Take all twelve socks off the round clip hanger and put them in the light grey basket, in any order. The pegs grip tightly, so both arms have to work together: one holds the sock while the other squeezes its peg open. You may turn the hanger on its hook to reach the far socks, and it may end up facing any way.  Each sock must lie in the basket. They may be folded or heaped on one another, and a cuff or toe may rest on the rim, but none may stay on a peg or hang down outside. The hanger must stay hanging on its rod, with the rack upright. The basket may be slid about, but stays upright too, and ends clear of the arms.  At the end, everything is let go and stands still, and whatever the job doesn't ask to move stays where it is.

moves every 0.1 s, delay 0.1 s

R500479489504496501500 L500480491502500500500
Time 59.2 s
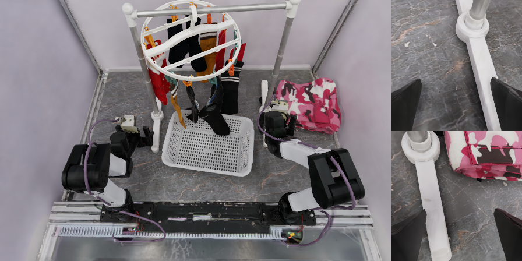C560 R574721384535552578594480472087 L427725383518530594598487485087

R499458478508493502500 L500459482505499501500
R496441469512490503500 L500440475508499501500
R493433468515488503500 L500435472508499501500
R482455472511488501500 L504459472500499501500
R474480475505488500500 L510478475494499501500
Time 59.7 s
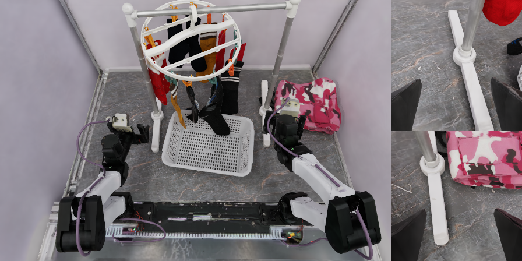C560 R573697376525535590597491477087 L427699376516511598598492484087

R469497480501489498500 L512483482493499501500
R467503485501492498500 L518483486494499501500
R466502489504495499500 L519478490497497500500
R462498491507496501500 L522471491501497500500
R475495496508500502500 L513475495502496500500
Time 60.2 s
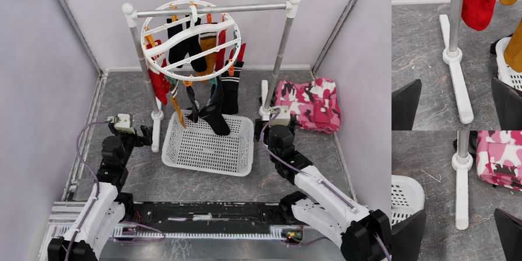C560 R558698370509534594599490494087 L434692370519514597598493482087

R475491499510501504500 L512473496503494500500
R473490500511502505500 L515470497504493500500
R463489498512500506500 L525463496506495499500
R469489499511500505500 L519467498506495499500
R472488500512501506500 L513467500506493499500
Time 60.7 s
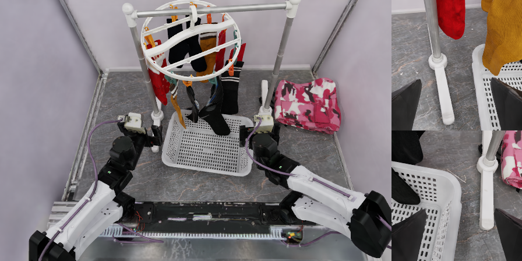C560 R543698367500527596599490502087 L445684367521511597598495480087

R471486500512501507500 L514466500506492499500
R463486499513499507500 L523459498507494498500
R469488498511499506500 L520462499507496497500
R470486499512499507469 L516461500508494497500
R469484499512499507469 L516460499509493497500
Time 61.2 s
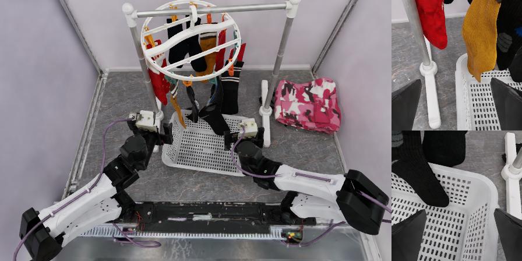C560 R528698366494518598599493508079 L454677365518509598598497483087

R460485497513497506478 L524454497510495497500
R468486497510498505500 L521459498509496497500
R468482499511498507500 L518459499508495497469
R465477500512498509500 L518459498508495497469
R456477498513497509500 L526455495509496498478
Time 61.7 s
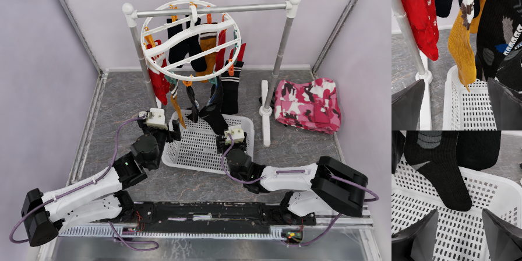C560 R515699364487509599599492514056 L464668364515503599599499485057

R462477499511497508500 L520460496508497497500
R462474499512497510500 L520461496508496497500
R462472499512497510500 L521462496507496498500
R456476497512496510500 L525457494508497497500
R462479496510496508500 L521460495507498497500
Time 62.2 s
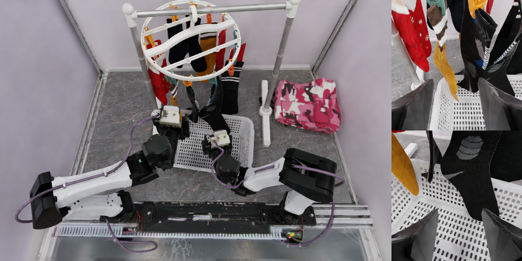C560 R501698363480500598598493520056 L474660363514497599599502487056

R478479499508498508500 L516466496506498497500
R491479501506500507500 L513470496505498498500
R495481501504501506500 L515471496505499498500
R496485501503501504500 L514474496504499499500
R495488501502501504500 L512477497504499499500
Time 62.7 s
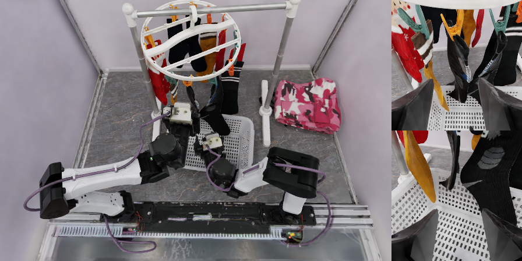C560 R495696363477493597597495523056 L481651361512492599599502488056

R495489501502501504500 L510480497503499498500
R496491500502500503500 L509481497503500498500
R498495500 L509482496503500498500
L509482496503501498500
L509482496503501499500
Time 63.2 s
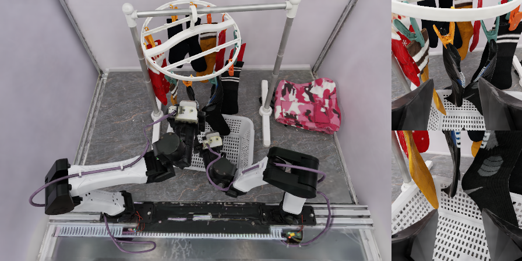C560 R494693363478490597598498522056 L484648361511490599599502490056

L507485497
L505486498
L503488498
L503489498
L504490498
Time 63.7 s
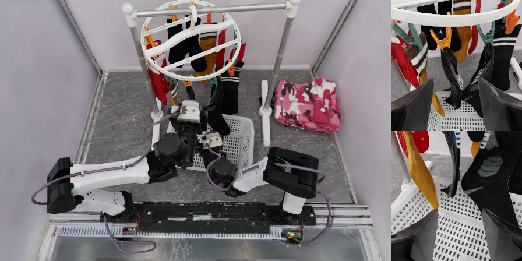C560 R494693363478490597598498522056 L485647360510489599599502490056

L504489498
L503491498
L502495499
L501499500
L501500500
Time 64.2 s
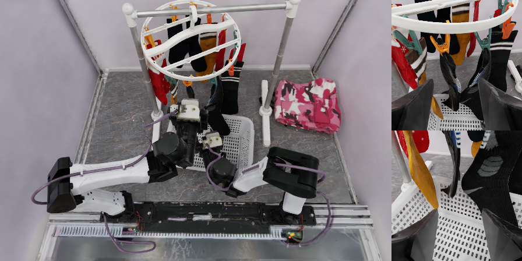C560 R494693363478490597598498522056 L486644360511487599599501489056

hold
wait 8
R496502514499500500487 L498500502500499500500
R491502528499500500487 L495500505500498500500
R490501529499500500490 L495500505
R488497536 L492500508500497500500
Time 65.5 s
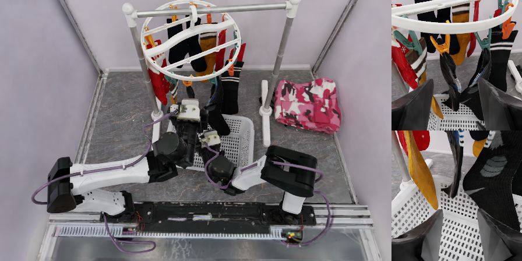C560 R493694368478492597598496521044 L486644360511487599599501489056

R485496535 L490500509500496500500
R486496530 L490500509500496500500
R488496531 L489500509500496500500
R490495527 L489500509500496500500
R489492526500499503500 L489500509500496500500
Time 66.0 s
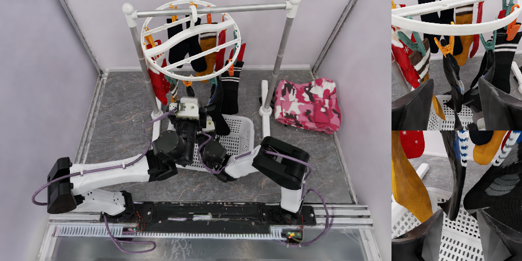C560 R489695380478493597597495522043 L484644362508487599600501492056

R492492521500499503500 L490500508500496500500
R494493518500499503500 L492500505
R495494515 L494500504
R495494515500500503500 L494500504
R495493514501500503500 L494500504
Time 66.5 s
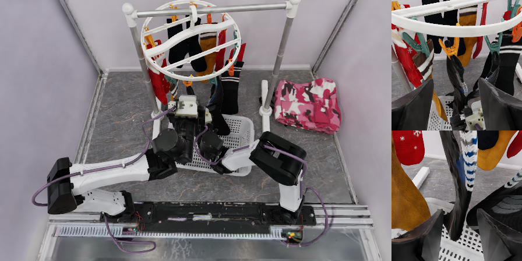C560 R487694386477493597597495523043 L483644363507487599600501493056

R496492513501501504500 L494500504
R497492511501501504500 L495500503
R498491511501501504500 L496500502
R498491510501501504500 L498500501
R498491509501501504460
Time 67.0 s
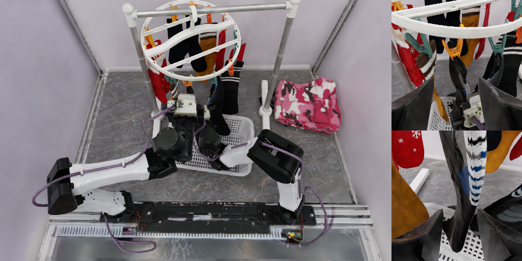C560 R486694389477493597597495523043 L482644364505487599600501495056

R499492507501501504460
R499492505501501504470
R499492504501501503490
R499492504501501503490
R499492504501501504490
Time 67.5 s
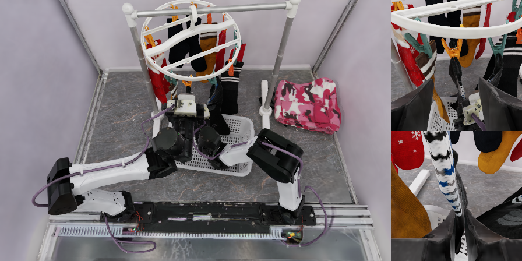C560 R485694390477494597597495523011 L482644364505487599600501495056

R499493503501501504490
R500494503501501503490
R501495502
R502496501
R501497500
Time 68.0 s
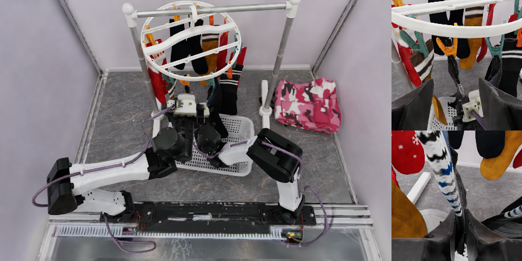C560 R485693391477493597597497523011 L482644364505487599600501495056

R501498500
R501498500
R501498500
R501498500
R501498500
R500498500
R500498500
R500498499
hold
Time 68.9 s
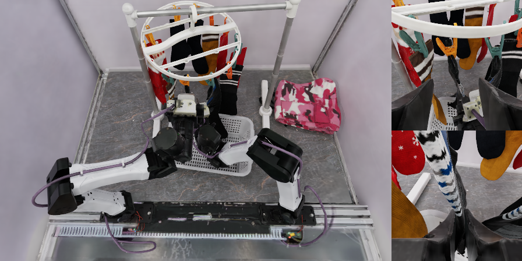C560 R485693391477493597597497523011 L482644364505487599600501495056

hold
hold
hold
hold
hold
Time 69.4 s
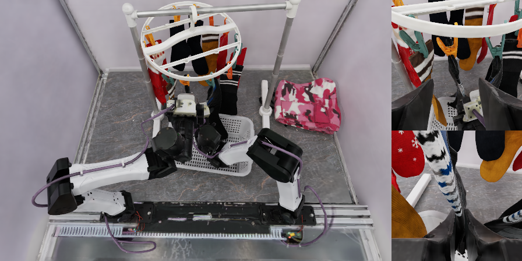C560 R485693391477492597597498523011 L482644364505487599600501495056

L497502508
L495504517502500500500
L493506524
L496508526503502500500
L503507525502504500500
L509506524501505500500
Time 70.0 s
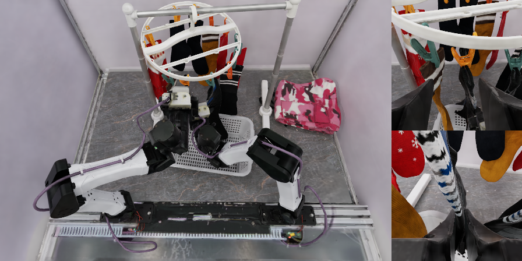C560 R485693391477492597597498523011 L476644372500485599600502500056

L513504522500505499500
L515503515500505499500
L514499513500505498500
L512496511500504498500
L510496513500503498500
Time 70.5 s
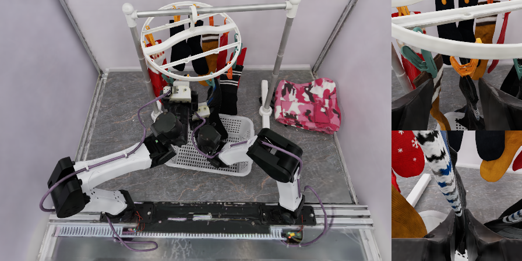C560 R485693391477492597597498523011 L477645378502484599600503498056

L510498513500503499500
L510499512500503499500
L510500512499503499500
L509498511499503498500
L509499508499503498500
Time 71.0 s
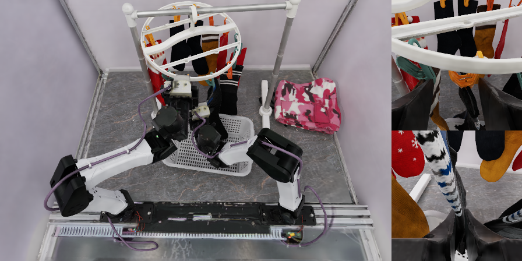C560 R485693391477492597597498523011 L477644382503484599600503498056

L509499505500503498500
L509500503
L508500503
L508500503
L508500503
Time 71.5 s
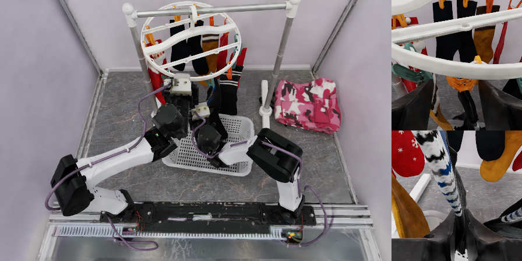C560 R485693391477492597597498522011 L478644383504484599600503496056

L506499503
L504498501
L501497500500500499460
L500498500500500500460
L500500500500500500460
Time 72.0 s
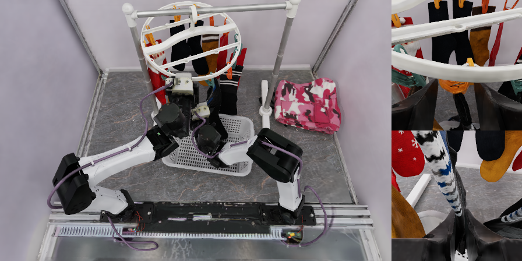C560 R485693391477492597597498522011 L480644383505484599600501495021

L499501500499499500479
L499502500499499501480
L499502500499499501480
L499502500500499501480
L499502500
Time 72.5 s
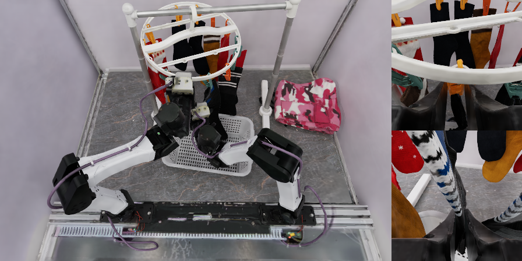C560 R485693391477492597597498522011 L480644383505484599600501495020

L499502500
L499502500
L499502500
L499502500
hold
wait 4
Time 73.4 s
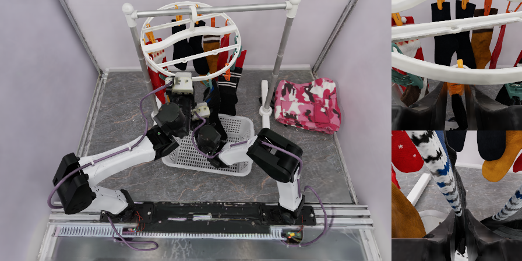C560 R485693391477492597597497522011 L479644384504484599600501496020

hold
hold
hold
hold
hold
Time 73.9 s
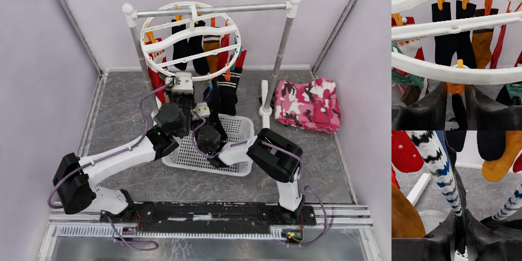C560 R485693391477492597597497522011 L479644384504484599600501496020

hold
hold
hold
hold
hold
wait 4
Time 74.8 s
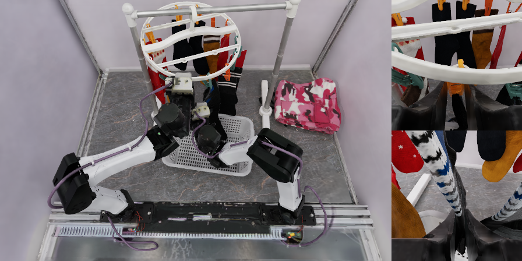C560 R485693391477492597597498522011 L479644384504484599600500496020

hold
hold
hold
hold
hold
R509502489499498505490
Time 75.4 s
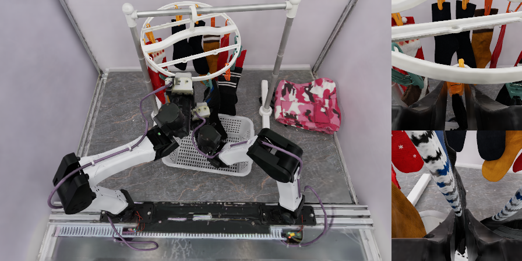C560 R485693391477492597597498522011 L479644384504484599600501496020

R519503478498496509490
R524503471497495512490
R521480473497495519490
R514460477497494523490
R509442481495492525490
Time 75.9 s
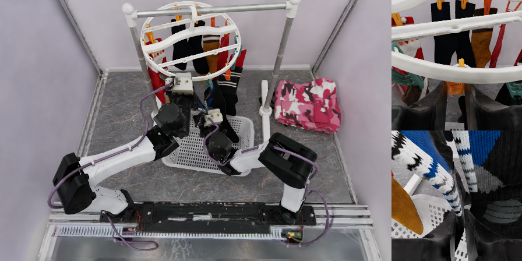C560 R496691383477493597597509524011 L480644384505484599600501495020

R506437484493491524490
R504443486490491521490
R501450489488490518490
R497459492486492517490
R495461492486494519490
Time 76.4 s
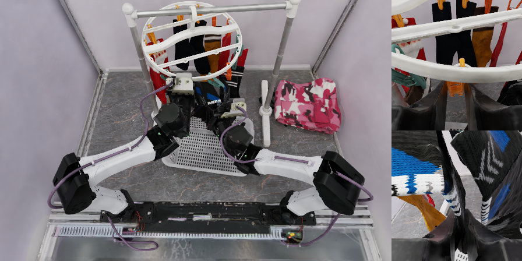C560 R500666376471492595587538530011 L480644384505484599600501495020

R493473494490496515490
R492486498493497510490
R492496501496497505490
R492497502498498503490
R492493502499498503490
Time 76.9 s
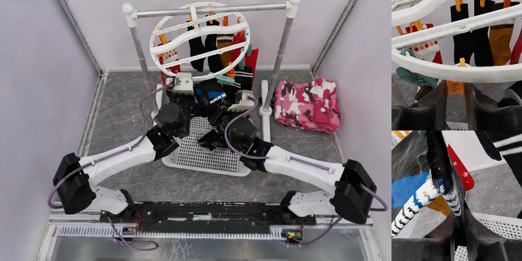C560 R501661374470497595582550527011 L480644384505484599600501495020

R491491502500498503490
R493491502501498502490
R493492502
R495495501
R496497500
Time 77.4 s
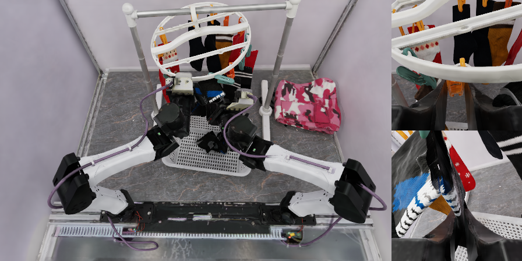C560 R499659374469497595581552528011 L479644384504484599600501496020

R498498500
R500498500
R501497501
R501497501
R501497500
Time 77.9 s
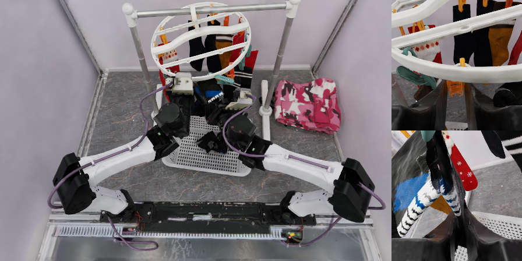C560 R498660374468497595581552529011 L479644384504484599600501496020

R501498500
R501498500
hold
hold
hold
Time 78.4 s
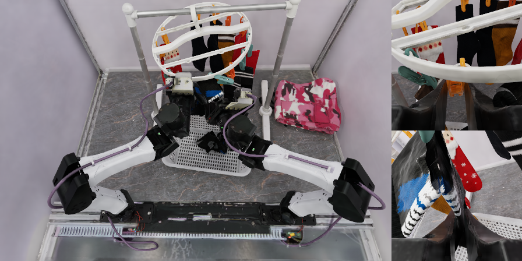C560 R498659374468496595580552530011 L479644384504484599600501496020

hold
R502501500
hold
hold
hold
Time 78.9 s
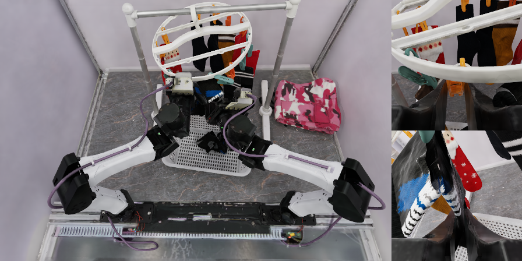C560 R498659374468496595580552530011 L479644384504484599600501496020

hold
R499515495495500502490
R497529490491500503490
R495541486488500504490
R492554484484500503490
R490563484482500502490
R490564487481500501490
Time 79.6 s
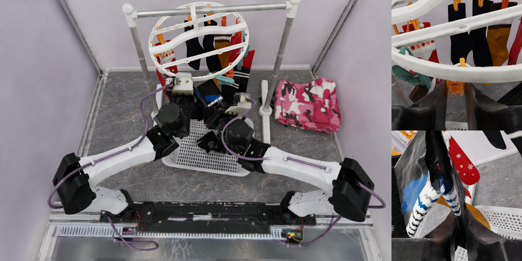C560 R496664371467500594575560527011 L479645384505485599600502496020

R487573489479500498490
R485578490477500496490
R485577490477500495490
R485577489476500494490
R486573489476500495490
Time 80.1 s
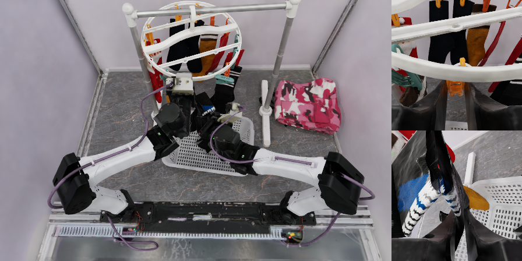C560 R490679369466514593573566517011 L479645384505485599600502495020

R486568490477500496490
R488565490478499497490
R491565490478499498490
R495563490479499498490
R497564492477499498490
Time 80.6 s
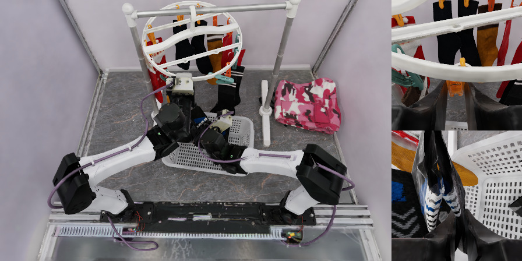C560 R484700367465536586574567502011 L479645384505485599600502495020

R499565492475499498490
R501555494478500498490
R503544494483500498490
R504534493489501497490
R504525494492501497540
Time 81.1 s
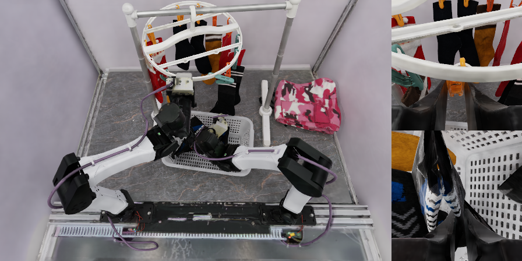C560 R482714366463549579573567493011 L479645384505485599600502495020

R506522495493501497540
R506519496494501497535
R507518496495502497500
R508518497495502496500
R508518497495502496500
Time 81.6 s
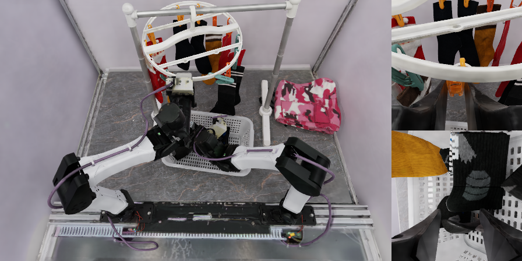C560 R481715365462551577573568491050 L479645384505485599600502495020

R508518497495502496500
R511511490499498490500
R513504485502493485500
R517489474506489481500
R521474467509487478500
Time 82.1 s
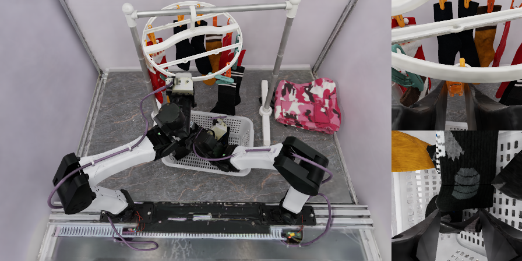C560 R484719363465556575578562491050 L479644384505484599600501495020

R522462462511486478500
R525462463512486476500
R522471481516491477500
R515475496521494479500
R508474509526497482500
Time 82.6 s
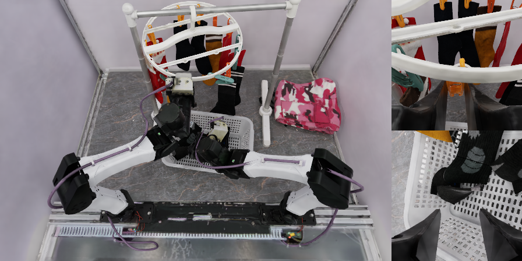C560 R487705352462552577588546513050 L479644384505484599600501495020

R503469514529498486500
R496466517532498489500
R492468518532499491500
R489477519532499490511
R487485519531499490511
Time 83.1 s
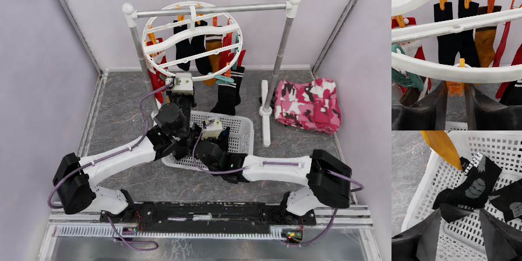C560 R485696357464533587592529527051 L479644384505484599600501495020

R486488518530499491508
R486486515528499493500
R487484511525499496500
R490484508521499497500
R494486505517499498500
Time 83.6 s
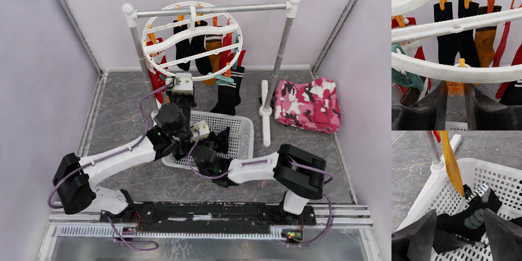C560 R478696364463508593593508536060 L479644384505484599600501495020

R496490503515499498500
R496493502513499498500
R496496502512499498500
R496498502511499497500
R497496501509499498500
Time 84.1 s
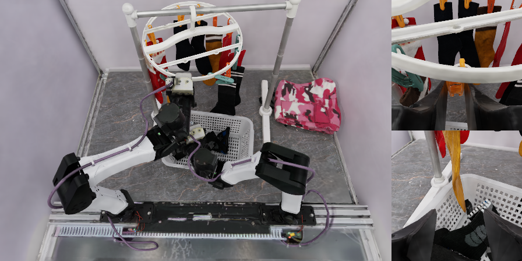C560 R475696367463497593593501537060 L479644384505484599600501495020

R499494499507499499500
R499492498505499500500
R499492497504498500500
R499495497503498500500
R499497497
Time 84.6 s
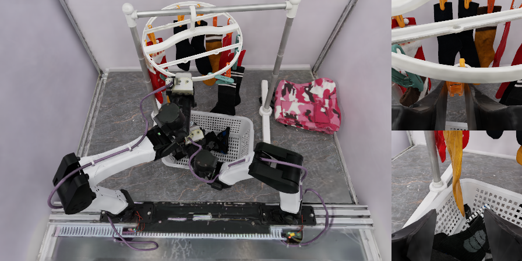C560 R475695367463493593593499537060 L479644384505484599600501495020

R499498497
R500501498
R500503498
R501504499
R501503499
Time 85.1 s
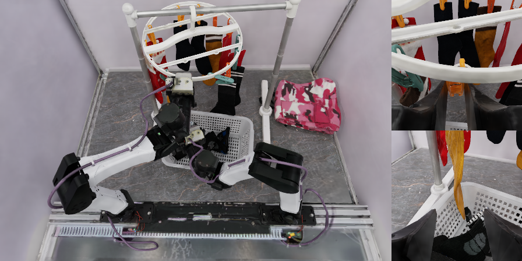C560 R475694367462491592592499538060 L479644384505484599600501495020

R500502499
hold
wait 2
R493499513499500500492
R486498526499500499492
R479496538499500500494
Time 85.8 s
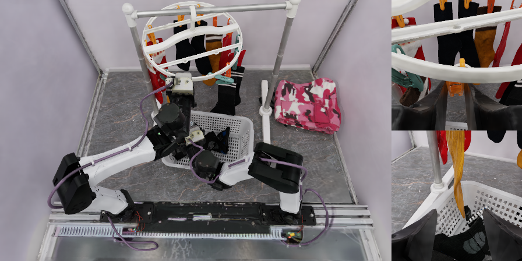C560 R474695368461492592592497539053 L479644384505484599600501495019

R476493545
R477495544
R478498541
R482499530
R487499521
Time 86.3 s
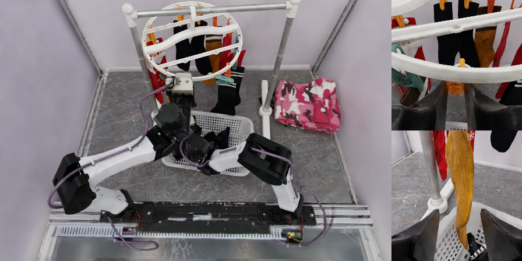C560 R467694384462491592593497538053 L479644384505484599600501495019

R493498511499499500460
R495495506499499501460
R498494506499500502460
R499494506500500502485
R500493506500501502492
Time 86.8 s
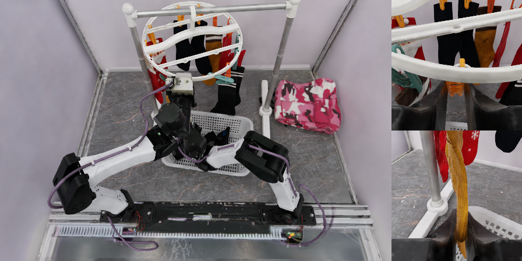C560 R466695385460493592592496539008 L479644384505484599600501495019

R500493507500501502493
R500493506500502502493 L500500500499500500528
R500493506500503502493 L500500500499500500528
R500493506500504502493 L500502498499500500526
R501494506500505502493 L500503496
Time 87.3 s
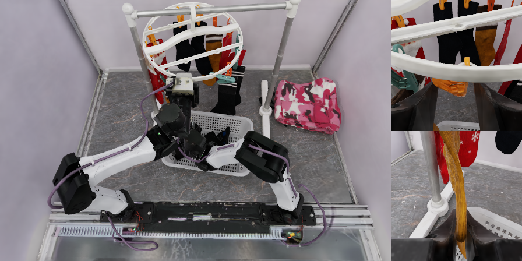C560 R465694385460492591592496539008 L479645384505485599600502496046

R509498503499506501493 L499505481500502499500
R517501499499506500493 L497508468500504499500
R518503498499505500493 L497508466501504499500
R527502494499505500493 L502499462500502498500
R536497492499505501493 L507493463
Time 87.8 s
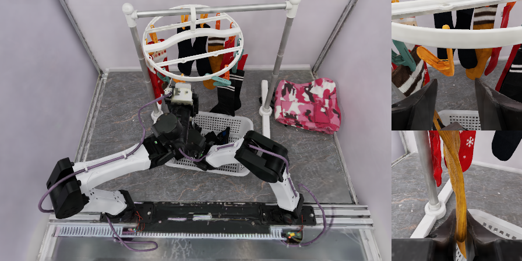C560 R467695386464493593593496536008 L480647375510485598599502490046

R534491492500505502493 L508496470
R538485492501505504493 L513491477498497500509
R538483491502505505493 L514486487498494499509
R535487491502504504493 L515485491498495499507
R533488493502505504493 L513490494498496501500
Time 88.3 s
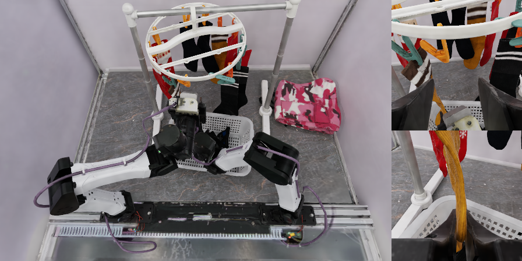C560 R478696383467495594594495533008 L486644366511486599599500489055

R529488494502504504493 L503498497498497502500
R529490493501504503493 L499499499499497502500
R527490494501504503493
R521490496502504503493
R518490496502503503493 L501499499
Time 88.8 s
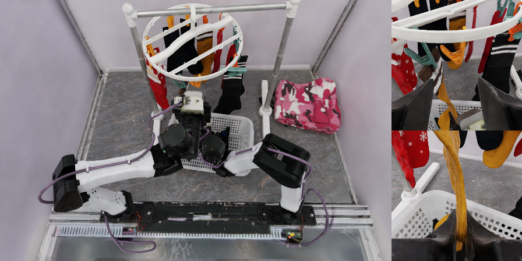C560 R486694381470494595595496530008 L488643365508487599600500492055

R517492496501503503493 L502499499
R519492495501503503493 L502500499
R519491495501504503493
R519492495501504503493
R516492496501504503493
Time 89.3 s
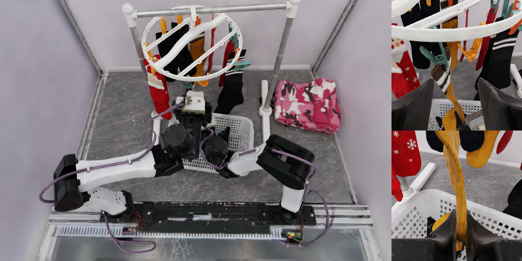C560 R490694380471494596596496529008 L488642364508488599600501492055

R514493497501503503493
R511493497501502502493
R510493498501502502493
R510493497501502502493
R509493497501502502493
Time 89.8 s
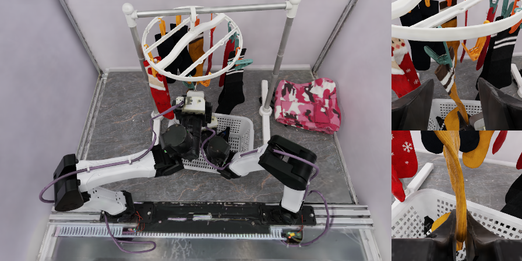C560 R491694380472494596596496528008 L488642364508488599600502492055

R508493498501502502493
R505495499
R502498500
hold
hold
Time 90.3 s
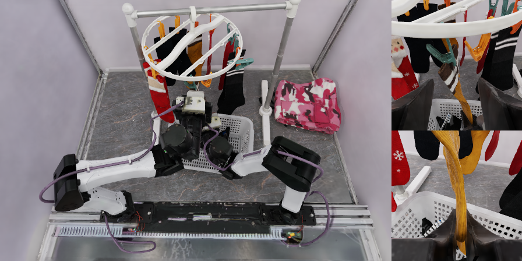C560 R493692379474492596597498526008 L488642364508488599600502492055

hold
hold
hold
hold
hold
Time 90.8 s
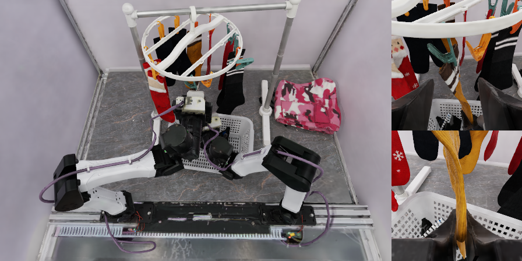C560 R493692379474492596597498526008 L488642364508488599600502492055

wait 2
L492497507498501492500
L484495513496502486500
L485494512496502486500
L487492512497501489500
L496493510498502493500
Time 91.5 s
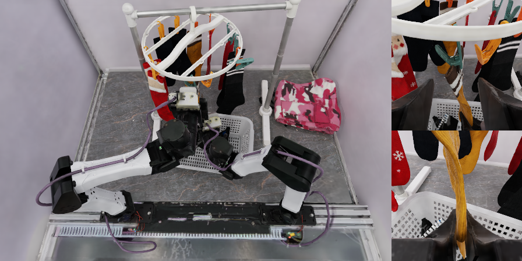C560 R493692379474492596597498526008 L485642367507490599599493492055

L501498515499502497500
L501500519
L502501519
L503502514
L502501512
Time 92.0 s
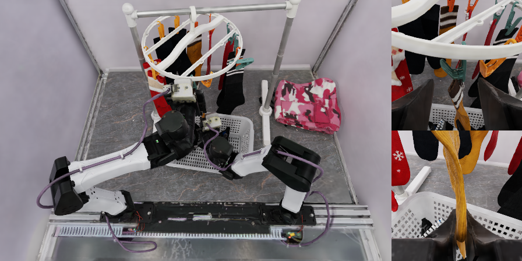C560 R493692379474492596597498526008 L485640372507490599599489492055

L501500511
L501499513
L501499513
L501499513
L500500511
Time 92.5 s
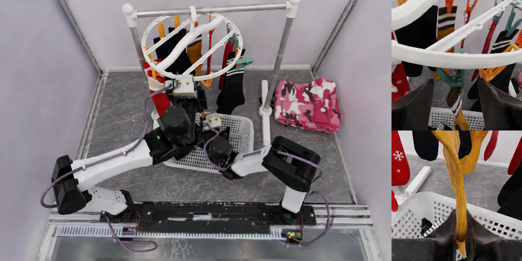C560 R493692379474492596597498526008 L486640375508491599599489491055

L499499508
L499500506
L499500505
L499500505
L498500504
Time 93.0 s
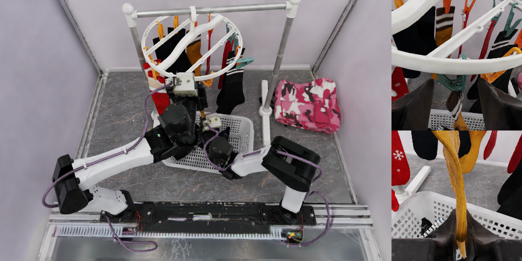C560 R493692379474492596597498526008 L486640376508491599599489491055

L498500504
L499500502
hold
L500499500500500500460
L500500500500500500460
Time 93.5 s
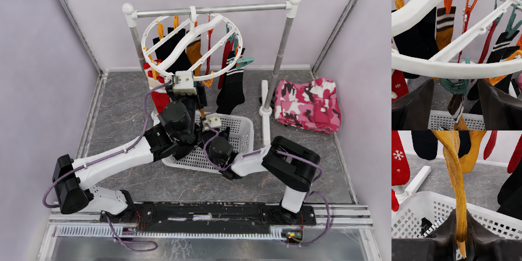C560 R493692379474492596597498526008 L485640377508491599599488491045

L500500500500500501460
L499500500500500500481
L499501500500500501482
L499501500500500500482
L499501500500500500482
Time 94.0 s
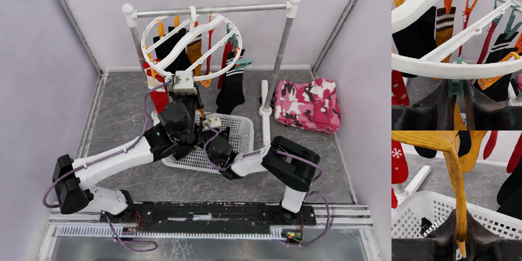C560 R493692379474492596597497526008 L486640377509491599599488490018

hold
hold
hold
hold
hold
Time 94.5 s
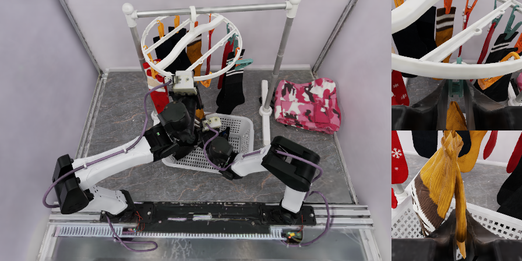C560 R493692379474492596597498526007 L486640377509491599599488490018

R504503496495499505494
R509507492489497511494
R513512487483496515494
R515510485481495518494
R512511484479496519494
R510517482477497518494
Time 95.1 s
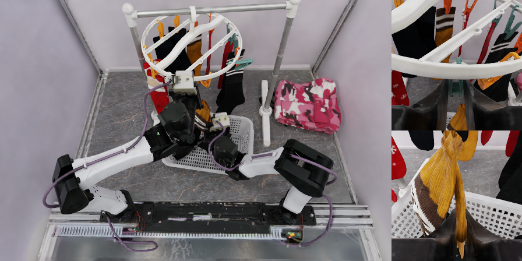C560 R498694376473502596595516526007 L486640377509491599599488490018

R511524481475498516494
R512527480473499515494
R514528480473500515494
R515528480473501514494
R516529478472501514494
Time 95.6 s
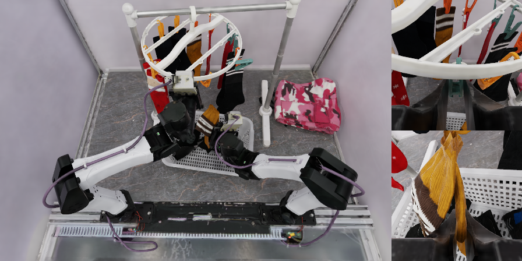C560 R503699371470522593589541519007 L486640377509491599599488490018

R516529478472502514494
R516528477472502514494
R516527476472502514494
R515527476472501514494
R514525477473501515494
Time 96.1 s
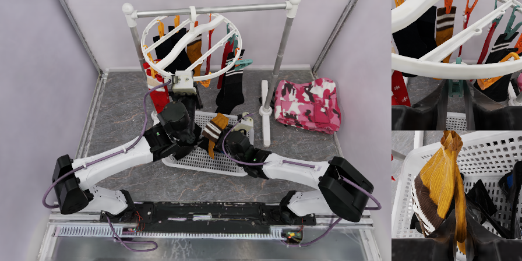C560 R509707365468543584581559500007 L485640377509491599599488490018

R509520480479500511494
R505516483486499507494
R501510487492498503540
R500506491495499502540
R501502494497500501534
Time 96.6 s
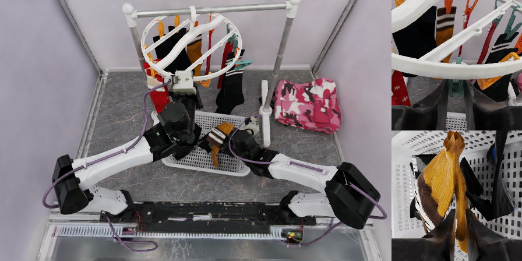C560 R511712361464553577575565490044 L485640377509491599599488490018

R501501495
R502501496
R501501496
R501500497
R503497491502495494500
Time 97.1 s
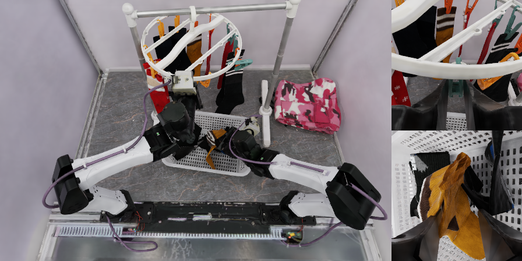C560 R511712361464554576574566488046 L485640377509491599599488490018

R507493486505492489500
R511482476508488484500
R515475469510486480500
R519471467510487476500
R521469470510488474500
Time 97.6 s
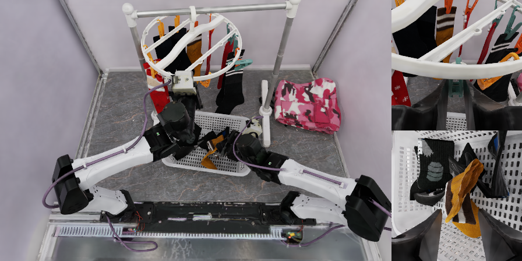C560 R514704351460552575582558503046 L485640377509491599599488490018

R507469495515489480500
R494472517519489485500
R482482531523489490500
R470480535526488496500
R458477535528486501500
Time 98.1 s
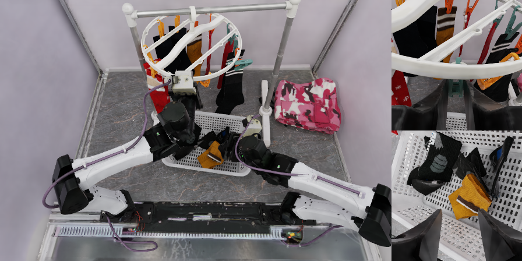C560 R512697352458547578588540524046 L485640377509491599599488490018

R454477533528484503500
R463476527523488504500
R462475527524488505500
R461474526525487506500
R467478523522489505500
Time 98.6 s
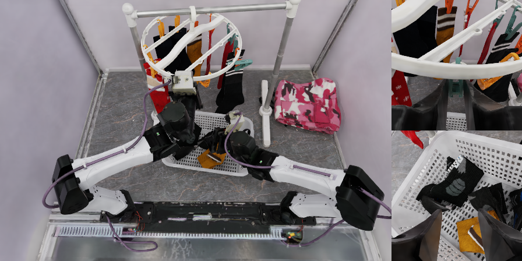C560 R500695360447531579583534544046 L485640377509491599599488490018

R465479524522489505500
R462473524525488506500
R467473522522489506500
R463471524524488506512
R459462527526487509512
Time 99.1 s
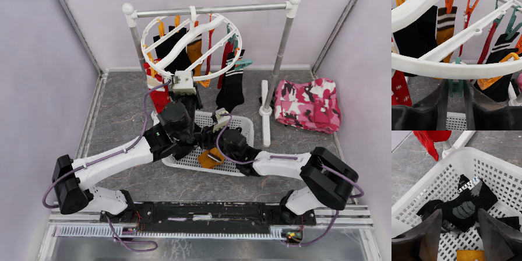C560 R490698367437519575577525559048 L485640377509491599599488490018

R463461524524489509509
R463467522524489508500
R467469519524489507500
R466469520524490508500
R475473516519492507500
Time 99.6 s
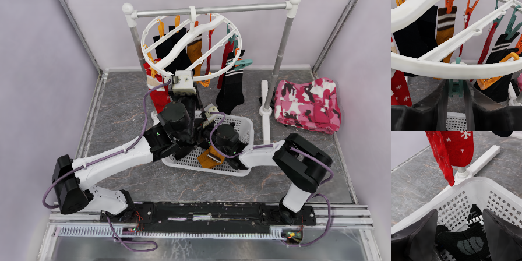C560 R477696375427503568568516572058 L485640377509491599599488490018

R480473513518493506500
R482473511517494506500
R482474512516494506500
R484480511514495505500
R486483510512496504500
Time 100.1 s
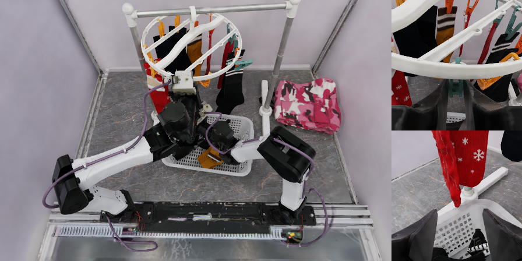C560 R471693379422492562562508578058 L485640377509491599599488490018

R488482510512496504500
R488482509512497504500
R489483509512497504500
R490485508511497504500
R492485507509498503500
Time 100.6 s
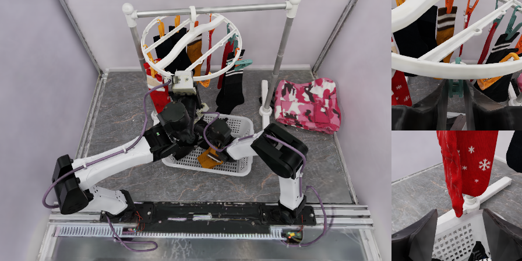C560 R467693381420488558558504581058 L485640377509491599599488490018

R495485506508499503500
R497484505507500503500
R497485505507500503500
R497485505507500503500
R497485505506500503500
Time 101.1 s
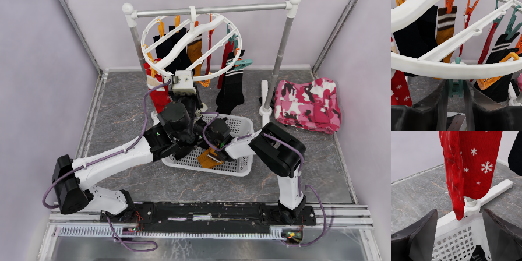C560 R466692381419486557557502582058 L485640377509491599599488490018

R498487504506500503500
R499493503504500502500
hold
R500502501
hold
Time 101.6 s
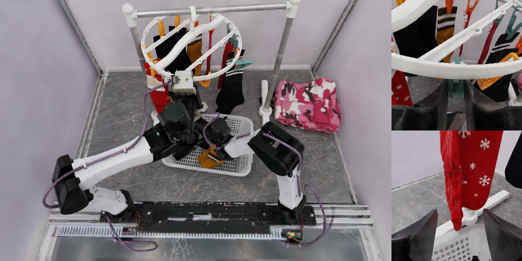C560 R465689383419481556557499582058 L485640377509491599599488490018

hold
hold
R487498507499500500500
R474495514498500500500
R467495517
R468502517495500497500
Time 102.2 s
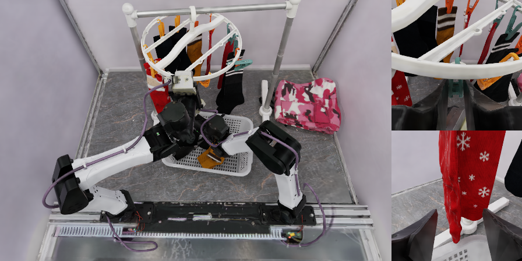C560 R460684387420476555557498582058 L485640377509491599599488490018

R471510514494500495500
R477514509494500495500
R483516505494500495500
R490517499494501495460
R493514496495501496460
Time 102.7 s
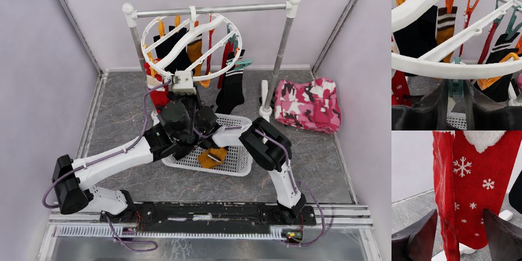C560 R453683392420477555557499582048 L485640377509491599599488490018

R492511493495501497460
R491510491496501497480
R493509492496501497486
R495509494496501497500
R497509497496506497500 L500500500500500501530
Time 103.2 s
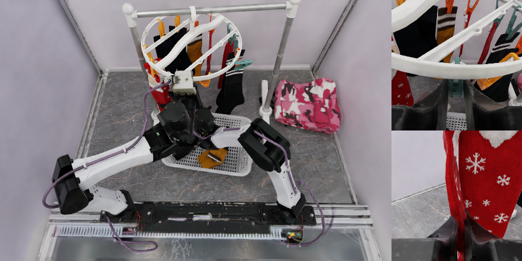C560 R451684390419479555556499583005 L485640377509491599599488490018

R498509499496511497500 L500500500500500501530
R498509498496515497496 L500502498500500500527
R498509498497517497496 L500502496
R506510499497517496496 L501503481501502500500
R513510500496517496496 L502502467501503500500
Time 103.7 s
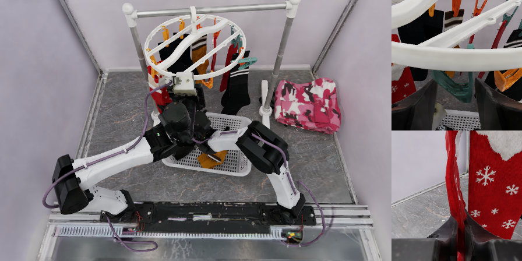C560 R450684389427479565566500575005 L485644377508493599599491491047

R517511500496516496496 L503497459502505499500
R523511497496515496496 L514490466505501502509
R527511492496514496496 L524489478507495506509
R529507489497513497496 L533493485507492510507
R536504487497515498496 L526494492505493508500
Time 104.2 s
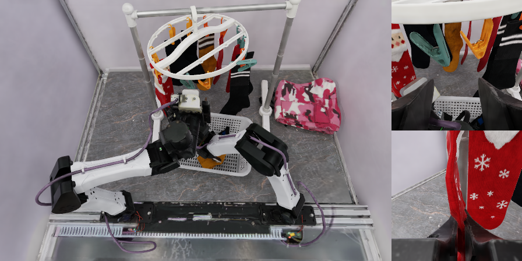C560 R456686390437481575576499564005 L491646365512492599599497487055

R542504486497516498496 L509485496505494502500
R549505484497518497496 L495473499505495495500
R553506484497519497496 L494472499504497492500
R540503487497515498496 L498476499503499493500
R541503487497515498496 L500480499503500494500
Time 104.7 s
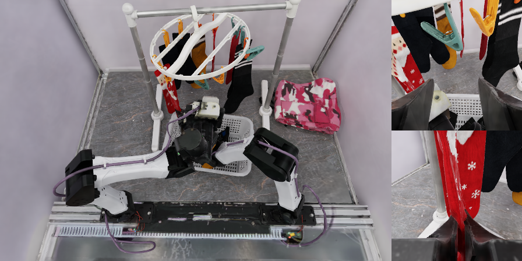C560 R471688386452484586587499549005 L495648364507490599600506493055

R543503487497515498496 L500483499502500495500
R537505487497512498496 L501490498502501498500
R539505487497513498496 L501496498
R537506488497513498496 L502500499
R535508487496512497496 L502501499
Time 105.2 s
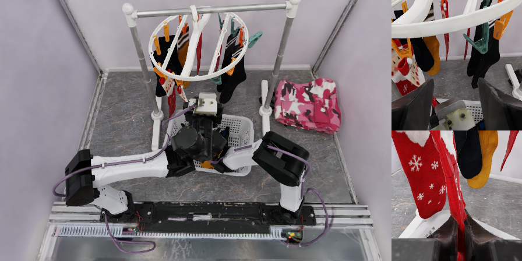C560 R483687383464485592593500536005 L495643364506487599600501494055

R533507488496513497496 L501502500
R530507489496512497496 L501502500
R528508490496511497496 L501501499
R526509490496510497496 L501501499
R520509492496508497496 L501502500
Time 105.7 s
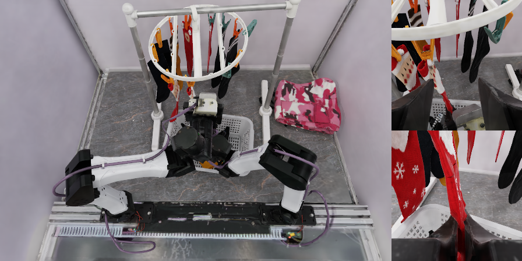C560 R491687381475487596597500525005 L495643364507487599600501494055

R518509491496507497496
R516509491496507496496
R518509490496508496496
R518510490496508496496
R518510490495508496496 L500502500
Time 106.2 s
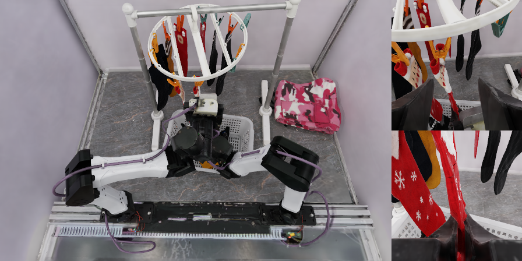C560 R494687380482487598598501518005 L496643364507487599600501493055

R515510491496506495496 L500502500
R512510492496504495496 L500503500
R510511493496503495496 L500503500
R508511493496502495496 L500503500
R507511493496501495496 L500502500
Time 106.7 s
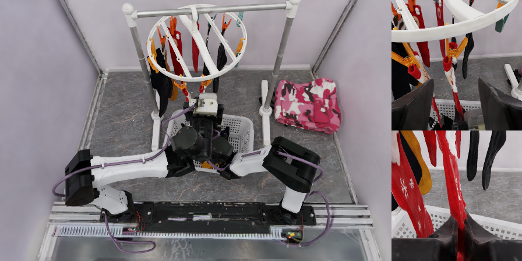C560 R497687380487488598599502513005 L496643363508487599600502493055

R507511493497501495496
R505510493497501495496
R503509496498500496496
R501506498498500497496
R501504500
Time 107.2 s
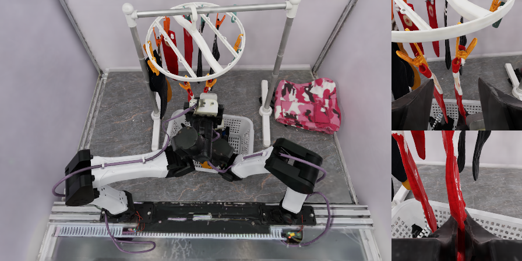C560 R498689378488491599599498512005 L496643363508487599600502493055

hold
hold
hold
hold
hold
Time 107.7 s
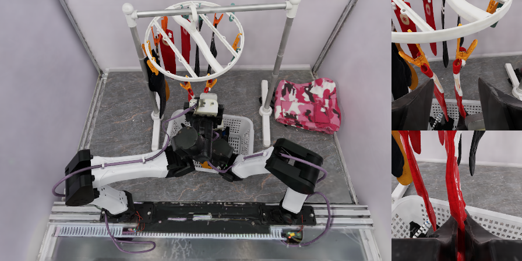C560 R499689378488492599599497512005 L496643363508487599600502493055

hold
hold
hold
hold
L505502508496498496500
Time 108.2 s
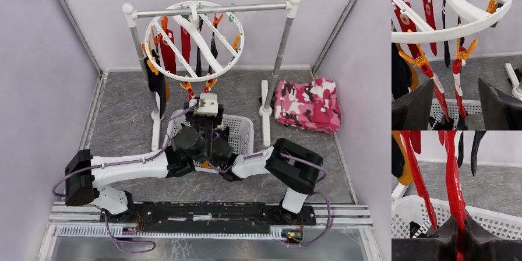C560 R499689378488492599599497512005 L496643363508487599600502493055

L510504516493496492500
L514504524491494489500
L517505529489493487500
L510509528491494491500
L505510523494495494500
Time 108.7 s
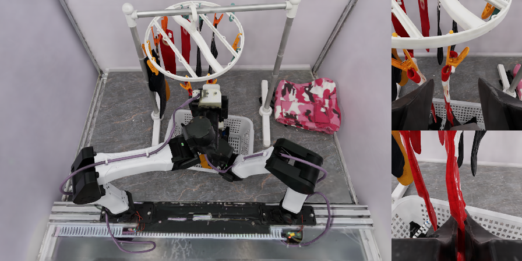C560 R499689378488492599599497512005 L501643369504495600600491496055

L501509522496497497500
L502504523498498498500
L503500523
L503498518
L504498515
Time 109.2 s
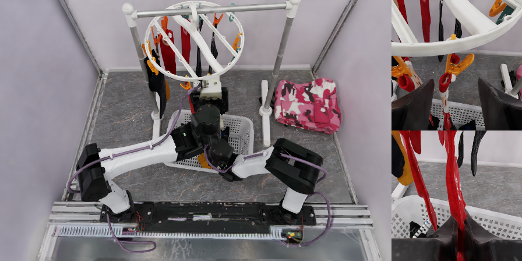C560 R499689378488492599599497512005 L500646376501498600600491498055

L504497515
L503496516
L502496517
L502496517
L502496516
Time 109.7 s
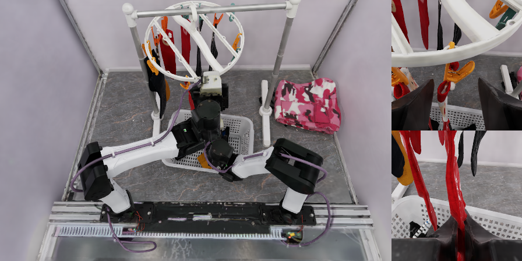C560 R499689378488492599599497512005 L500646379502499600600491498055

L502496513
L502496510
L502496508501499497500
L502496507501498497500
L502496507501498497500
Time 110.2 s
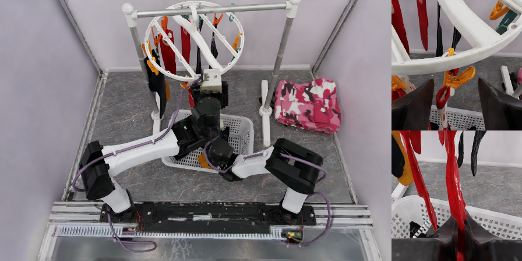C560 R499689378488492599599497512005 L501646380502499600600491497055

L501496507501498497500
L499496505
L499496502
L499496500501500498460
L500497499501500499460
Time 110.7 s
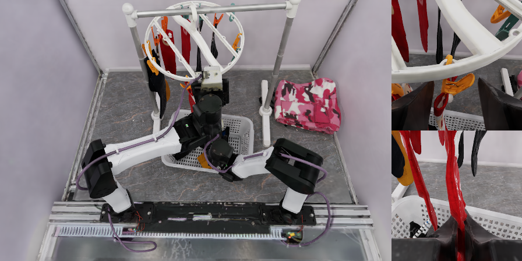C560 R499689378488492599599498512005 L501646382501498600599489499045

L500498499500500499460
L500499499500500500481
L500500499500500501482
L500501499500500501482
L500501499500500501482
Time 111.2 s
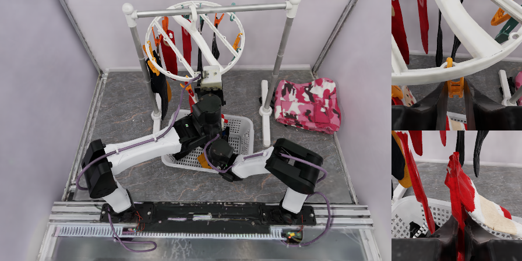C560 R499689378488492599599498512004 L501645382501498600599488499019

hold
hold
hold
hold
R504503498495497505496
R509507496491494510496
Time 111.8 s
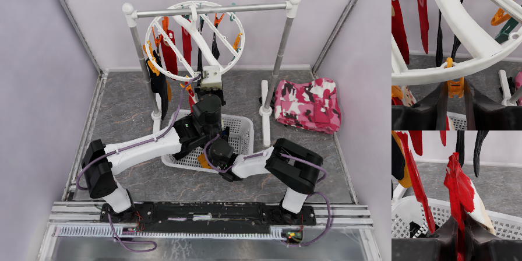C560 R499690378488492599599499512005 L501645382501498600599488499018

R513510493487492514496
R516509493485490517496
R514511493482490518496
R512516491479490516496
R510520489477492513496
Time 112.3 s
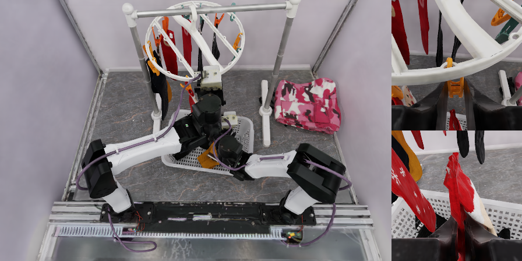C560 R505691376481505598596520518005 L501645382501498600599488499018

R510523488475493511496
R512525487473493510496
R513525488472494509496
R514521488473495510496
R511516487474495511496
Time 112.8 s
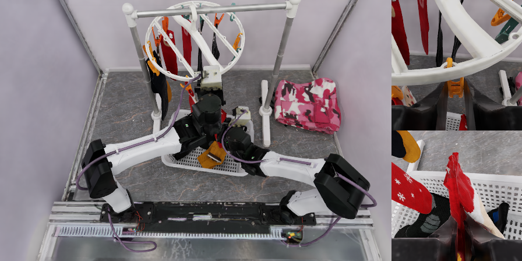C560 R511699373474530592592537514005 L501645382501498600599488499018

R509511487474495512496
R509509487475495513496
R509507487475495513496
R509507486475494513496
R507505486475494513496
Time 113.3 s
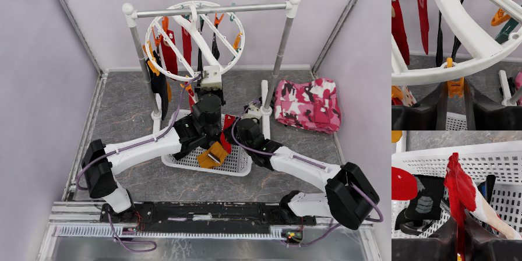C560 R518706370468553579586551501005 L501645382501498600599488499018

R505502486476494514496
R501498488483494511496
R498496490490495508496
R494493493496495505540
R494491496499496504540
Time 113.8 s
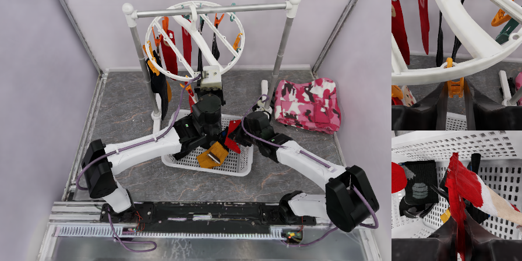C560 R521710367460565565580559491010 L501645382501498600599488499018

R496490500501498503534
R497489501502499502500
R498489502
R498489502
R498489502
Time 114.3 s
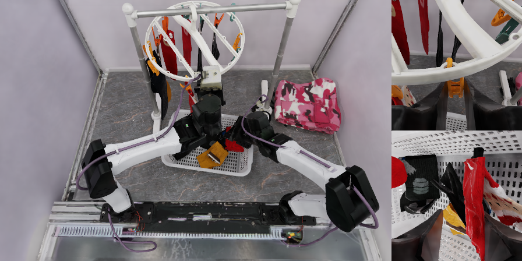C560 R521710366459565564580559491044 L501645382501498600599488499018

R502485497505495497500
R506483492508490492500
R513475482510486487500
R517470474511484483500
R519467470511483481500
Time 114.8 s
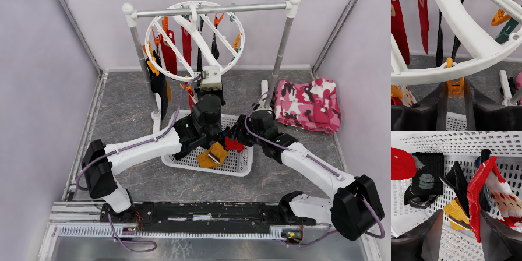C560 R523700363457561566583556503044 L501645382501498600599488499018

R520468469510483479500
R506482485512488480500
R492495501515494482500
R483509511519499485500
R480510516523502488500
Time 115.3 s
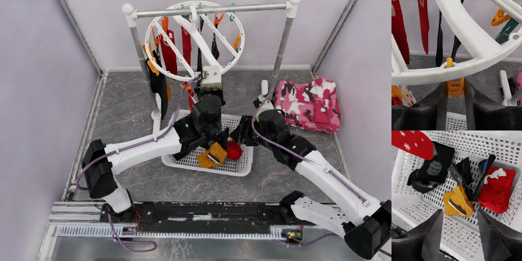C560 R522688357455556570588540525044 L501645382501498600599488499018

R479510519527505491500
R477507520529507493500
R473505522530508494500
R472504522531509495500
R473501522532509497513
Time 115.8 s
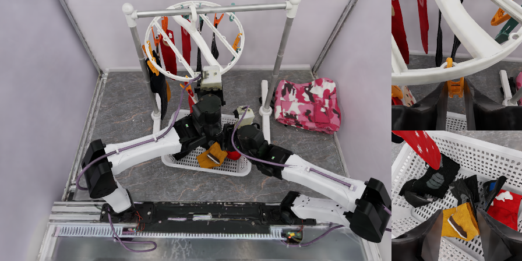C560 R510693360458538583591522535044 L501645382501498600599489499018

R475498520532509498513
R477494518530508499509
R479490515528508500500
R484489512524507501500
R491490508519506502500
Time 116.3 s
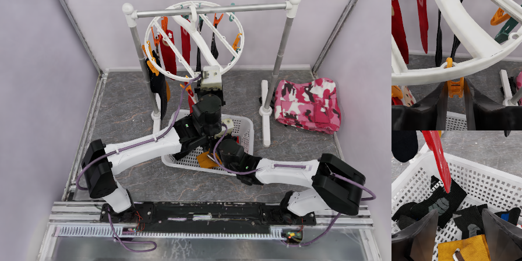C560 R497695366462513592593507537057 L501645382501498600599489499018

R496493506515506501500
R498496504513505500500
R497501501511504499500
R496503500510503498500
R496502500509503498500
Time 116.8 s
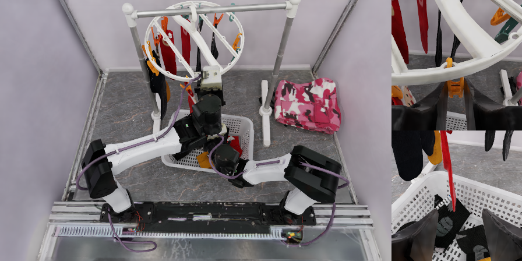C560 R493693368465499594594503535057 L501645382501498600599489499018

R496501500509503499500
R496501500509503499500
R497499499507502499500
R499497499505502500500
R500495499503501501500
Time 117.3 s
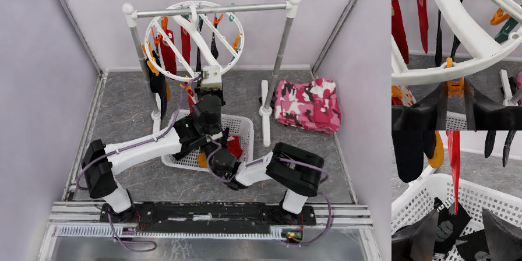C560 R492695368466493594594498534057 L501645382501498600599489499018

R501497499
hold
R501501498
R501501498
R500503498
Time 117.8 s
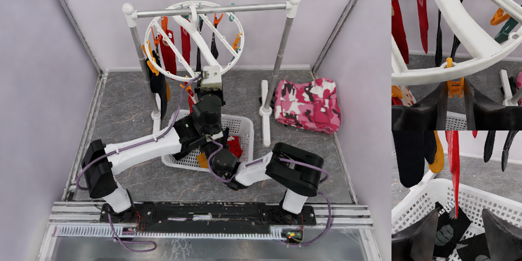C560 R491693368467491594594499533057 L501645382501498600599489499018

R501504499
R501505500
R501504500
R501503500
R501503500
R501503500
R501503500
R501503500
R501502500
R501502500
R501502500
R501502500
R501502500
hold
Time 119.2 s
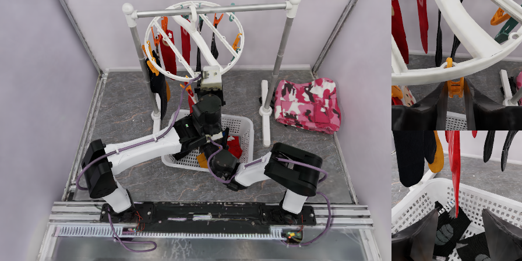C560 R492694368467491594594498533057 L501645382501498600599489499018

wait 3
R495499510
R490499520500501499500
R485497529
R480492536
R479489536
R479490535
R482492525500497501500
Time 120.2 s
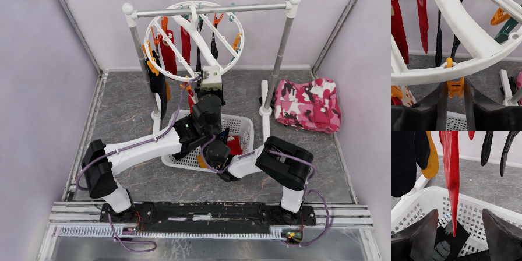C560 R488694380470492595596497529057 L501645382501498600599489499018

R485494517500497501500
R488494508500496501460
R489493504500497502460
R491492504501498502460
R490491503501498503482
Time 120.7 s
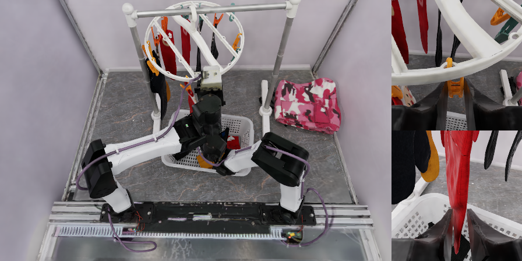C560 R486695383469493595595495531013 L501645382501498600599489499018

R491491503501498503488
R492490503501498503500
R492490503501501503500 L500499500500500500529
R492490503501504503500 L500499500500500500529
R494491503500507503497 L500501498500500500527
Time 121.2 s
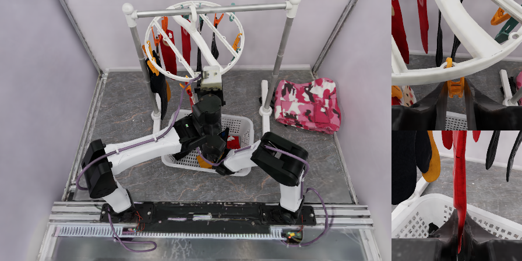C560 R485694384469492595595496531004 L501646382501498600599489499044

R498495502499510501497 L499503496
R509500499498510500497 L497503482501501500500
R518503498497510499497 L495503470501503500500
R524504498497509498497 L494496462502504498500
R523504497497508498497 L493488466504503496500
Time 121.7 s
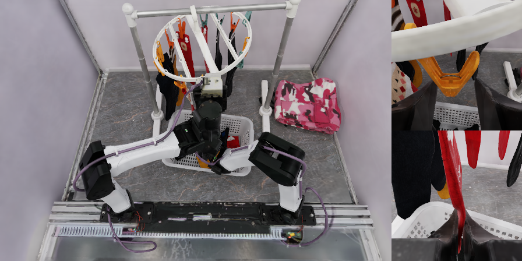C560 R485692385477492597597498523004 L501650378504500600600494496046

R524501496497507499497 L486486477506501498509
R521498496498506499497 L483490486507499501509
R521497496498506500497 L483494490507499503507
R518498497498505500497 L485491491507499503500
R517499497498504500497 L488489492506499501500
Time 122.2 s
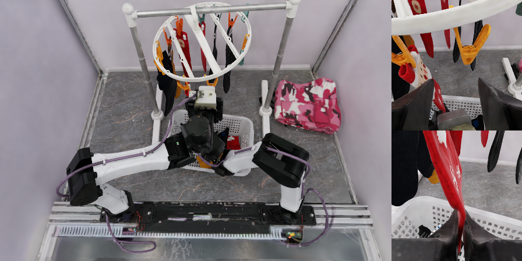C560 R491694383483494598598497517004 L496650370507495600600497492055

R516499498498504500497 L489488492506499501500
R516499498498504500497 L490489492506500500500
R516498499498504500497 L490492492505500501500
R516498499498504500497 L490492492505500501500
R514498500499504500497 L494491494504500500500
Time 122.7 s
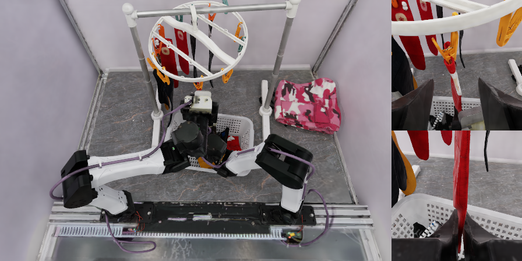C560 R493694382484495599599497516004 L492649368507491599600501493055

R511498500499503500497 L497492495503500499500
R509498500 L500493497
R508498500 L501494497
R508498500 L501495497
R508498499 L501495497
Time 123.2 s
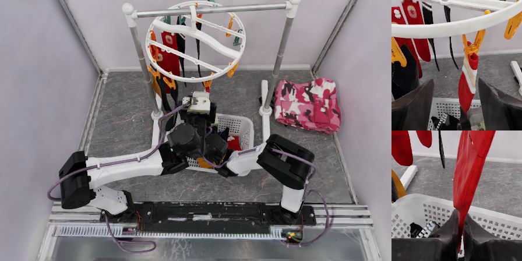C560 R495694382486495599599497514004 L491648368507489599600502493055

R507498499 L501496497
R504498500 L500497498
L499498499
hold
hold
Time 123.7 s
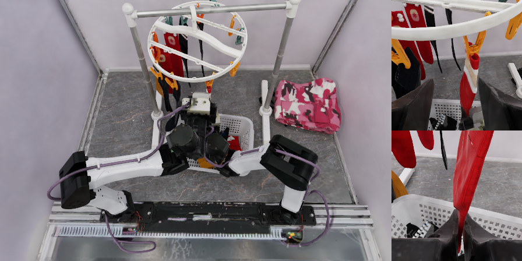C560 R497693382487496599599497513004 L491647367508488599600501492055

hold
hold
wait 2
L507499505503498497500
L514497509506495493500
L521496514509493490500
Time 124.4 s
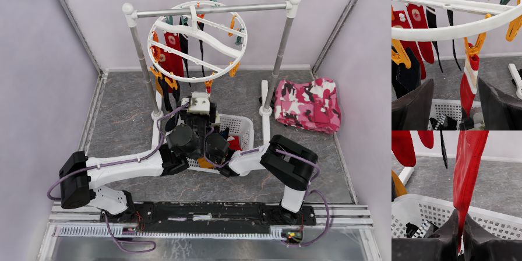C560 R497693382487496599599497513004 L492646367506486599600498494055

L525496517510492489500
L516489516509494490500
L504481514507496490500
L496478517505498492500
L497481520503499494500
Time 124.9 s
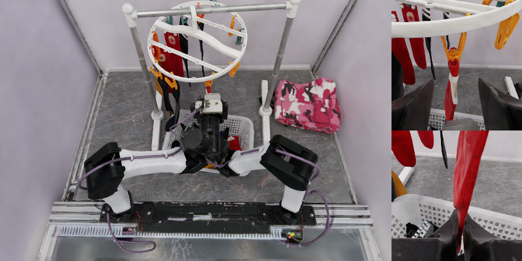C560 R497693382487496599599497513004 L499647371499479598600492499055

L498486523502499497500
L503491518
L507494515501503500500
L509496514501503501500
L508496516501503501500
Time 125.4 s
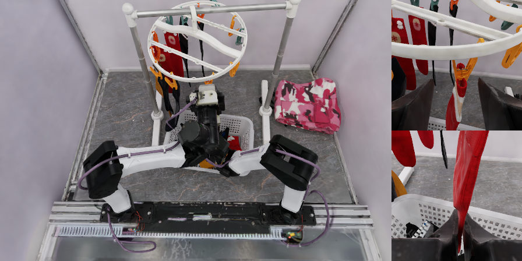C560 R497693382487496599599497513004 L497644376495478598599489502055

L507495517502503501500
L508496518501503501500
L509497517501503502500
L509497514501503502500
L510500511501503502500
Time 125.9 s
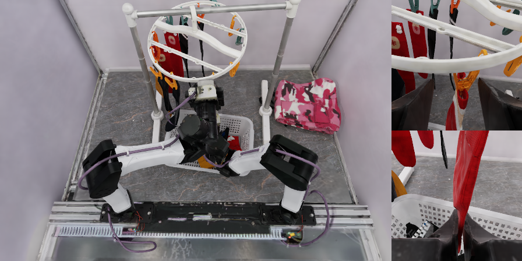C560 R497693382487496599599497513004 L496642379495478597599488502055

L510502510500503502500
L509502509
L509502509
L508500509
L507500508
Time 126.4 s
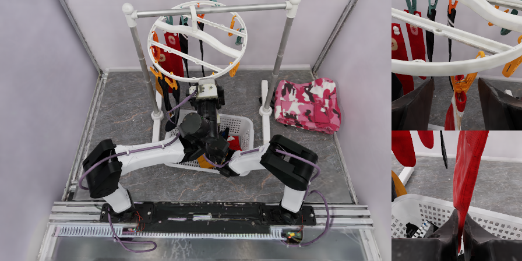C560 R497693382487496599599497513004 L497643380497478597599489501055

L505501505
L503501502501501500460
L501500500501500500460
L500499500501499499460
L497498499500499499480
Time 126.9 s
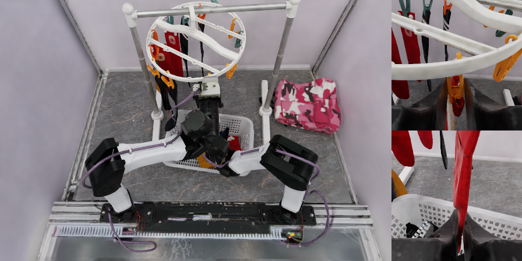C560 R497693382487496599599497513004 L499643382499477597600490498019

L497499499500499499482
L497499499500499499482
L497499499500499499482
L497499499
L497499499
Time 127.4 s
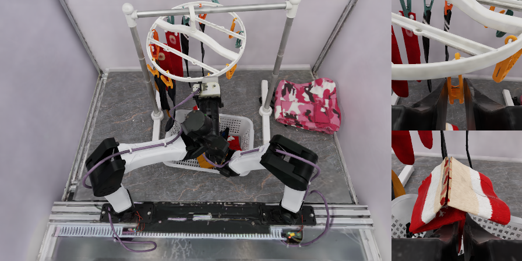C560 R497693382487496599599497513004 L499643382499477597599490498019

L497499499
L497499499
L498500499
L498500499
hold
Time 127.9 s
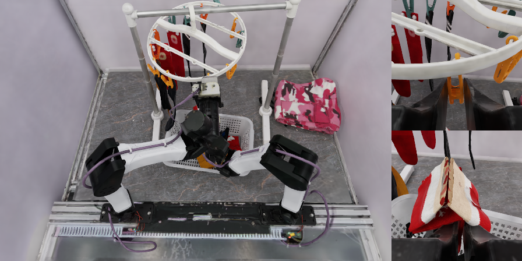C560 R497693382487496599599497513004 L499643382499477597599489499019

hold
hold
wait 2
R502503498495499506497
R504507495491497511497
R506511493486495516497
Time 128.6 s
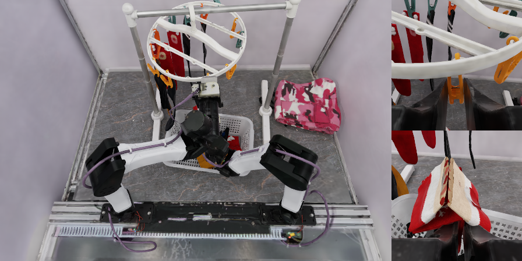C560 R497695382487499599599500513004 L499643382498477597599489499018

R509511491484494519497
R511516488482494519497
R510524486480494518497
R509530484479494517497
R509532484478495517497
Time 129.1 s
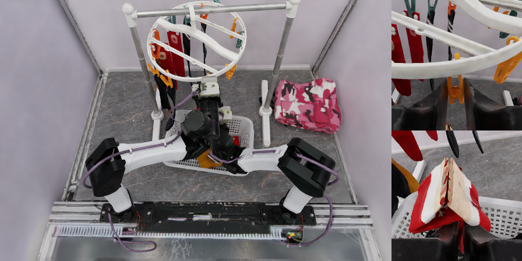C560 R499696381481511598595526515004 L498643382498477597599489499018

R510531483477496517497
R511530483477497518497
R511529482477497518497
R512530481478497518497
R511529481479497517497
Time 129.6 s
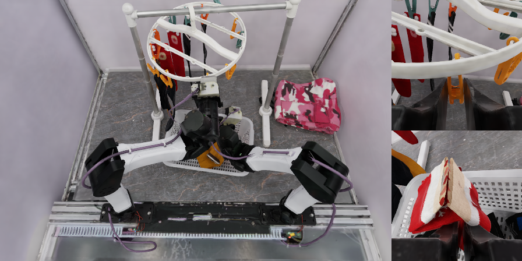C560 R501703378475527593588547510004 L498643382498477597599489499018

R509526482481497515497
R507522484483497513497
R505515486488498510497
R506513487489498509497
R506513487489498509497
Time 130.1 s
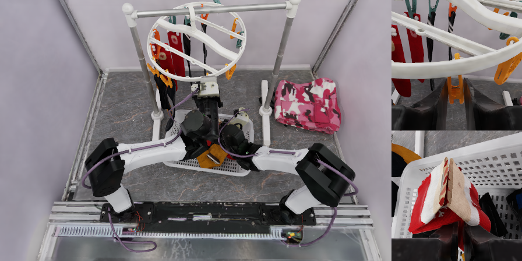C560 R503710375467539586578562501004 L498643382498477597599489499018

R508513487488498510497
R508512488489499509497
R507511488492499506497
R505509488495499504497
R505508490496499502540
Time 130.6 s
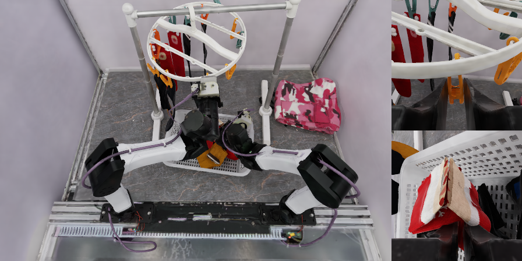C560 R504713373463544582572569495004 L498643382498477597599489499018

R505506492497499501540
R505503493498500501534
R506503494
R507504494
R506505495
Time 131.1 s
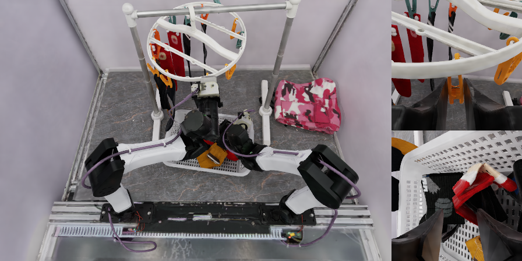C560 R504713372461545581571570495043 L498643382498477597599489499018

R505505496
R504506498
R503505498
R503505498
R502505499
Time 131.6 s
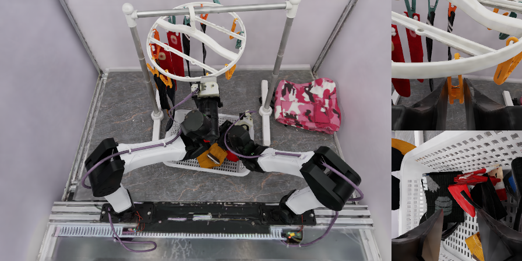C560 R505713371461544581570571495043 L498643382498477597599489499018

R502505499
R502505499
R502505499
R502505499
R502505499
R502505499
R502504499
R502504499
R502504499
R502504499
R502504499
R502504499
R501504500
R501503500
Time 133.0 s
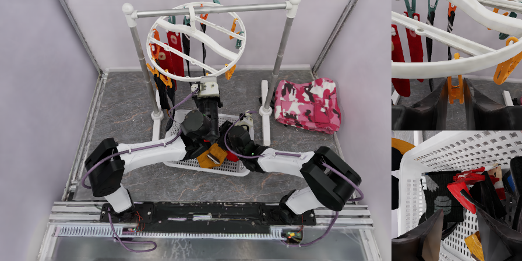C560 R505713371461545581571571494043 L498643382498477597599489499018

R501502500
hold
hold
R503497494503497493500
R506494488506493487500
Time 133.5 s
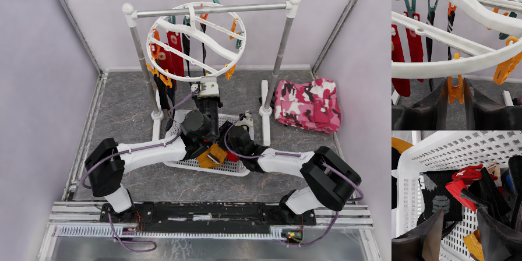C560 R505714371462546580571570494043 L498643382498477597599489499018

R512484476509490482500
R516474467511489480500
R495467481517492485500
R473463501524496491500
R467472513522499496500
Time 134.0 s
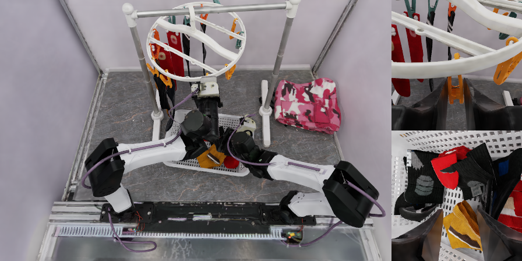C560 R511712362465549580586551506043 L498643382498477597599489499018

R458465523526501501500
R450448529530501507500
R452437529529501513500
R460439523523500515500
R470441518518501517500
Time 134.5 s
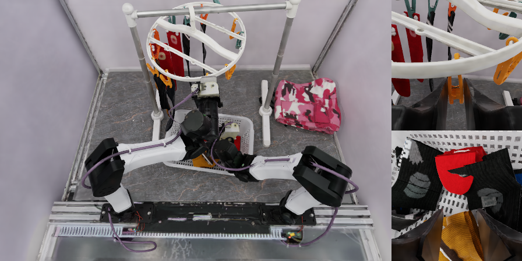C560 R502717365471540587593532517043 L498643382498477597599489499018

R460443518522501513500
R446444518526500510500
R449448515524500510500
R461448511519500512500
R461444510520502509515
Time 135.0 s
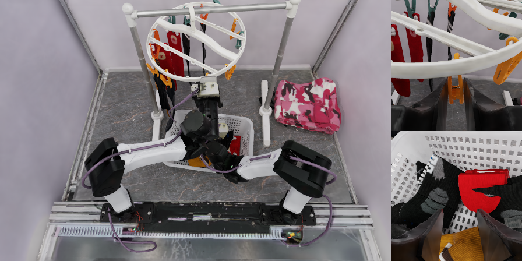C560 R494714369472528592595524522043 L498643382498477597599489499018

R449444509522503504515
R450449506519501505511
R464455503515501508500
R472455503515503507500
R466454504516504505500
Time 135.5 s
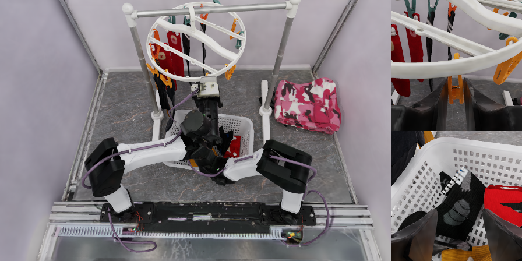C560 R484710370475518595597511523058 L498643382498477597599489499018

R457455503517503503500
R463458499514501506500
R469458498513501507500
R473459500512501508500
R471459500512501509500
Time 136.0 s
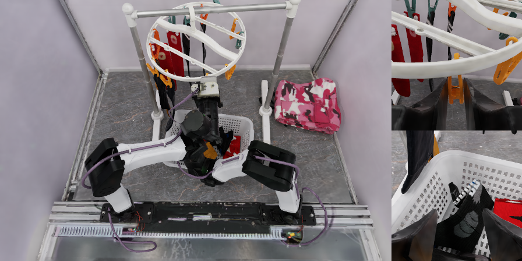C560 R477707371480509598598496520058 L498643382498477597599489499018

R470461498511500510500
R473462497510499510500
R474462497509499511500
R474462497509499511500
R474463496509499511500
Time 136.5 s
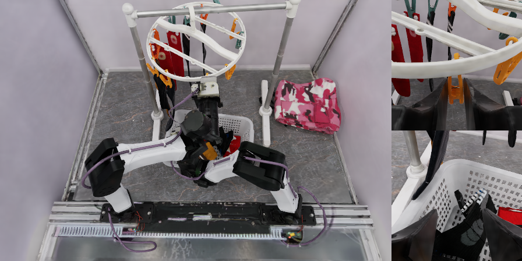C560 R473706371482505598598489519058 L498643382498477597599489499018

R476465496508498512500
R480467495506498513500
R482467496505498515500
R483466496505497516500
R482467496505497516500
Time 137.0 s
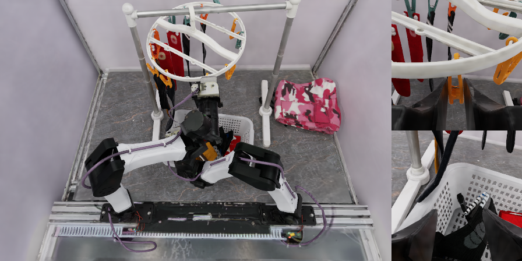C560 R471705371483502599597484517058 L498643382498477597599489499018

R482467496505497515500
R483470496504497514500
R489478497503497511500
R495487499502498507500
R499493501501499504500
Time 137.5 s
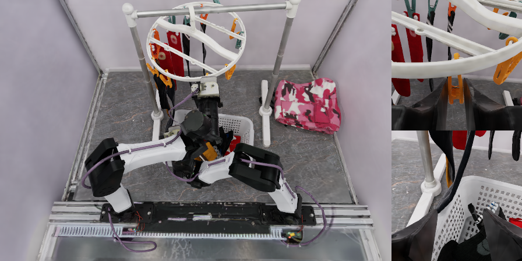C560 R466699370481497598598495518058 L498643382498477597599489499018

R500495501
R500497501
hold
hold
hold
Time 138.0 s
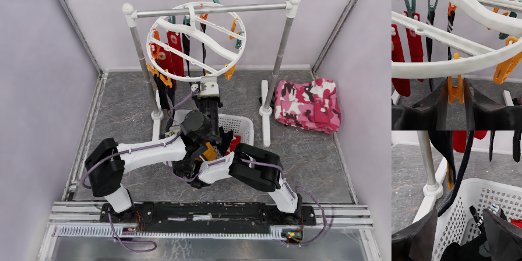C560 R466698370481496598598496519058 L498643382498477597599489499018

hold
hold
hold
hold
hold
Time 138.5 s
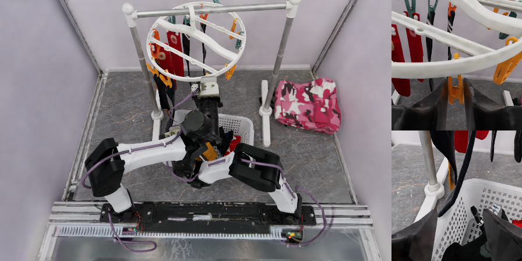C560 R466697370480496598598497519058 L498643382498477597599489499018

hold
R501502500
R501503500
R501503500
R501502500
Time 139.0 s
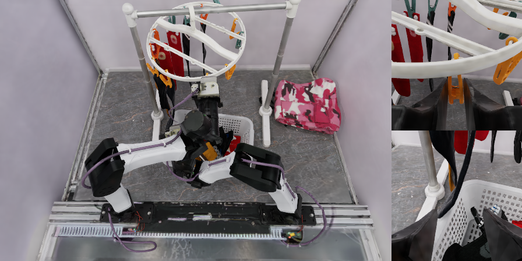C560 R466697370480496598598497519058 L498643382498477597599489499018

R501502499
R500500512500502500484
R500498524500504500484
R498495534500506501488
R497494542500507501500
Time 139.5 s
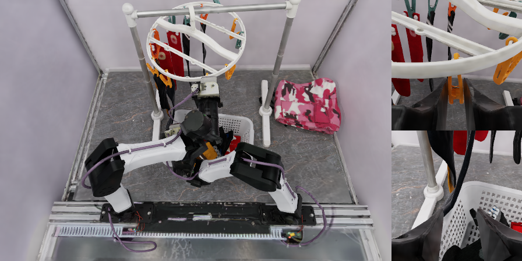C560 R466694374483495598599498517043 L498643382498477597599489499018

R495501541499505499500
R493511539498502496500
R492516528498500495500
R492517520498499496500
R493517510498499496460
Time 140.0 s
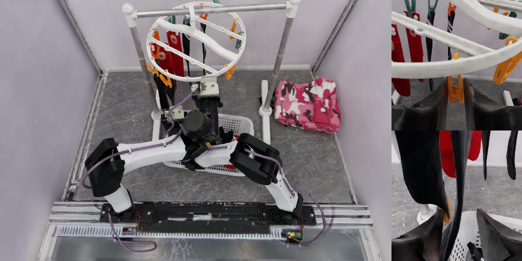C560 R466690388489494599599500511043 L498643382498477597599489499018

R493516505498499497460
R494514504499499498471
R494514504
R495514504
R495514504
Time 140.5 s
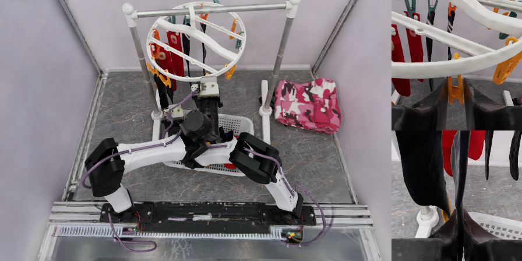C560 R465691388487495599599500513004 L498643382498477597599489499018

R497515503499501498497 L500500501500500500529
R499514502 L500500500500500500529
R501511502500502499497 L500502498500500500527
R501509501 L500504496
R508507492501498500497 L499507482500502499500
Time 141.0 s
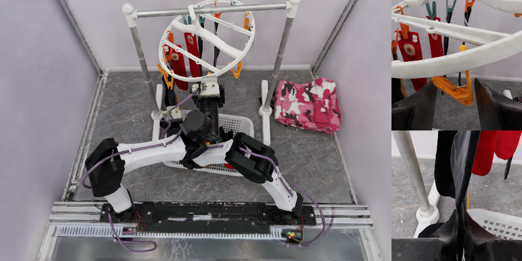C560 R464695388487496599599498513004 L498643382498478597600490499046

R516505483501493499497 L496508469500503499500
R522505477501489498497 L496505459501505498500
R528502471500487497497 L481487457500504496500
R528500470501486497497 L465470462500501495500
R527497468501485498497 L455464467498499496500
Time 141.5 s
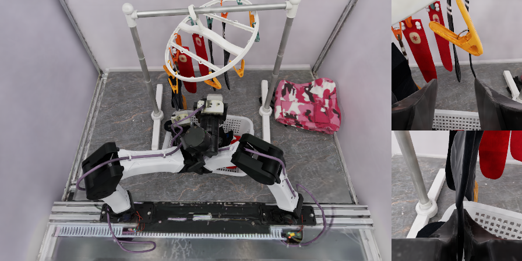C560 R471695382477494597597499523004 L498650370507481598600498492046

R528495471501487499497 L452467473496499500510
R528493473502490499497 L454477478494499505510
R528492475502492500497 L457487483492499509507
R529490480502497500497 L472497489493500507500
R530490485503501500497 L485504493495500505500
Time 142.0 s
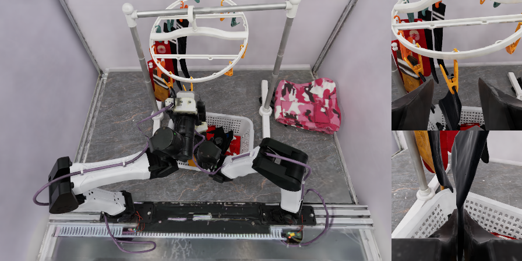C560 R481692374467493594594499533004 L482637363507483598600498492056

R525491490503503500497 L496506497496499502500
R524493497503510500497 L500505499
R523495503503515499497 L499502499
R521496505503516499497 L498499498499499497500
R514496506503516499497 L498497498500499496500
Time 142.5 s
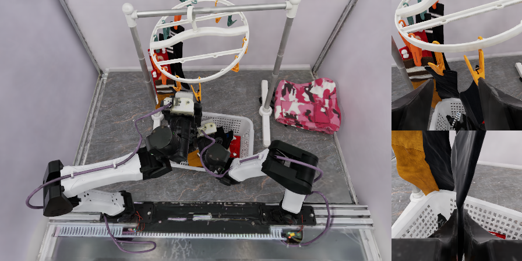C560 R489689373475489596597500525004 L480639362508488599600504492056

R508496507503514499497 L498496498500500497500
R504494507503513499497 L498496499500500497500
R504492506503512500497 L498495499
R503491505503511501497 L498495499
R503491504502510501497 L498495499
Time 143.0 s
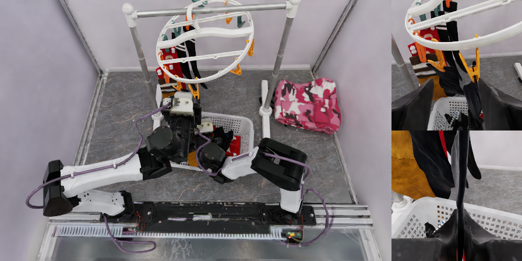C560 R490689377488487598599498512004 L480640362507488599600502493056

R503492501502508501497 L498495499
R504494499501506500497 L498495499
R504495497501504500497 L499496500
R503496497 L500497500
R502496496
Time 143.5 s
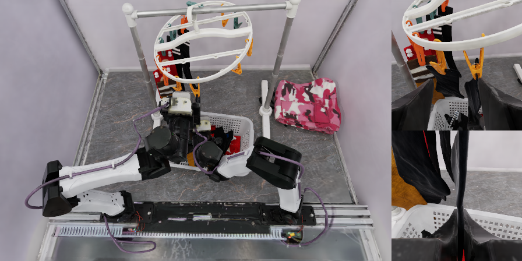C560 R490688378494486599600498506004 L480639361507488599600501493056

R501496496
R501497497
R501497498
R501498500
hold
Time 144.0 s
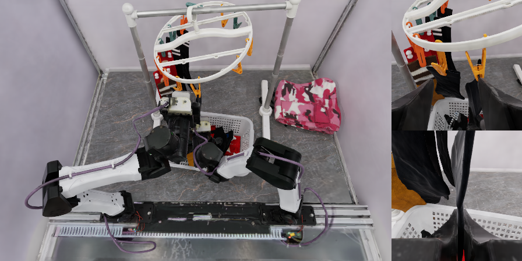C560 R491687377495486599600498505004 L480638361507488599600501493056

hold
hold
hold
hold
hold
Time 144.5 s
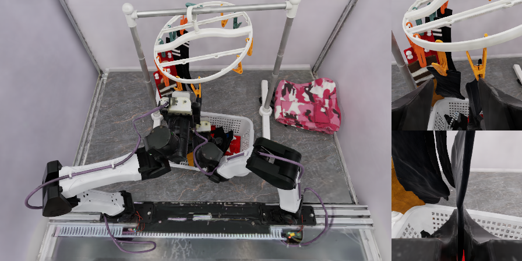C560 R491687377495486599600498504004 L480639361507488599600501493056

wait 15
L509504503499499497500
L517508506498499493500
L525512509497498490500
L526513509497498487500
L515506510498497487500
L504499510499497489500
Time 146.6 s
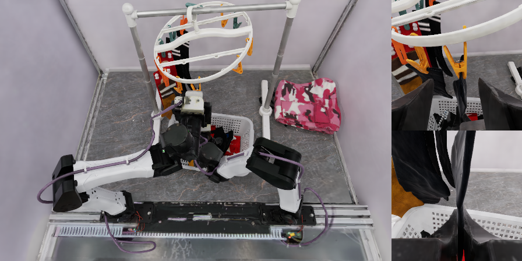C560 R491687377495486599600498505004 L490644364508491599600498492056

L495493514500497490500
L493492517500497492500
L494495520500497495500
L497500515
L500503512
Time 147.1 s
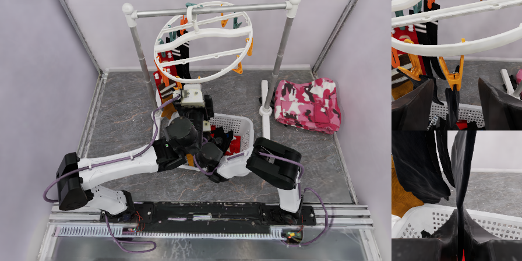C560 R490687377495486599600497505004 L490641368505490599599490494056

L499503511
L498500513
L496499514
L497499513
L497500511
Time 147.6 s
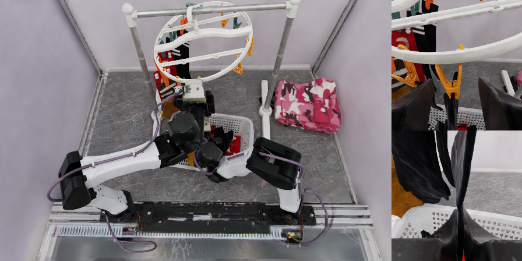C560 R490687377495486599600497505004 L490641372505490599599490494056

L497501508
L497501506
L496501505
L496500505
L495500505
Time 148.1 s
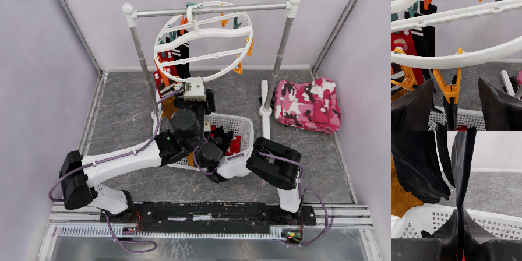C560 R490687377495486599600497505004 L491642373506490599599490493056

L495500504
L495500503
L497500502
L498500501500500500460
L499500500500500500460
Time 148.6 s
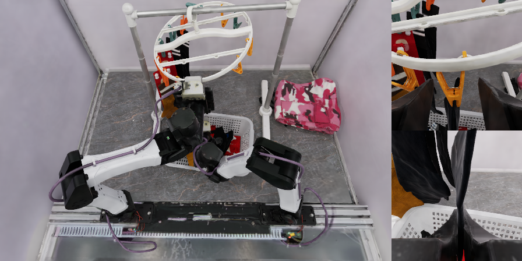C560 R490687377495486599600497505004 L490642374505490599599489494045

L499500500500500500460
L499500499500500500481
L499500499500500500483
L499500499500500500484
L499500499500500500484
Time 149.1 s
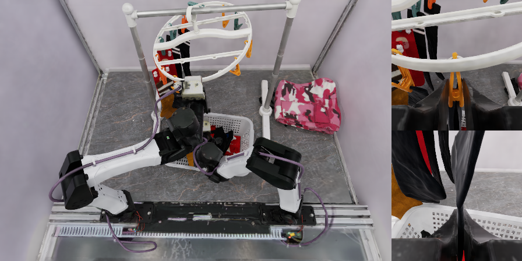C560 R490687377495486599600497505004 L490642375505490599599489494016

hold
hold
hold
hold
hold
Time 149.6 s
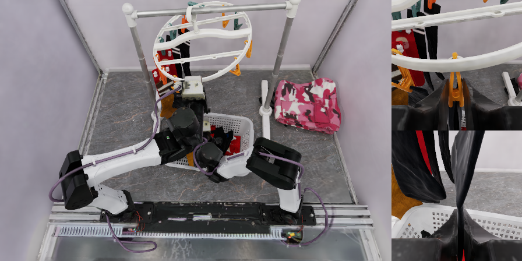C560 R490687377495486599600497505004 L490642375505490599599489494016

R502504497496497506497
R505508493491494512497
R508513490487491517497
R510520487484490518497
R508529488481490517497
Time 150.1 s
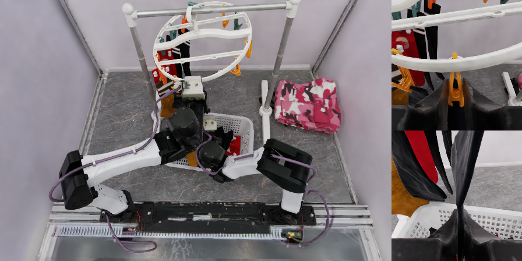C560 R492685374490491599598514511004 L490642374505491599599490494016

R508538489478492515497
R509543489476493514497
R511545487475494513497
R512547486475495513497
R513548485475495513497
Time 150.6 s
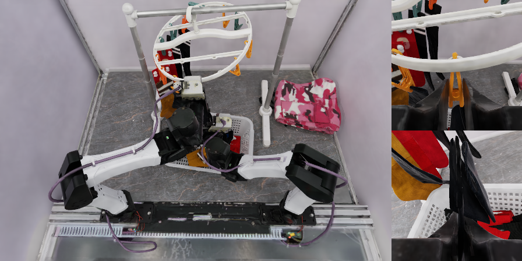C560 R494692371480510597591539515004 L490642374505491599599490494016

R514548485474496513497
R515546484474496513497
R515543484475496514497
R514542483475496514497
R513540483475496515497
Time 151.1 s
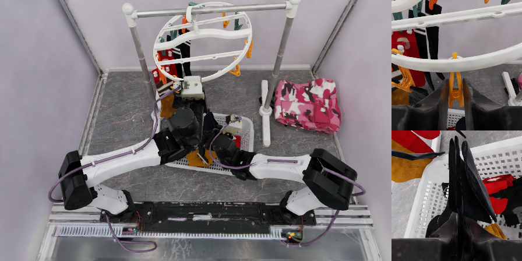C560 R498702366470531590580559506004 L490641374505490599599489494016

R511538483475496515497
R508530486482497510497
R506524488488498506497
R503518492493499502540
R504515495496500500540
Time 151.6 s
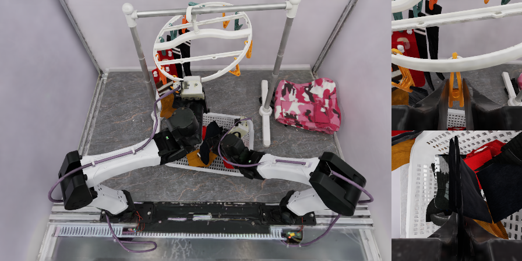C560 R500709363461543581571570497007 L490641374505490599599489494016

R506512498498501498534
R507512499499501497500
R508512499499501497500
R508512499499501497500
R507510500499502497500
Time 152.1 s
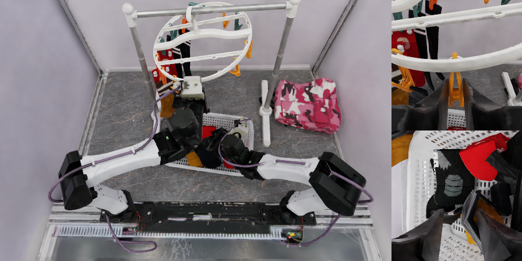C560 R500711361460545580571571495043 L490641374505490599599489494016

R507502495503498493500
R508495489506495487500
R514486477509492482500
R519477468511490478500
R530475471505494475500
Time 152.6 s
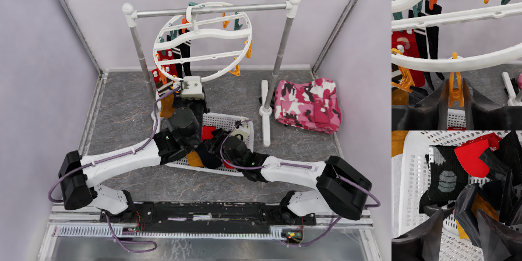C560 R502707356459544580576565504043 L490641374505490599599489494016

R541478480498500471500
R551486495492506469515
R554489502489507468515
R546501502491506474511
R547510504490505474500
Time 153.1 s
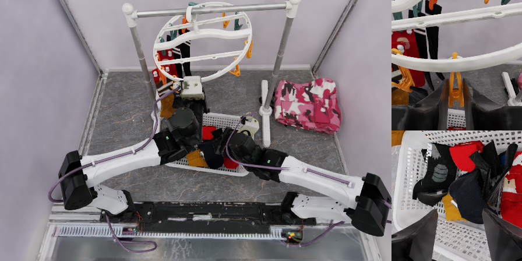C560 R515697354473556578590544499058 L489641374505490599599489494016

R546512506490504475500
R538506509492503479500
R538502514492503480500
R537503512491501480500
R531503510491501482500
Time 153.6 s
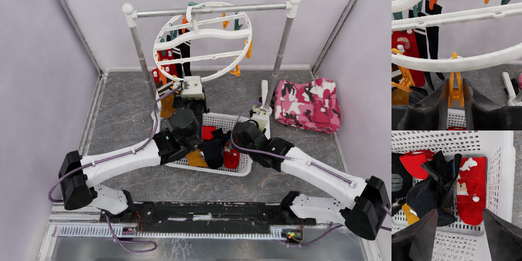C560 R530700357493568573597522489058 L489642374505490599599489494016

R534502512491501482500
R533502511490501481500
R530501511491500483500
R521508510494500488500
R510514506496497492500
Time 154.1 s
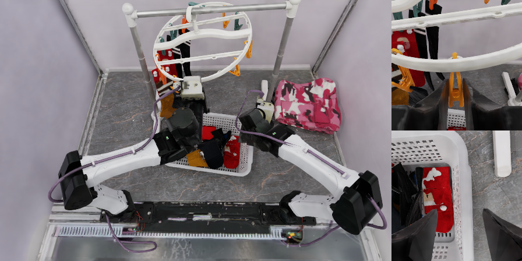C560 R542702362509575566598505482058 L489642374505490599599489494016

R503513504498497495500
R501517504499497496500
R500517505499498497500
R499517506
R499515507
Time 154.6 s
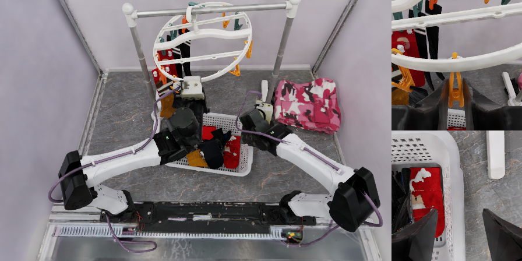C560 R544707363511576564599500483058 L489642374505490599599489494016

R498513507
R498510506
R498510505
R499511503
R500512502
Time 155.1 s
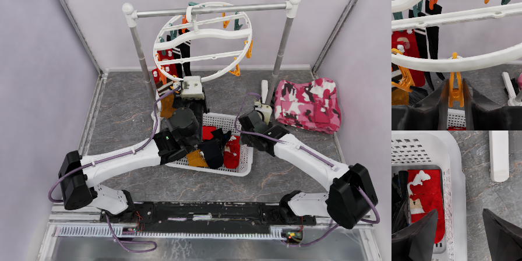C560 R543711364511576565599500483058 L489642374505490599599489494016

R500509502
R499506503
R499504503500499499460
R500504503500499499460
R500504502500499498460
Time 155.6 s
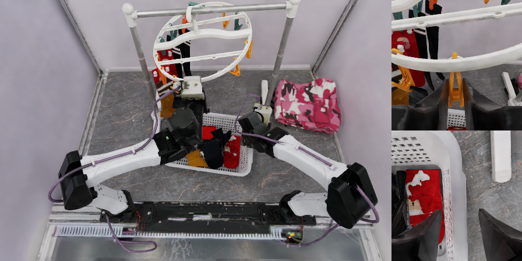C560 R543712364510575565599501483020 L489642374505490599599489494016

R501504501499499498480
R503504500499499497484
R503504500499499497484
R503504499499499497484
R503504499499500497490
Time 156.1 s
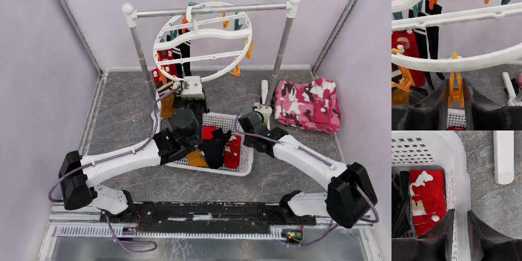C560 R543712365509575566599502484017 L489642374505490599599489494016

R503504499
R503504498
R503504498
R503504498
R503504498
R503504498
R503504498
R503504488498498497490
R503503478498497497490
R504503468498495497490
R505503459497495497490
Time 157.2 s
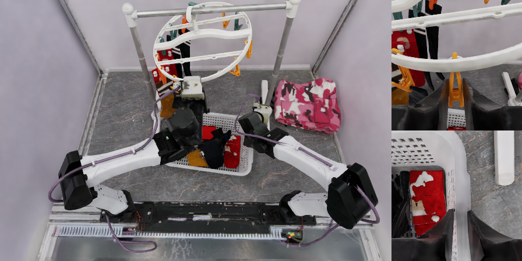C560 R542712363509573567599502485017 L489642374505490599599489494016

R505503455496493497490
R505502455495493496490
R506502455495493496490
R507501456495494495490
R508502467496496495490
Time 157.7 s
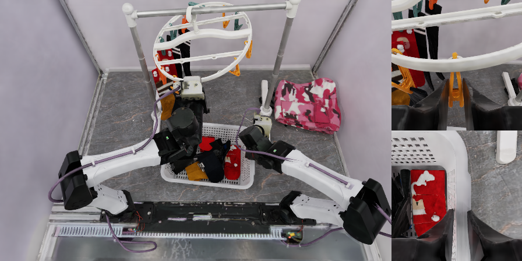C560 R542711351503574568600503492017 L489642374505490599599489494016

R509502478496498495490
R510502487497500495534
R509502490497500496534
R508501491498500496531
R505499495
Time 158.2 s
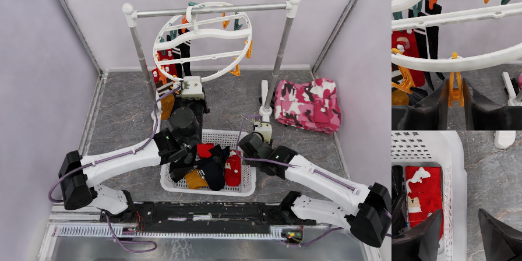C560 R543713345504576565600499495050 L489642374505490599599489494016

R502497497
R501496499
R499496501
R498486502
R498476502
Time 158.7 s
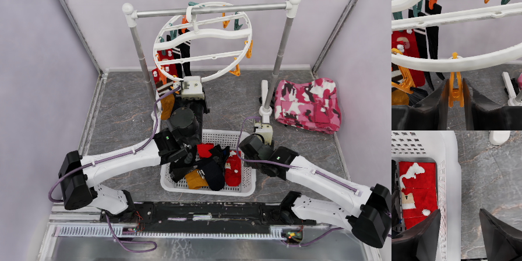C560 R544712344506576564600497495050 L490642374505490599599489494016

R491463506506495504500
R483453512513490507500
R474460515517485509500
R467468518520483509500
R457477523521482510500
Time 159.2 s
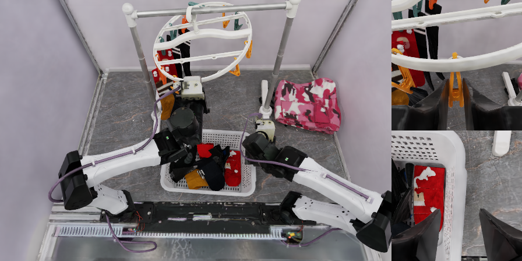C560 R541702345497570571600501503050 L490642374505490599599489494016

R452486525522481510500
R449489527522481510500
R445486528523480512500
R440481529524479514500
R437480528525478515500
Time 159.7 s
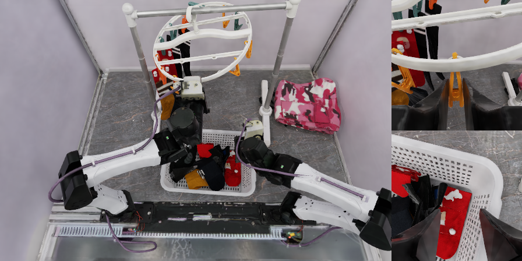C560 R527703353476552582597504526050 L490642374505490599599489494016

R436478526525477516500
R435474525526476517500
R434470524526475518510
R435466524527475518510
R450465517523481516508
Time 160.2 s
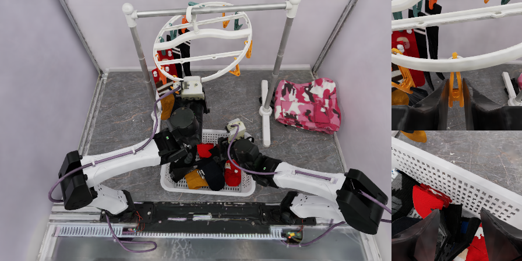C560 R509706361453533582587504549059 L490642374505490599599489494016

R456463516522482516500
R461463514521484516500
R462468514520484515500
R471472509516487512500
R474468508516488512500
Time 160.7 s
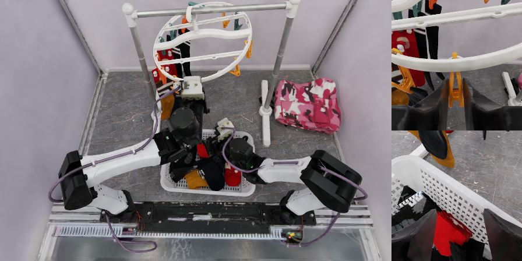C560 R497706365439518578579502561060 L490642374505490599599489494016

R476464507516489513500
R476469508515489511500
R478473507513490510500
R479469507513490510500
R479466508513491511500
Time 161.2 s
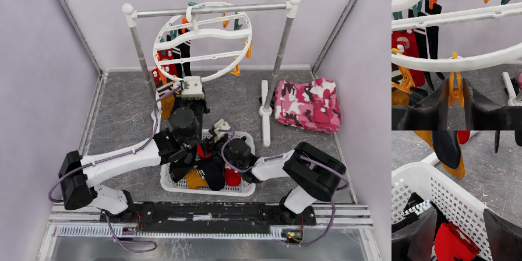C560 R493705367434510574575501567060 L490642374505490599599489494016

R479466508513491511500
R480469508513491510500
R483470506511492509500
R487470505510494508500
R489470504509495508500
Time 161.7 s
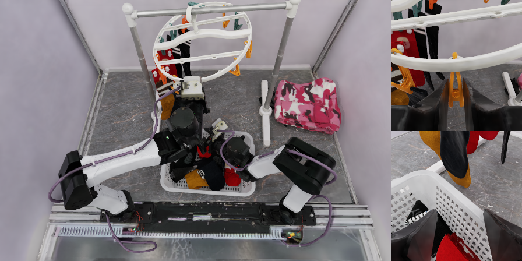C560 R489704368430504571571500570060 L490642374505490599599489494016

R490471504509495507500
R490472503508495507500
R490473503508495507500
R492476503507496506500
R495484502505497504500
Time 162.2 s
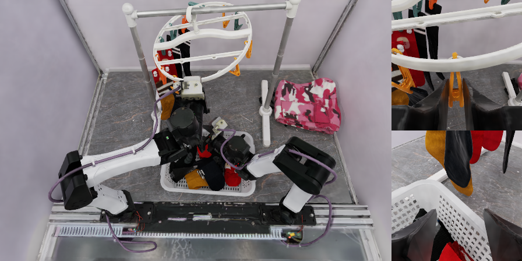C560 R488700369428499569569500572060 L490642374505490599599489494016

R498493500503499502500
hold
R500502500
R500504499
R500504499
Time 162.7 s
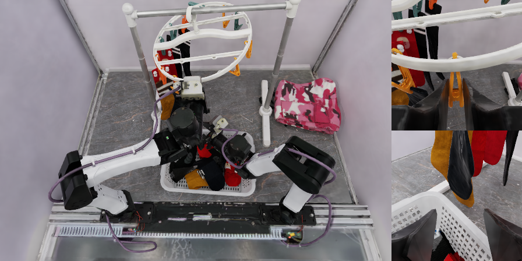C560 R487696369427493568568499573060 L490642374505490599599489494016

R500503499
R501503500
R501502500
R501502500
R501502500
R501502501
R501502501
R501502501
R501502500
R501502500
R501502500
R501502500
R491499511
R481496521500499501500
R475493527
R470494531
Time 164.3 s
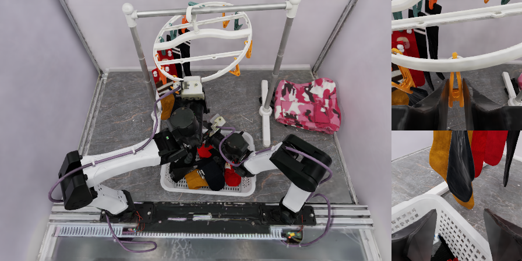C560 R482696374427493569569499573060 L490642374505490599599489494016

R469497530
R475499522
R476502519
R479503517
R481501515
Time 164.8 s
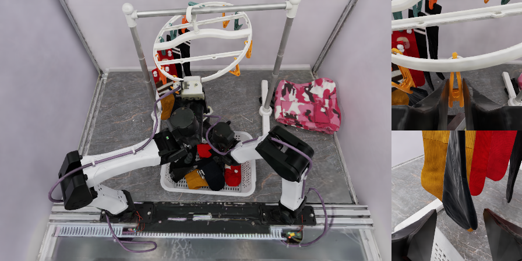C560 R473695384428493569569499572060 L490642374505490599599489494016

R486500512
R492499504499498501460
R494498501500498501460
R494497498500498501460
R492497496500498501478
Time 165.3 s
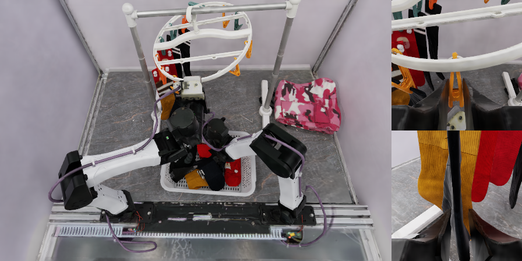C560 R470696386428494569569499572017 L490642374505490599599489494016

R492497497500498501483
R494497498500499501492
R494497498500504501492 L500500500500500500531
R495497499500509501492 L500500500500500500531
R496497500500514501492 L500502498500500500528
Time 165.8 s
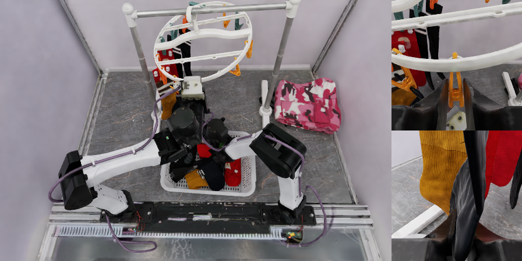C560 R470696385430494571571499571009 L489642374505491599599489494044

R498498502501517501492 L500504496
R512498496501520501492 L500506484500502500500
R526497488501521500492 L498506472500503499500
R539493482501520501492 L502499467502503498509
R548490479502519501492 L502488468505502495509
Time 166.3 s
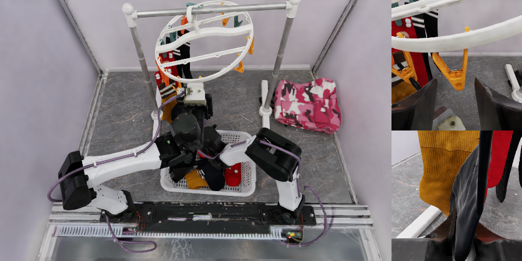C560 R472698381444496583583498556009 L491648369509493599599494491048

R544481484503516503492 L500482478506499494507
R544476488504516505492 L497486487505498495500
R545477489504516504492 L495488493504498496500
R540481491504514504492 L495492497502499497500
R540483496504515503492 L497494497
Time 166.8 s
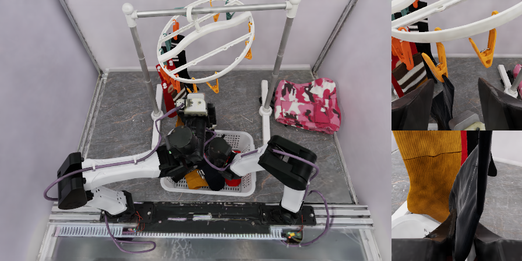C560 R487695377460494591591497540009 L492645364508489599599491491055

R536485501504515503492 L498495497
R531488501503512502492 L498495497
R527488506503513502492 L498495497
R523489509503512502492 L499495497
R519491511503512502492 L498496498
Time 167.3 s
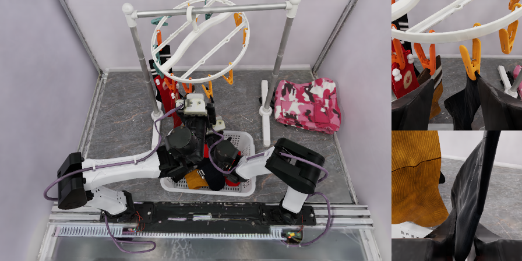C560 R498692377476491597597496524009 L492644364508488599599490491055

R515492511503509502492 L498497499
R508492512503508503492 L498498500
R502493512503507503492
R498492512503507503492
R498492512503508502492
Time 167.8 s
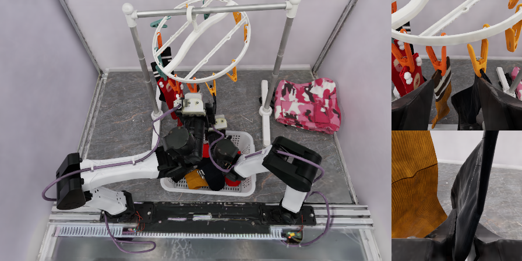C560 R501692380485490598599496515009 L491643363508488599599489491055

R499492511503508502492
R500492510503507502492
R500493507503504502492
R500494504502502502492
R500494503502501502492
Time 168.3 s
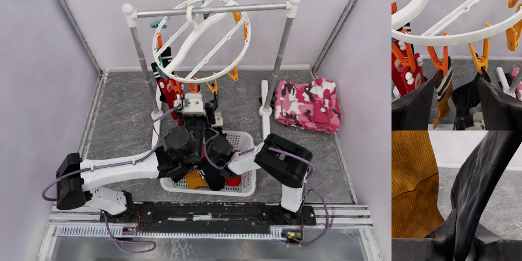C560 R501692383493488599600496506009 L491643363508488599599489491055

R500494503
R499494503
R499494503
R499495503
R499497502
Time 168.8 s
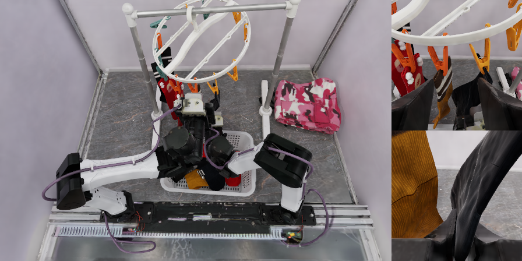C560 R501690384494487599600497505009 L491643363508488599599489491055

hold
hold
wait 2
L512502505499499497500
L523502509498499493500
L533502514497498490500
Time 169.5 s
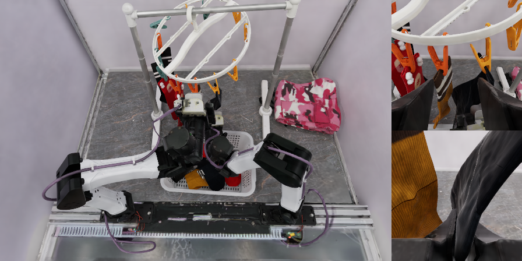C560 R501690384495487599600498505009 L493645364508489599599490491055

L536497515497498486500
L523492511498498487500
L510490510499498489500
L500490511500498492500
L498488517500497494500
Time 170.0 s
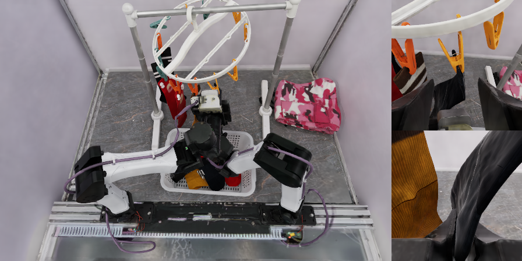C560 R501690384494487599600498505009 L503647367507491599598481491055

L500488521500498495500
L503489521500499497500
L504492515
L505493512
L505492511501502497500
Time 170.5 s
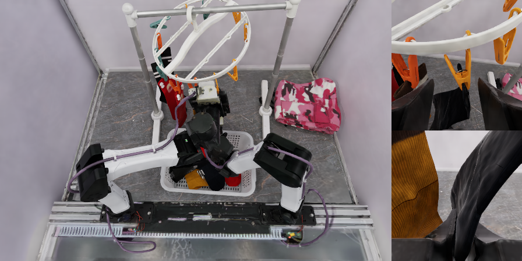C560 R501690384494487599600498506009 L502646373504491600598480495055

L505491512501501497500
L504490513501501497500
L505490512501501497500
L504490512501501497500
L504490509501501497500
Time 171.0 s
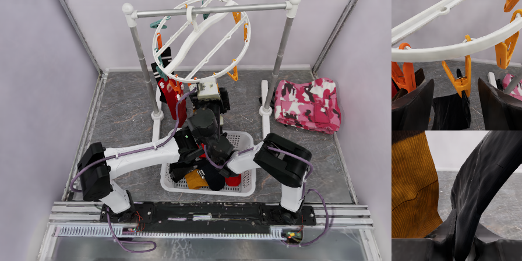C560 R501690384494487599600498506009 L502646377504492600598480494055

L504490507501501497500
L504490504501501497500
L503490503501501496500
L503490504501500496500
L502490504501500496500
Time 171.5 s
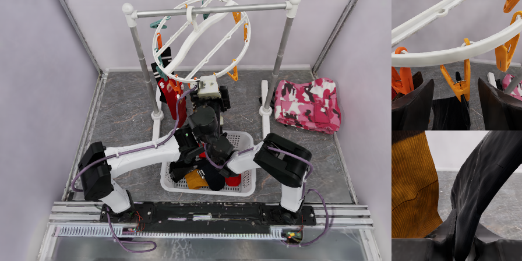C560 R501690384494487599600498506009 L503645378505492600598480493055

L502491503501500497500
L501496502
L500499501500500500460
L500501500500500500460
L500501500500500500460
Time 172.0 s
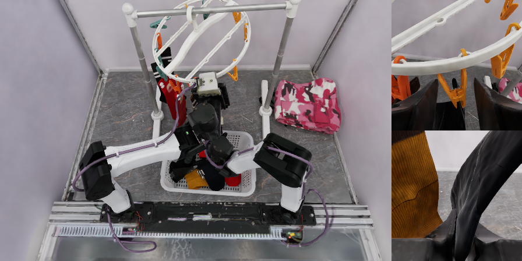C560 R501690384494487599600498506009 L503643379505491599597477493032

L499500500500500500480
L499500500500500500483
L499500500500500500483
L499500500500500500483
hold
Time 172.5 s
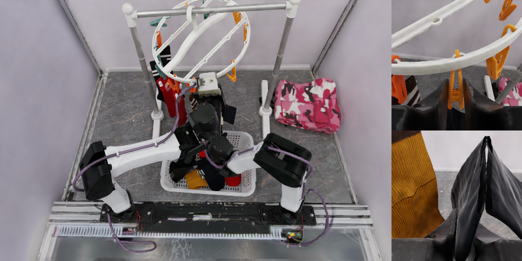C560 R501690384494487599600498506009 L503643379505491599597477493017

hold
hold
hold
R515502500496497507492
R529504500493495513492
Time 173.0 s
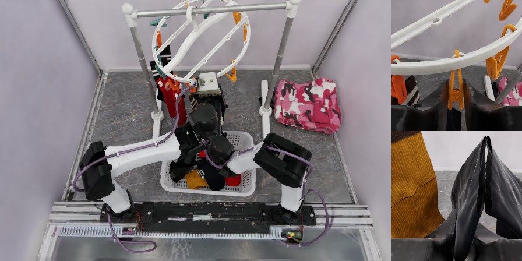C560 R501690384494487599600498506009 L503643379505491599597477493017

R535490501493493520492
R533471500495492527492
R520456500497490530492
R513455498497488529492
R510463495496488527492
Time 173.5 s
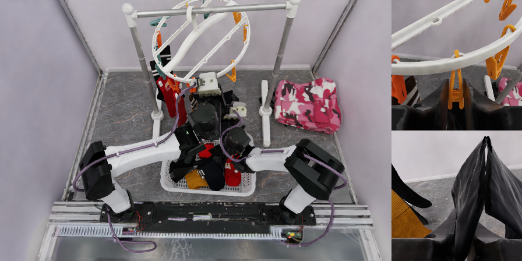C560 R513677386490487599596526513009 L503643379505491599597478493017

R507467493495489526492
R499480479492489522492
R493489466489490519492
R491496461489491515492
R490504455488492512492
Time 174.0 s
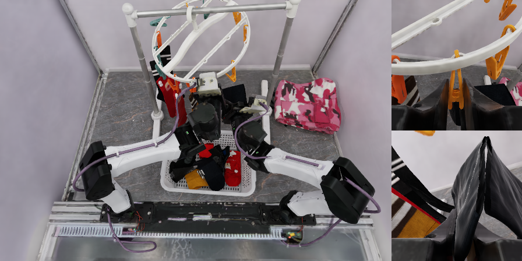C560 R513667379481490598583551521009 L503643379505491599597478493017

R493513455487495509492
R496520454486496508492
R501522467488499505492
R501525469488500505492
R499527469487501505492
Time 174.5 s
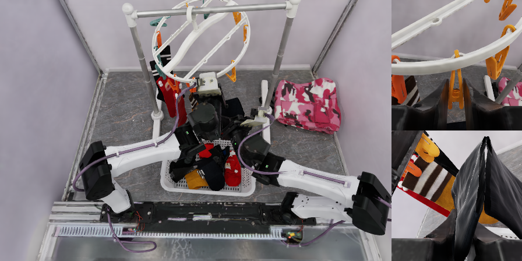C560 R508667363471498596575562524009 L503643379505491599597478493017

R496527465487500505492
R488532470486499504492
R485537483485502502492
R479541491485503500492
R474539494485502500492
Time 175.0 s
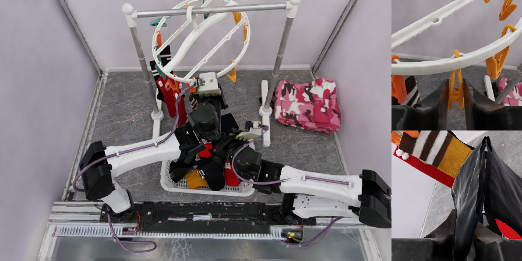C560 R501676352466511593572567518009 L503643379505491599597478493017

R472531494486502502492
R472526495487502504492
R479517496491502504492
R485525496490501503492
R489530496489500503492
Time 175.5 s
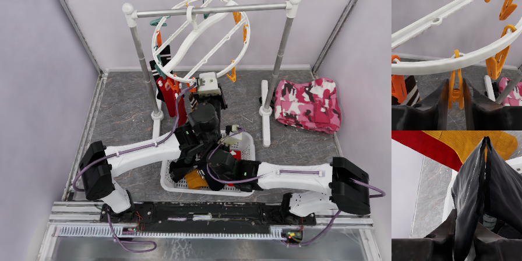C560 R490690350466528590574567507009 L503644379505491599597478493017

R489535497488499503492
R492541498486499503492
R497543498485498503492
R502538500487499503492
R506533500491500502492
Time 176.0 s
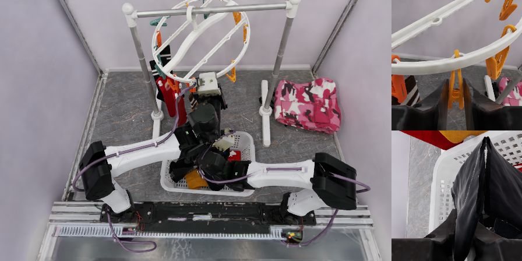C560 R486704349462542583573569499009 L503644379505491599597478493017

R506528498494501501492
R504517499497501502540
R504508501499502503540
R504503502501503503535
R505503503501503502500
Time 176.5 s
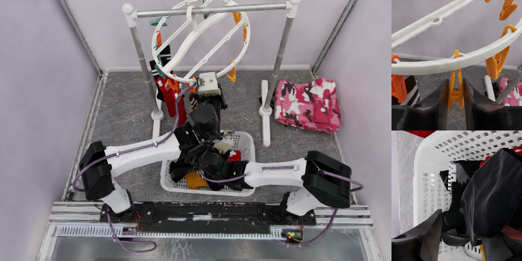C560 R486710348461547579573568496048 L503644379505491599597478493017

R506504503501503502500
R506504503501503501500
R506504503501503501500
R507497497504500495500
R509492491507496489500
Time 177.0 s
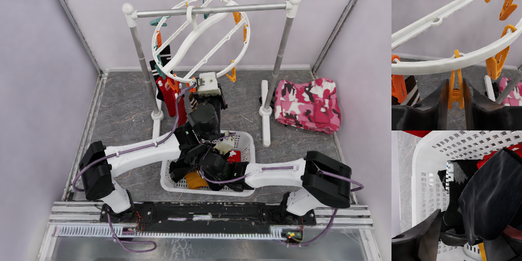C560 R487711348461546580573569496048 L503644379505491599597478493017

R515482478509493483500
R520473468511490479500
R522467463512489476500
R523465467512489474500
R525467493515496475500
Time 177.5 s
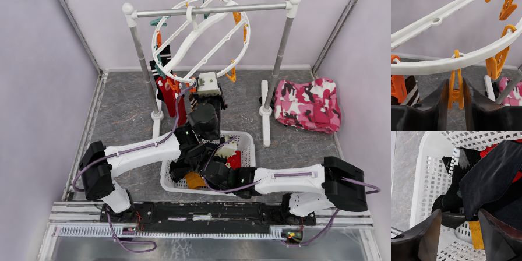C560 R490703337459544580582556511048 L503644379505491599597478493017

R528470515518501476500
R530477534521506478500
R528480543523507479500
R523482546524507482500
R518487546524506484500
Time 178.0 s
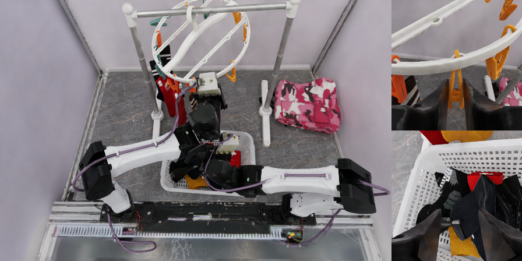C560 R498695346470535589592534518048 L503644379505491599597478493017

R507493541524506484521
R496494536524506484521
R481492527523505486516
R476490519522505489500
R478486513519505493500
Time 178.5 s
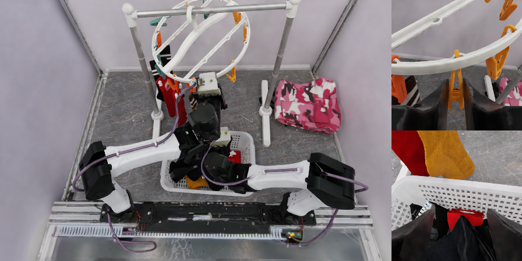C560 R497700359481517597598509517069 L503644379505491599597478493017

R479481509516505496500
R480476505514504499500
R479475503512503501500
R482480502510502500500
R484484501508501500500
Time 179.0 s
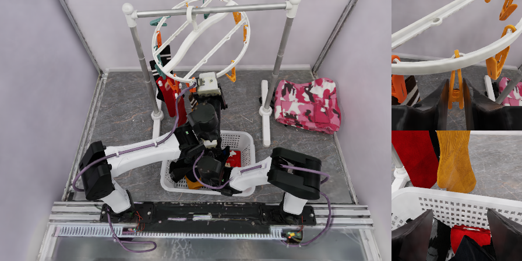C560 R492699362486505599599501513069 L503644379505491599597478493017

R484486500507501499500
R483487499506500499500
R482488499506500499500
R486488498505499499500
R489489498503499499500
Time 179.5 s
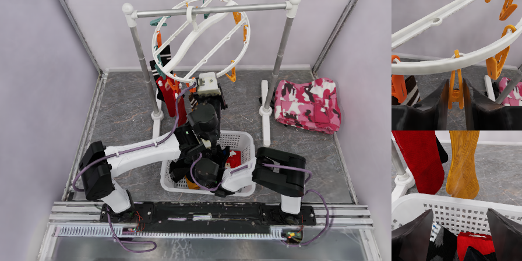C560 R488699363489498599599498511069 L503644379505491599597478493017

R491489498
R491490498
R490490497
R490490497
R492492497
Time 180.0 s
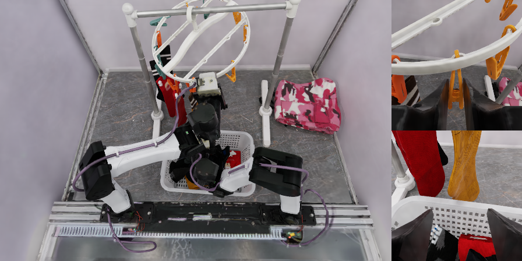C560 R487697363489496599599498511069 L503644379505491599597478493017

R495496498
hold
hold
hold
R501499513500502500500
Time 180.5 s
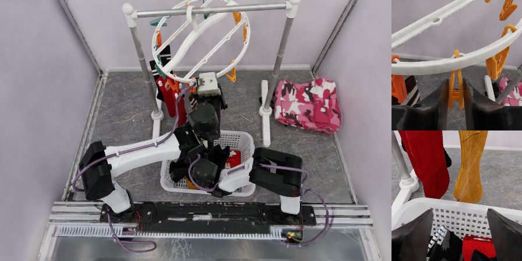C560 R486696362489496599599497511069 L503644379505491599597478493017

R501498526500504500500
R501497537500505500500
R502501544500506499500
R501508543499503497500
R497511541499500497500
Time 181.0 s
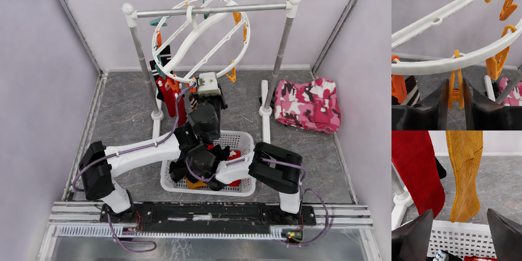C560 R487692373497495600600499503069 L503644379505491599597478493017

R495510530499498497500
R495509521499497499500
R497509511499497500460
R499509506499497500460
R504508505499498501460
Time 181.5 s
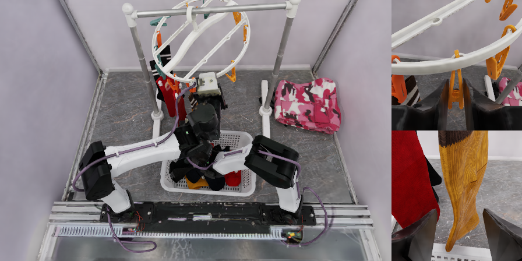C560 R487693381496495600600496504045 L503644379505491599597478493017

R509508505499498501469
R510508505499499501474
R509508503499499500489
R507506501
R506505501
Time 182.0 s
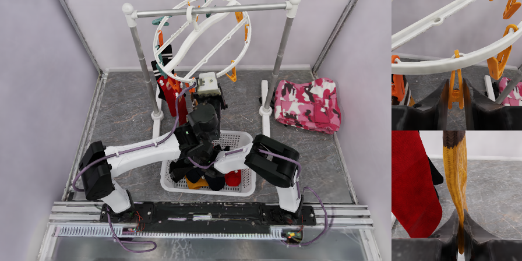C560 R487694382495495600600496504004 L503644379505491599597478493017

R506505501500500501500 L500500500500500500531
R506505501 L500500500500500500531
R505505501500502501497 L500502498500500500528
R504503500501503501497 L501504496
R508499495502497502497 L499507482500502500500
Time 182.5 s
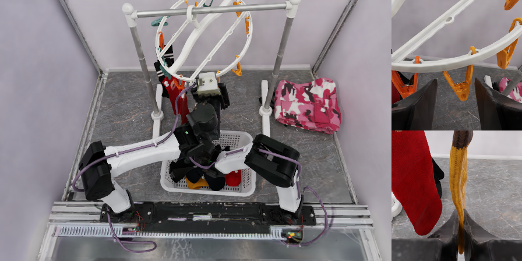C560 R489695382496496600600496504004 L503643379505491599597477493047

R513497490502491502497 L496510469500504501500
R516497488502487501497 L497509462500505501500
R511493496503494501497 L492503468501503503500
R502491505504502502497 L486501480502500507500
R498493512504509502497 L481505488502497512500
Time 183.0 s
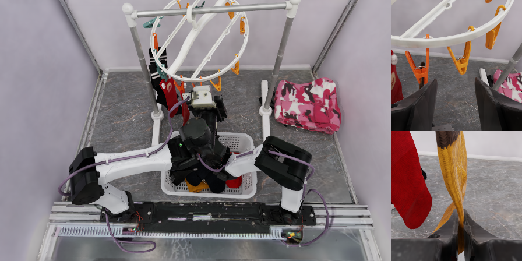C560 R495694379489495599599496511004 L501645368510490599596476488047

R500494516504514501497 L480507489502497515500
R501495514503513501497 L482507491502497515509
R503496509502510501497 L484506494502498514509
R504496505501506501497 L486505498502498512507
R502497504501504501497 L489506499501498511500
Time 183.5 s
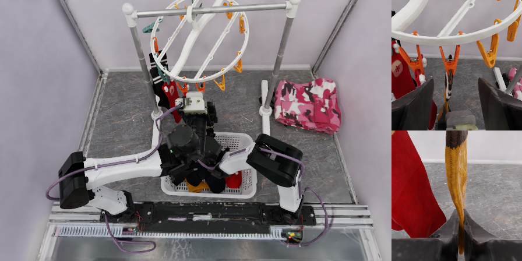C560 R495694383498492600600497502004 L492645365508488599599488491055

R501497504501503501497 L491506500501499511500
R500497504501503501497 L493506501501499510500
R500497504501503501497 L493507501501499510500
R499498503 L494506501501499509500
L495506502500499509500
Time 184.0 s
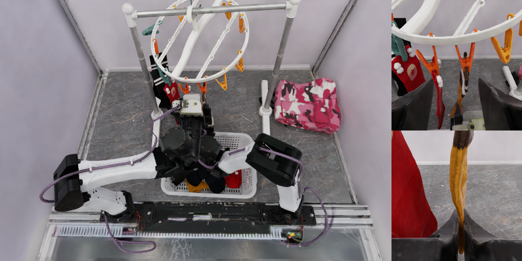C560 R495692384501491600600498499004 L488645364508487599600495492055

L498506503500500507500
L500506503500500506500
L502507503500500506500
L503508503500500506500
L503508503500500506500
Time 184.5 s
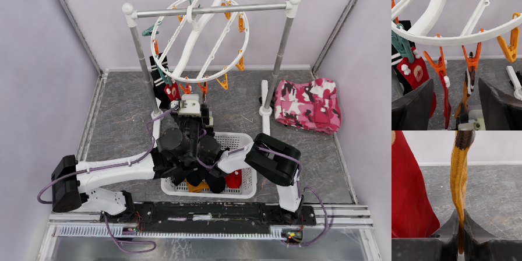C560 R495692384502491600600498498004 L486645364507487599600497492055

L504507503500501505500
L504506502500501504500
L505504502
L504504501
L503503501
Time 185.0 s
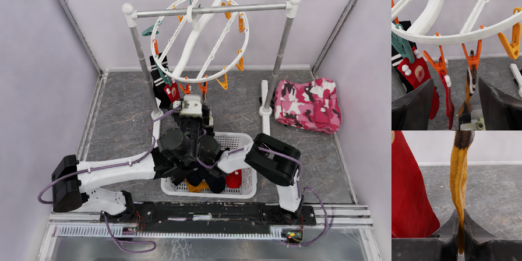C560 R495693384502491600600497498004 L487646365508487599600501492055

hold
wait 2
L506502506498500496500
L511504513497500492500
L517506519495501489500
L521502520495502486500
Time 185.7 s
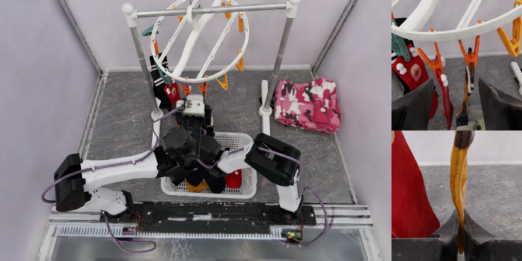C560 R495693384502491600600497498004 L488649367507488599600500493055

L516495517497502487500
L511491514498502490500
L506490515499502493500
L505488517500501494500
L504488517500501495500
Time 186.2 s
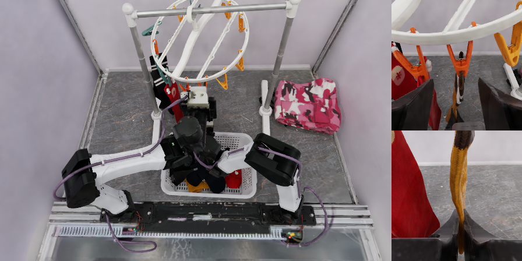C560 R495693384502491600600497498004 L492651375507492599599493492055

L505489511500501496500
L505490508500501496500
L504488507501501496500
L503488509501501495500
L502487510501500495500
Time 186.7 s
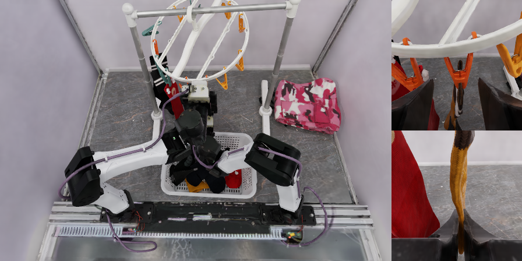C560 R495693384502491600600497498004 L493651379508492599599493491055

L502487510500500495500
L503486509501500495500
L502487506501500496500
L502489503501500496500
L502488501501500496500
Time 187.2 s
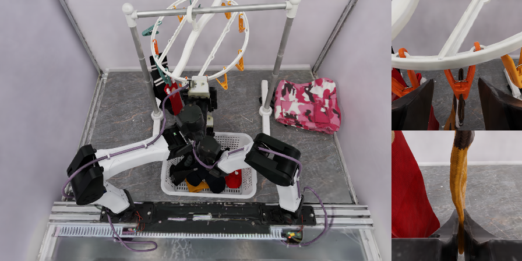C560 R495693384502491600600497498004 L494651382508492599599493491055

L501488500501500496500
L501488500501500495500
L501488500501500495500
L501489500500500496500
L500492500
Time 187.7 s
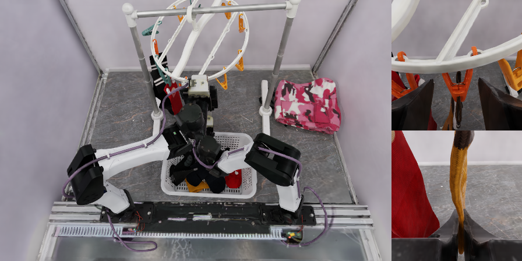C560 R495693384502491600600497498004 L494648382509491599599490491055

L500497500500499499460
L499501500500499500460
L499502500500499500460
L498502500500499500481
L498502500500499500483
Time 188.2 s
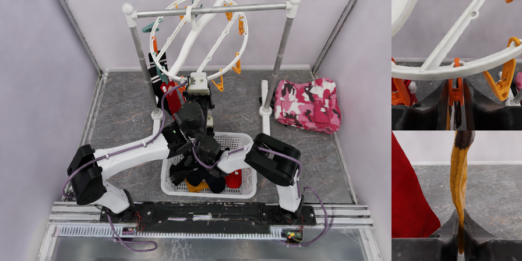C560 R495693384502491600600497498004 L494647382509491599599488490017

L499502500500499500484
L499502500500499500484
L499502500500499500484
L499502500
L500502499
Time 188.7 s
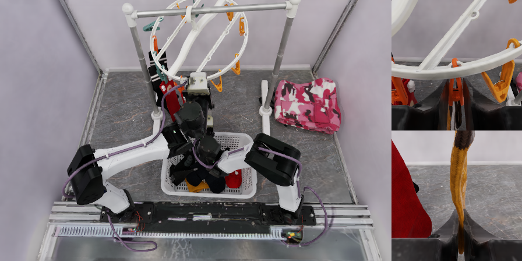C560 R495693384502491600600497498004 L494647382508491599599488491016

hold
hold
hold
hold
hold
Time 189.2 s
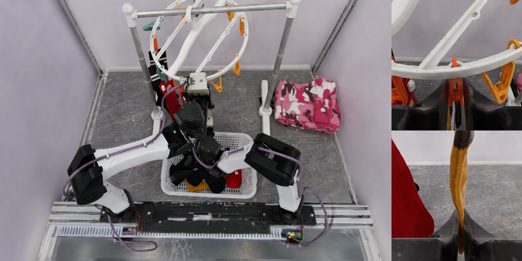C560 R495693384502491600600497498004 L494647382507491599599488492016

hold
hold
R515501500500497507497
R530503500500495514497
R532503499500495514497
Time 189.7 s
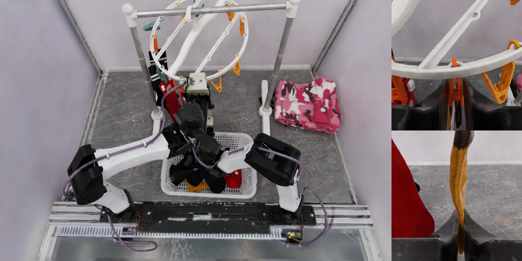C560 R497695384500492600600498500004 L494647382507491599599487492016

R537479499500495520497
R532455499501493525497
R537440498500492527497
R541437499499492526497
R539447499496491523497
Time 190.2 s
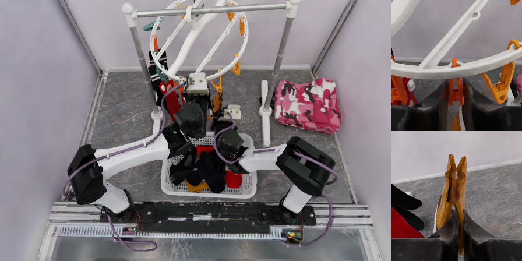C560 R513676385499487599596528505004 L494647382507491599599487492016

R535461498493490519497
R521481484489488516497
R509491471487486516497
R494502459487485514497
R488510453487486512497
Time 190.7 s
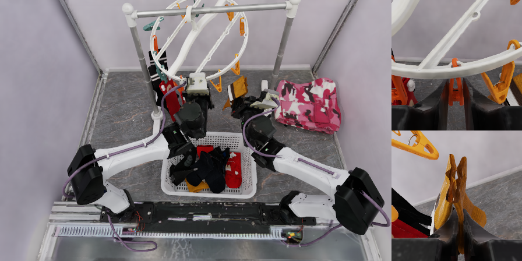C560 R525660380491491599585551512004 L494647382507491599599487492016

R484519451487487509497
R489525465488491504497
R494529466488494504497
R496529465488495504497
R495528457488494506497
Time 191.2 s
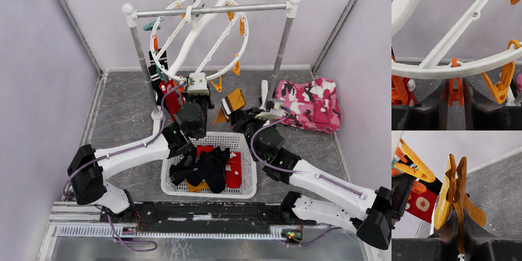C560 R519661365476499597576562520004 L494647382507491599599487492016

R498522467491496504497
R500531477489499503497
R498545484486501500497
R496549484485501499497
R493556485484500498497
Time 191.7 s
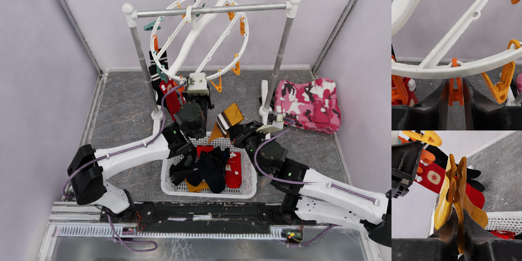C560 R515667353466507594569570520004 L494647382507491599599487492016

R494557491484501498497
R494561494484501497497
R497549495488501497497
R496548494488499498497
R496548493488498499497
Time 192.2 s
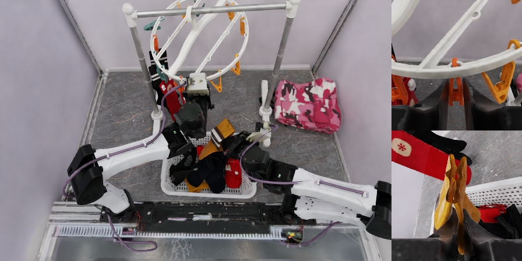C560 R511684351466524591572569508004 L494647382507491599599487492016

R495552492486498500497
R497544494489499499497
R500544495487499500497
R504544497486499501497
R506543499487499500497
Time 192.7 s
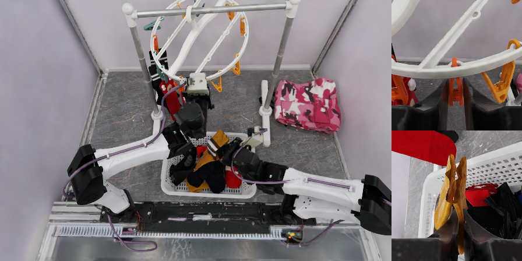C560 R508697349462537585572570502004 L494648382507491599599488492016

R506539498490499500497
R503529497495499501497
R502516497498500502540
R502509499500501502540
R502504501501502502534
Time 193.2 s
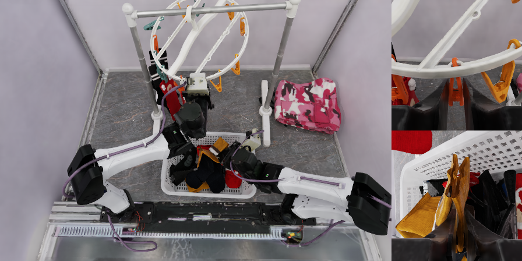C560 R509708348461547580573568495041 L494648382507491599599488492016

R503503501
R504505501
R504505501
R504505501
R507499495504498494500
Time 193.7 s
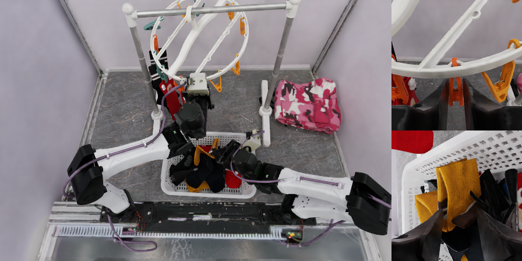C560 R509709348461546580572570495043 L494648382507491599599488492016

R509494488507495488500
R515484477509492482500
R520478468510490477500
R524473467511491474500
R525468470512492473500
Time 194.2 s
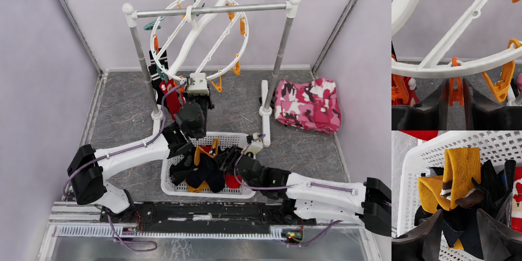C560 R511703339457543579578561510043 L494648382507491599599488492016

R515470495515497474500
R505473519519502475500
R492482535522505478500
R481489540524506480500
R471487538525504486500
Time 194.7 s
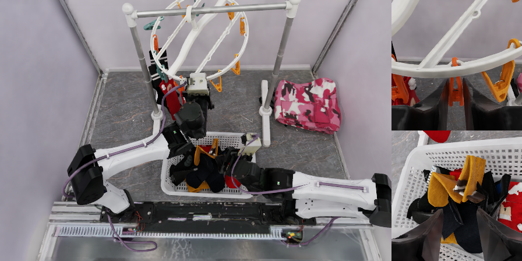C560 R509697341464539585591536522043 L494648382507491599599488492016

R466482538526503492500
R472477533523503497500
R472478533523504497516
R472481533523504496516
R476484528519504496512
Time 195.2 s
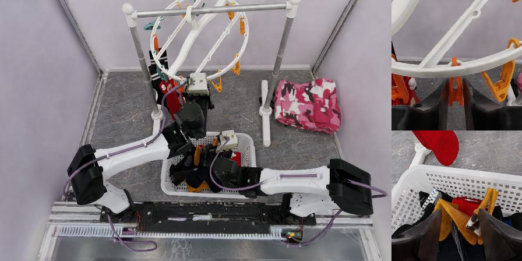C560 R498698351468523592594520527053 L494648382507491599599488492016

R474484529519503497500
R473479528519503499500
R471480529519503499500
R478480522515502500500
R482477518513502501500
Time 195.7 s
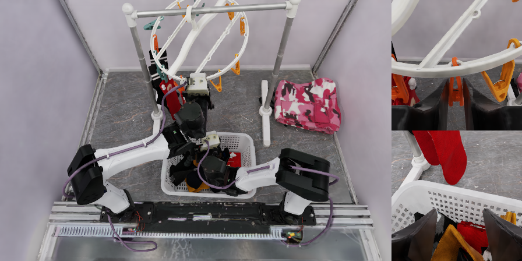C560 R489702360471509595596506528059 L494648382507491599599488492016

R485477516512502501500
R484482516511502501500
R486488514509502499500
R489489512508501499500
R489487511507501500500
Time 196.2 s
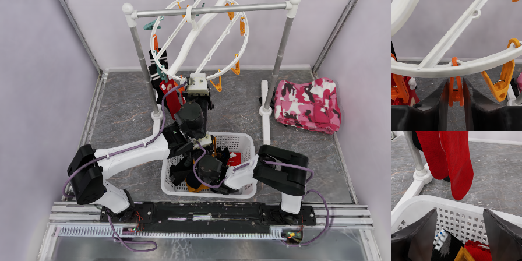C560 R484700365473498596596501527059 L494648382507491599599488492016

R489487511507501500500
R488490510506500499500
R489491510506500499500
R491491508505500499500
R493490506504500500500
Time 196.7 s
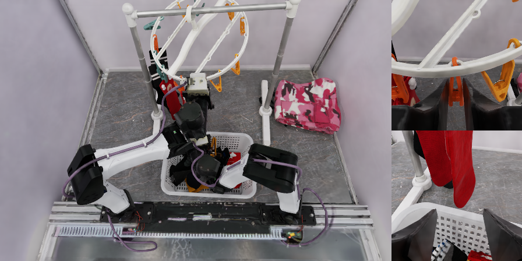C560 R482700367474493596597498526059 L494648382507491599599488492016

R494489504503499500500
R494489504
R494491504
R494491504
R494492503
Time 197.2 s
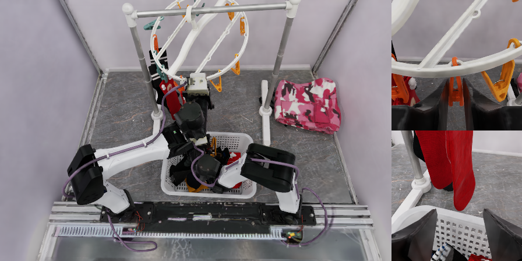C560 R482699368475492596597498525059 L494648382507491599599488492016

R495495501
R497498500
hold
hold
hold
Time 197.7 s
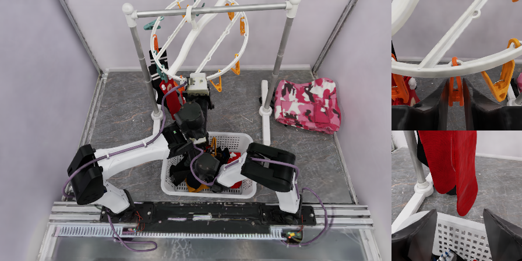C560 R480698368474491596596498526059 L494648382507491599599488492016

hold
hold
R498501512
R495501524
R492502534
R491508537498500498500
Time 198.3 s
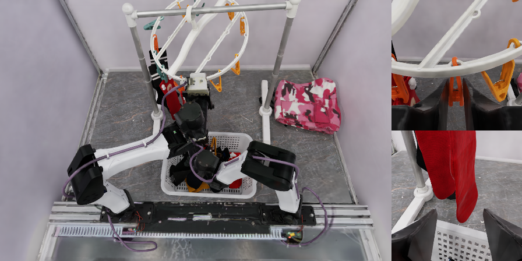C560 R480696373475489596597499525059 L494648382507491599599488492016

R489513533498499497500
R487514530497498498500
R488512520498498499500
R491511513498498499500
R495509504498498500460
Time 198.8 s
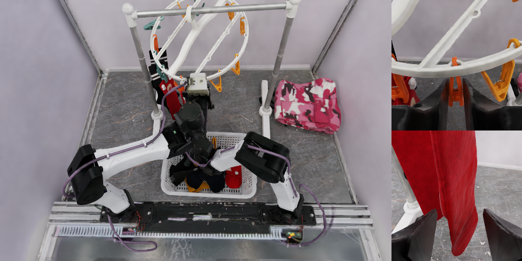C560 R477697386476490596597497524059 L494648382507491599599488492016

R498508501498498500460
R502507501498499500460
R506507502498499501479
R506506501498500501484
R505506500
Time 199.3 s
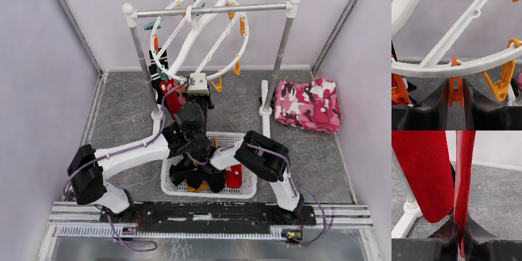C560 R477697387475490596597497525004 L494648382507491599599488492016

R504509498498502501500 L500500500500500500531
R503511497498505501500 L500500501500500500531
R504513497498507500497 L500502499500500500528
R504515497498509501497 L500503496
R512510486499502501497 L499505483500503500500
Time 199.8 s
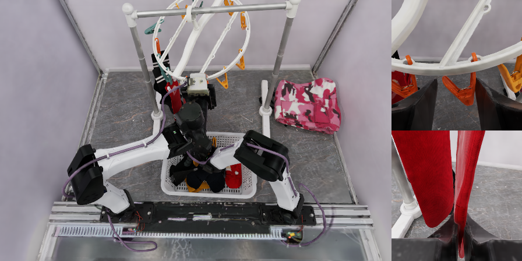C560 R478698388478491597598497522004 L494649382507492599599489492046

R519504473499494501497 L497503470500504499500
R521499468499489501497 L497498465501505498500
R526490466500489501497 L491487467503500499500
R523485469500489502497 L486484475504495501500
R521487473500491503497 L485488482504492503500
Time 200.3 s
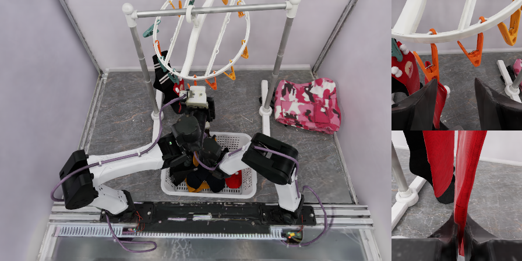C560 R486697380472491596596496528004 L493651372513492599599493487046

R520493485499501502497 L482488483504490505509
R517499496499509502497 L479486484504488506509
R515504501498512501497 L480485486504488505507
R512505505498516501497 L483486490503491502500
R506504507499516501497 L487489494502494500500
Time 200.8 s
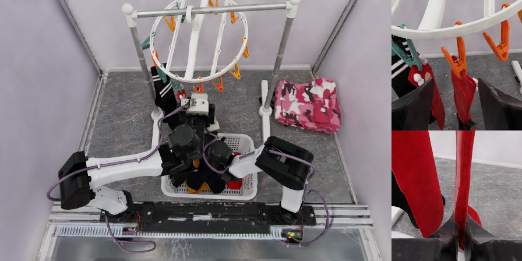C560 R492694378475491596597497525004 L489649367506489599600502495055

R502504509499516500497 L491493496501496499500
R503504505499512500497 L494494497501498498500
R504504504499512500497 L496495497501498498500
R504504503499512500497 L497496497
R501504505500512500497 L498496497
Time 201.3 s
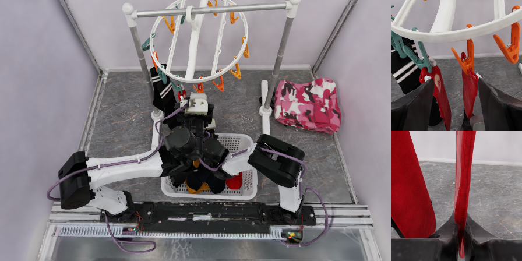C560 R493694382491491599600498509004 L487648367502488599600503499055

R501505505500512499497 L499497498
R502504502500510500497 L499498499
R503503499499507500497
R504502496499505501497
R502502496
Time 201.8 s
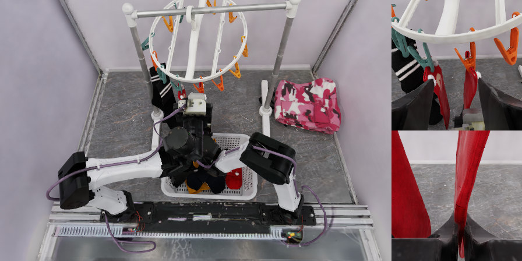C560 R493695385501491600600497499004 L487647366501487599600502500055

R501502496
R500501496
R499501496
R499501497
hold
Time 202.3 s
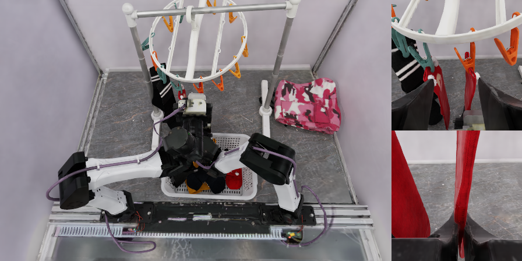C560 R493695384502491600600497497004 L487647366501487599600502500055

hold
hold
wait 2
L510506510497497500500
L517510517496493499500
L518511519495493499500
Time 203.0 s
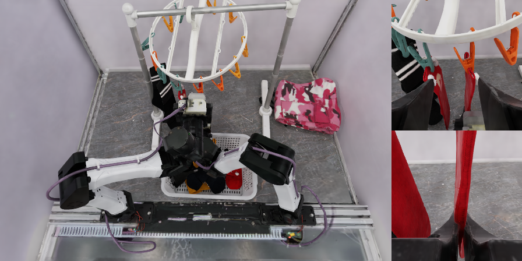C560 R493695384503491600600498497004 L488647367500488599600502500055

L512510518496494500500
L500505517498496499500
L494497521499496497500
L496495523500497497500
L500496523
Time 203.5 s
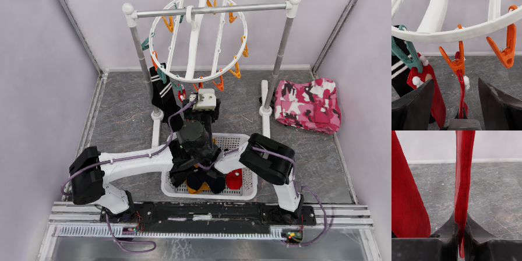C560 R493695384503491600600498497004 L490649372495491599600502506055

L504499518
L505501516
L505500515
L504498516
L503498517
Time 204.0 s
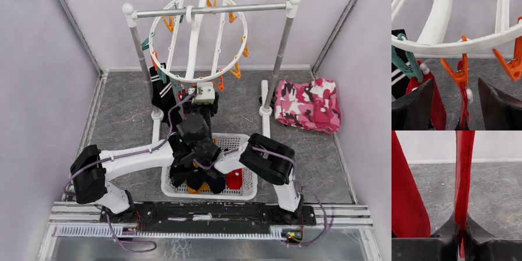C560 R493695384503491600600498497004 L490649376494491599600502506055

L503498517
L503499516
L503499513
L504499510
L503499508
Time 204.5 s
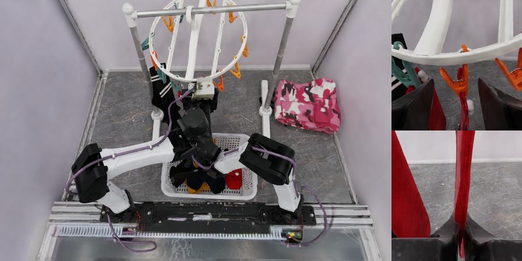C560 R493695384503491600600498497004 L490649379495491599600503506055

L503499508
L503499508
L502498508
L502499506
L501500503
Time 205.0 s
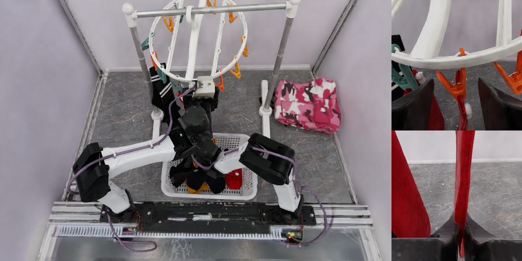C560 R493695384503491600600498497004 L491649381495491599600502505055

L501500501500500500460
L500500501500500500460
L500499500500500500460
L499499500500500500480
L499499500500500500482
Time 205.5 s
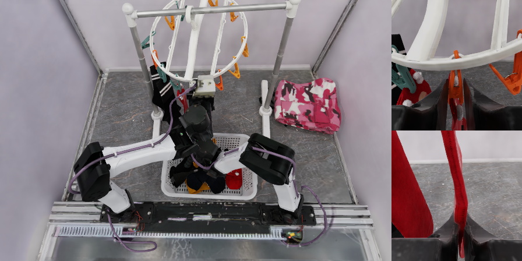C560 R493695384503491600600498497004 L491649381495491600600502505018

L499499500500500500482
L499499500500500500482
hold
hold
hold
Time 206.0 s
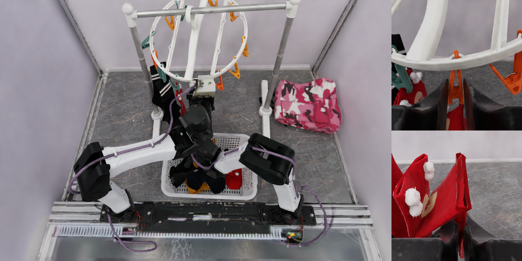C560 R493695384503491600600498497004 L491649382495492600600502505018

hold
hold
hold
hold
hold
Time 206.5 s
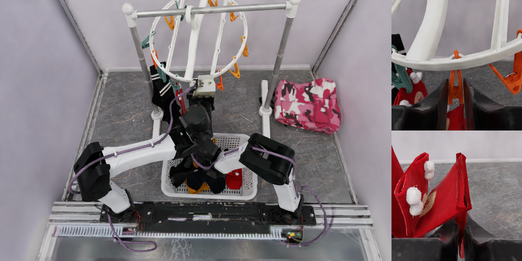C560 R493695384503491600600498497004 L491649382495492600600502505018

hold
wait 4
R514503500500494506497
R527506500500488511497
R541493500499487518497
R548467503500490527497
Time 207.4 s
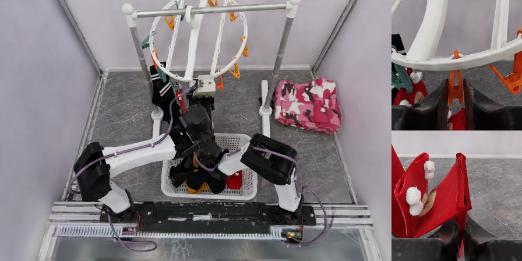C560 R499701383496495600600498504004 L491649382495492600600502505018

R544440504501493534497
R541434501500493534497
R540445497496493530497
R539459494493493526497
R522486479489490520497
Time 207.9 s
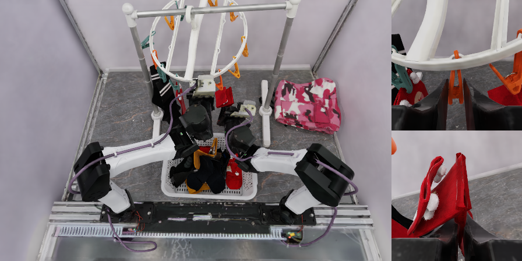C560 R518671385495486599591541510004 L491649382495492600600502505018

R506508465486488514497
R494524460485488508497
R489529456485488506497
R490526456486490506497
R493524454487491507497
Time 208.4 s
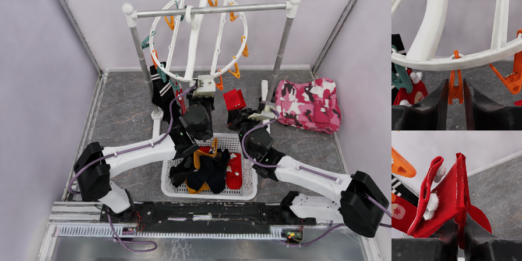C560 R518669371482495598581557517004 L491649382495492600600502505018

R498520465490495505497
R498523466490496505497
R496525466489497505497
R493527462489496505497
R487530471488498503497
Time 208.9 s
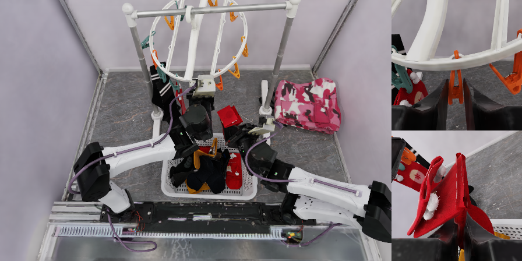C560 R512673355468503595572566522004 L491649382495492600600502505018

R482535484486501501497
R477540492485503498497
R471539496485502498497
R469529496487502501497
R469522498488502504497
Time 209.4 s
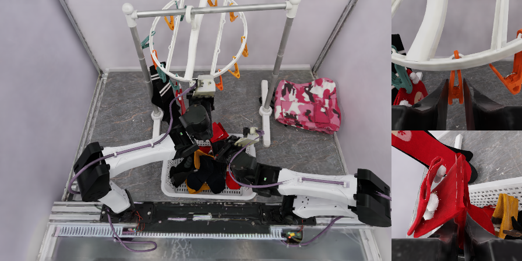C560 R501687350465521591573567513004 L491649382495492600600502505018

R478515499491503503497
R478520498490502501497
R476523496489501500497
R468524495488500501497
R474518496491499501497
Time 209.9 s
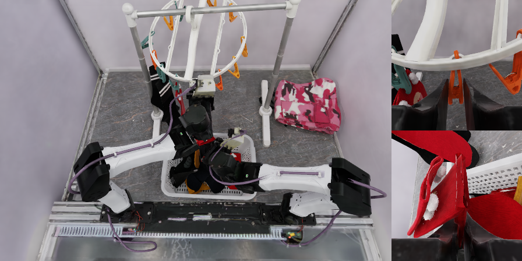C560 R489696349465533588573568504004 L491649382495492600600502505018

R480524496489499501497
R485529497487499502497
R487525498488499502497
R491523498491500500497
R498521498495500499497
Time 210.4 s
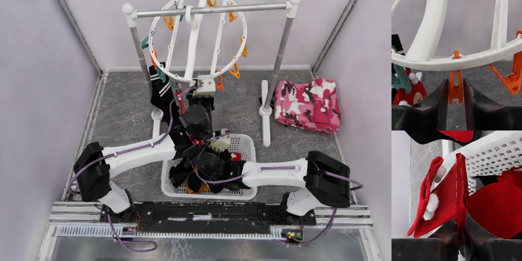C560 R481703348461541582571570498004 L491649382495492600600502505018

R502518498497501498540
R504516498498501497540
R506515498498501496534
R509517498498501494500
R509517499498501494500
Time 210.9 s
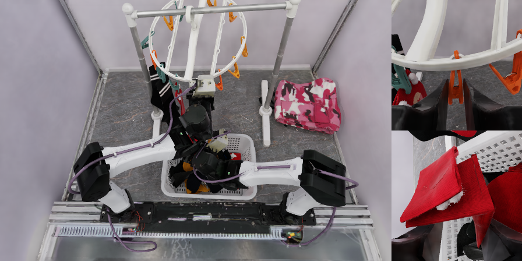C560 R479704348459541581569573497043 L491649382495492600600502505018

R509516499498501494500
R509515499498501495500
R511510492501498490500
R514505485504495484500
R519494475507492479500
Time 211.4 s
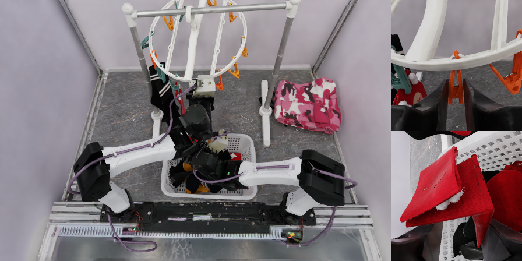C560 R480706347460544581572570497043 L491649382495492600600502505018

R524482466510490476500
R525470465512489476500
R524458471514491478500
R525458499517497483500
R526461524519503488500
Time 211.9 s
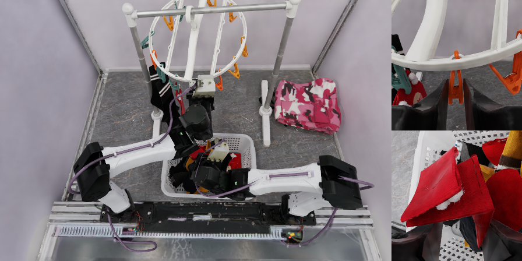C560 R487703332460550577588546515043 L491649382495492600600502505018

R530469542521507491500
R529478551522509492500
R524483553522508493500
R515482549522507496500
R509482550523507497500
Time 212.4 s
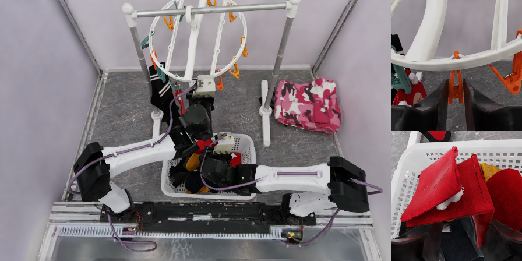C560 R497702345471543586594529517043 L491649382495492600600502505018

R505485551523507497500
R503486550522507498500
R492482549525508497508
R479476546528509498508
R464471536528509498506
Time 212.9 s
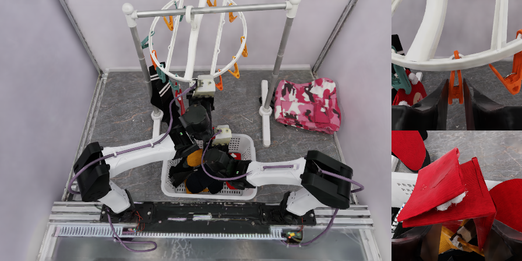C560 R499709361480528594598510517050 L491649382495492600600502505018

R458463529527510500500
R455454521525509503500
R467454513520507506500
R472456509517506508500
R479459508515507508500
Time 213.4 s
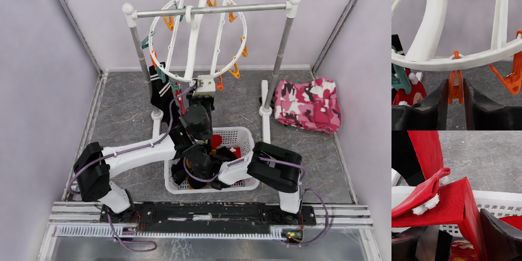C560 R486708369487509599599496513051 L491649382495492600600502505018

R478463508514506507500
R479468505512505506500
R484470503510505506500
R487469503509505507500
R488471503508504507500
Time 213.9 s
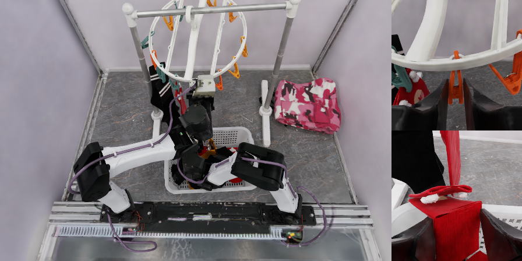C560 R479706371490499600599493510051 L491649382495492600600502505018

R488473502508503507500
R488475502507503507500
R488476502507503507500
R491477501506502507500
R494478500505502507500
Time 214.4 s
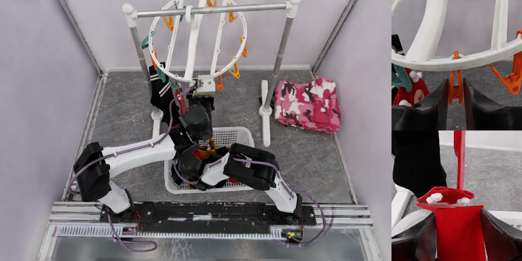C560 R476704372493494600599491506051 L491649382495492600600502505017

R496478500504501507500
R496478500504501508500
R495479500503501508500
R495479500503501508500
R496481499503501507500
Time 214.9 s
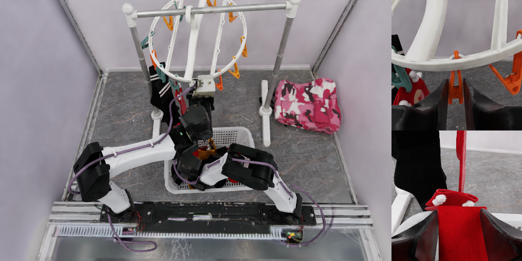C560 R475703372494493600599492506051 L491649382495492600600502505017

R498486499502500506500
R500491499502500504500
R501495500
R501496500
hold
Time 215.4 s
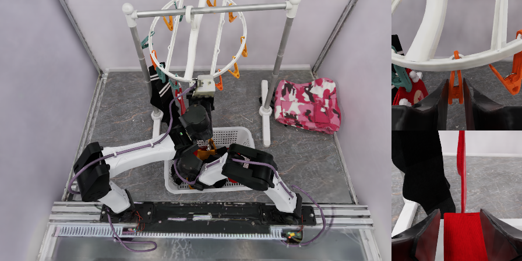C560 R475699372495490599600497505051 L491649382495492600600502505017

hold
hold
hold
hold
R500494506493500498500
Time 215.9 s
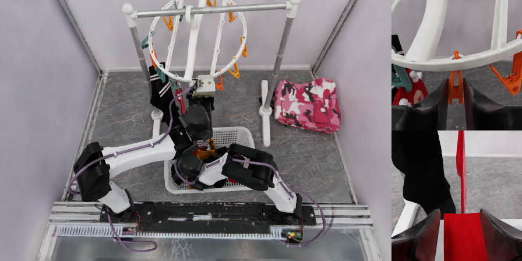C560 R475699372495490599600498505051 L491649382495491600600502505017

R500488512486501498500
R500489527487501498500
R499492539491501501500
R501509538494500498500
R500526535495499495500
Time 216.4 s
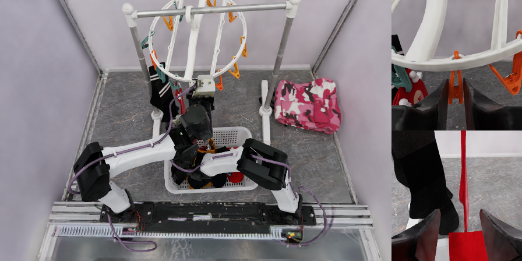C560 R474691378497497600600501503051 L491649382495491600600502505017

R495529531496497495500
R492523525497497496500
R492517519497497498500
R496512513498498499460
R497510508498498500460
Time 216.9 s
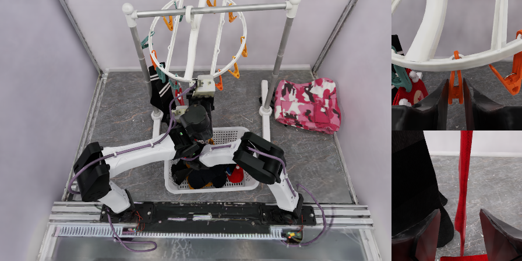C560 R474695388496500600600497504046 L491649382495491600600502505017

R498512505498499499460
R499512505498499499487
R500512505498500499495
R500512505
R500513505 L500500500500500500530
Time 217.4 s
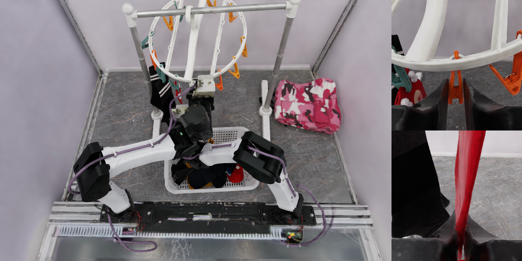C560 R474695389495500600600498505004 L491649382495491600600502505017

R500513503499501498500 L500500500500500500530
R501512501 L500502498500500500528
R500509500500502499497 L500505496
R506503495501497500497 L501507488
R513501490502493500497 L502509482499502501500
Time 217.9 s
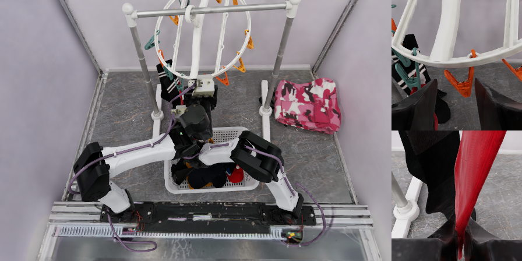C560 R474699390495502600600497505004 L491648381495490599600499505046

R519499486502488500497 L501512477499502502500
R523497483502486500497 L503513473498504503500
R528492482503484500497 L499510470500503504509
R531490482503484500497 L494507469502503504509
R530490484503486499497 L492505473503502505507
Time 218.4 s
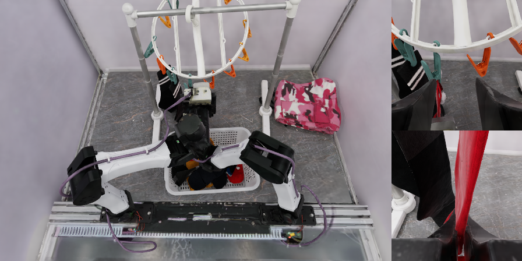C560 R484699386482500598598499518004 L490648373499489599600497500055

R525490491504494499497 L494505482502501505500
R520491498505501499497 L497505491500500505500
R519493501505505499497 L501510495499499505500
R520494502504507499497 L503513496498500506500
R519494506504510500497 L503514497498500507500
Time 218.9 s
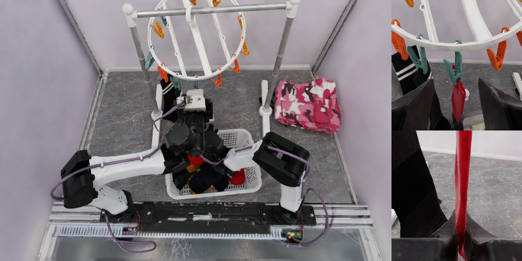C560 R489696385478497598598498522004 L488645369500485599600495500055

R516495507504512500497 L504515497497500507500
R513495508504514500497 L504514497497500507500
R510495509504514500497 L504511498498500505500
R509493509504515500497 L503509499498500505500
R509492509504515500497 L502508501499500504500
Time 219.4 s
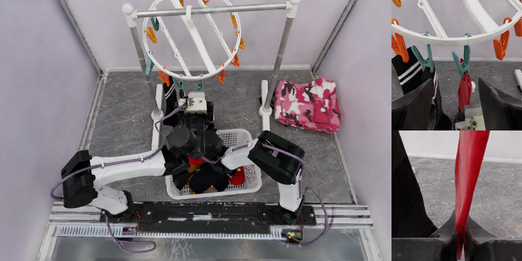C560 R493696388491495599600496509004 L488647368500486599600499500055

R508491506504512501497 L502505501
R507492503503509501497 L502504501
R506492499502505501497 L502502501
R505492498502504501497
R504493498502503501497
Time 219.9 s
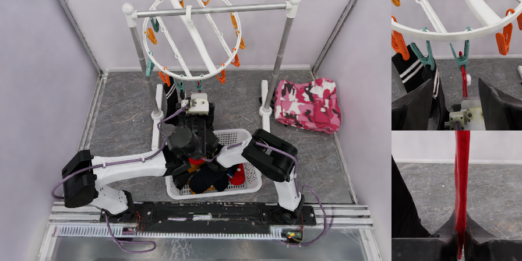C560 R494696390499493600600496501004 L488649368500487599600501500055

R503493498502502501497
R502493499502502501497
R501495499
R501496500
R500498500
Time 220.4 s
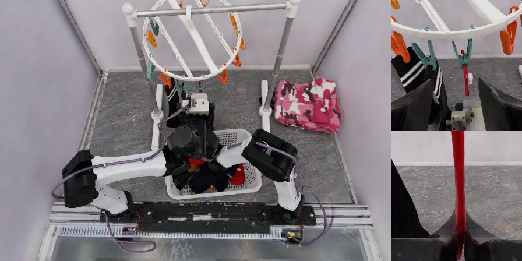C560 R496695390503492600600496497004 L488649368500487599600501500055

hold
hold
hold
hold
hold
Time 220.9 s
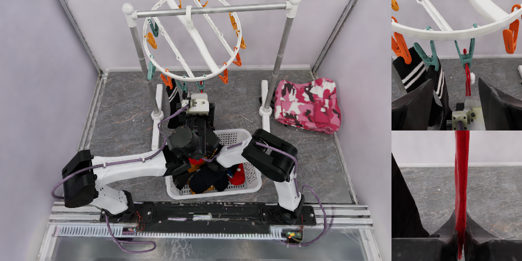C560 R496694390503491600600496497004 L488649368500487599600501500055

hold
hold
hold
hold
L508502513498497499500
L514504523497494499500
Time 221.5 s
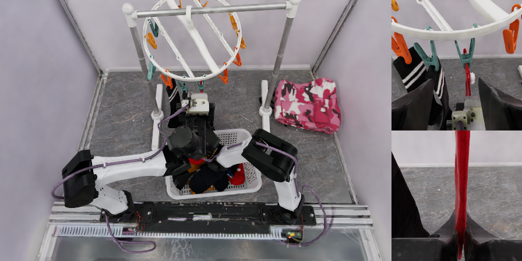C560 R496694390503491600600497497004 L489649368500487599600502500055

L516504527496493499500
L508500524497494498500
L498494517499496496500
L493489517500497495500
L495488519500498495500
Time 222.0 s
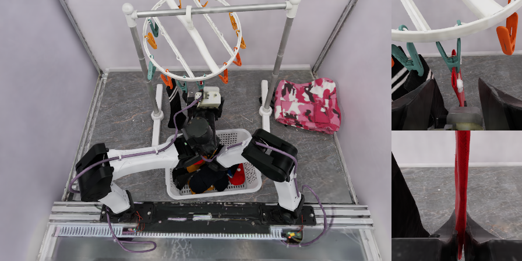C560 R496694390503491600600497497004 L494653375496491600600505504055

L497489520500499495500
L499491515500500496500
L500493512500500497500
L500493511501500497500
L500491512501499496500
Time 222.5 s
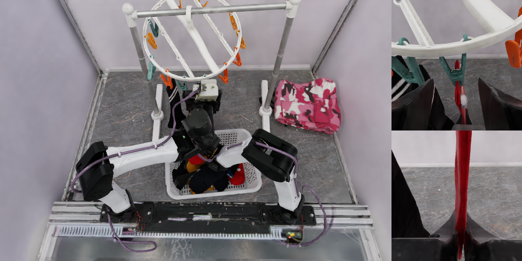C560 R495694390502491600600497497004 L493652381496492600600505505055

L499491513501499496500
L498489513501499496500
L498489512501499496500
L498489509501499496500
L498490506501499496500
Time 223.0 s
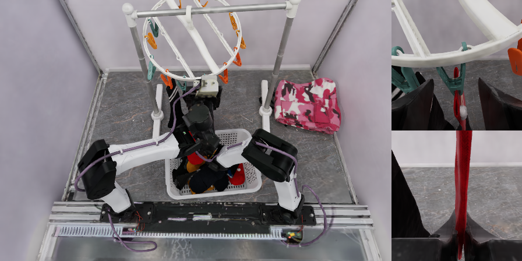C560 R495694390502491600600496497004 L493652385495492600600505505055

L499491504501499496500
L498491504501499495500
L498491504501499495500
L497491504501499495500
L497491503501499496500
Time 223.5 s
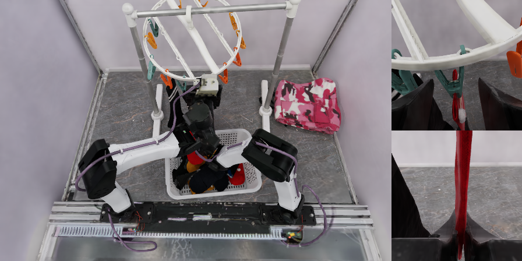C560 R495694390502491600600496497004 L493651385496492600600504505055

L498495502
L499498500500499499460
L500499500500500500460
L500499500500500500460
L499500500500499500481
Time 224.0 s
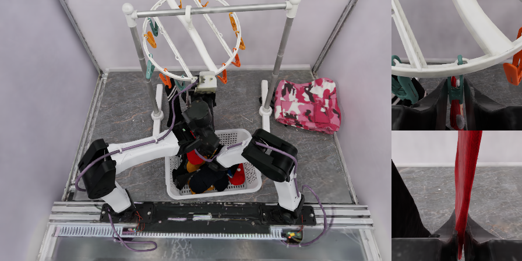C560 R495694390502491600600496497004 L493650386495491599600501505017

L499500499500499500483
L499500500500499500484
L499500500500499500484
hold
hold
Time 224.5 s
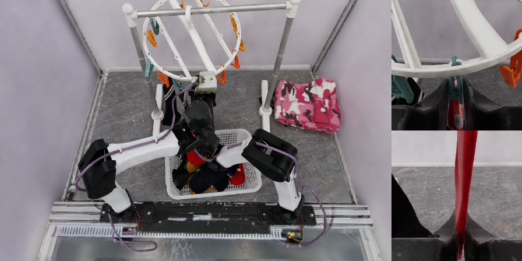C560 R495694390502492600600496497004 L493650386495491599600501505017

hold
hold
hold
hold
hold
hold
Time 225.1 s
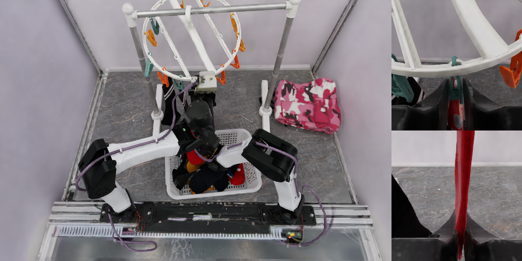C560 R495694390502492600600496497004 L492650386494491599600501506017

R515501500500498506497
R529503499500496512497
R537504498500495515497
R544488499500495520497
R541471499501494525497
R536453495500492528497
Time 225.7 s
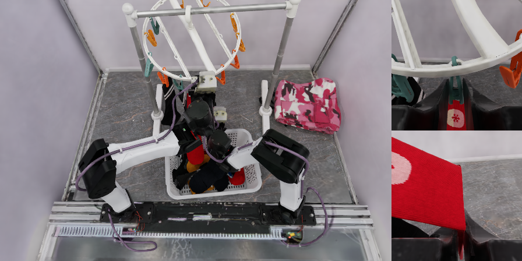C560 R506695390500493600600508501004 L492650386494491599600501506017

R532445493499491528497
R526452488496490526497
R521467483493489522497
R512496471487488514497
R504517462483487508497
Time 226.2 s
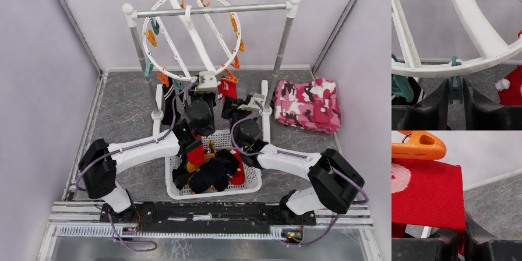C560 R519665385494486599587548512004 L492650386494491599600501506017

R499529461483488503497
R496535458483489501497
R495536456483490501497
R496536454484491501497
R499535454484492502497
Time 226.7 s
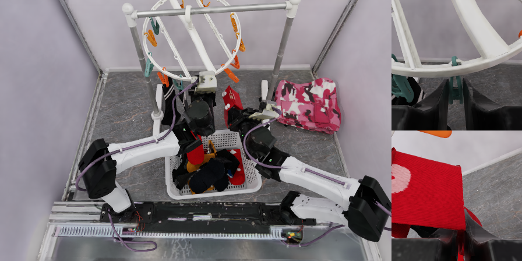C560 R518667369478498598579558519004 L492650386494491599600501506016

R502537455484493502497
R504539462485495500497
R505551471481497495497
R505561480478498490497
R505557489481500488497
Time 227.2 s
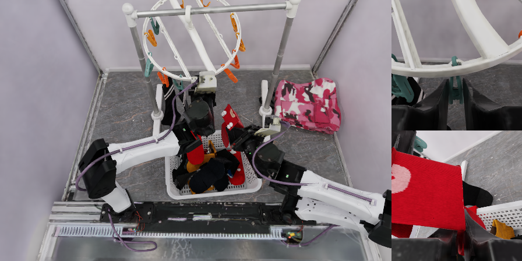C560 R517672353466510594572566519004 L492650386494491599600501506016

R504559491481499488497
R502559491481497489497
R501553492483497490497
R502557493481496490497
R504561494480496489497
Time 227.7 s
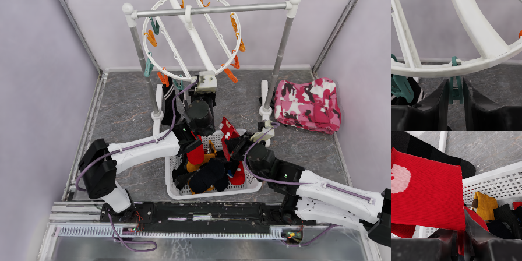C560 R516688350464532588578562510004 L492650386494491599600501506016

R505556495482497490497
R504559494480495489497
R504560494478494489497
R505551496483496491497
R505541495489497494497
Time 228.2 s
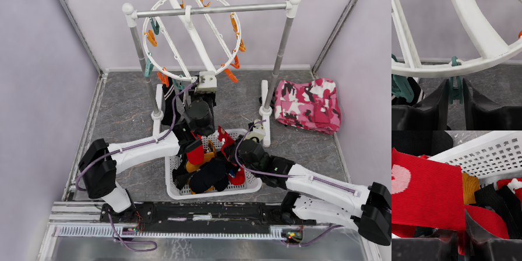C560 R516704350464553577584555501004 L492650386494491599600501506016

R504526494494498496540
R506519496497500497540
R505513499499501497534
R505512500499501497500
R505512500499501497500
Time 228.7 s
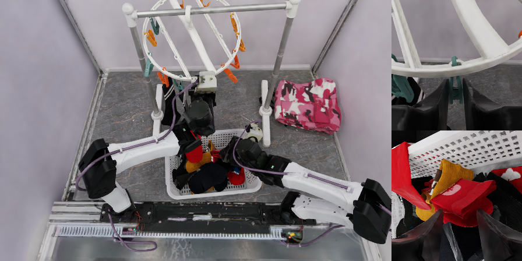C560 R516709348463559572585553500043 L492650386494491599600501506016

R506512501499502497500
R505511500
R507503495502498494500
R510496489504495490500
R515484479506492486500
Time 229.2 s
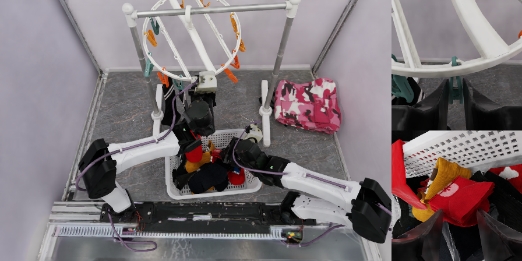C560 R516711348464560572586551500043 L492650386494491599600501506016

R520472471508490483500
R521463469509489482500
R522456473509490482500
R522465499512496483500
R523478522514501484500
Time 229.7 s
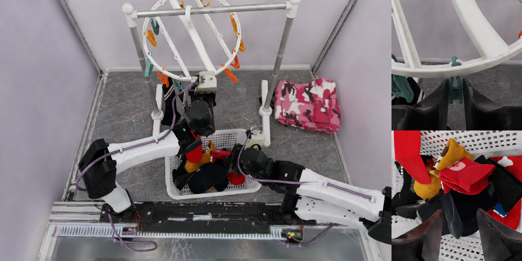C560 R519698337460557571590540518043 L492650386494491599600501506016

R521487536515504486500
R505490541517505489500
R486491540519503492500
R475493538519503494500
R470494538520503495500
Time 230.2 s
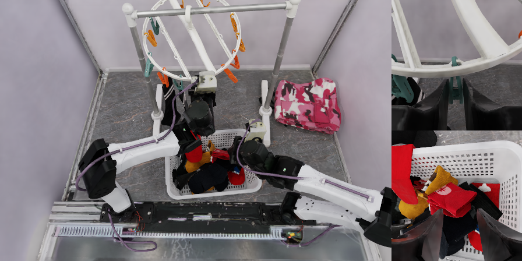C560 R521699349472551581596523518043 L492650386494491599600501506016

R466489537521504497500
R464484538522504499500
R473480529518504501500
R470478525519504501519
R464475522520504502519
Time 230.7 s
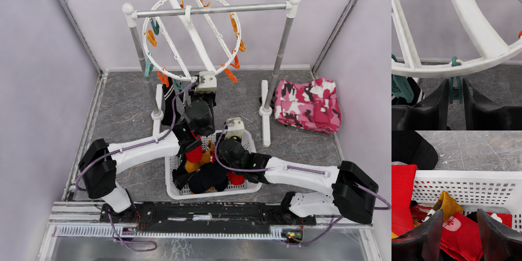C560 R511704360478541589598512519048 L492650386494491599600501506016

R455477522521505501514
R450478519521505501500
R450472516522506502500
R451469513522506503500
R462469510518506504500
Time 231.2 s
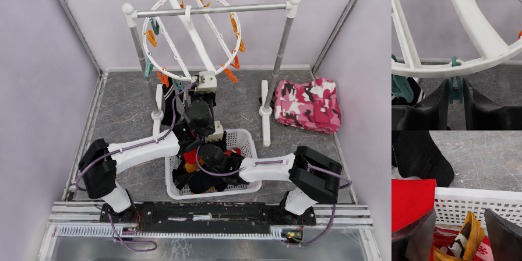C560 R494706365481524595598501519062 L492650386494491599600501506016

R469471508516506504500
R475473507514506504500
R475476506512505503500
R476480503510504502500
R480481502509504502500
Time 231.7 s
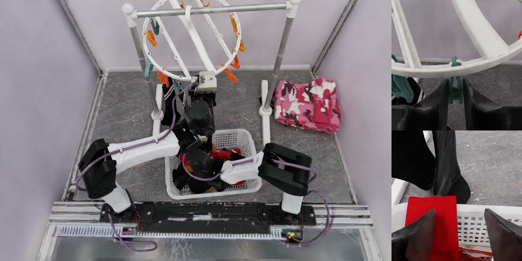C560 R484704367484511598599499516062 L492650386494491599600501506016

R483481502508503502500
R485483502506503502500
R486484501505502502500
R486485501505502502500
R485487500505501501500
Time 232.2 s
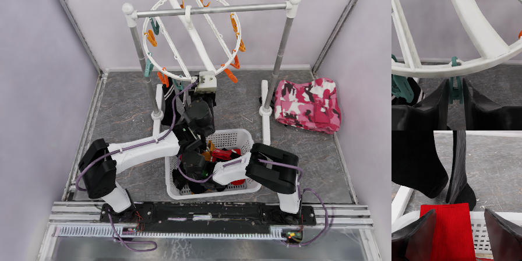C560 R480702368487505599599498513062 L492650386494491599600501506016

R487489499504501501500
R490489499503501501500
R492487499
R493487499
R493488499
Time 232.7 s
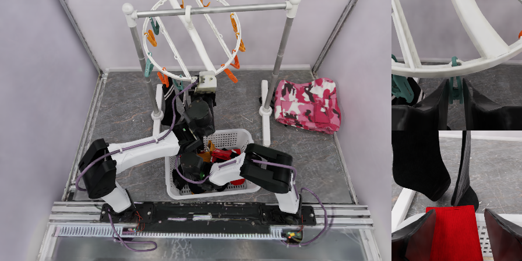C560 R478702368488503599599497512062 L492650386494491599600501506016

R493490499
R494491499
R496495499
hold
hold
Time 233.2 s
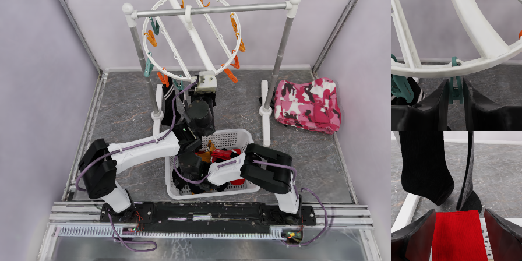C560 R476699368488501599599499512062 L492650386494491599600501506016

hold
R503499512500501499488
R506497525500502498488
R506497536500502498491
R506500544500502498500
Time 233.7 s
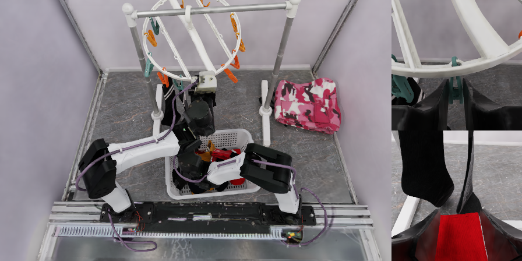C560 R477697371490500600600500510051 L492650386494491599600501506016

R502504545499500497500
R497507542498498496500
R494506529498496496500
R495505519498496497500
R496506508498496497460
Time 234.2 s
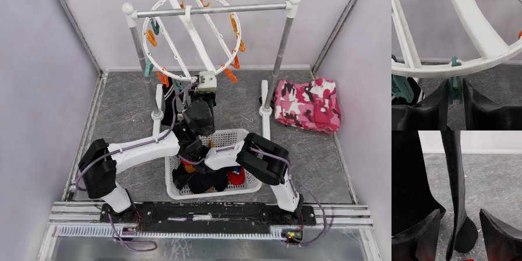C560 R478697386494500600600499506051 L492650386494491599600501506016

R497506504499497498460
R497505503499497498461
R498504503499498498488
R499502503499498499495
R499502503499498499495
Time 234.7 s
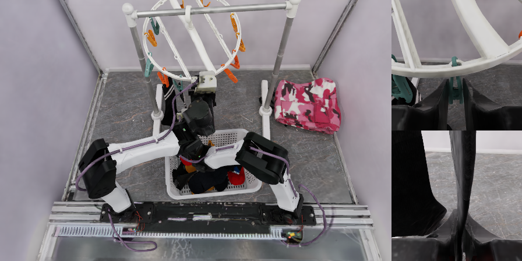C560 R477698386492501600600498508006 L492650386494491599600501506016

R499502503499498499495
R500502503
R501502502
R501501501
R501501499
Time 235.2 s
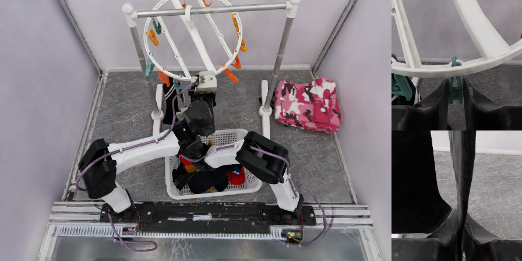C560 R477699387490501600599497510006 L492650386494491599600501506016

R501501499500501500495 L500500499500500500531
R501502499500503501495 L500500500500500500531
R501503499501503501495 L500502498500500500528
R501504499502504501495 L500504496
R507503500502505501495 L500506481500503500500
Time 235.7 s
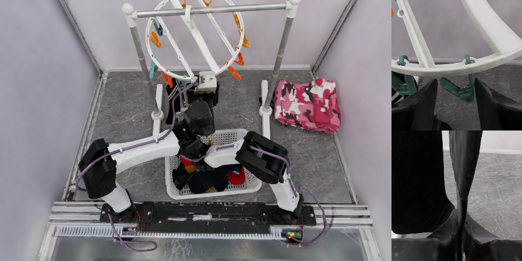C560 R477699387490502600599496510006 L492650386494491599600500506046

R513500501503505501495 L498508467500504500500
R517497501503505501495 L498509459500506501500
R524495502504505501495 L485497458502504499509
R532496502503505501495 L472489465504502498509
R534495503503505501495 L464489471504500499507
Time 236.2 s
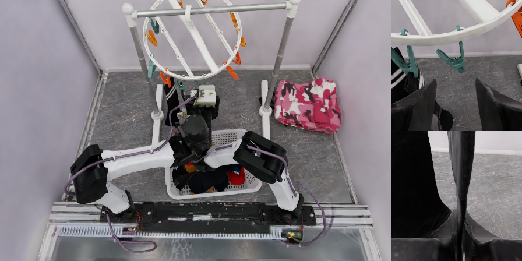C560 R480701388493500600600496507006 L491652374502490600600502498055

R527491501503504501495 L472491479503499499500
R524485500505503502495 L485496488
R524483499505503502495 L496503494
R526483499505503503495 L500509497499499503500
R525482500505503503495 L500510497499499503500
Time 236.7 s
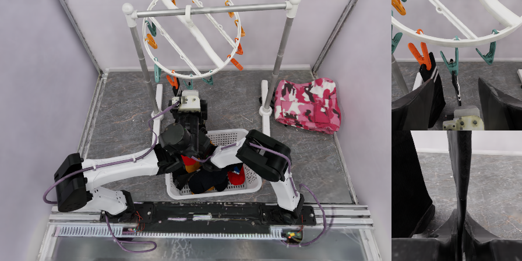C560 R489701390498498600600494502006 L484647369501486599600499499055

R518483499505502503495 L501510497499500503500
R514484498505501503495 L501511498498500503500
R513485498505501503495 L501509498498500503500
R515485498505501502495 L501506499
R516484498505501502495 L501505499
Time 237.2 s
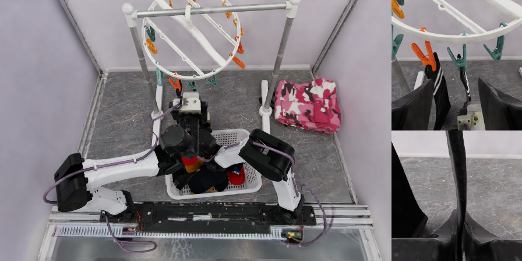C560 R493699391500496600600495500006 L484648369501487599600500499055

R516484498505501502495 L501504500
R513484497505501503495 L501503500
R510485497505501503495 L501502501
R508486497504500503495
R507487497503500503495
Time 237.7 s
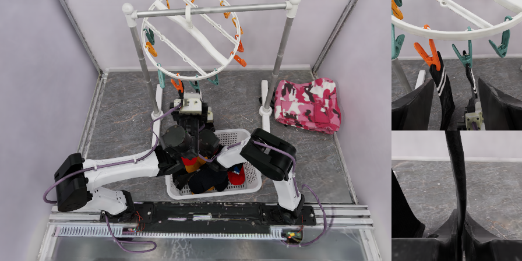C560 R496698391501493600600495499006 L484649368501488599600502499055

R507489497503500502495
R507489496503500502495
R505489497503500502495
R503491498502500502495
R501494499
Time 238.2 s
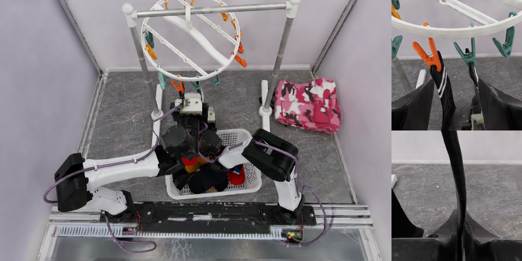C560 R497696390501491600600496499006 L484649369501488599600503499055

hold
hold
R499503500
R499502500
R499502500
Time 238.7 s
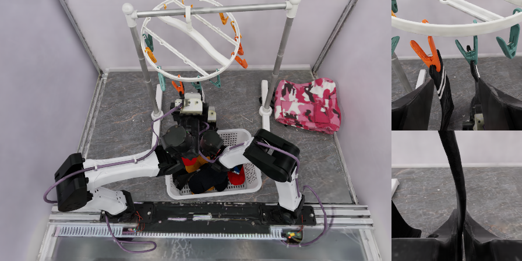C560 R498695390501491600600497499006 L484650369501488599600502499055

R499502500
R499502500
R499502500
R499502500
R499502500
R499502500
R499502500
R499502500
R500502500
R499502500
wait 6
L509498509499501492500
L517498517497501486500
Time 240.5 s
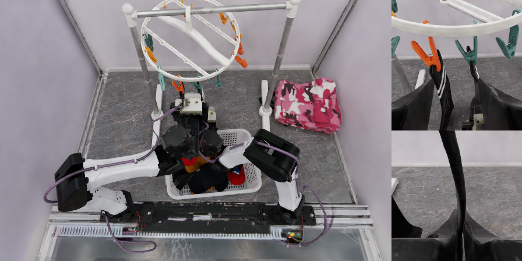C560 R498695390501491600600497499006 L485649369501488599600501499055

L518500517497502486500
L511504516497501492500
L503507512498501497500
L500505516
L500502519
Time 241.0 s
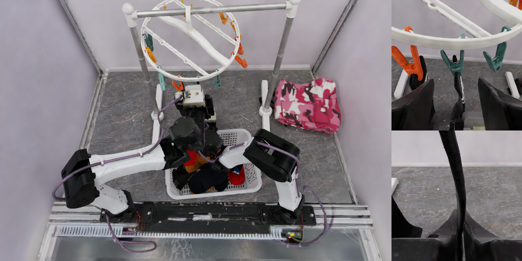C560 R498695390501491600600497499006 L489648374501489599599487498055

L500502519
L501503513
L501503510
L500503510
L499502511
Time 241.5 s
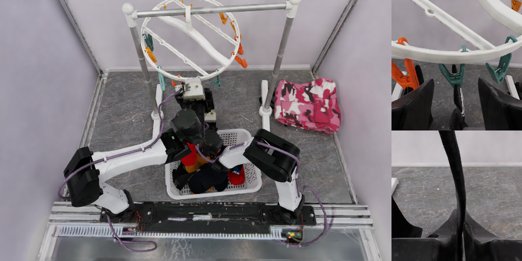C560 R498695390501491600600497499006 L490648379501489599599487497055

L499502512
L499503511
L499503510
L499503507
L498503505
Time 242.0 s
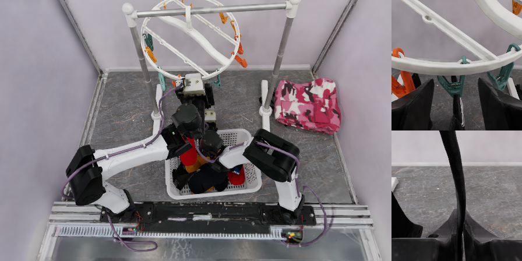C560 R497695390501491600600496499006 L490647383502489599599487497055

L498503503
L498503502
L497503502
L497503502
L498503502
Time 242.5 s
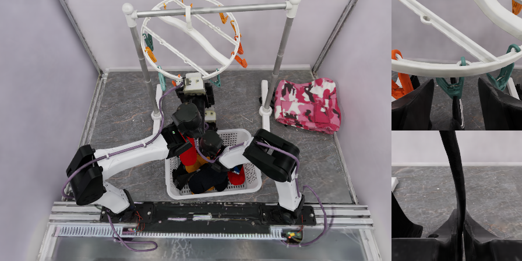C560 R497695390501491600600496499006 L490648383502489599599488497055

L498502501
L499501500499500501460
L499501500499500501460
L499500500500500500460
L499499500500499500481
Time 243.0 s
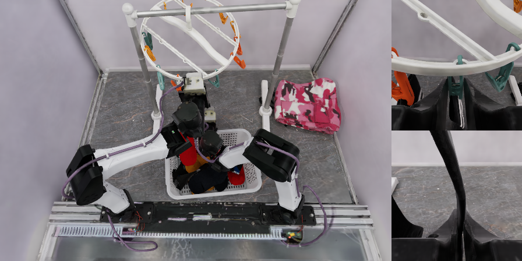C560 R497695390501491600600497499006 L490648384502491600599489497017

L499499500500499499483
L499499500500499499484
L499499500500499499484
hold
hold
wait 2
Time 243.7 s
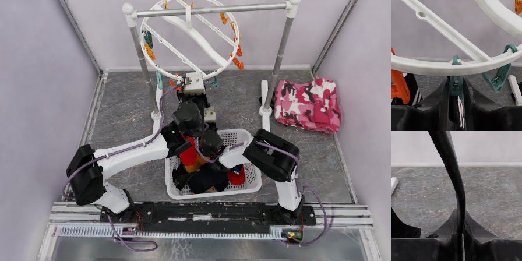C560 R497695390501491600600497499006 L490648384502491600599489497017

hold
hold
hold
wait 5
R515501500500498507495
R530502500500496513495
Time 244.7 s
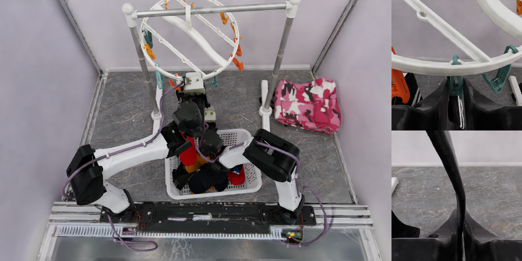C560 R497695390501491600600497499006 L489648384501491600599489498017

R537503499500495515495
R539486495499495518495
R530462492501493523495
R521438487501491525496
R518429485500491525496
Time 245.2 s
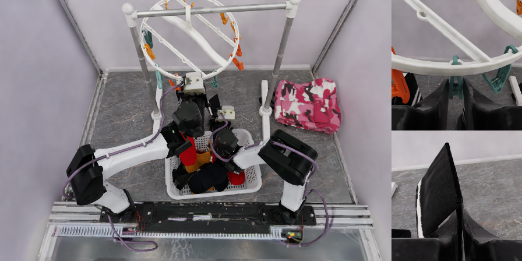C560 R511688389498491600598517503005 L489648384501491600599489498017

R516434485497491521496
R514444485493491518496
R509460478490490515496
R506469470488489514495
R501484458488488513495 L500504499
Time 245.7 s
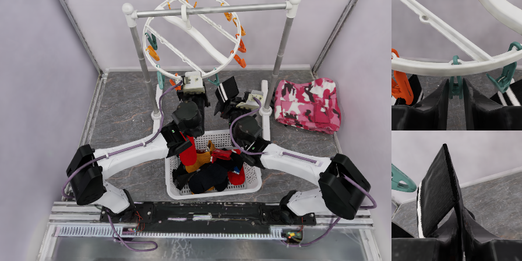C560 R517664384494491599591540509005 L489647384501490599599487498017

R498494453487488512496 L500506499
R492502449488487511496 L500506499499501503490
R493506463490491508496 L500506500499500503490
R497511465489492507496 L500506500499500503490
R500518464488493505496 L500506500
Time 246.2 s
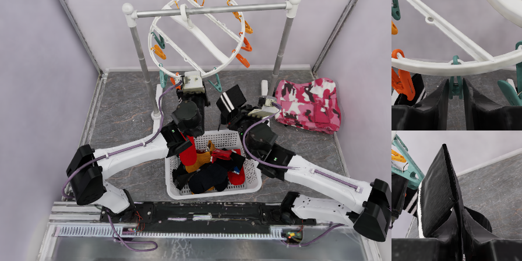C560 R516659367480500598582555517005 L489646384501489599599486498017

R501519456487492506496 L500506500
R502529459485493504496 L500506500
R505544468482495500496 L500505500
R506554479482498495496 L500503500
R506563485482498492496
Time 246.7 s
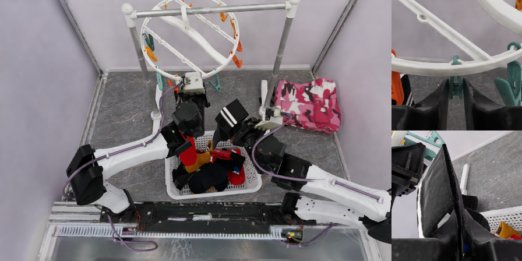C560 R516662353468511594574565517005 L489648384501490600599488498017

R504567487482497490496
R503568489482496490496
R502554492486497492496
R503553493486497493496
R504555494485497493496
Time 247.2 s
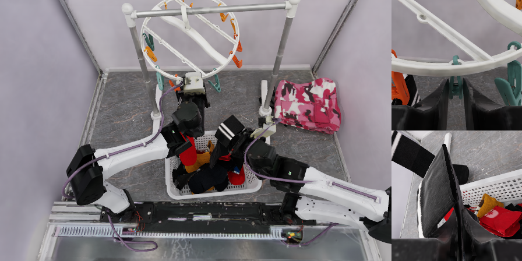C560 R515680349465530589579561511005 L489648384501490600599488498017

R504561494484497493496
R504551495486498494496
R503551495485497494496
R503551496484496494496
R504550496484496493496
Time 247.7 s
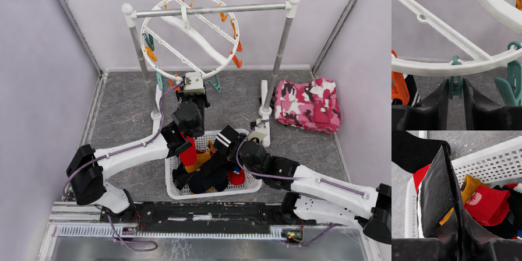C560 R515695349465546581583556504005 L489648384501490600599488498017

R504543495488497495496
R503533494493498497496
R504522494497499499540
R503514497499500500540
R502508500500501501534
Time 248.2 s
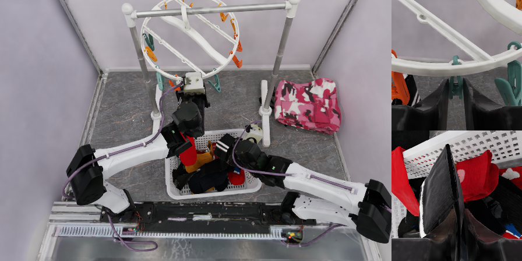C560 R516707347465558574586551501042 L489648384501490600599488498017

R502506501
R503507500
R503507500
R503507500
R505498495502498496500
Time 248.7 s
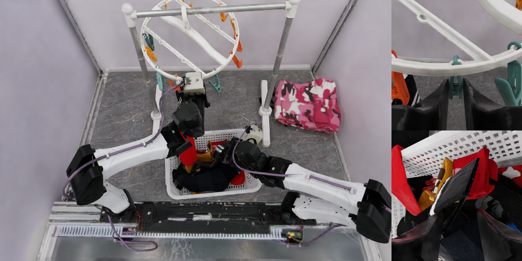C560 R516708347464558574585552501044 L489648384501490600599488498017

R508492489505495492500
R513480479506492488500
R519472470508490483500
R522465468508490481500
R524460471509490480500
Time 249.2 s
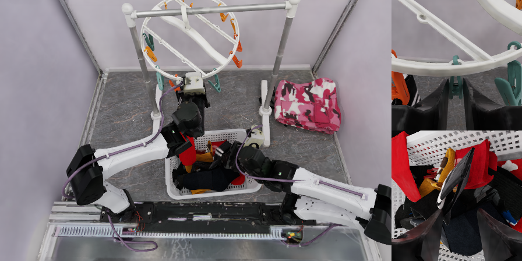C560 R517701339460555573588547513044 L489648384501490600599488498017

R519469497512497480500
R514480520515502481500
R510489531514505483500
R495495535516506486500
R480490535519505491500
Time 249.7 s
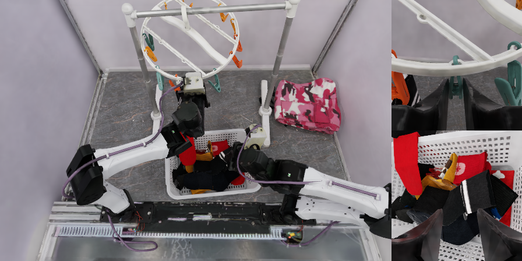C560 R520695341468553578594529519044 L489648384501490600599488498017

R474487531519504495500
R471488532520505496500
R468489531520505496500
R468487531520505497500
R465490529520505496517
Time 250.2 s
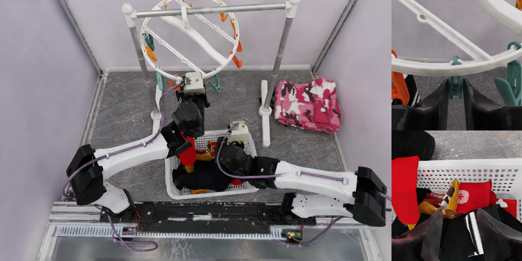C560 R510697351475542587596518520044 L489648384501490600599488498017

R462488527521505497517
R462485524521505498513
R458483521521506499500
R456479519521506501500
R457478516520506502500
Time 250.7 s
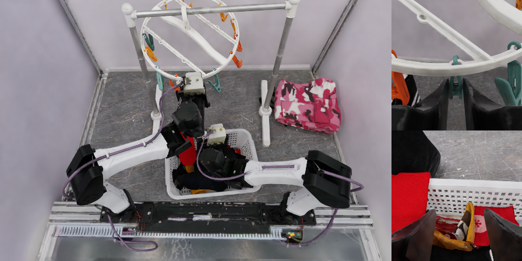C560 R495703360481525595598504519061 L489648384501490600599488498017

R469478511516505502500
R476479508514505502500
R479478507512505502500
R478482506511505501500
R479487504509504499500
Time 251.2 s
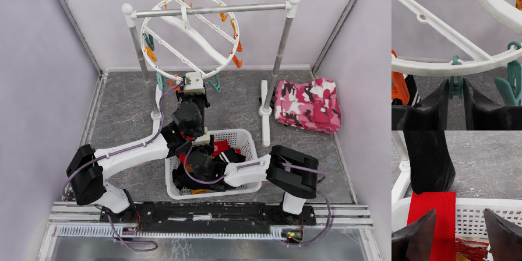C560 R485702364484511598599502516061 L489648384501490600599488498017

R483489502507503499500
R485489501506503499500
R486489501506502500500
R486490501505502499500
R487493500505501499500
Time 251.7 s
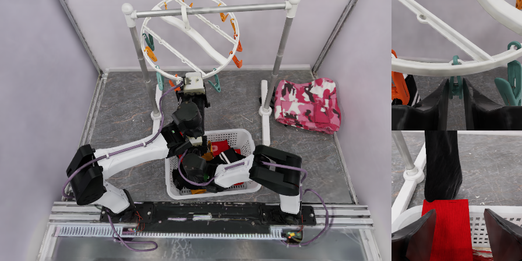C560 R480701365487504599599500513061 L489648384501490600599488498017

R488492500504501499500
R490492499503501499500
R492492499
R493492498
R493493498
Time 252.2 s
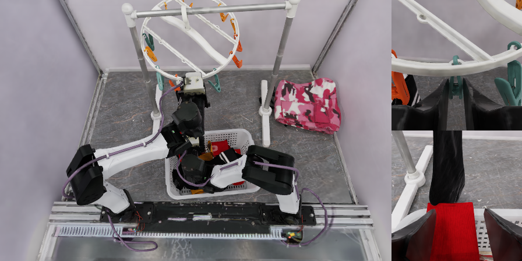C560 R479701365488502599599499512061 L489648384501490600599488498017

R493494498
R493495498
R494496498
R497500498
R500502499
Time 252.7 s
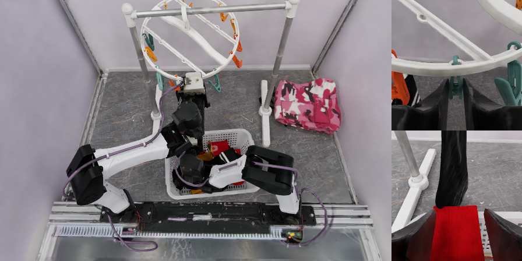C560 R477699365488501599599500512061 L489648384501490600599488498017

R500502500
hold
hold
hold
hold
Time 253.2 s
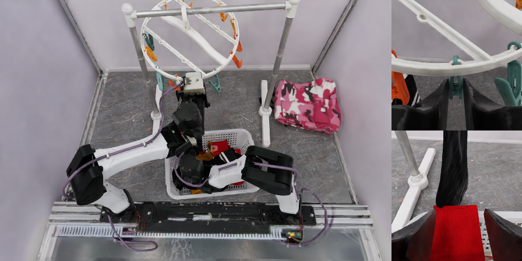C560 R477699365488501599599498512061 L489648384501490600599488498017

hold
hold
hold
hold
R494499508500500500506
R489497516500500500506
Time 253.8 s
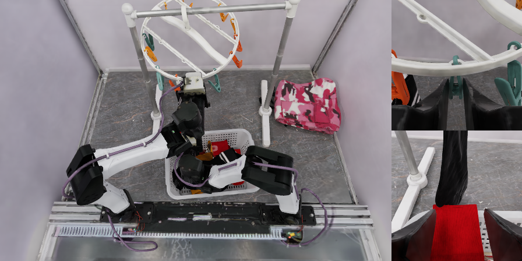C560 R477699365488501599599498512063 L489648384501490600599489498017

R488496530
R491496541
R496498543
R496499543
R493499539500496499500
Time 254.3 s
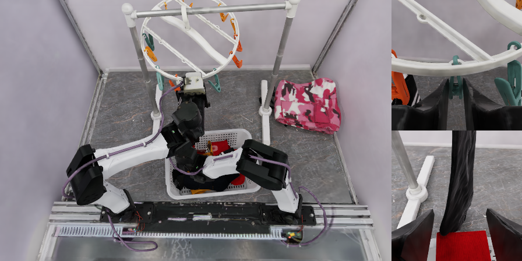C560 R474697378491501600600498509067 L489648384501490600599489498017

R492499529500496499500
R494500521500496499500
R497500510500496499460
R500500505500497499460
R505500504500498500460
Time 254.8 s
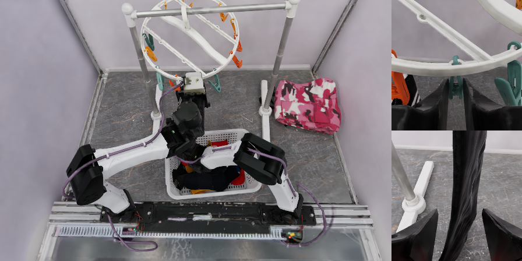C560 R472698385489501599599498511029 L489648384501490600599489498017

R510499505500498500471
R511499505500499500476
R510499503500499500490
R508498501500499500495
R506497499500498501496
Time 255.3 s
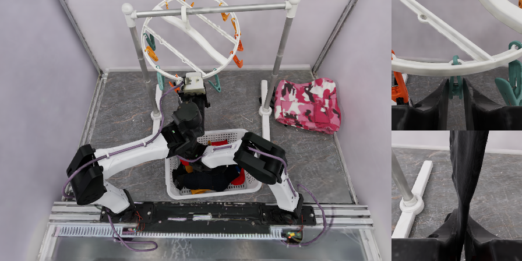C560 R473698386489502599599497511005 L489648384501490600599489498017

R506500500501499501496 L500499500500500500531
R506502499 L500499500500500500531
R506504500 L500501498500500500528
R505504501502500501496 L500503496
R504504501503501501496 L498505481500503500500
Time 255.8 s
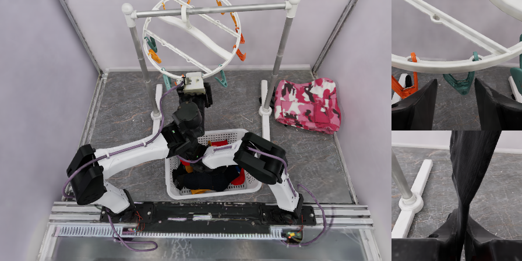C560 R474699386489501599599497512005 L489648384501490600599489498046

R504503501504501501496 L495505467500504500500
R503504501504501501496 L494501458501505499500
R503499498504501500496 L481483460503502498500
R503494495504501500496 L467472469504497500500
R503491494504502500496 L459472477504494502500
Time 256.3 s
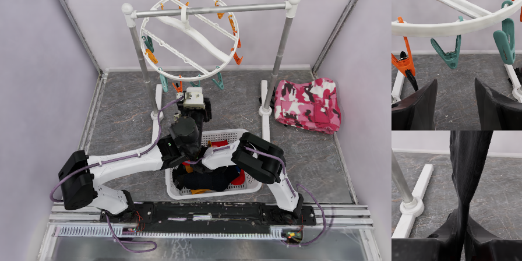C560 R474698386489497599599498511005 L488651372508491599599492492046

R504492495503502500496 L467479483503495503500
R503491494503502501496 L473486485501496505509
R502490493503501501496 L478491488500496506509
R503489493503501501496 L480494488500496507507
R503489494503501502496 L480495488500497506500
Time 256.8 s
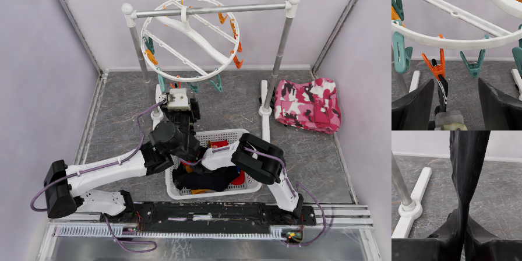C560 R474696385490495599599496510005 L479644368504488599600493495055

R503489494503501502496 L482496489500497506500
R503489495503501502496 L485496491500497505500
R503488495503501503496 L487496492500497505500
R503489495503501503496 L488497492499498505500
R503489495503501503496 L487497492499498504500
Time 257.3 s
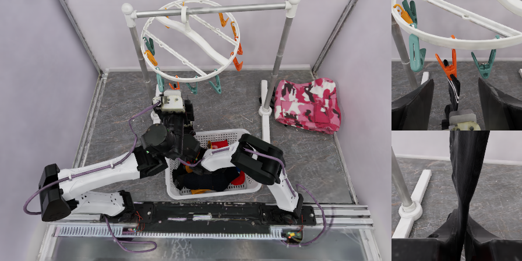C560 R474694384491493599599495509005 L474642365502487599600498497055

R503489495503500503496 L487496492500498503500
R502490495502500503496 L490498494500498503500
R502492496502500503496 L493501495499499503500
R503492496 L496501496
R503492496 L496500496
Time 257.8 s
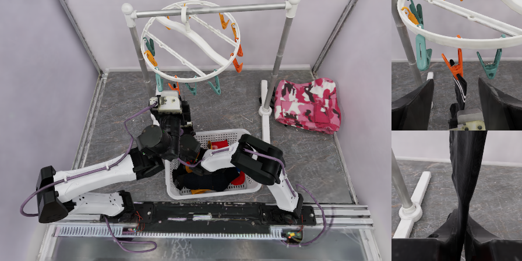C560 R474693384491492599600495509005 L472641364502487599600499498055

R503492496 L496500496
R502493497 L496500496
R501492498 L496500497
R501492499 L497500498
R501493500 L499502500
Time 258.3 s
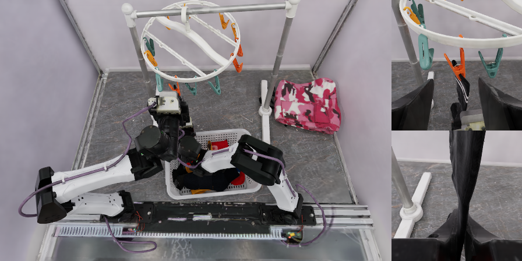C560 R475693383491491599600497508005 L471641363502487599600499498055

R501496500 L501502500
L501502501
hold
R500503500
R500503500
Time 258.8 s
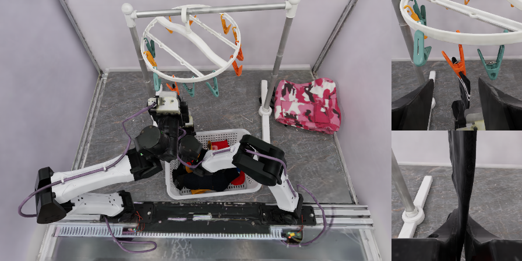C560 R475691383492490599600498508005 L471641363501488599600501499055

R500502500
R500502500
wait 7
L501505507499493500500
L502510513497487500500
L500508521497488499500
L495498523499491497500
L489485522501494494500
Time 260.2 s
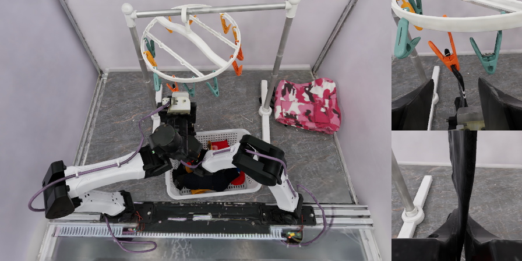C560 R475691383492490599600498508005 L474650368494493600599510507055

L489475513503497490500
L497478510503500492500
L500485510502501494500
L500487511502501495500
L500487512502501495500
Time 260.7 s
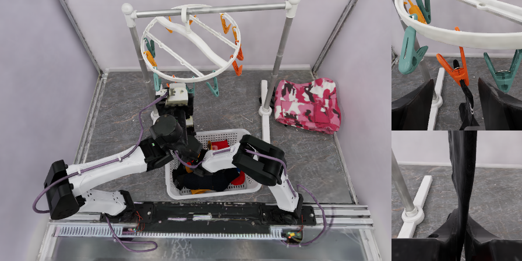C560 R475691383492490599600498508005 L471646373490492599599506510055

L500486511502501495500
L500485511502501495500
L500485510502501495500
L500485507503501495500
L500486504503501495500
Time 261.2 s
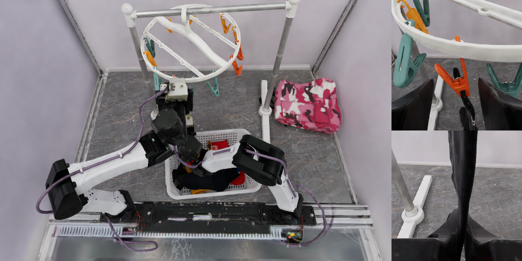C560 R475691383492490599600498508005 L470646376490492599599506510055

L500486502503501495500
L500486502503501495500
L499486502502500495500
L499486502502500495500
L499487501502500495500
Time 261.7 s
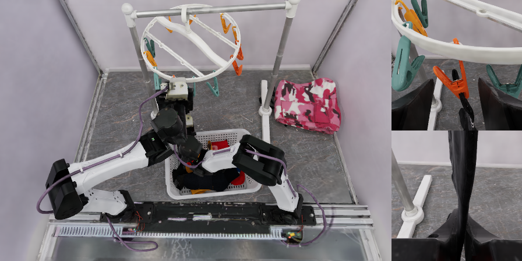C560 R475691383491490599600498508005 L471645377491492599599505509055

L500491501502500496500
L500497500501500498460
L500499500500500499460
L500499500500500499460
L499499500500500499480
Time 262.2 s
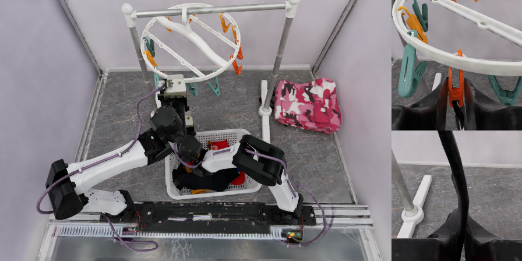C560 R475691383491490599600498508005 L471643377491491599600502509018

L499499500500500500483
L499500500500500500483
L499500500500500500483
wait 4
R514501500499498505496
R529502500498496511496
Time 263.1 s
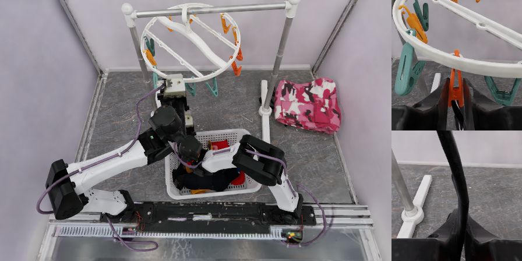C560 R475692383491491599600497508005 L471643377491491599600501509017

R536500500498495515496
R534476502499495521496
R528462501499494523496
R518459500500494521496
R514453499500494520496
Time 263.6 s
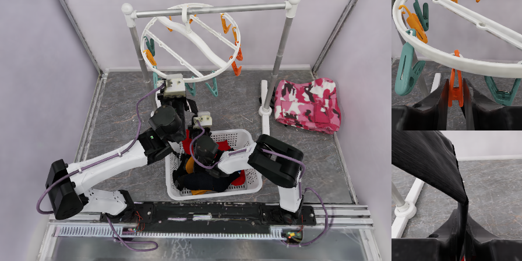C560 R489689381488493599598513513005 L471643377491491599600501509017

R512455499498494518496
R513458499497494515496
R510470500497495511496
R510469499497495511496 L500500499500500500531
R509471499496494510496 L500500499500500500531
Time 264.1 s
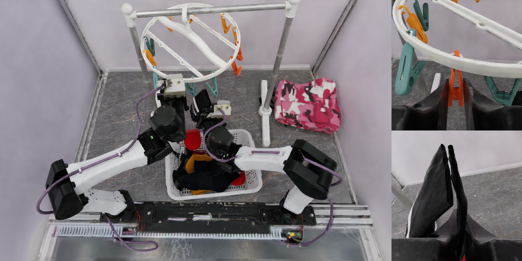C560 R494673381486491599594531517005 L471643377491491599600501509018

R511464499496494512496 L500500499500500500528
R511458487494494515496 L500502498
R508459475493494517496 L501505496
R502469477493494513496 L501505496
R497483470492494511496 L502508483500502501500
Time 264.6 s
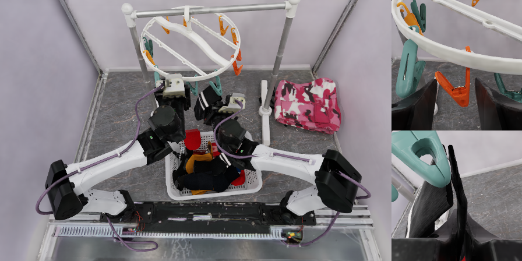C560 R500662375481495598588544519005 L470642377491490599600500509047

R493494465491495509496 L501510472500504501500
R492500458489496509496 L502512460500506501500
R497498468492498508496 L500508469500503501500
R502499470491501508496 L495506477500505501500
R503501469490501508496 L491507484500507502500
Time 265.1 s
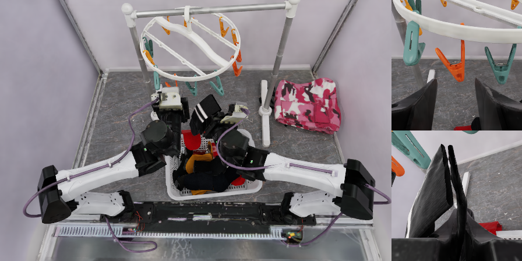C560 R496662362472503596583552523005 L471643367499489599600498501047

R502503462489501508496 L491510483499512504500
R500511462487499508496 L492508481500517504500
R502520470486501507496 L496510480500520505500
R503521482487502506496 L501515484499519506500
R502529488487502504496 L504518486498519508500
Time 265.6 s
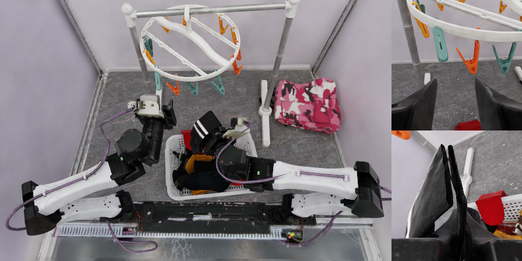C560 R494668348467515593579559519005 L463639360512485598599495487047

R500535492487502503496 L504519488498518508500
R499543493486500501496 L503520488498519508500
R498537495489500500496 L507522491497515508500
R497541495488498499496 L510520495497510507500
R497542496488498500496 L515520499496506507500
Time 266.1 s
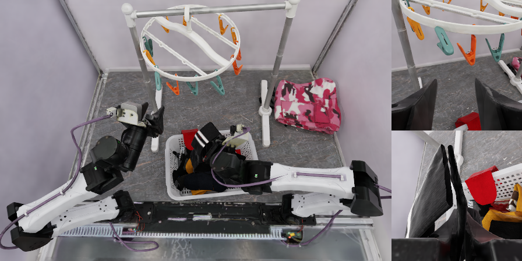C560 R494681344467529590578562510005 L459638354531482593595496468047

R497548496486498500496 L513519502496503506500
R498539498489499500496 L510517503497502505500
R498538500488499500496 L509515503497501504500
R498538501486498501496 L508514503498501504500
R499536502487498501496 L506509502498500503500
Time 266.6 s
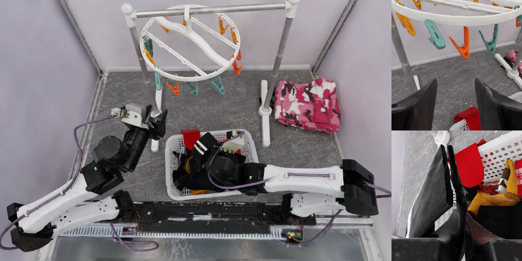C560 R494696342464542583579561504005 L461642354534486593594500465047

R499531501490499501496 L501504501
R496521500494499502496
R494509501498500504540 L498497500
R495502503499501504540 L498496500
R496498505500502504534 L498497499
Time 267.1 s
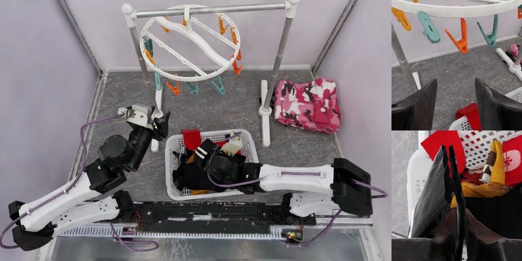C560 R495706341463550578581559500026 L462644355535488593594501465047

R496497505500502504500 L498497500
R497497505500502504500 L498497500
R497497505500503503500 L498496499
R498498505501502503500 L498497499
R501495497503499497500 L498497499
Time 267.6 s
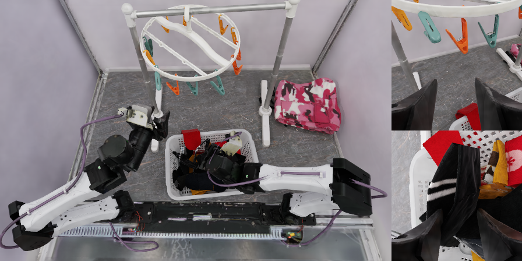C560 R494705342463550578580561500044 L462644355534488593594501466047

R505490490506495491500 L499497499
R511482479508493486500 L500497499
R517473471510491482500 L500498500
R516471476509493485500 L500498500
R519466479510494484500 L500498500
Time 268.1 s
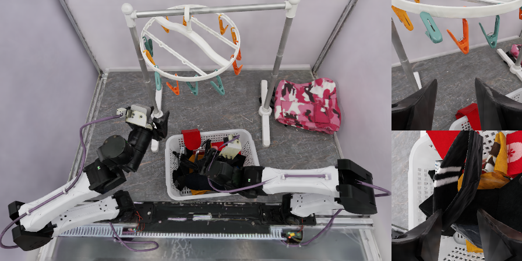C560 R495701334459549577584554510044 L462644355534488593594501466047

R524468480510494480500 L500498500
R521477484509495482500 L500498500
R520471500508494489500 L500498500
R522469519507495496500 L500498500
R519470522506495499500 L500498500
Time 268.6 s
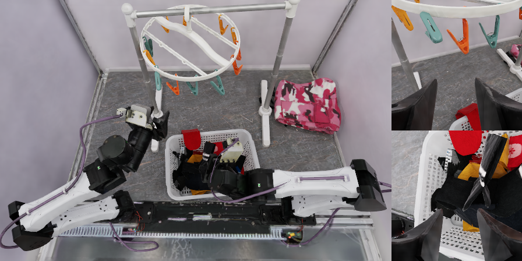C560 R499691331459548578588544519044 L462644355534488593594501466047

R524472515505492502500 L500498500
R526478506505488503500 L500498500
R531484503504487502500 L500498500
R524489501503490501500 L500498500
R517491499503490500500 L500498500
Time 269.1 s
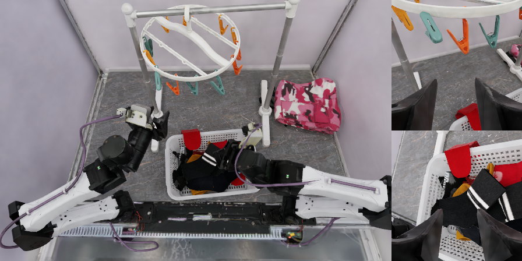C560 R511680338452539579582552525044 L462644355534488593594501466047

R512497496502489498500 L500498500
R513501498501490497500 L500498500
R514499499501492498500
R511498496501492498500
R509501494501492498500
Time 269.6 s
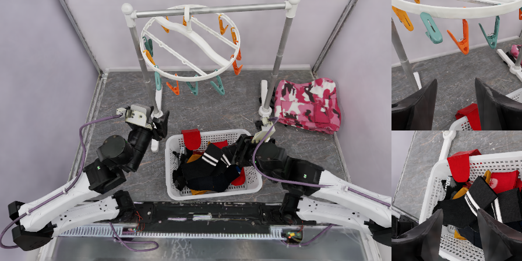C560 R516677339446536576579554530044 L462643354534488593594501466047

R508504494500493497500
R508507495500493496500
R508505496500494496500
R508504496500494497500
R505505495500494496500
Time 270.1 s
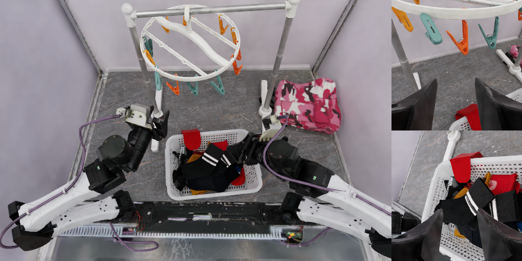C560 R519675339443533575576556533044 L462643354534488593594501466047

R502506494500495496500
R500506494500495496500
R501506495500496496500
R501506495500497496500
R501506495500497496500
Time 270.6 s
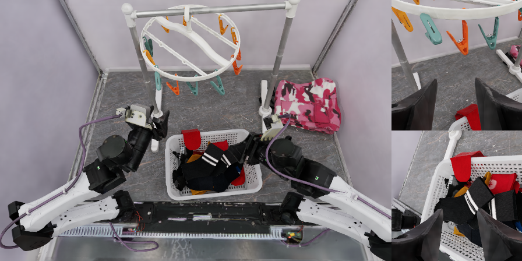C560 R520675339441534574576555535044 L462643354534488593594501466047

R501505496500498497500
R501503498
R501502499
hold
hold
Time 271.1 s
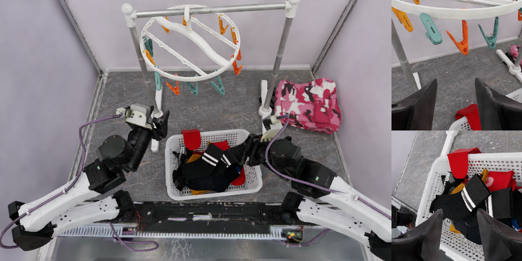C560 R520676338441536573577553536044 L462643354534488593594501466047

hold
hold
R489506508500501497540
R478513515499503492540
R468519522499504489531
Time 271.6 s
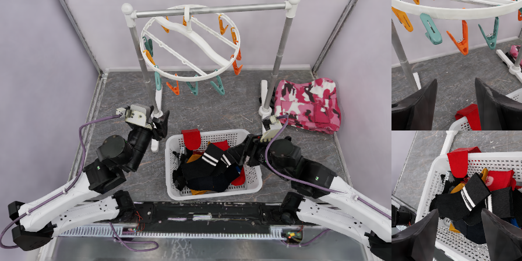C560 R519679338442539572578551535083 L462643354534488593594501466047

R463517526500505488500
R464505530503507492500
R464492532505508496500
R462488533507508497500
R461490534506508496500
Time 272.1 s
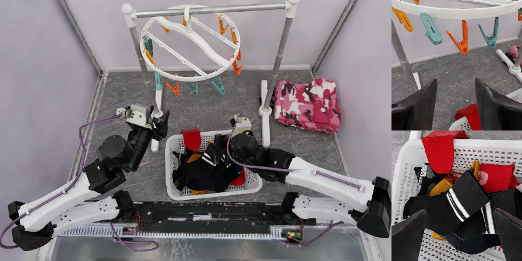C560 R506694346456557569589533530086 L462643354534488593594501466047

R462495533505508495500
R463498533505508493500
R464499533505508493500
R464499532504507493500
R469500536504507491500
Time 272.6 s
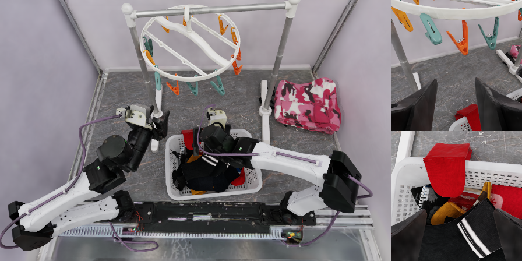C560 R492700356467562571595521525086 L462643354534488593594501466047

R474501538503507490500
R481502539503507489500
R490500529503506491500
R497499528502507491500
R500497525502506492500
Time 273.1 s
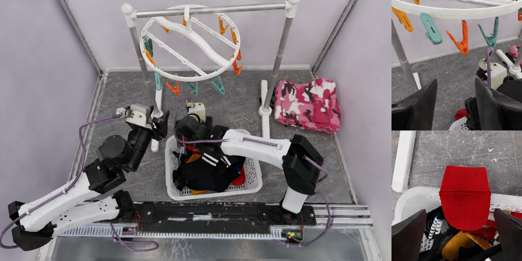C560 R482704366476566571597510522086 L462643354534488593594501466047

R497495527503506493500
R499497524503506493500
R501498521502505493500
R501497518502505494500
R502495517503505495500
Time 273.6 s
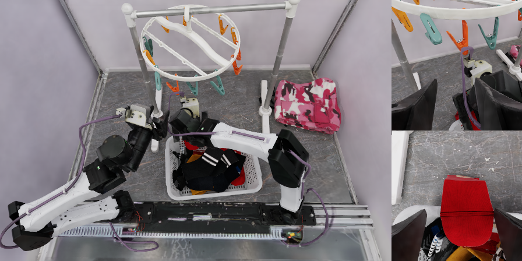C560 R479706372482568571598504520086 L462643354534488593594501466047

R503495517503505496500
R502495517503505496500
R502495517503504496500
R502494515503504497500
R504493511503504497500
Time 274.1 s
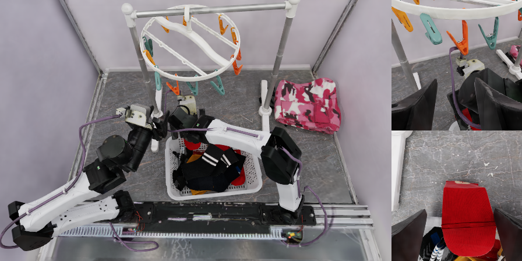C560 R478707375485569571598501519086 L462643354534488593594501466047

R504492510503504498500
R504491510503504499500
R504492510504504499500
R504492509504504499500
R504493508503504499500
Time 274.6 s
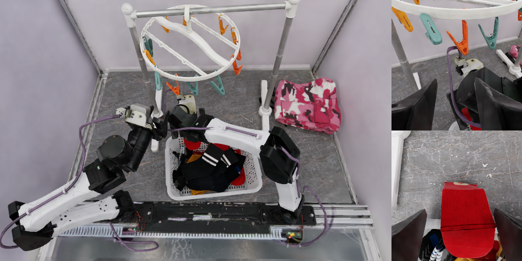C560 R479706376487568572598500518086 L462643354534488593594501466047

R502495506502503499500
R502498503
hold
R501502499
R500502499
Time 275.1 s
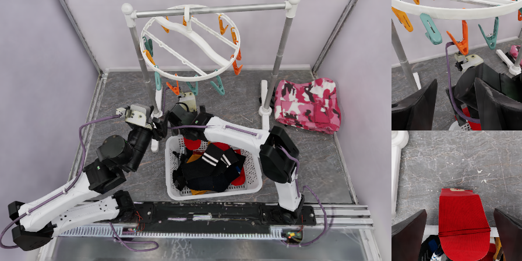C560 R480704378490567574599498516086 L462643354534488593594500466047

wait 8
R499509503494497502500
R498517506489495503500
R497524509484494504500
R495525509482492504500
R491515503486492504500
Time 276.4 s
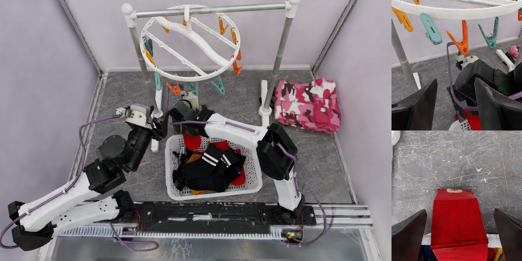C560 R481712382489575566599502515086 L462643354534488593594500466047

R489510499490492504500
R488507496494492503500
R489507498496493502500
R489507499497494502500
R489505501498494502500
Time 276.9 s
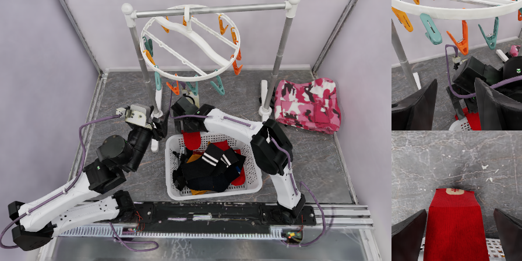C560 R481718382486580558598504518086 L462643354534488593594500466047

R490502503499495503500
R490501505500495503500
R490502505500495503500
R490500504500496503500
R490498502500496503500
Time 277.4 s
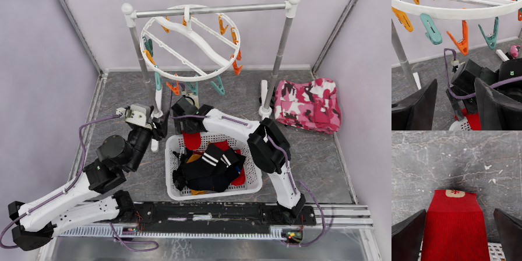C560 R480721383485581556598505519086 L462643354534488593594500466047

R491496501500496503460
R490495500500496503460
R491495501501496503460
R492495501501496502460
R493496501501497502460
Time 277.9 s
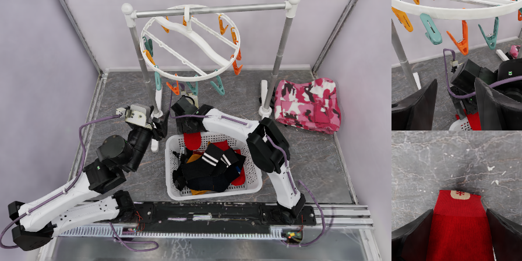C560 R479721383483582555598506521067 L462643354534488593594500466047

R495496501501498502460
R496497501
R498499501
R500499500
hold
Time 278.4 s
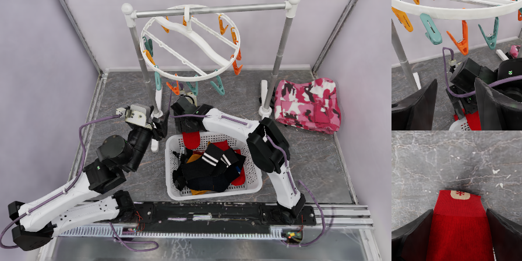C560 R478720383480581555597508523067 L462643354534488593594500466047

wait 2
R504479491507498501490
R507457482514496503490
R513446469519491504490
R515434461523488506490
R513444458522485506490
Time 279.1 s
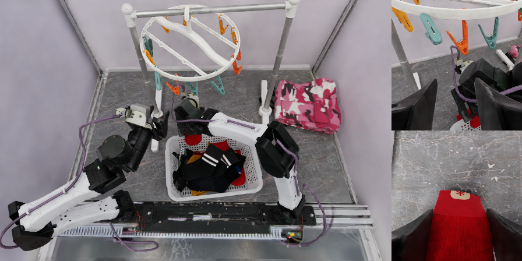C560 R481710375474574562595508531067 L462643354534488593594500466047

R513460461519485505490
R513477469515487502490
R514485467513486500490
R514485462512484500490
R514486463510484499490
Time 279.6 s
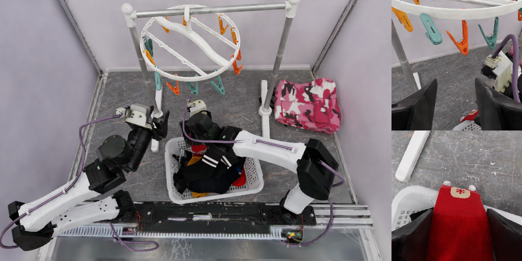C560 R485697362458558570587506548067 L462643354534488593594500466047

R515478460509481500490
R515471461509478501490
R518475461509476501490
R519480461509474501490
R518507470505476499490
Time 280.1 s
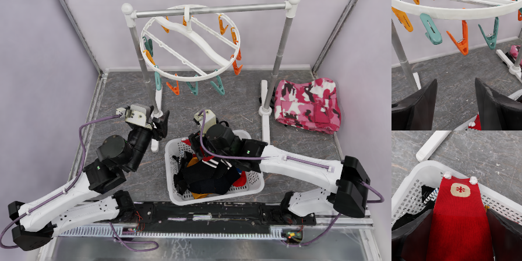C560 R491685349439547564573502568067 L462643354534488593594500466047

R515533479502479498490
R512547487500482497490
R511551493500483498490
R509542494501482501490
R505528495502484505490
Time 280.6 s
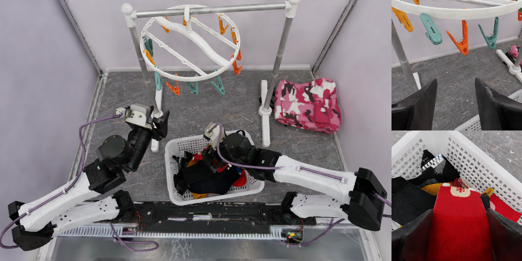C560 R498700344429550550557499582067 L462643354534488593594500466047

R504523494502488503490
R504523492500492500490
R504520492499494499520
R505518493498496498520
R505516494498497498519
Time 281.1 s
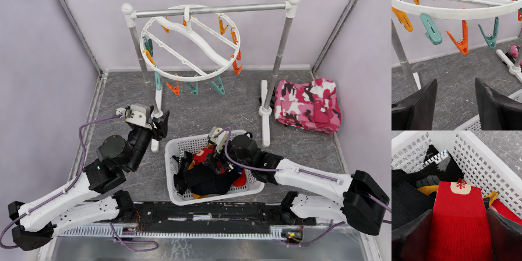C560 R498704343423546545550499587084 L462643354534488593594500466047

R504511496
R503509496
R503509497
R503508497
R501504499
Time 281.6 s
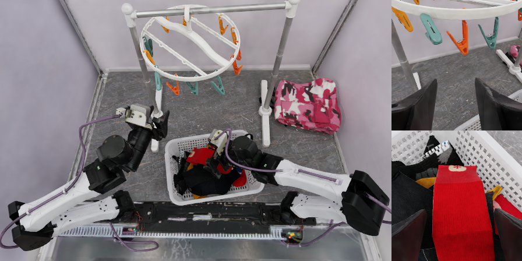C560 R499707342423547543548499588086 L462643354534488593594500466047

hold
R505479497
R510458495
R521441491500505501500
R528430491502510503500
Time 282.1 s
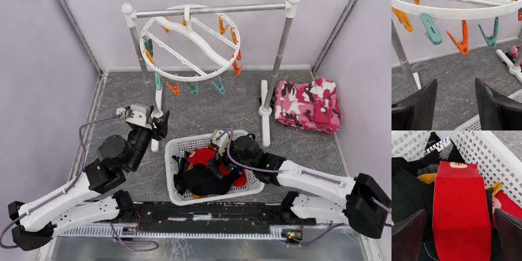C560 R501699341422546543548499588086 L462643354534488593594500466047

R539438487501515502500
R547452486498519499500
R537474490496516497500
R525490495495512496500
R514503499495508495500
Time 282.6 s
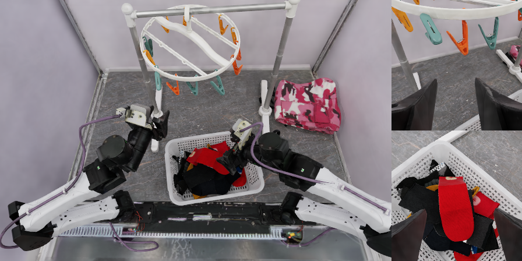C560 R512677337425536556559498580086 L462643354534488593594500466047

R508507500495505495500
R505501500497504497500
R504496500498503499500
R502493500
R501493500
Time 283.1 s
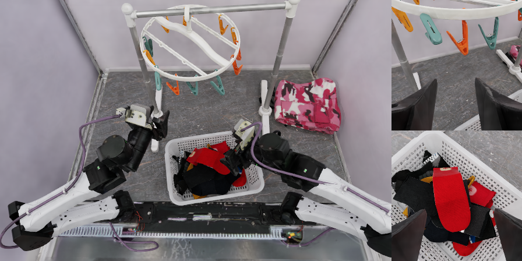C560 R514680337429542557562499578086 L462643354534488593594500466047

R500497500
hold
hold
hold
hold
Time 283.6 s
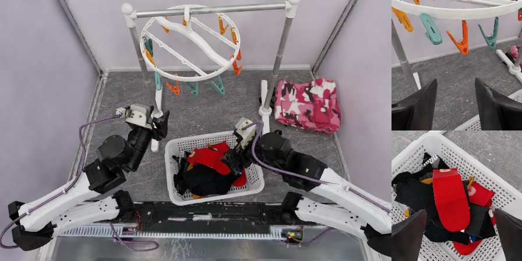C560 R515679337430542557563499578086 L462643354534488593594500466047

hold
hold
hold
hold
hold
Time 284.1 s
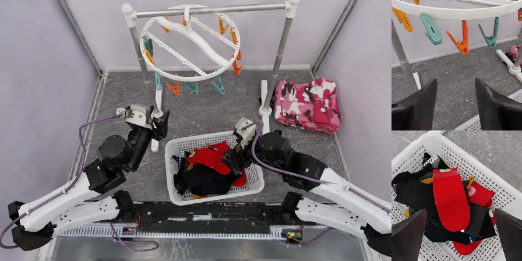C560 R515679337430542557563499578086 L462643354534488593594500466047

hold
hold
hold
hold
hold
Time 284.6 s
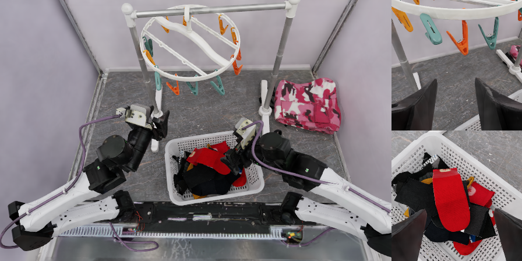C560 R515679337430542557563499578086 L462643354534488593594500466047

done
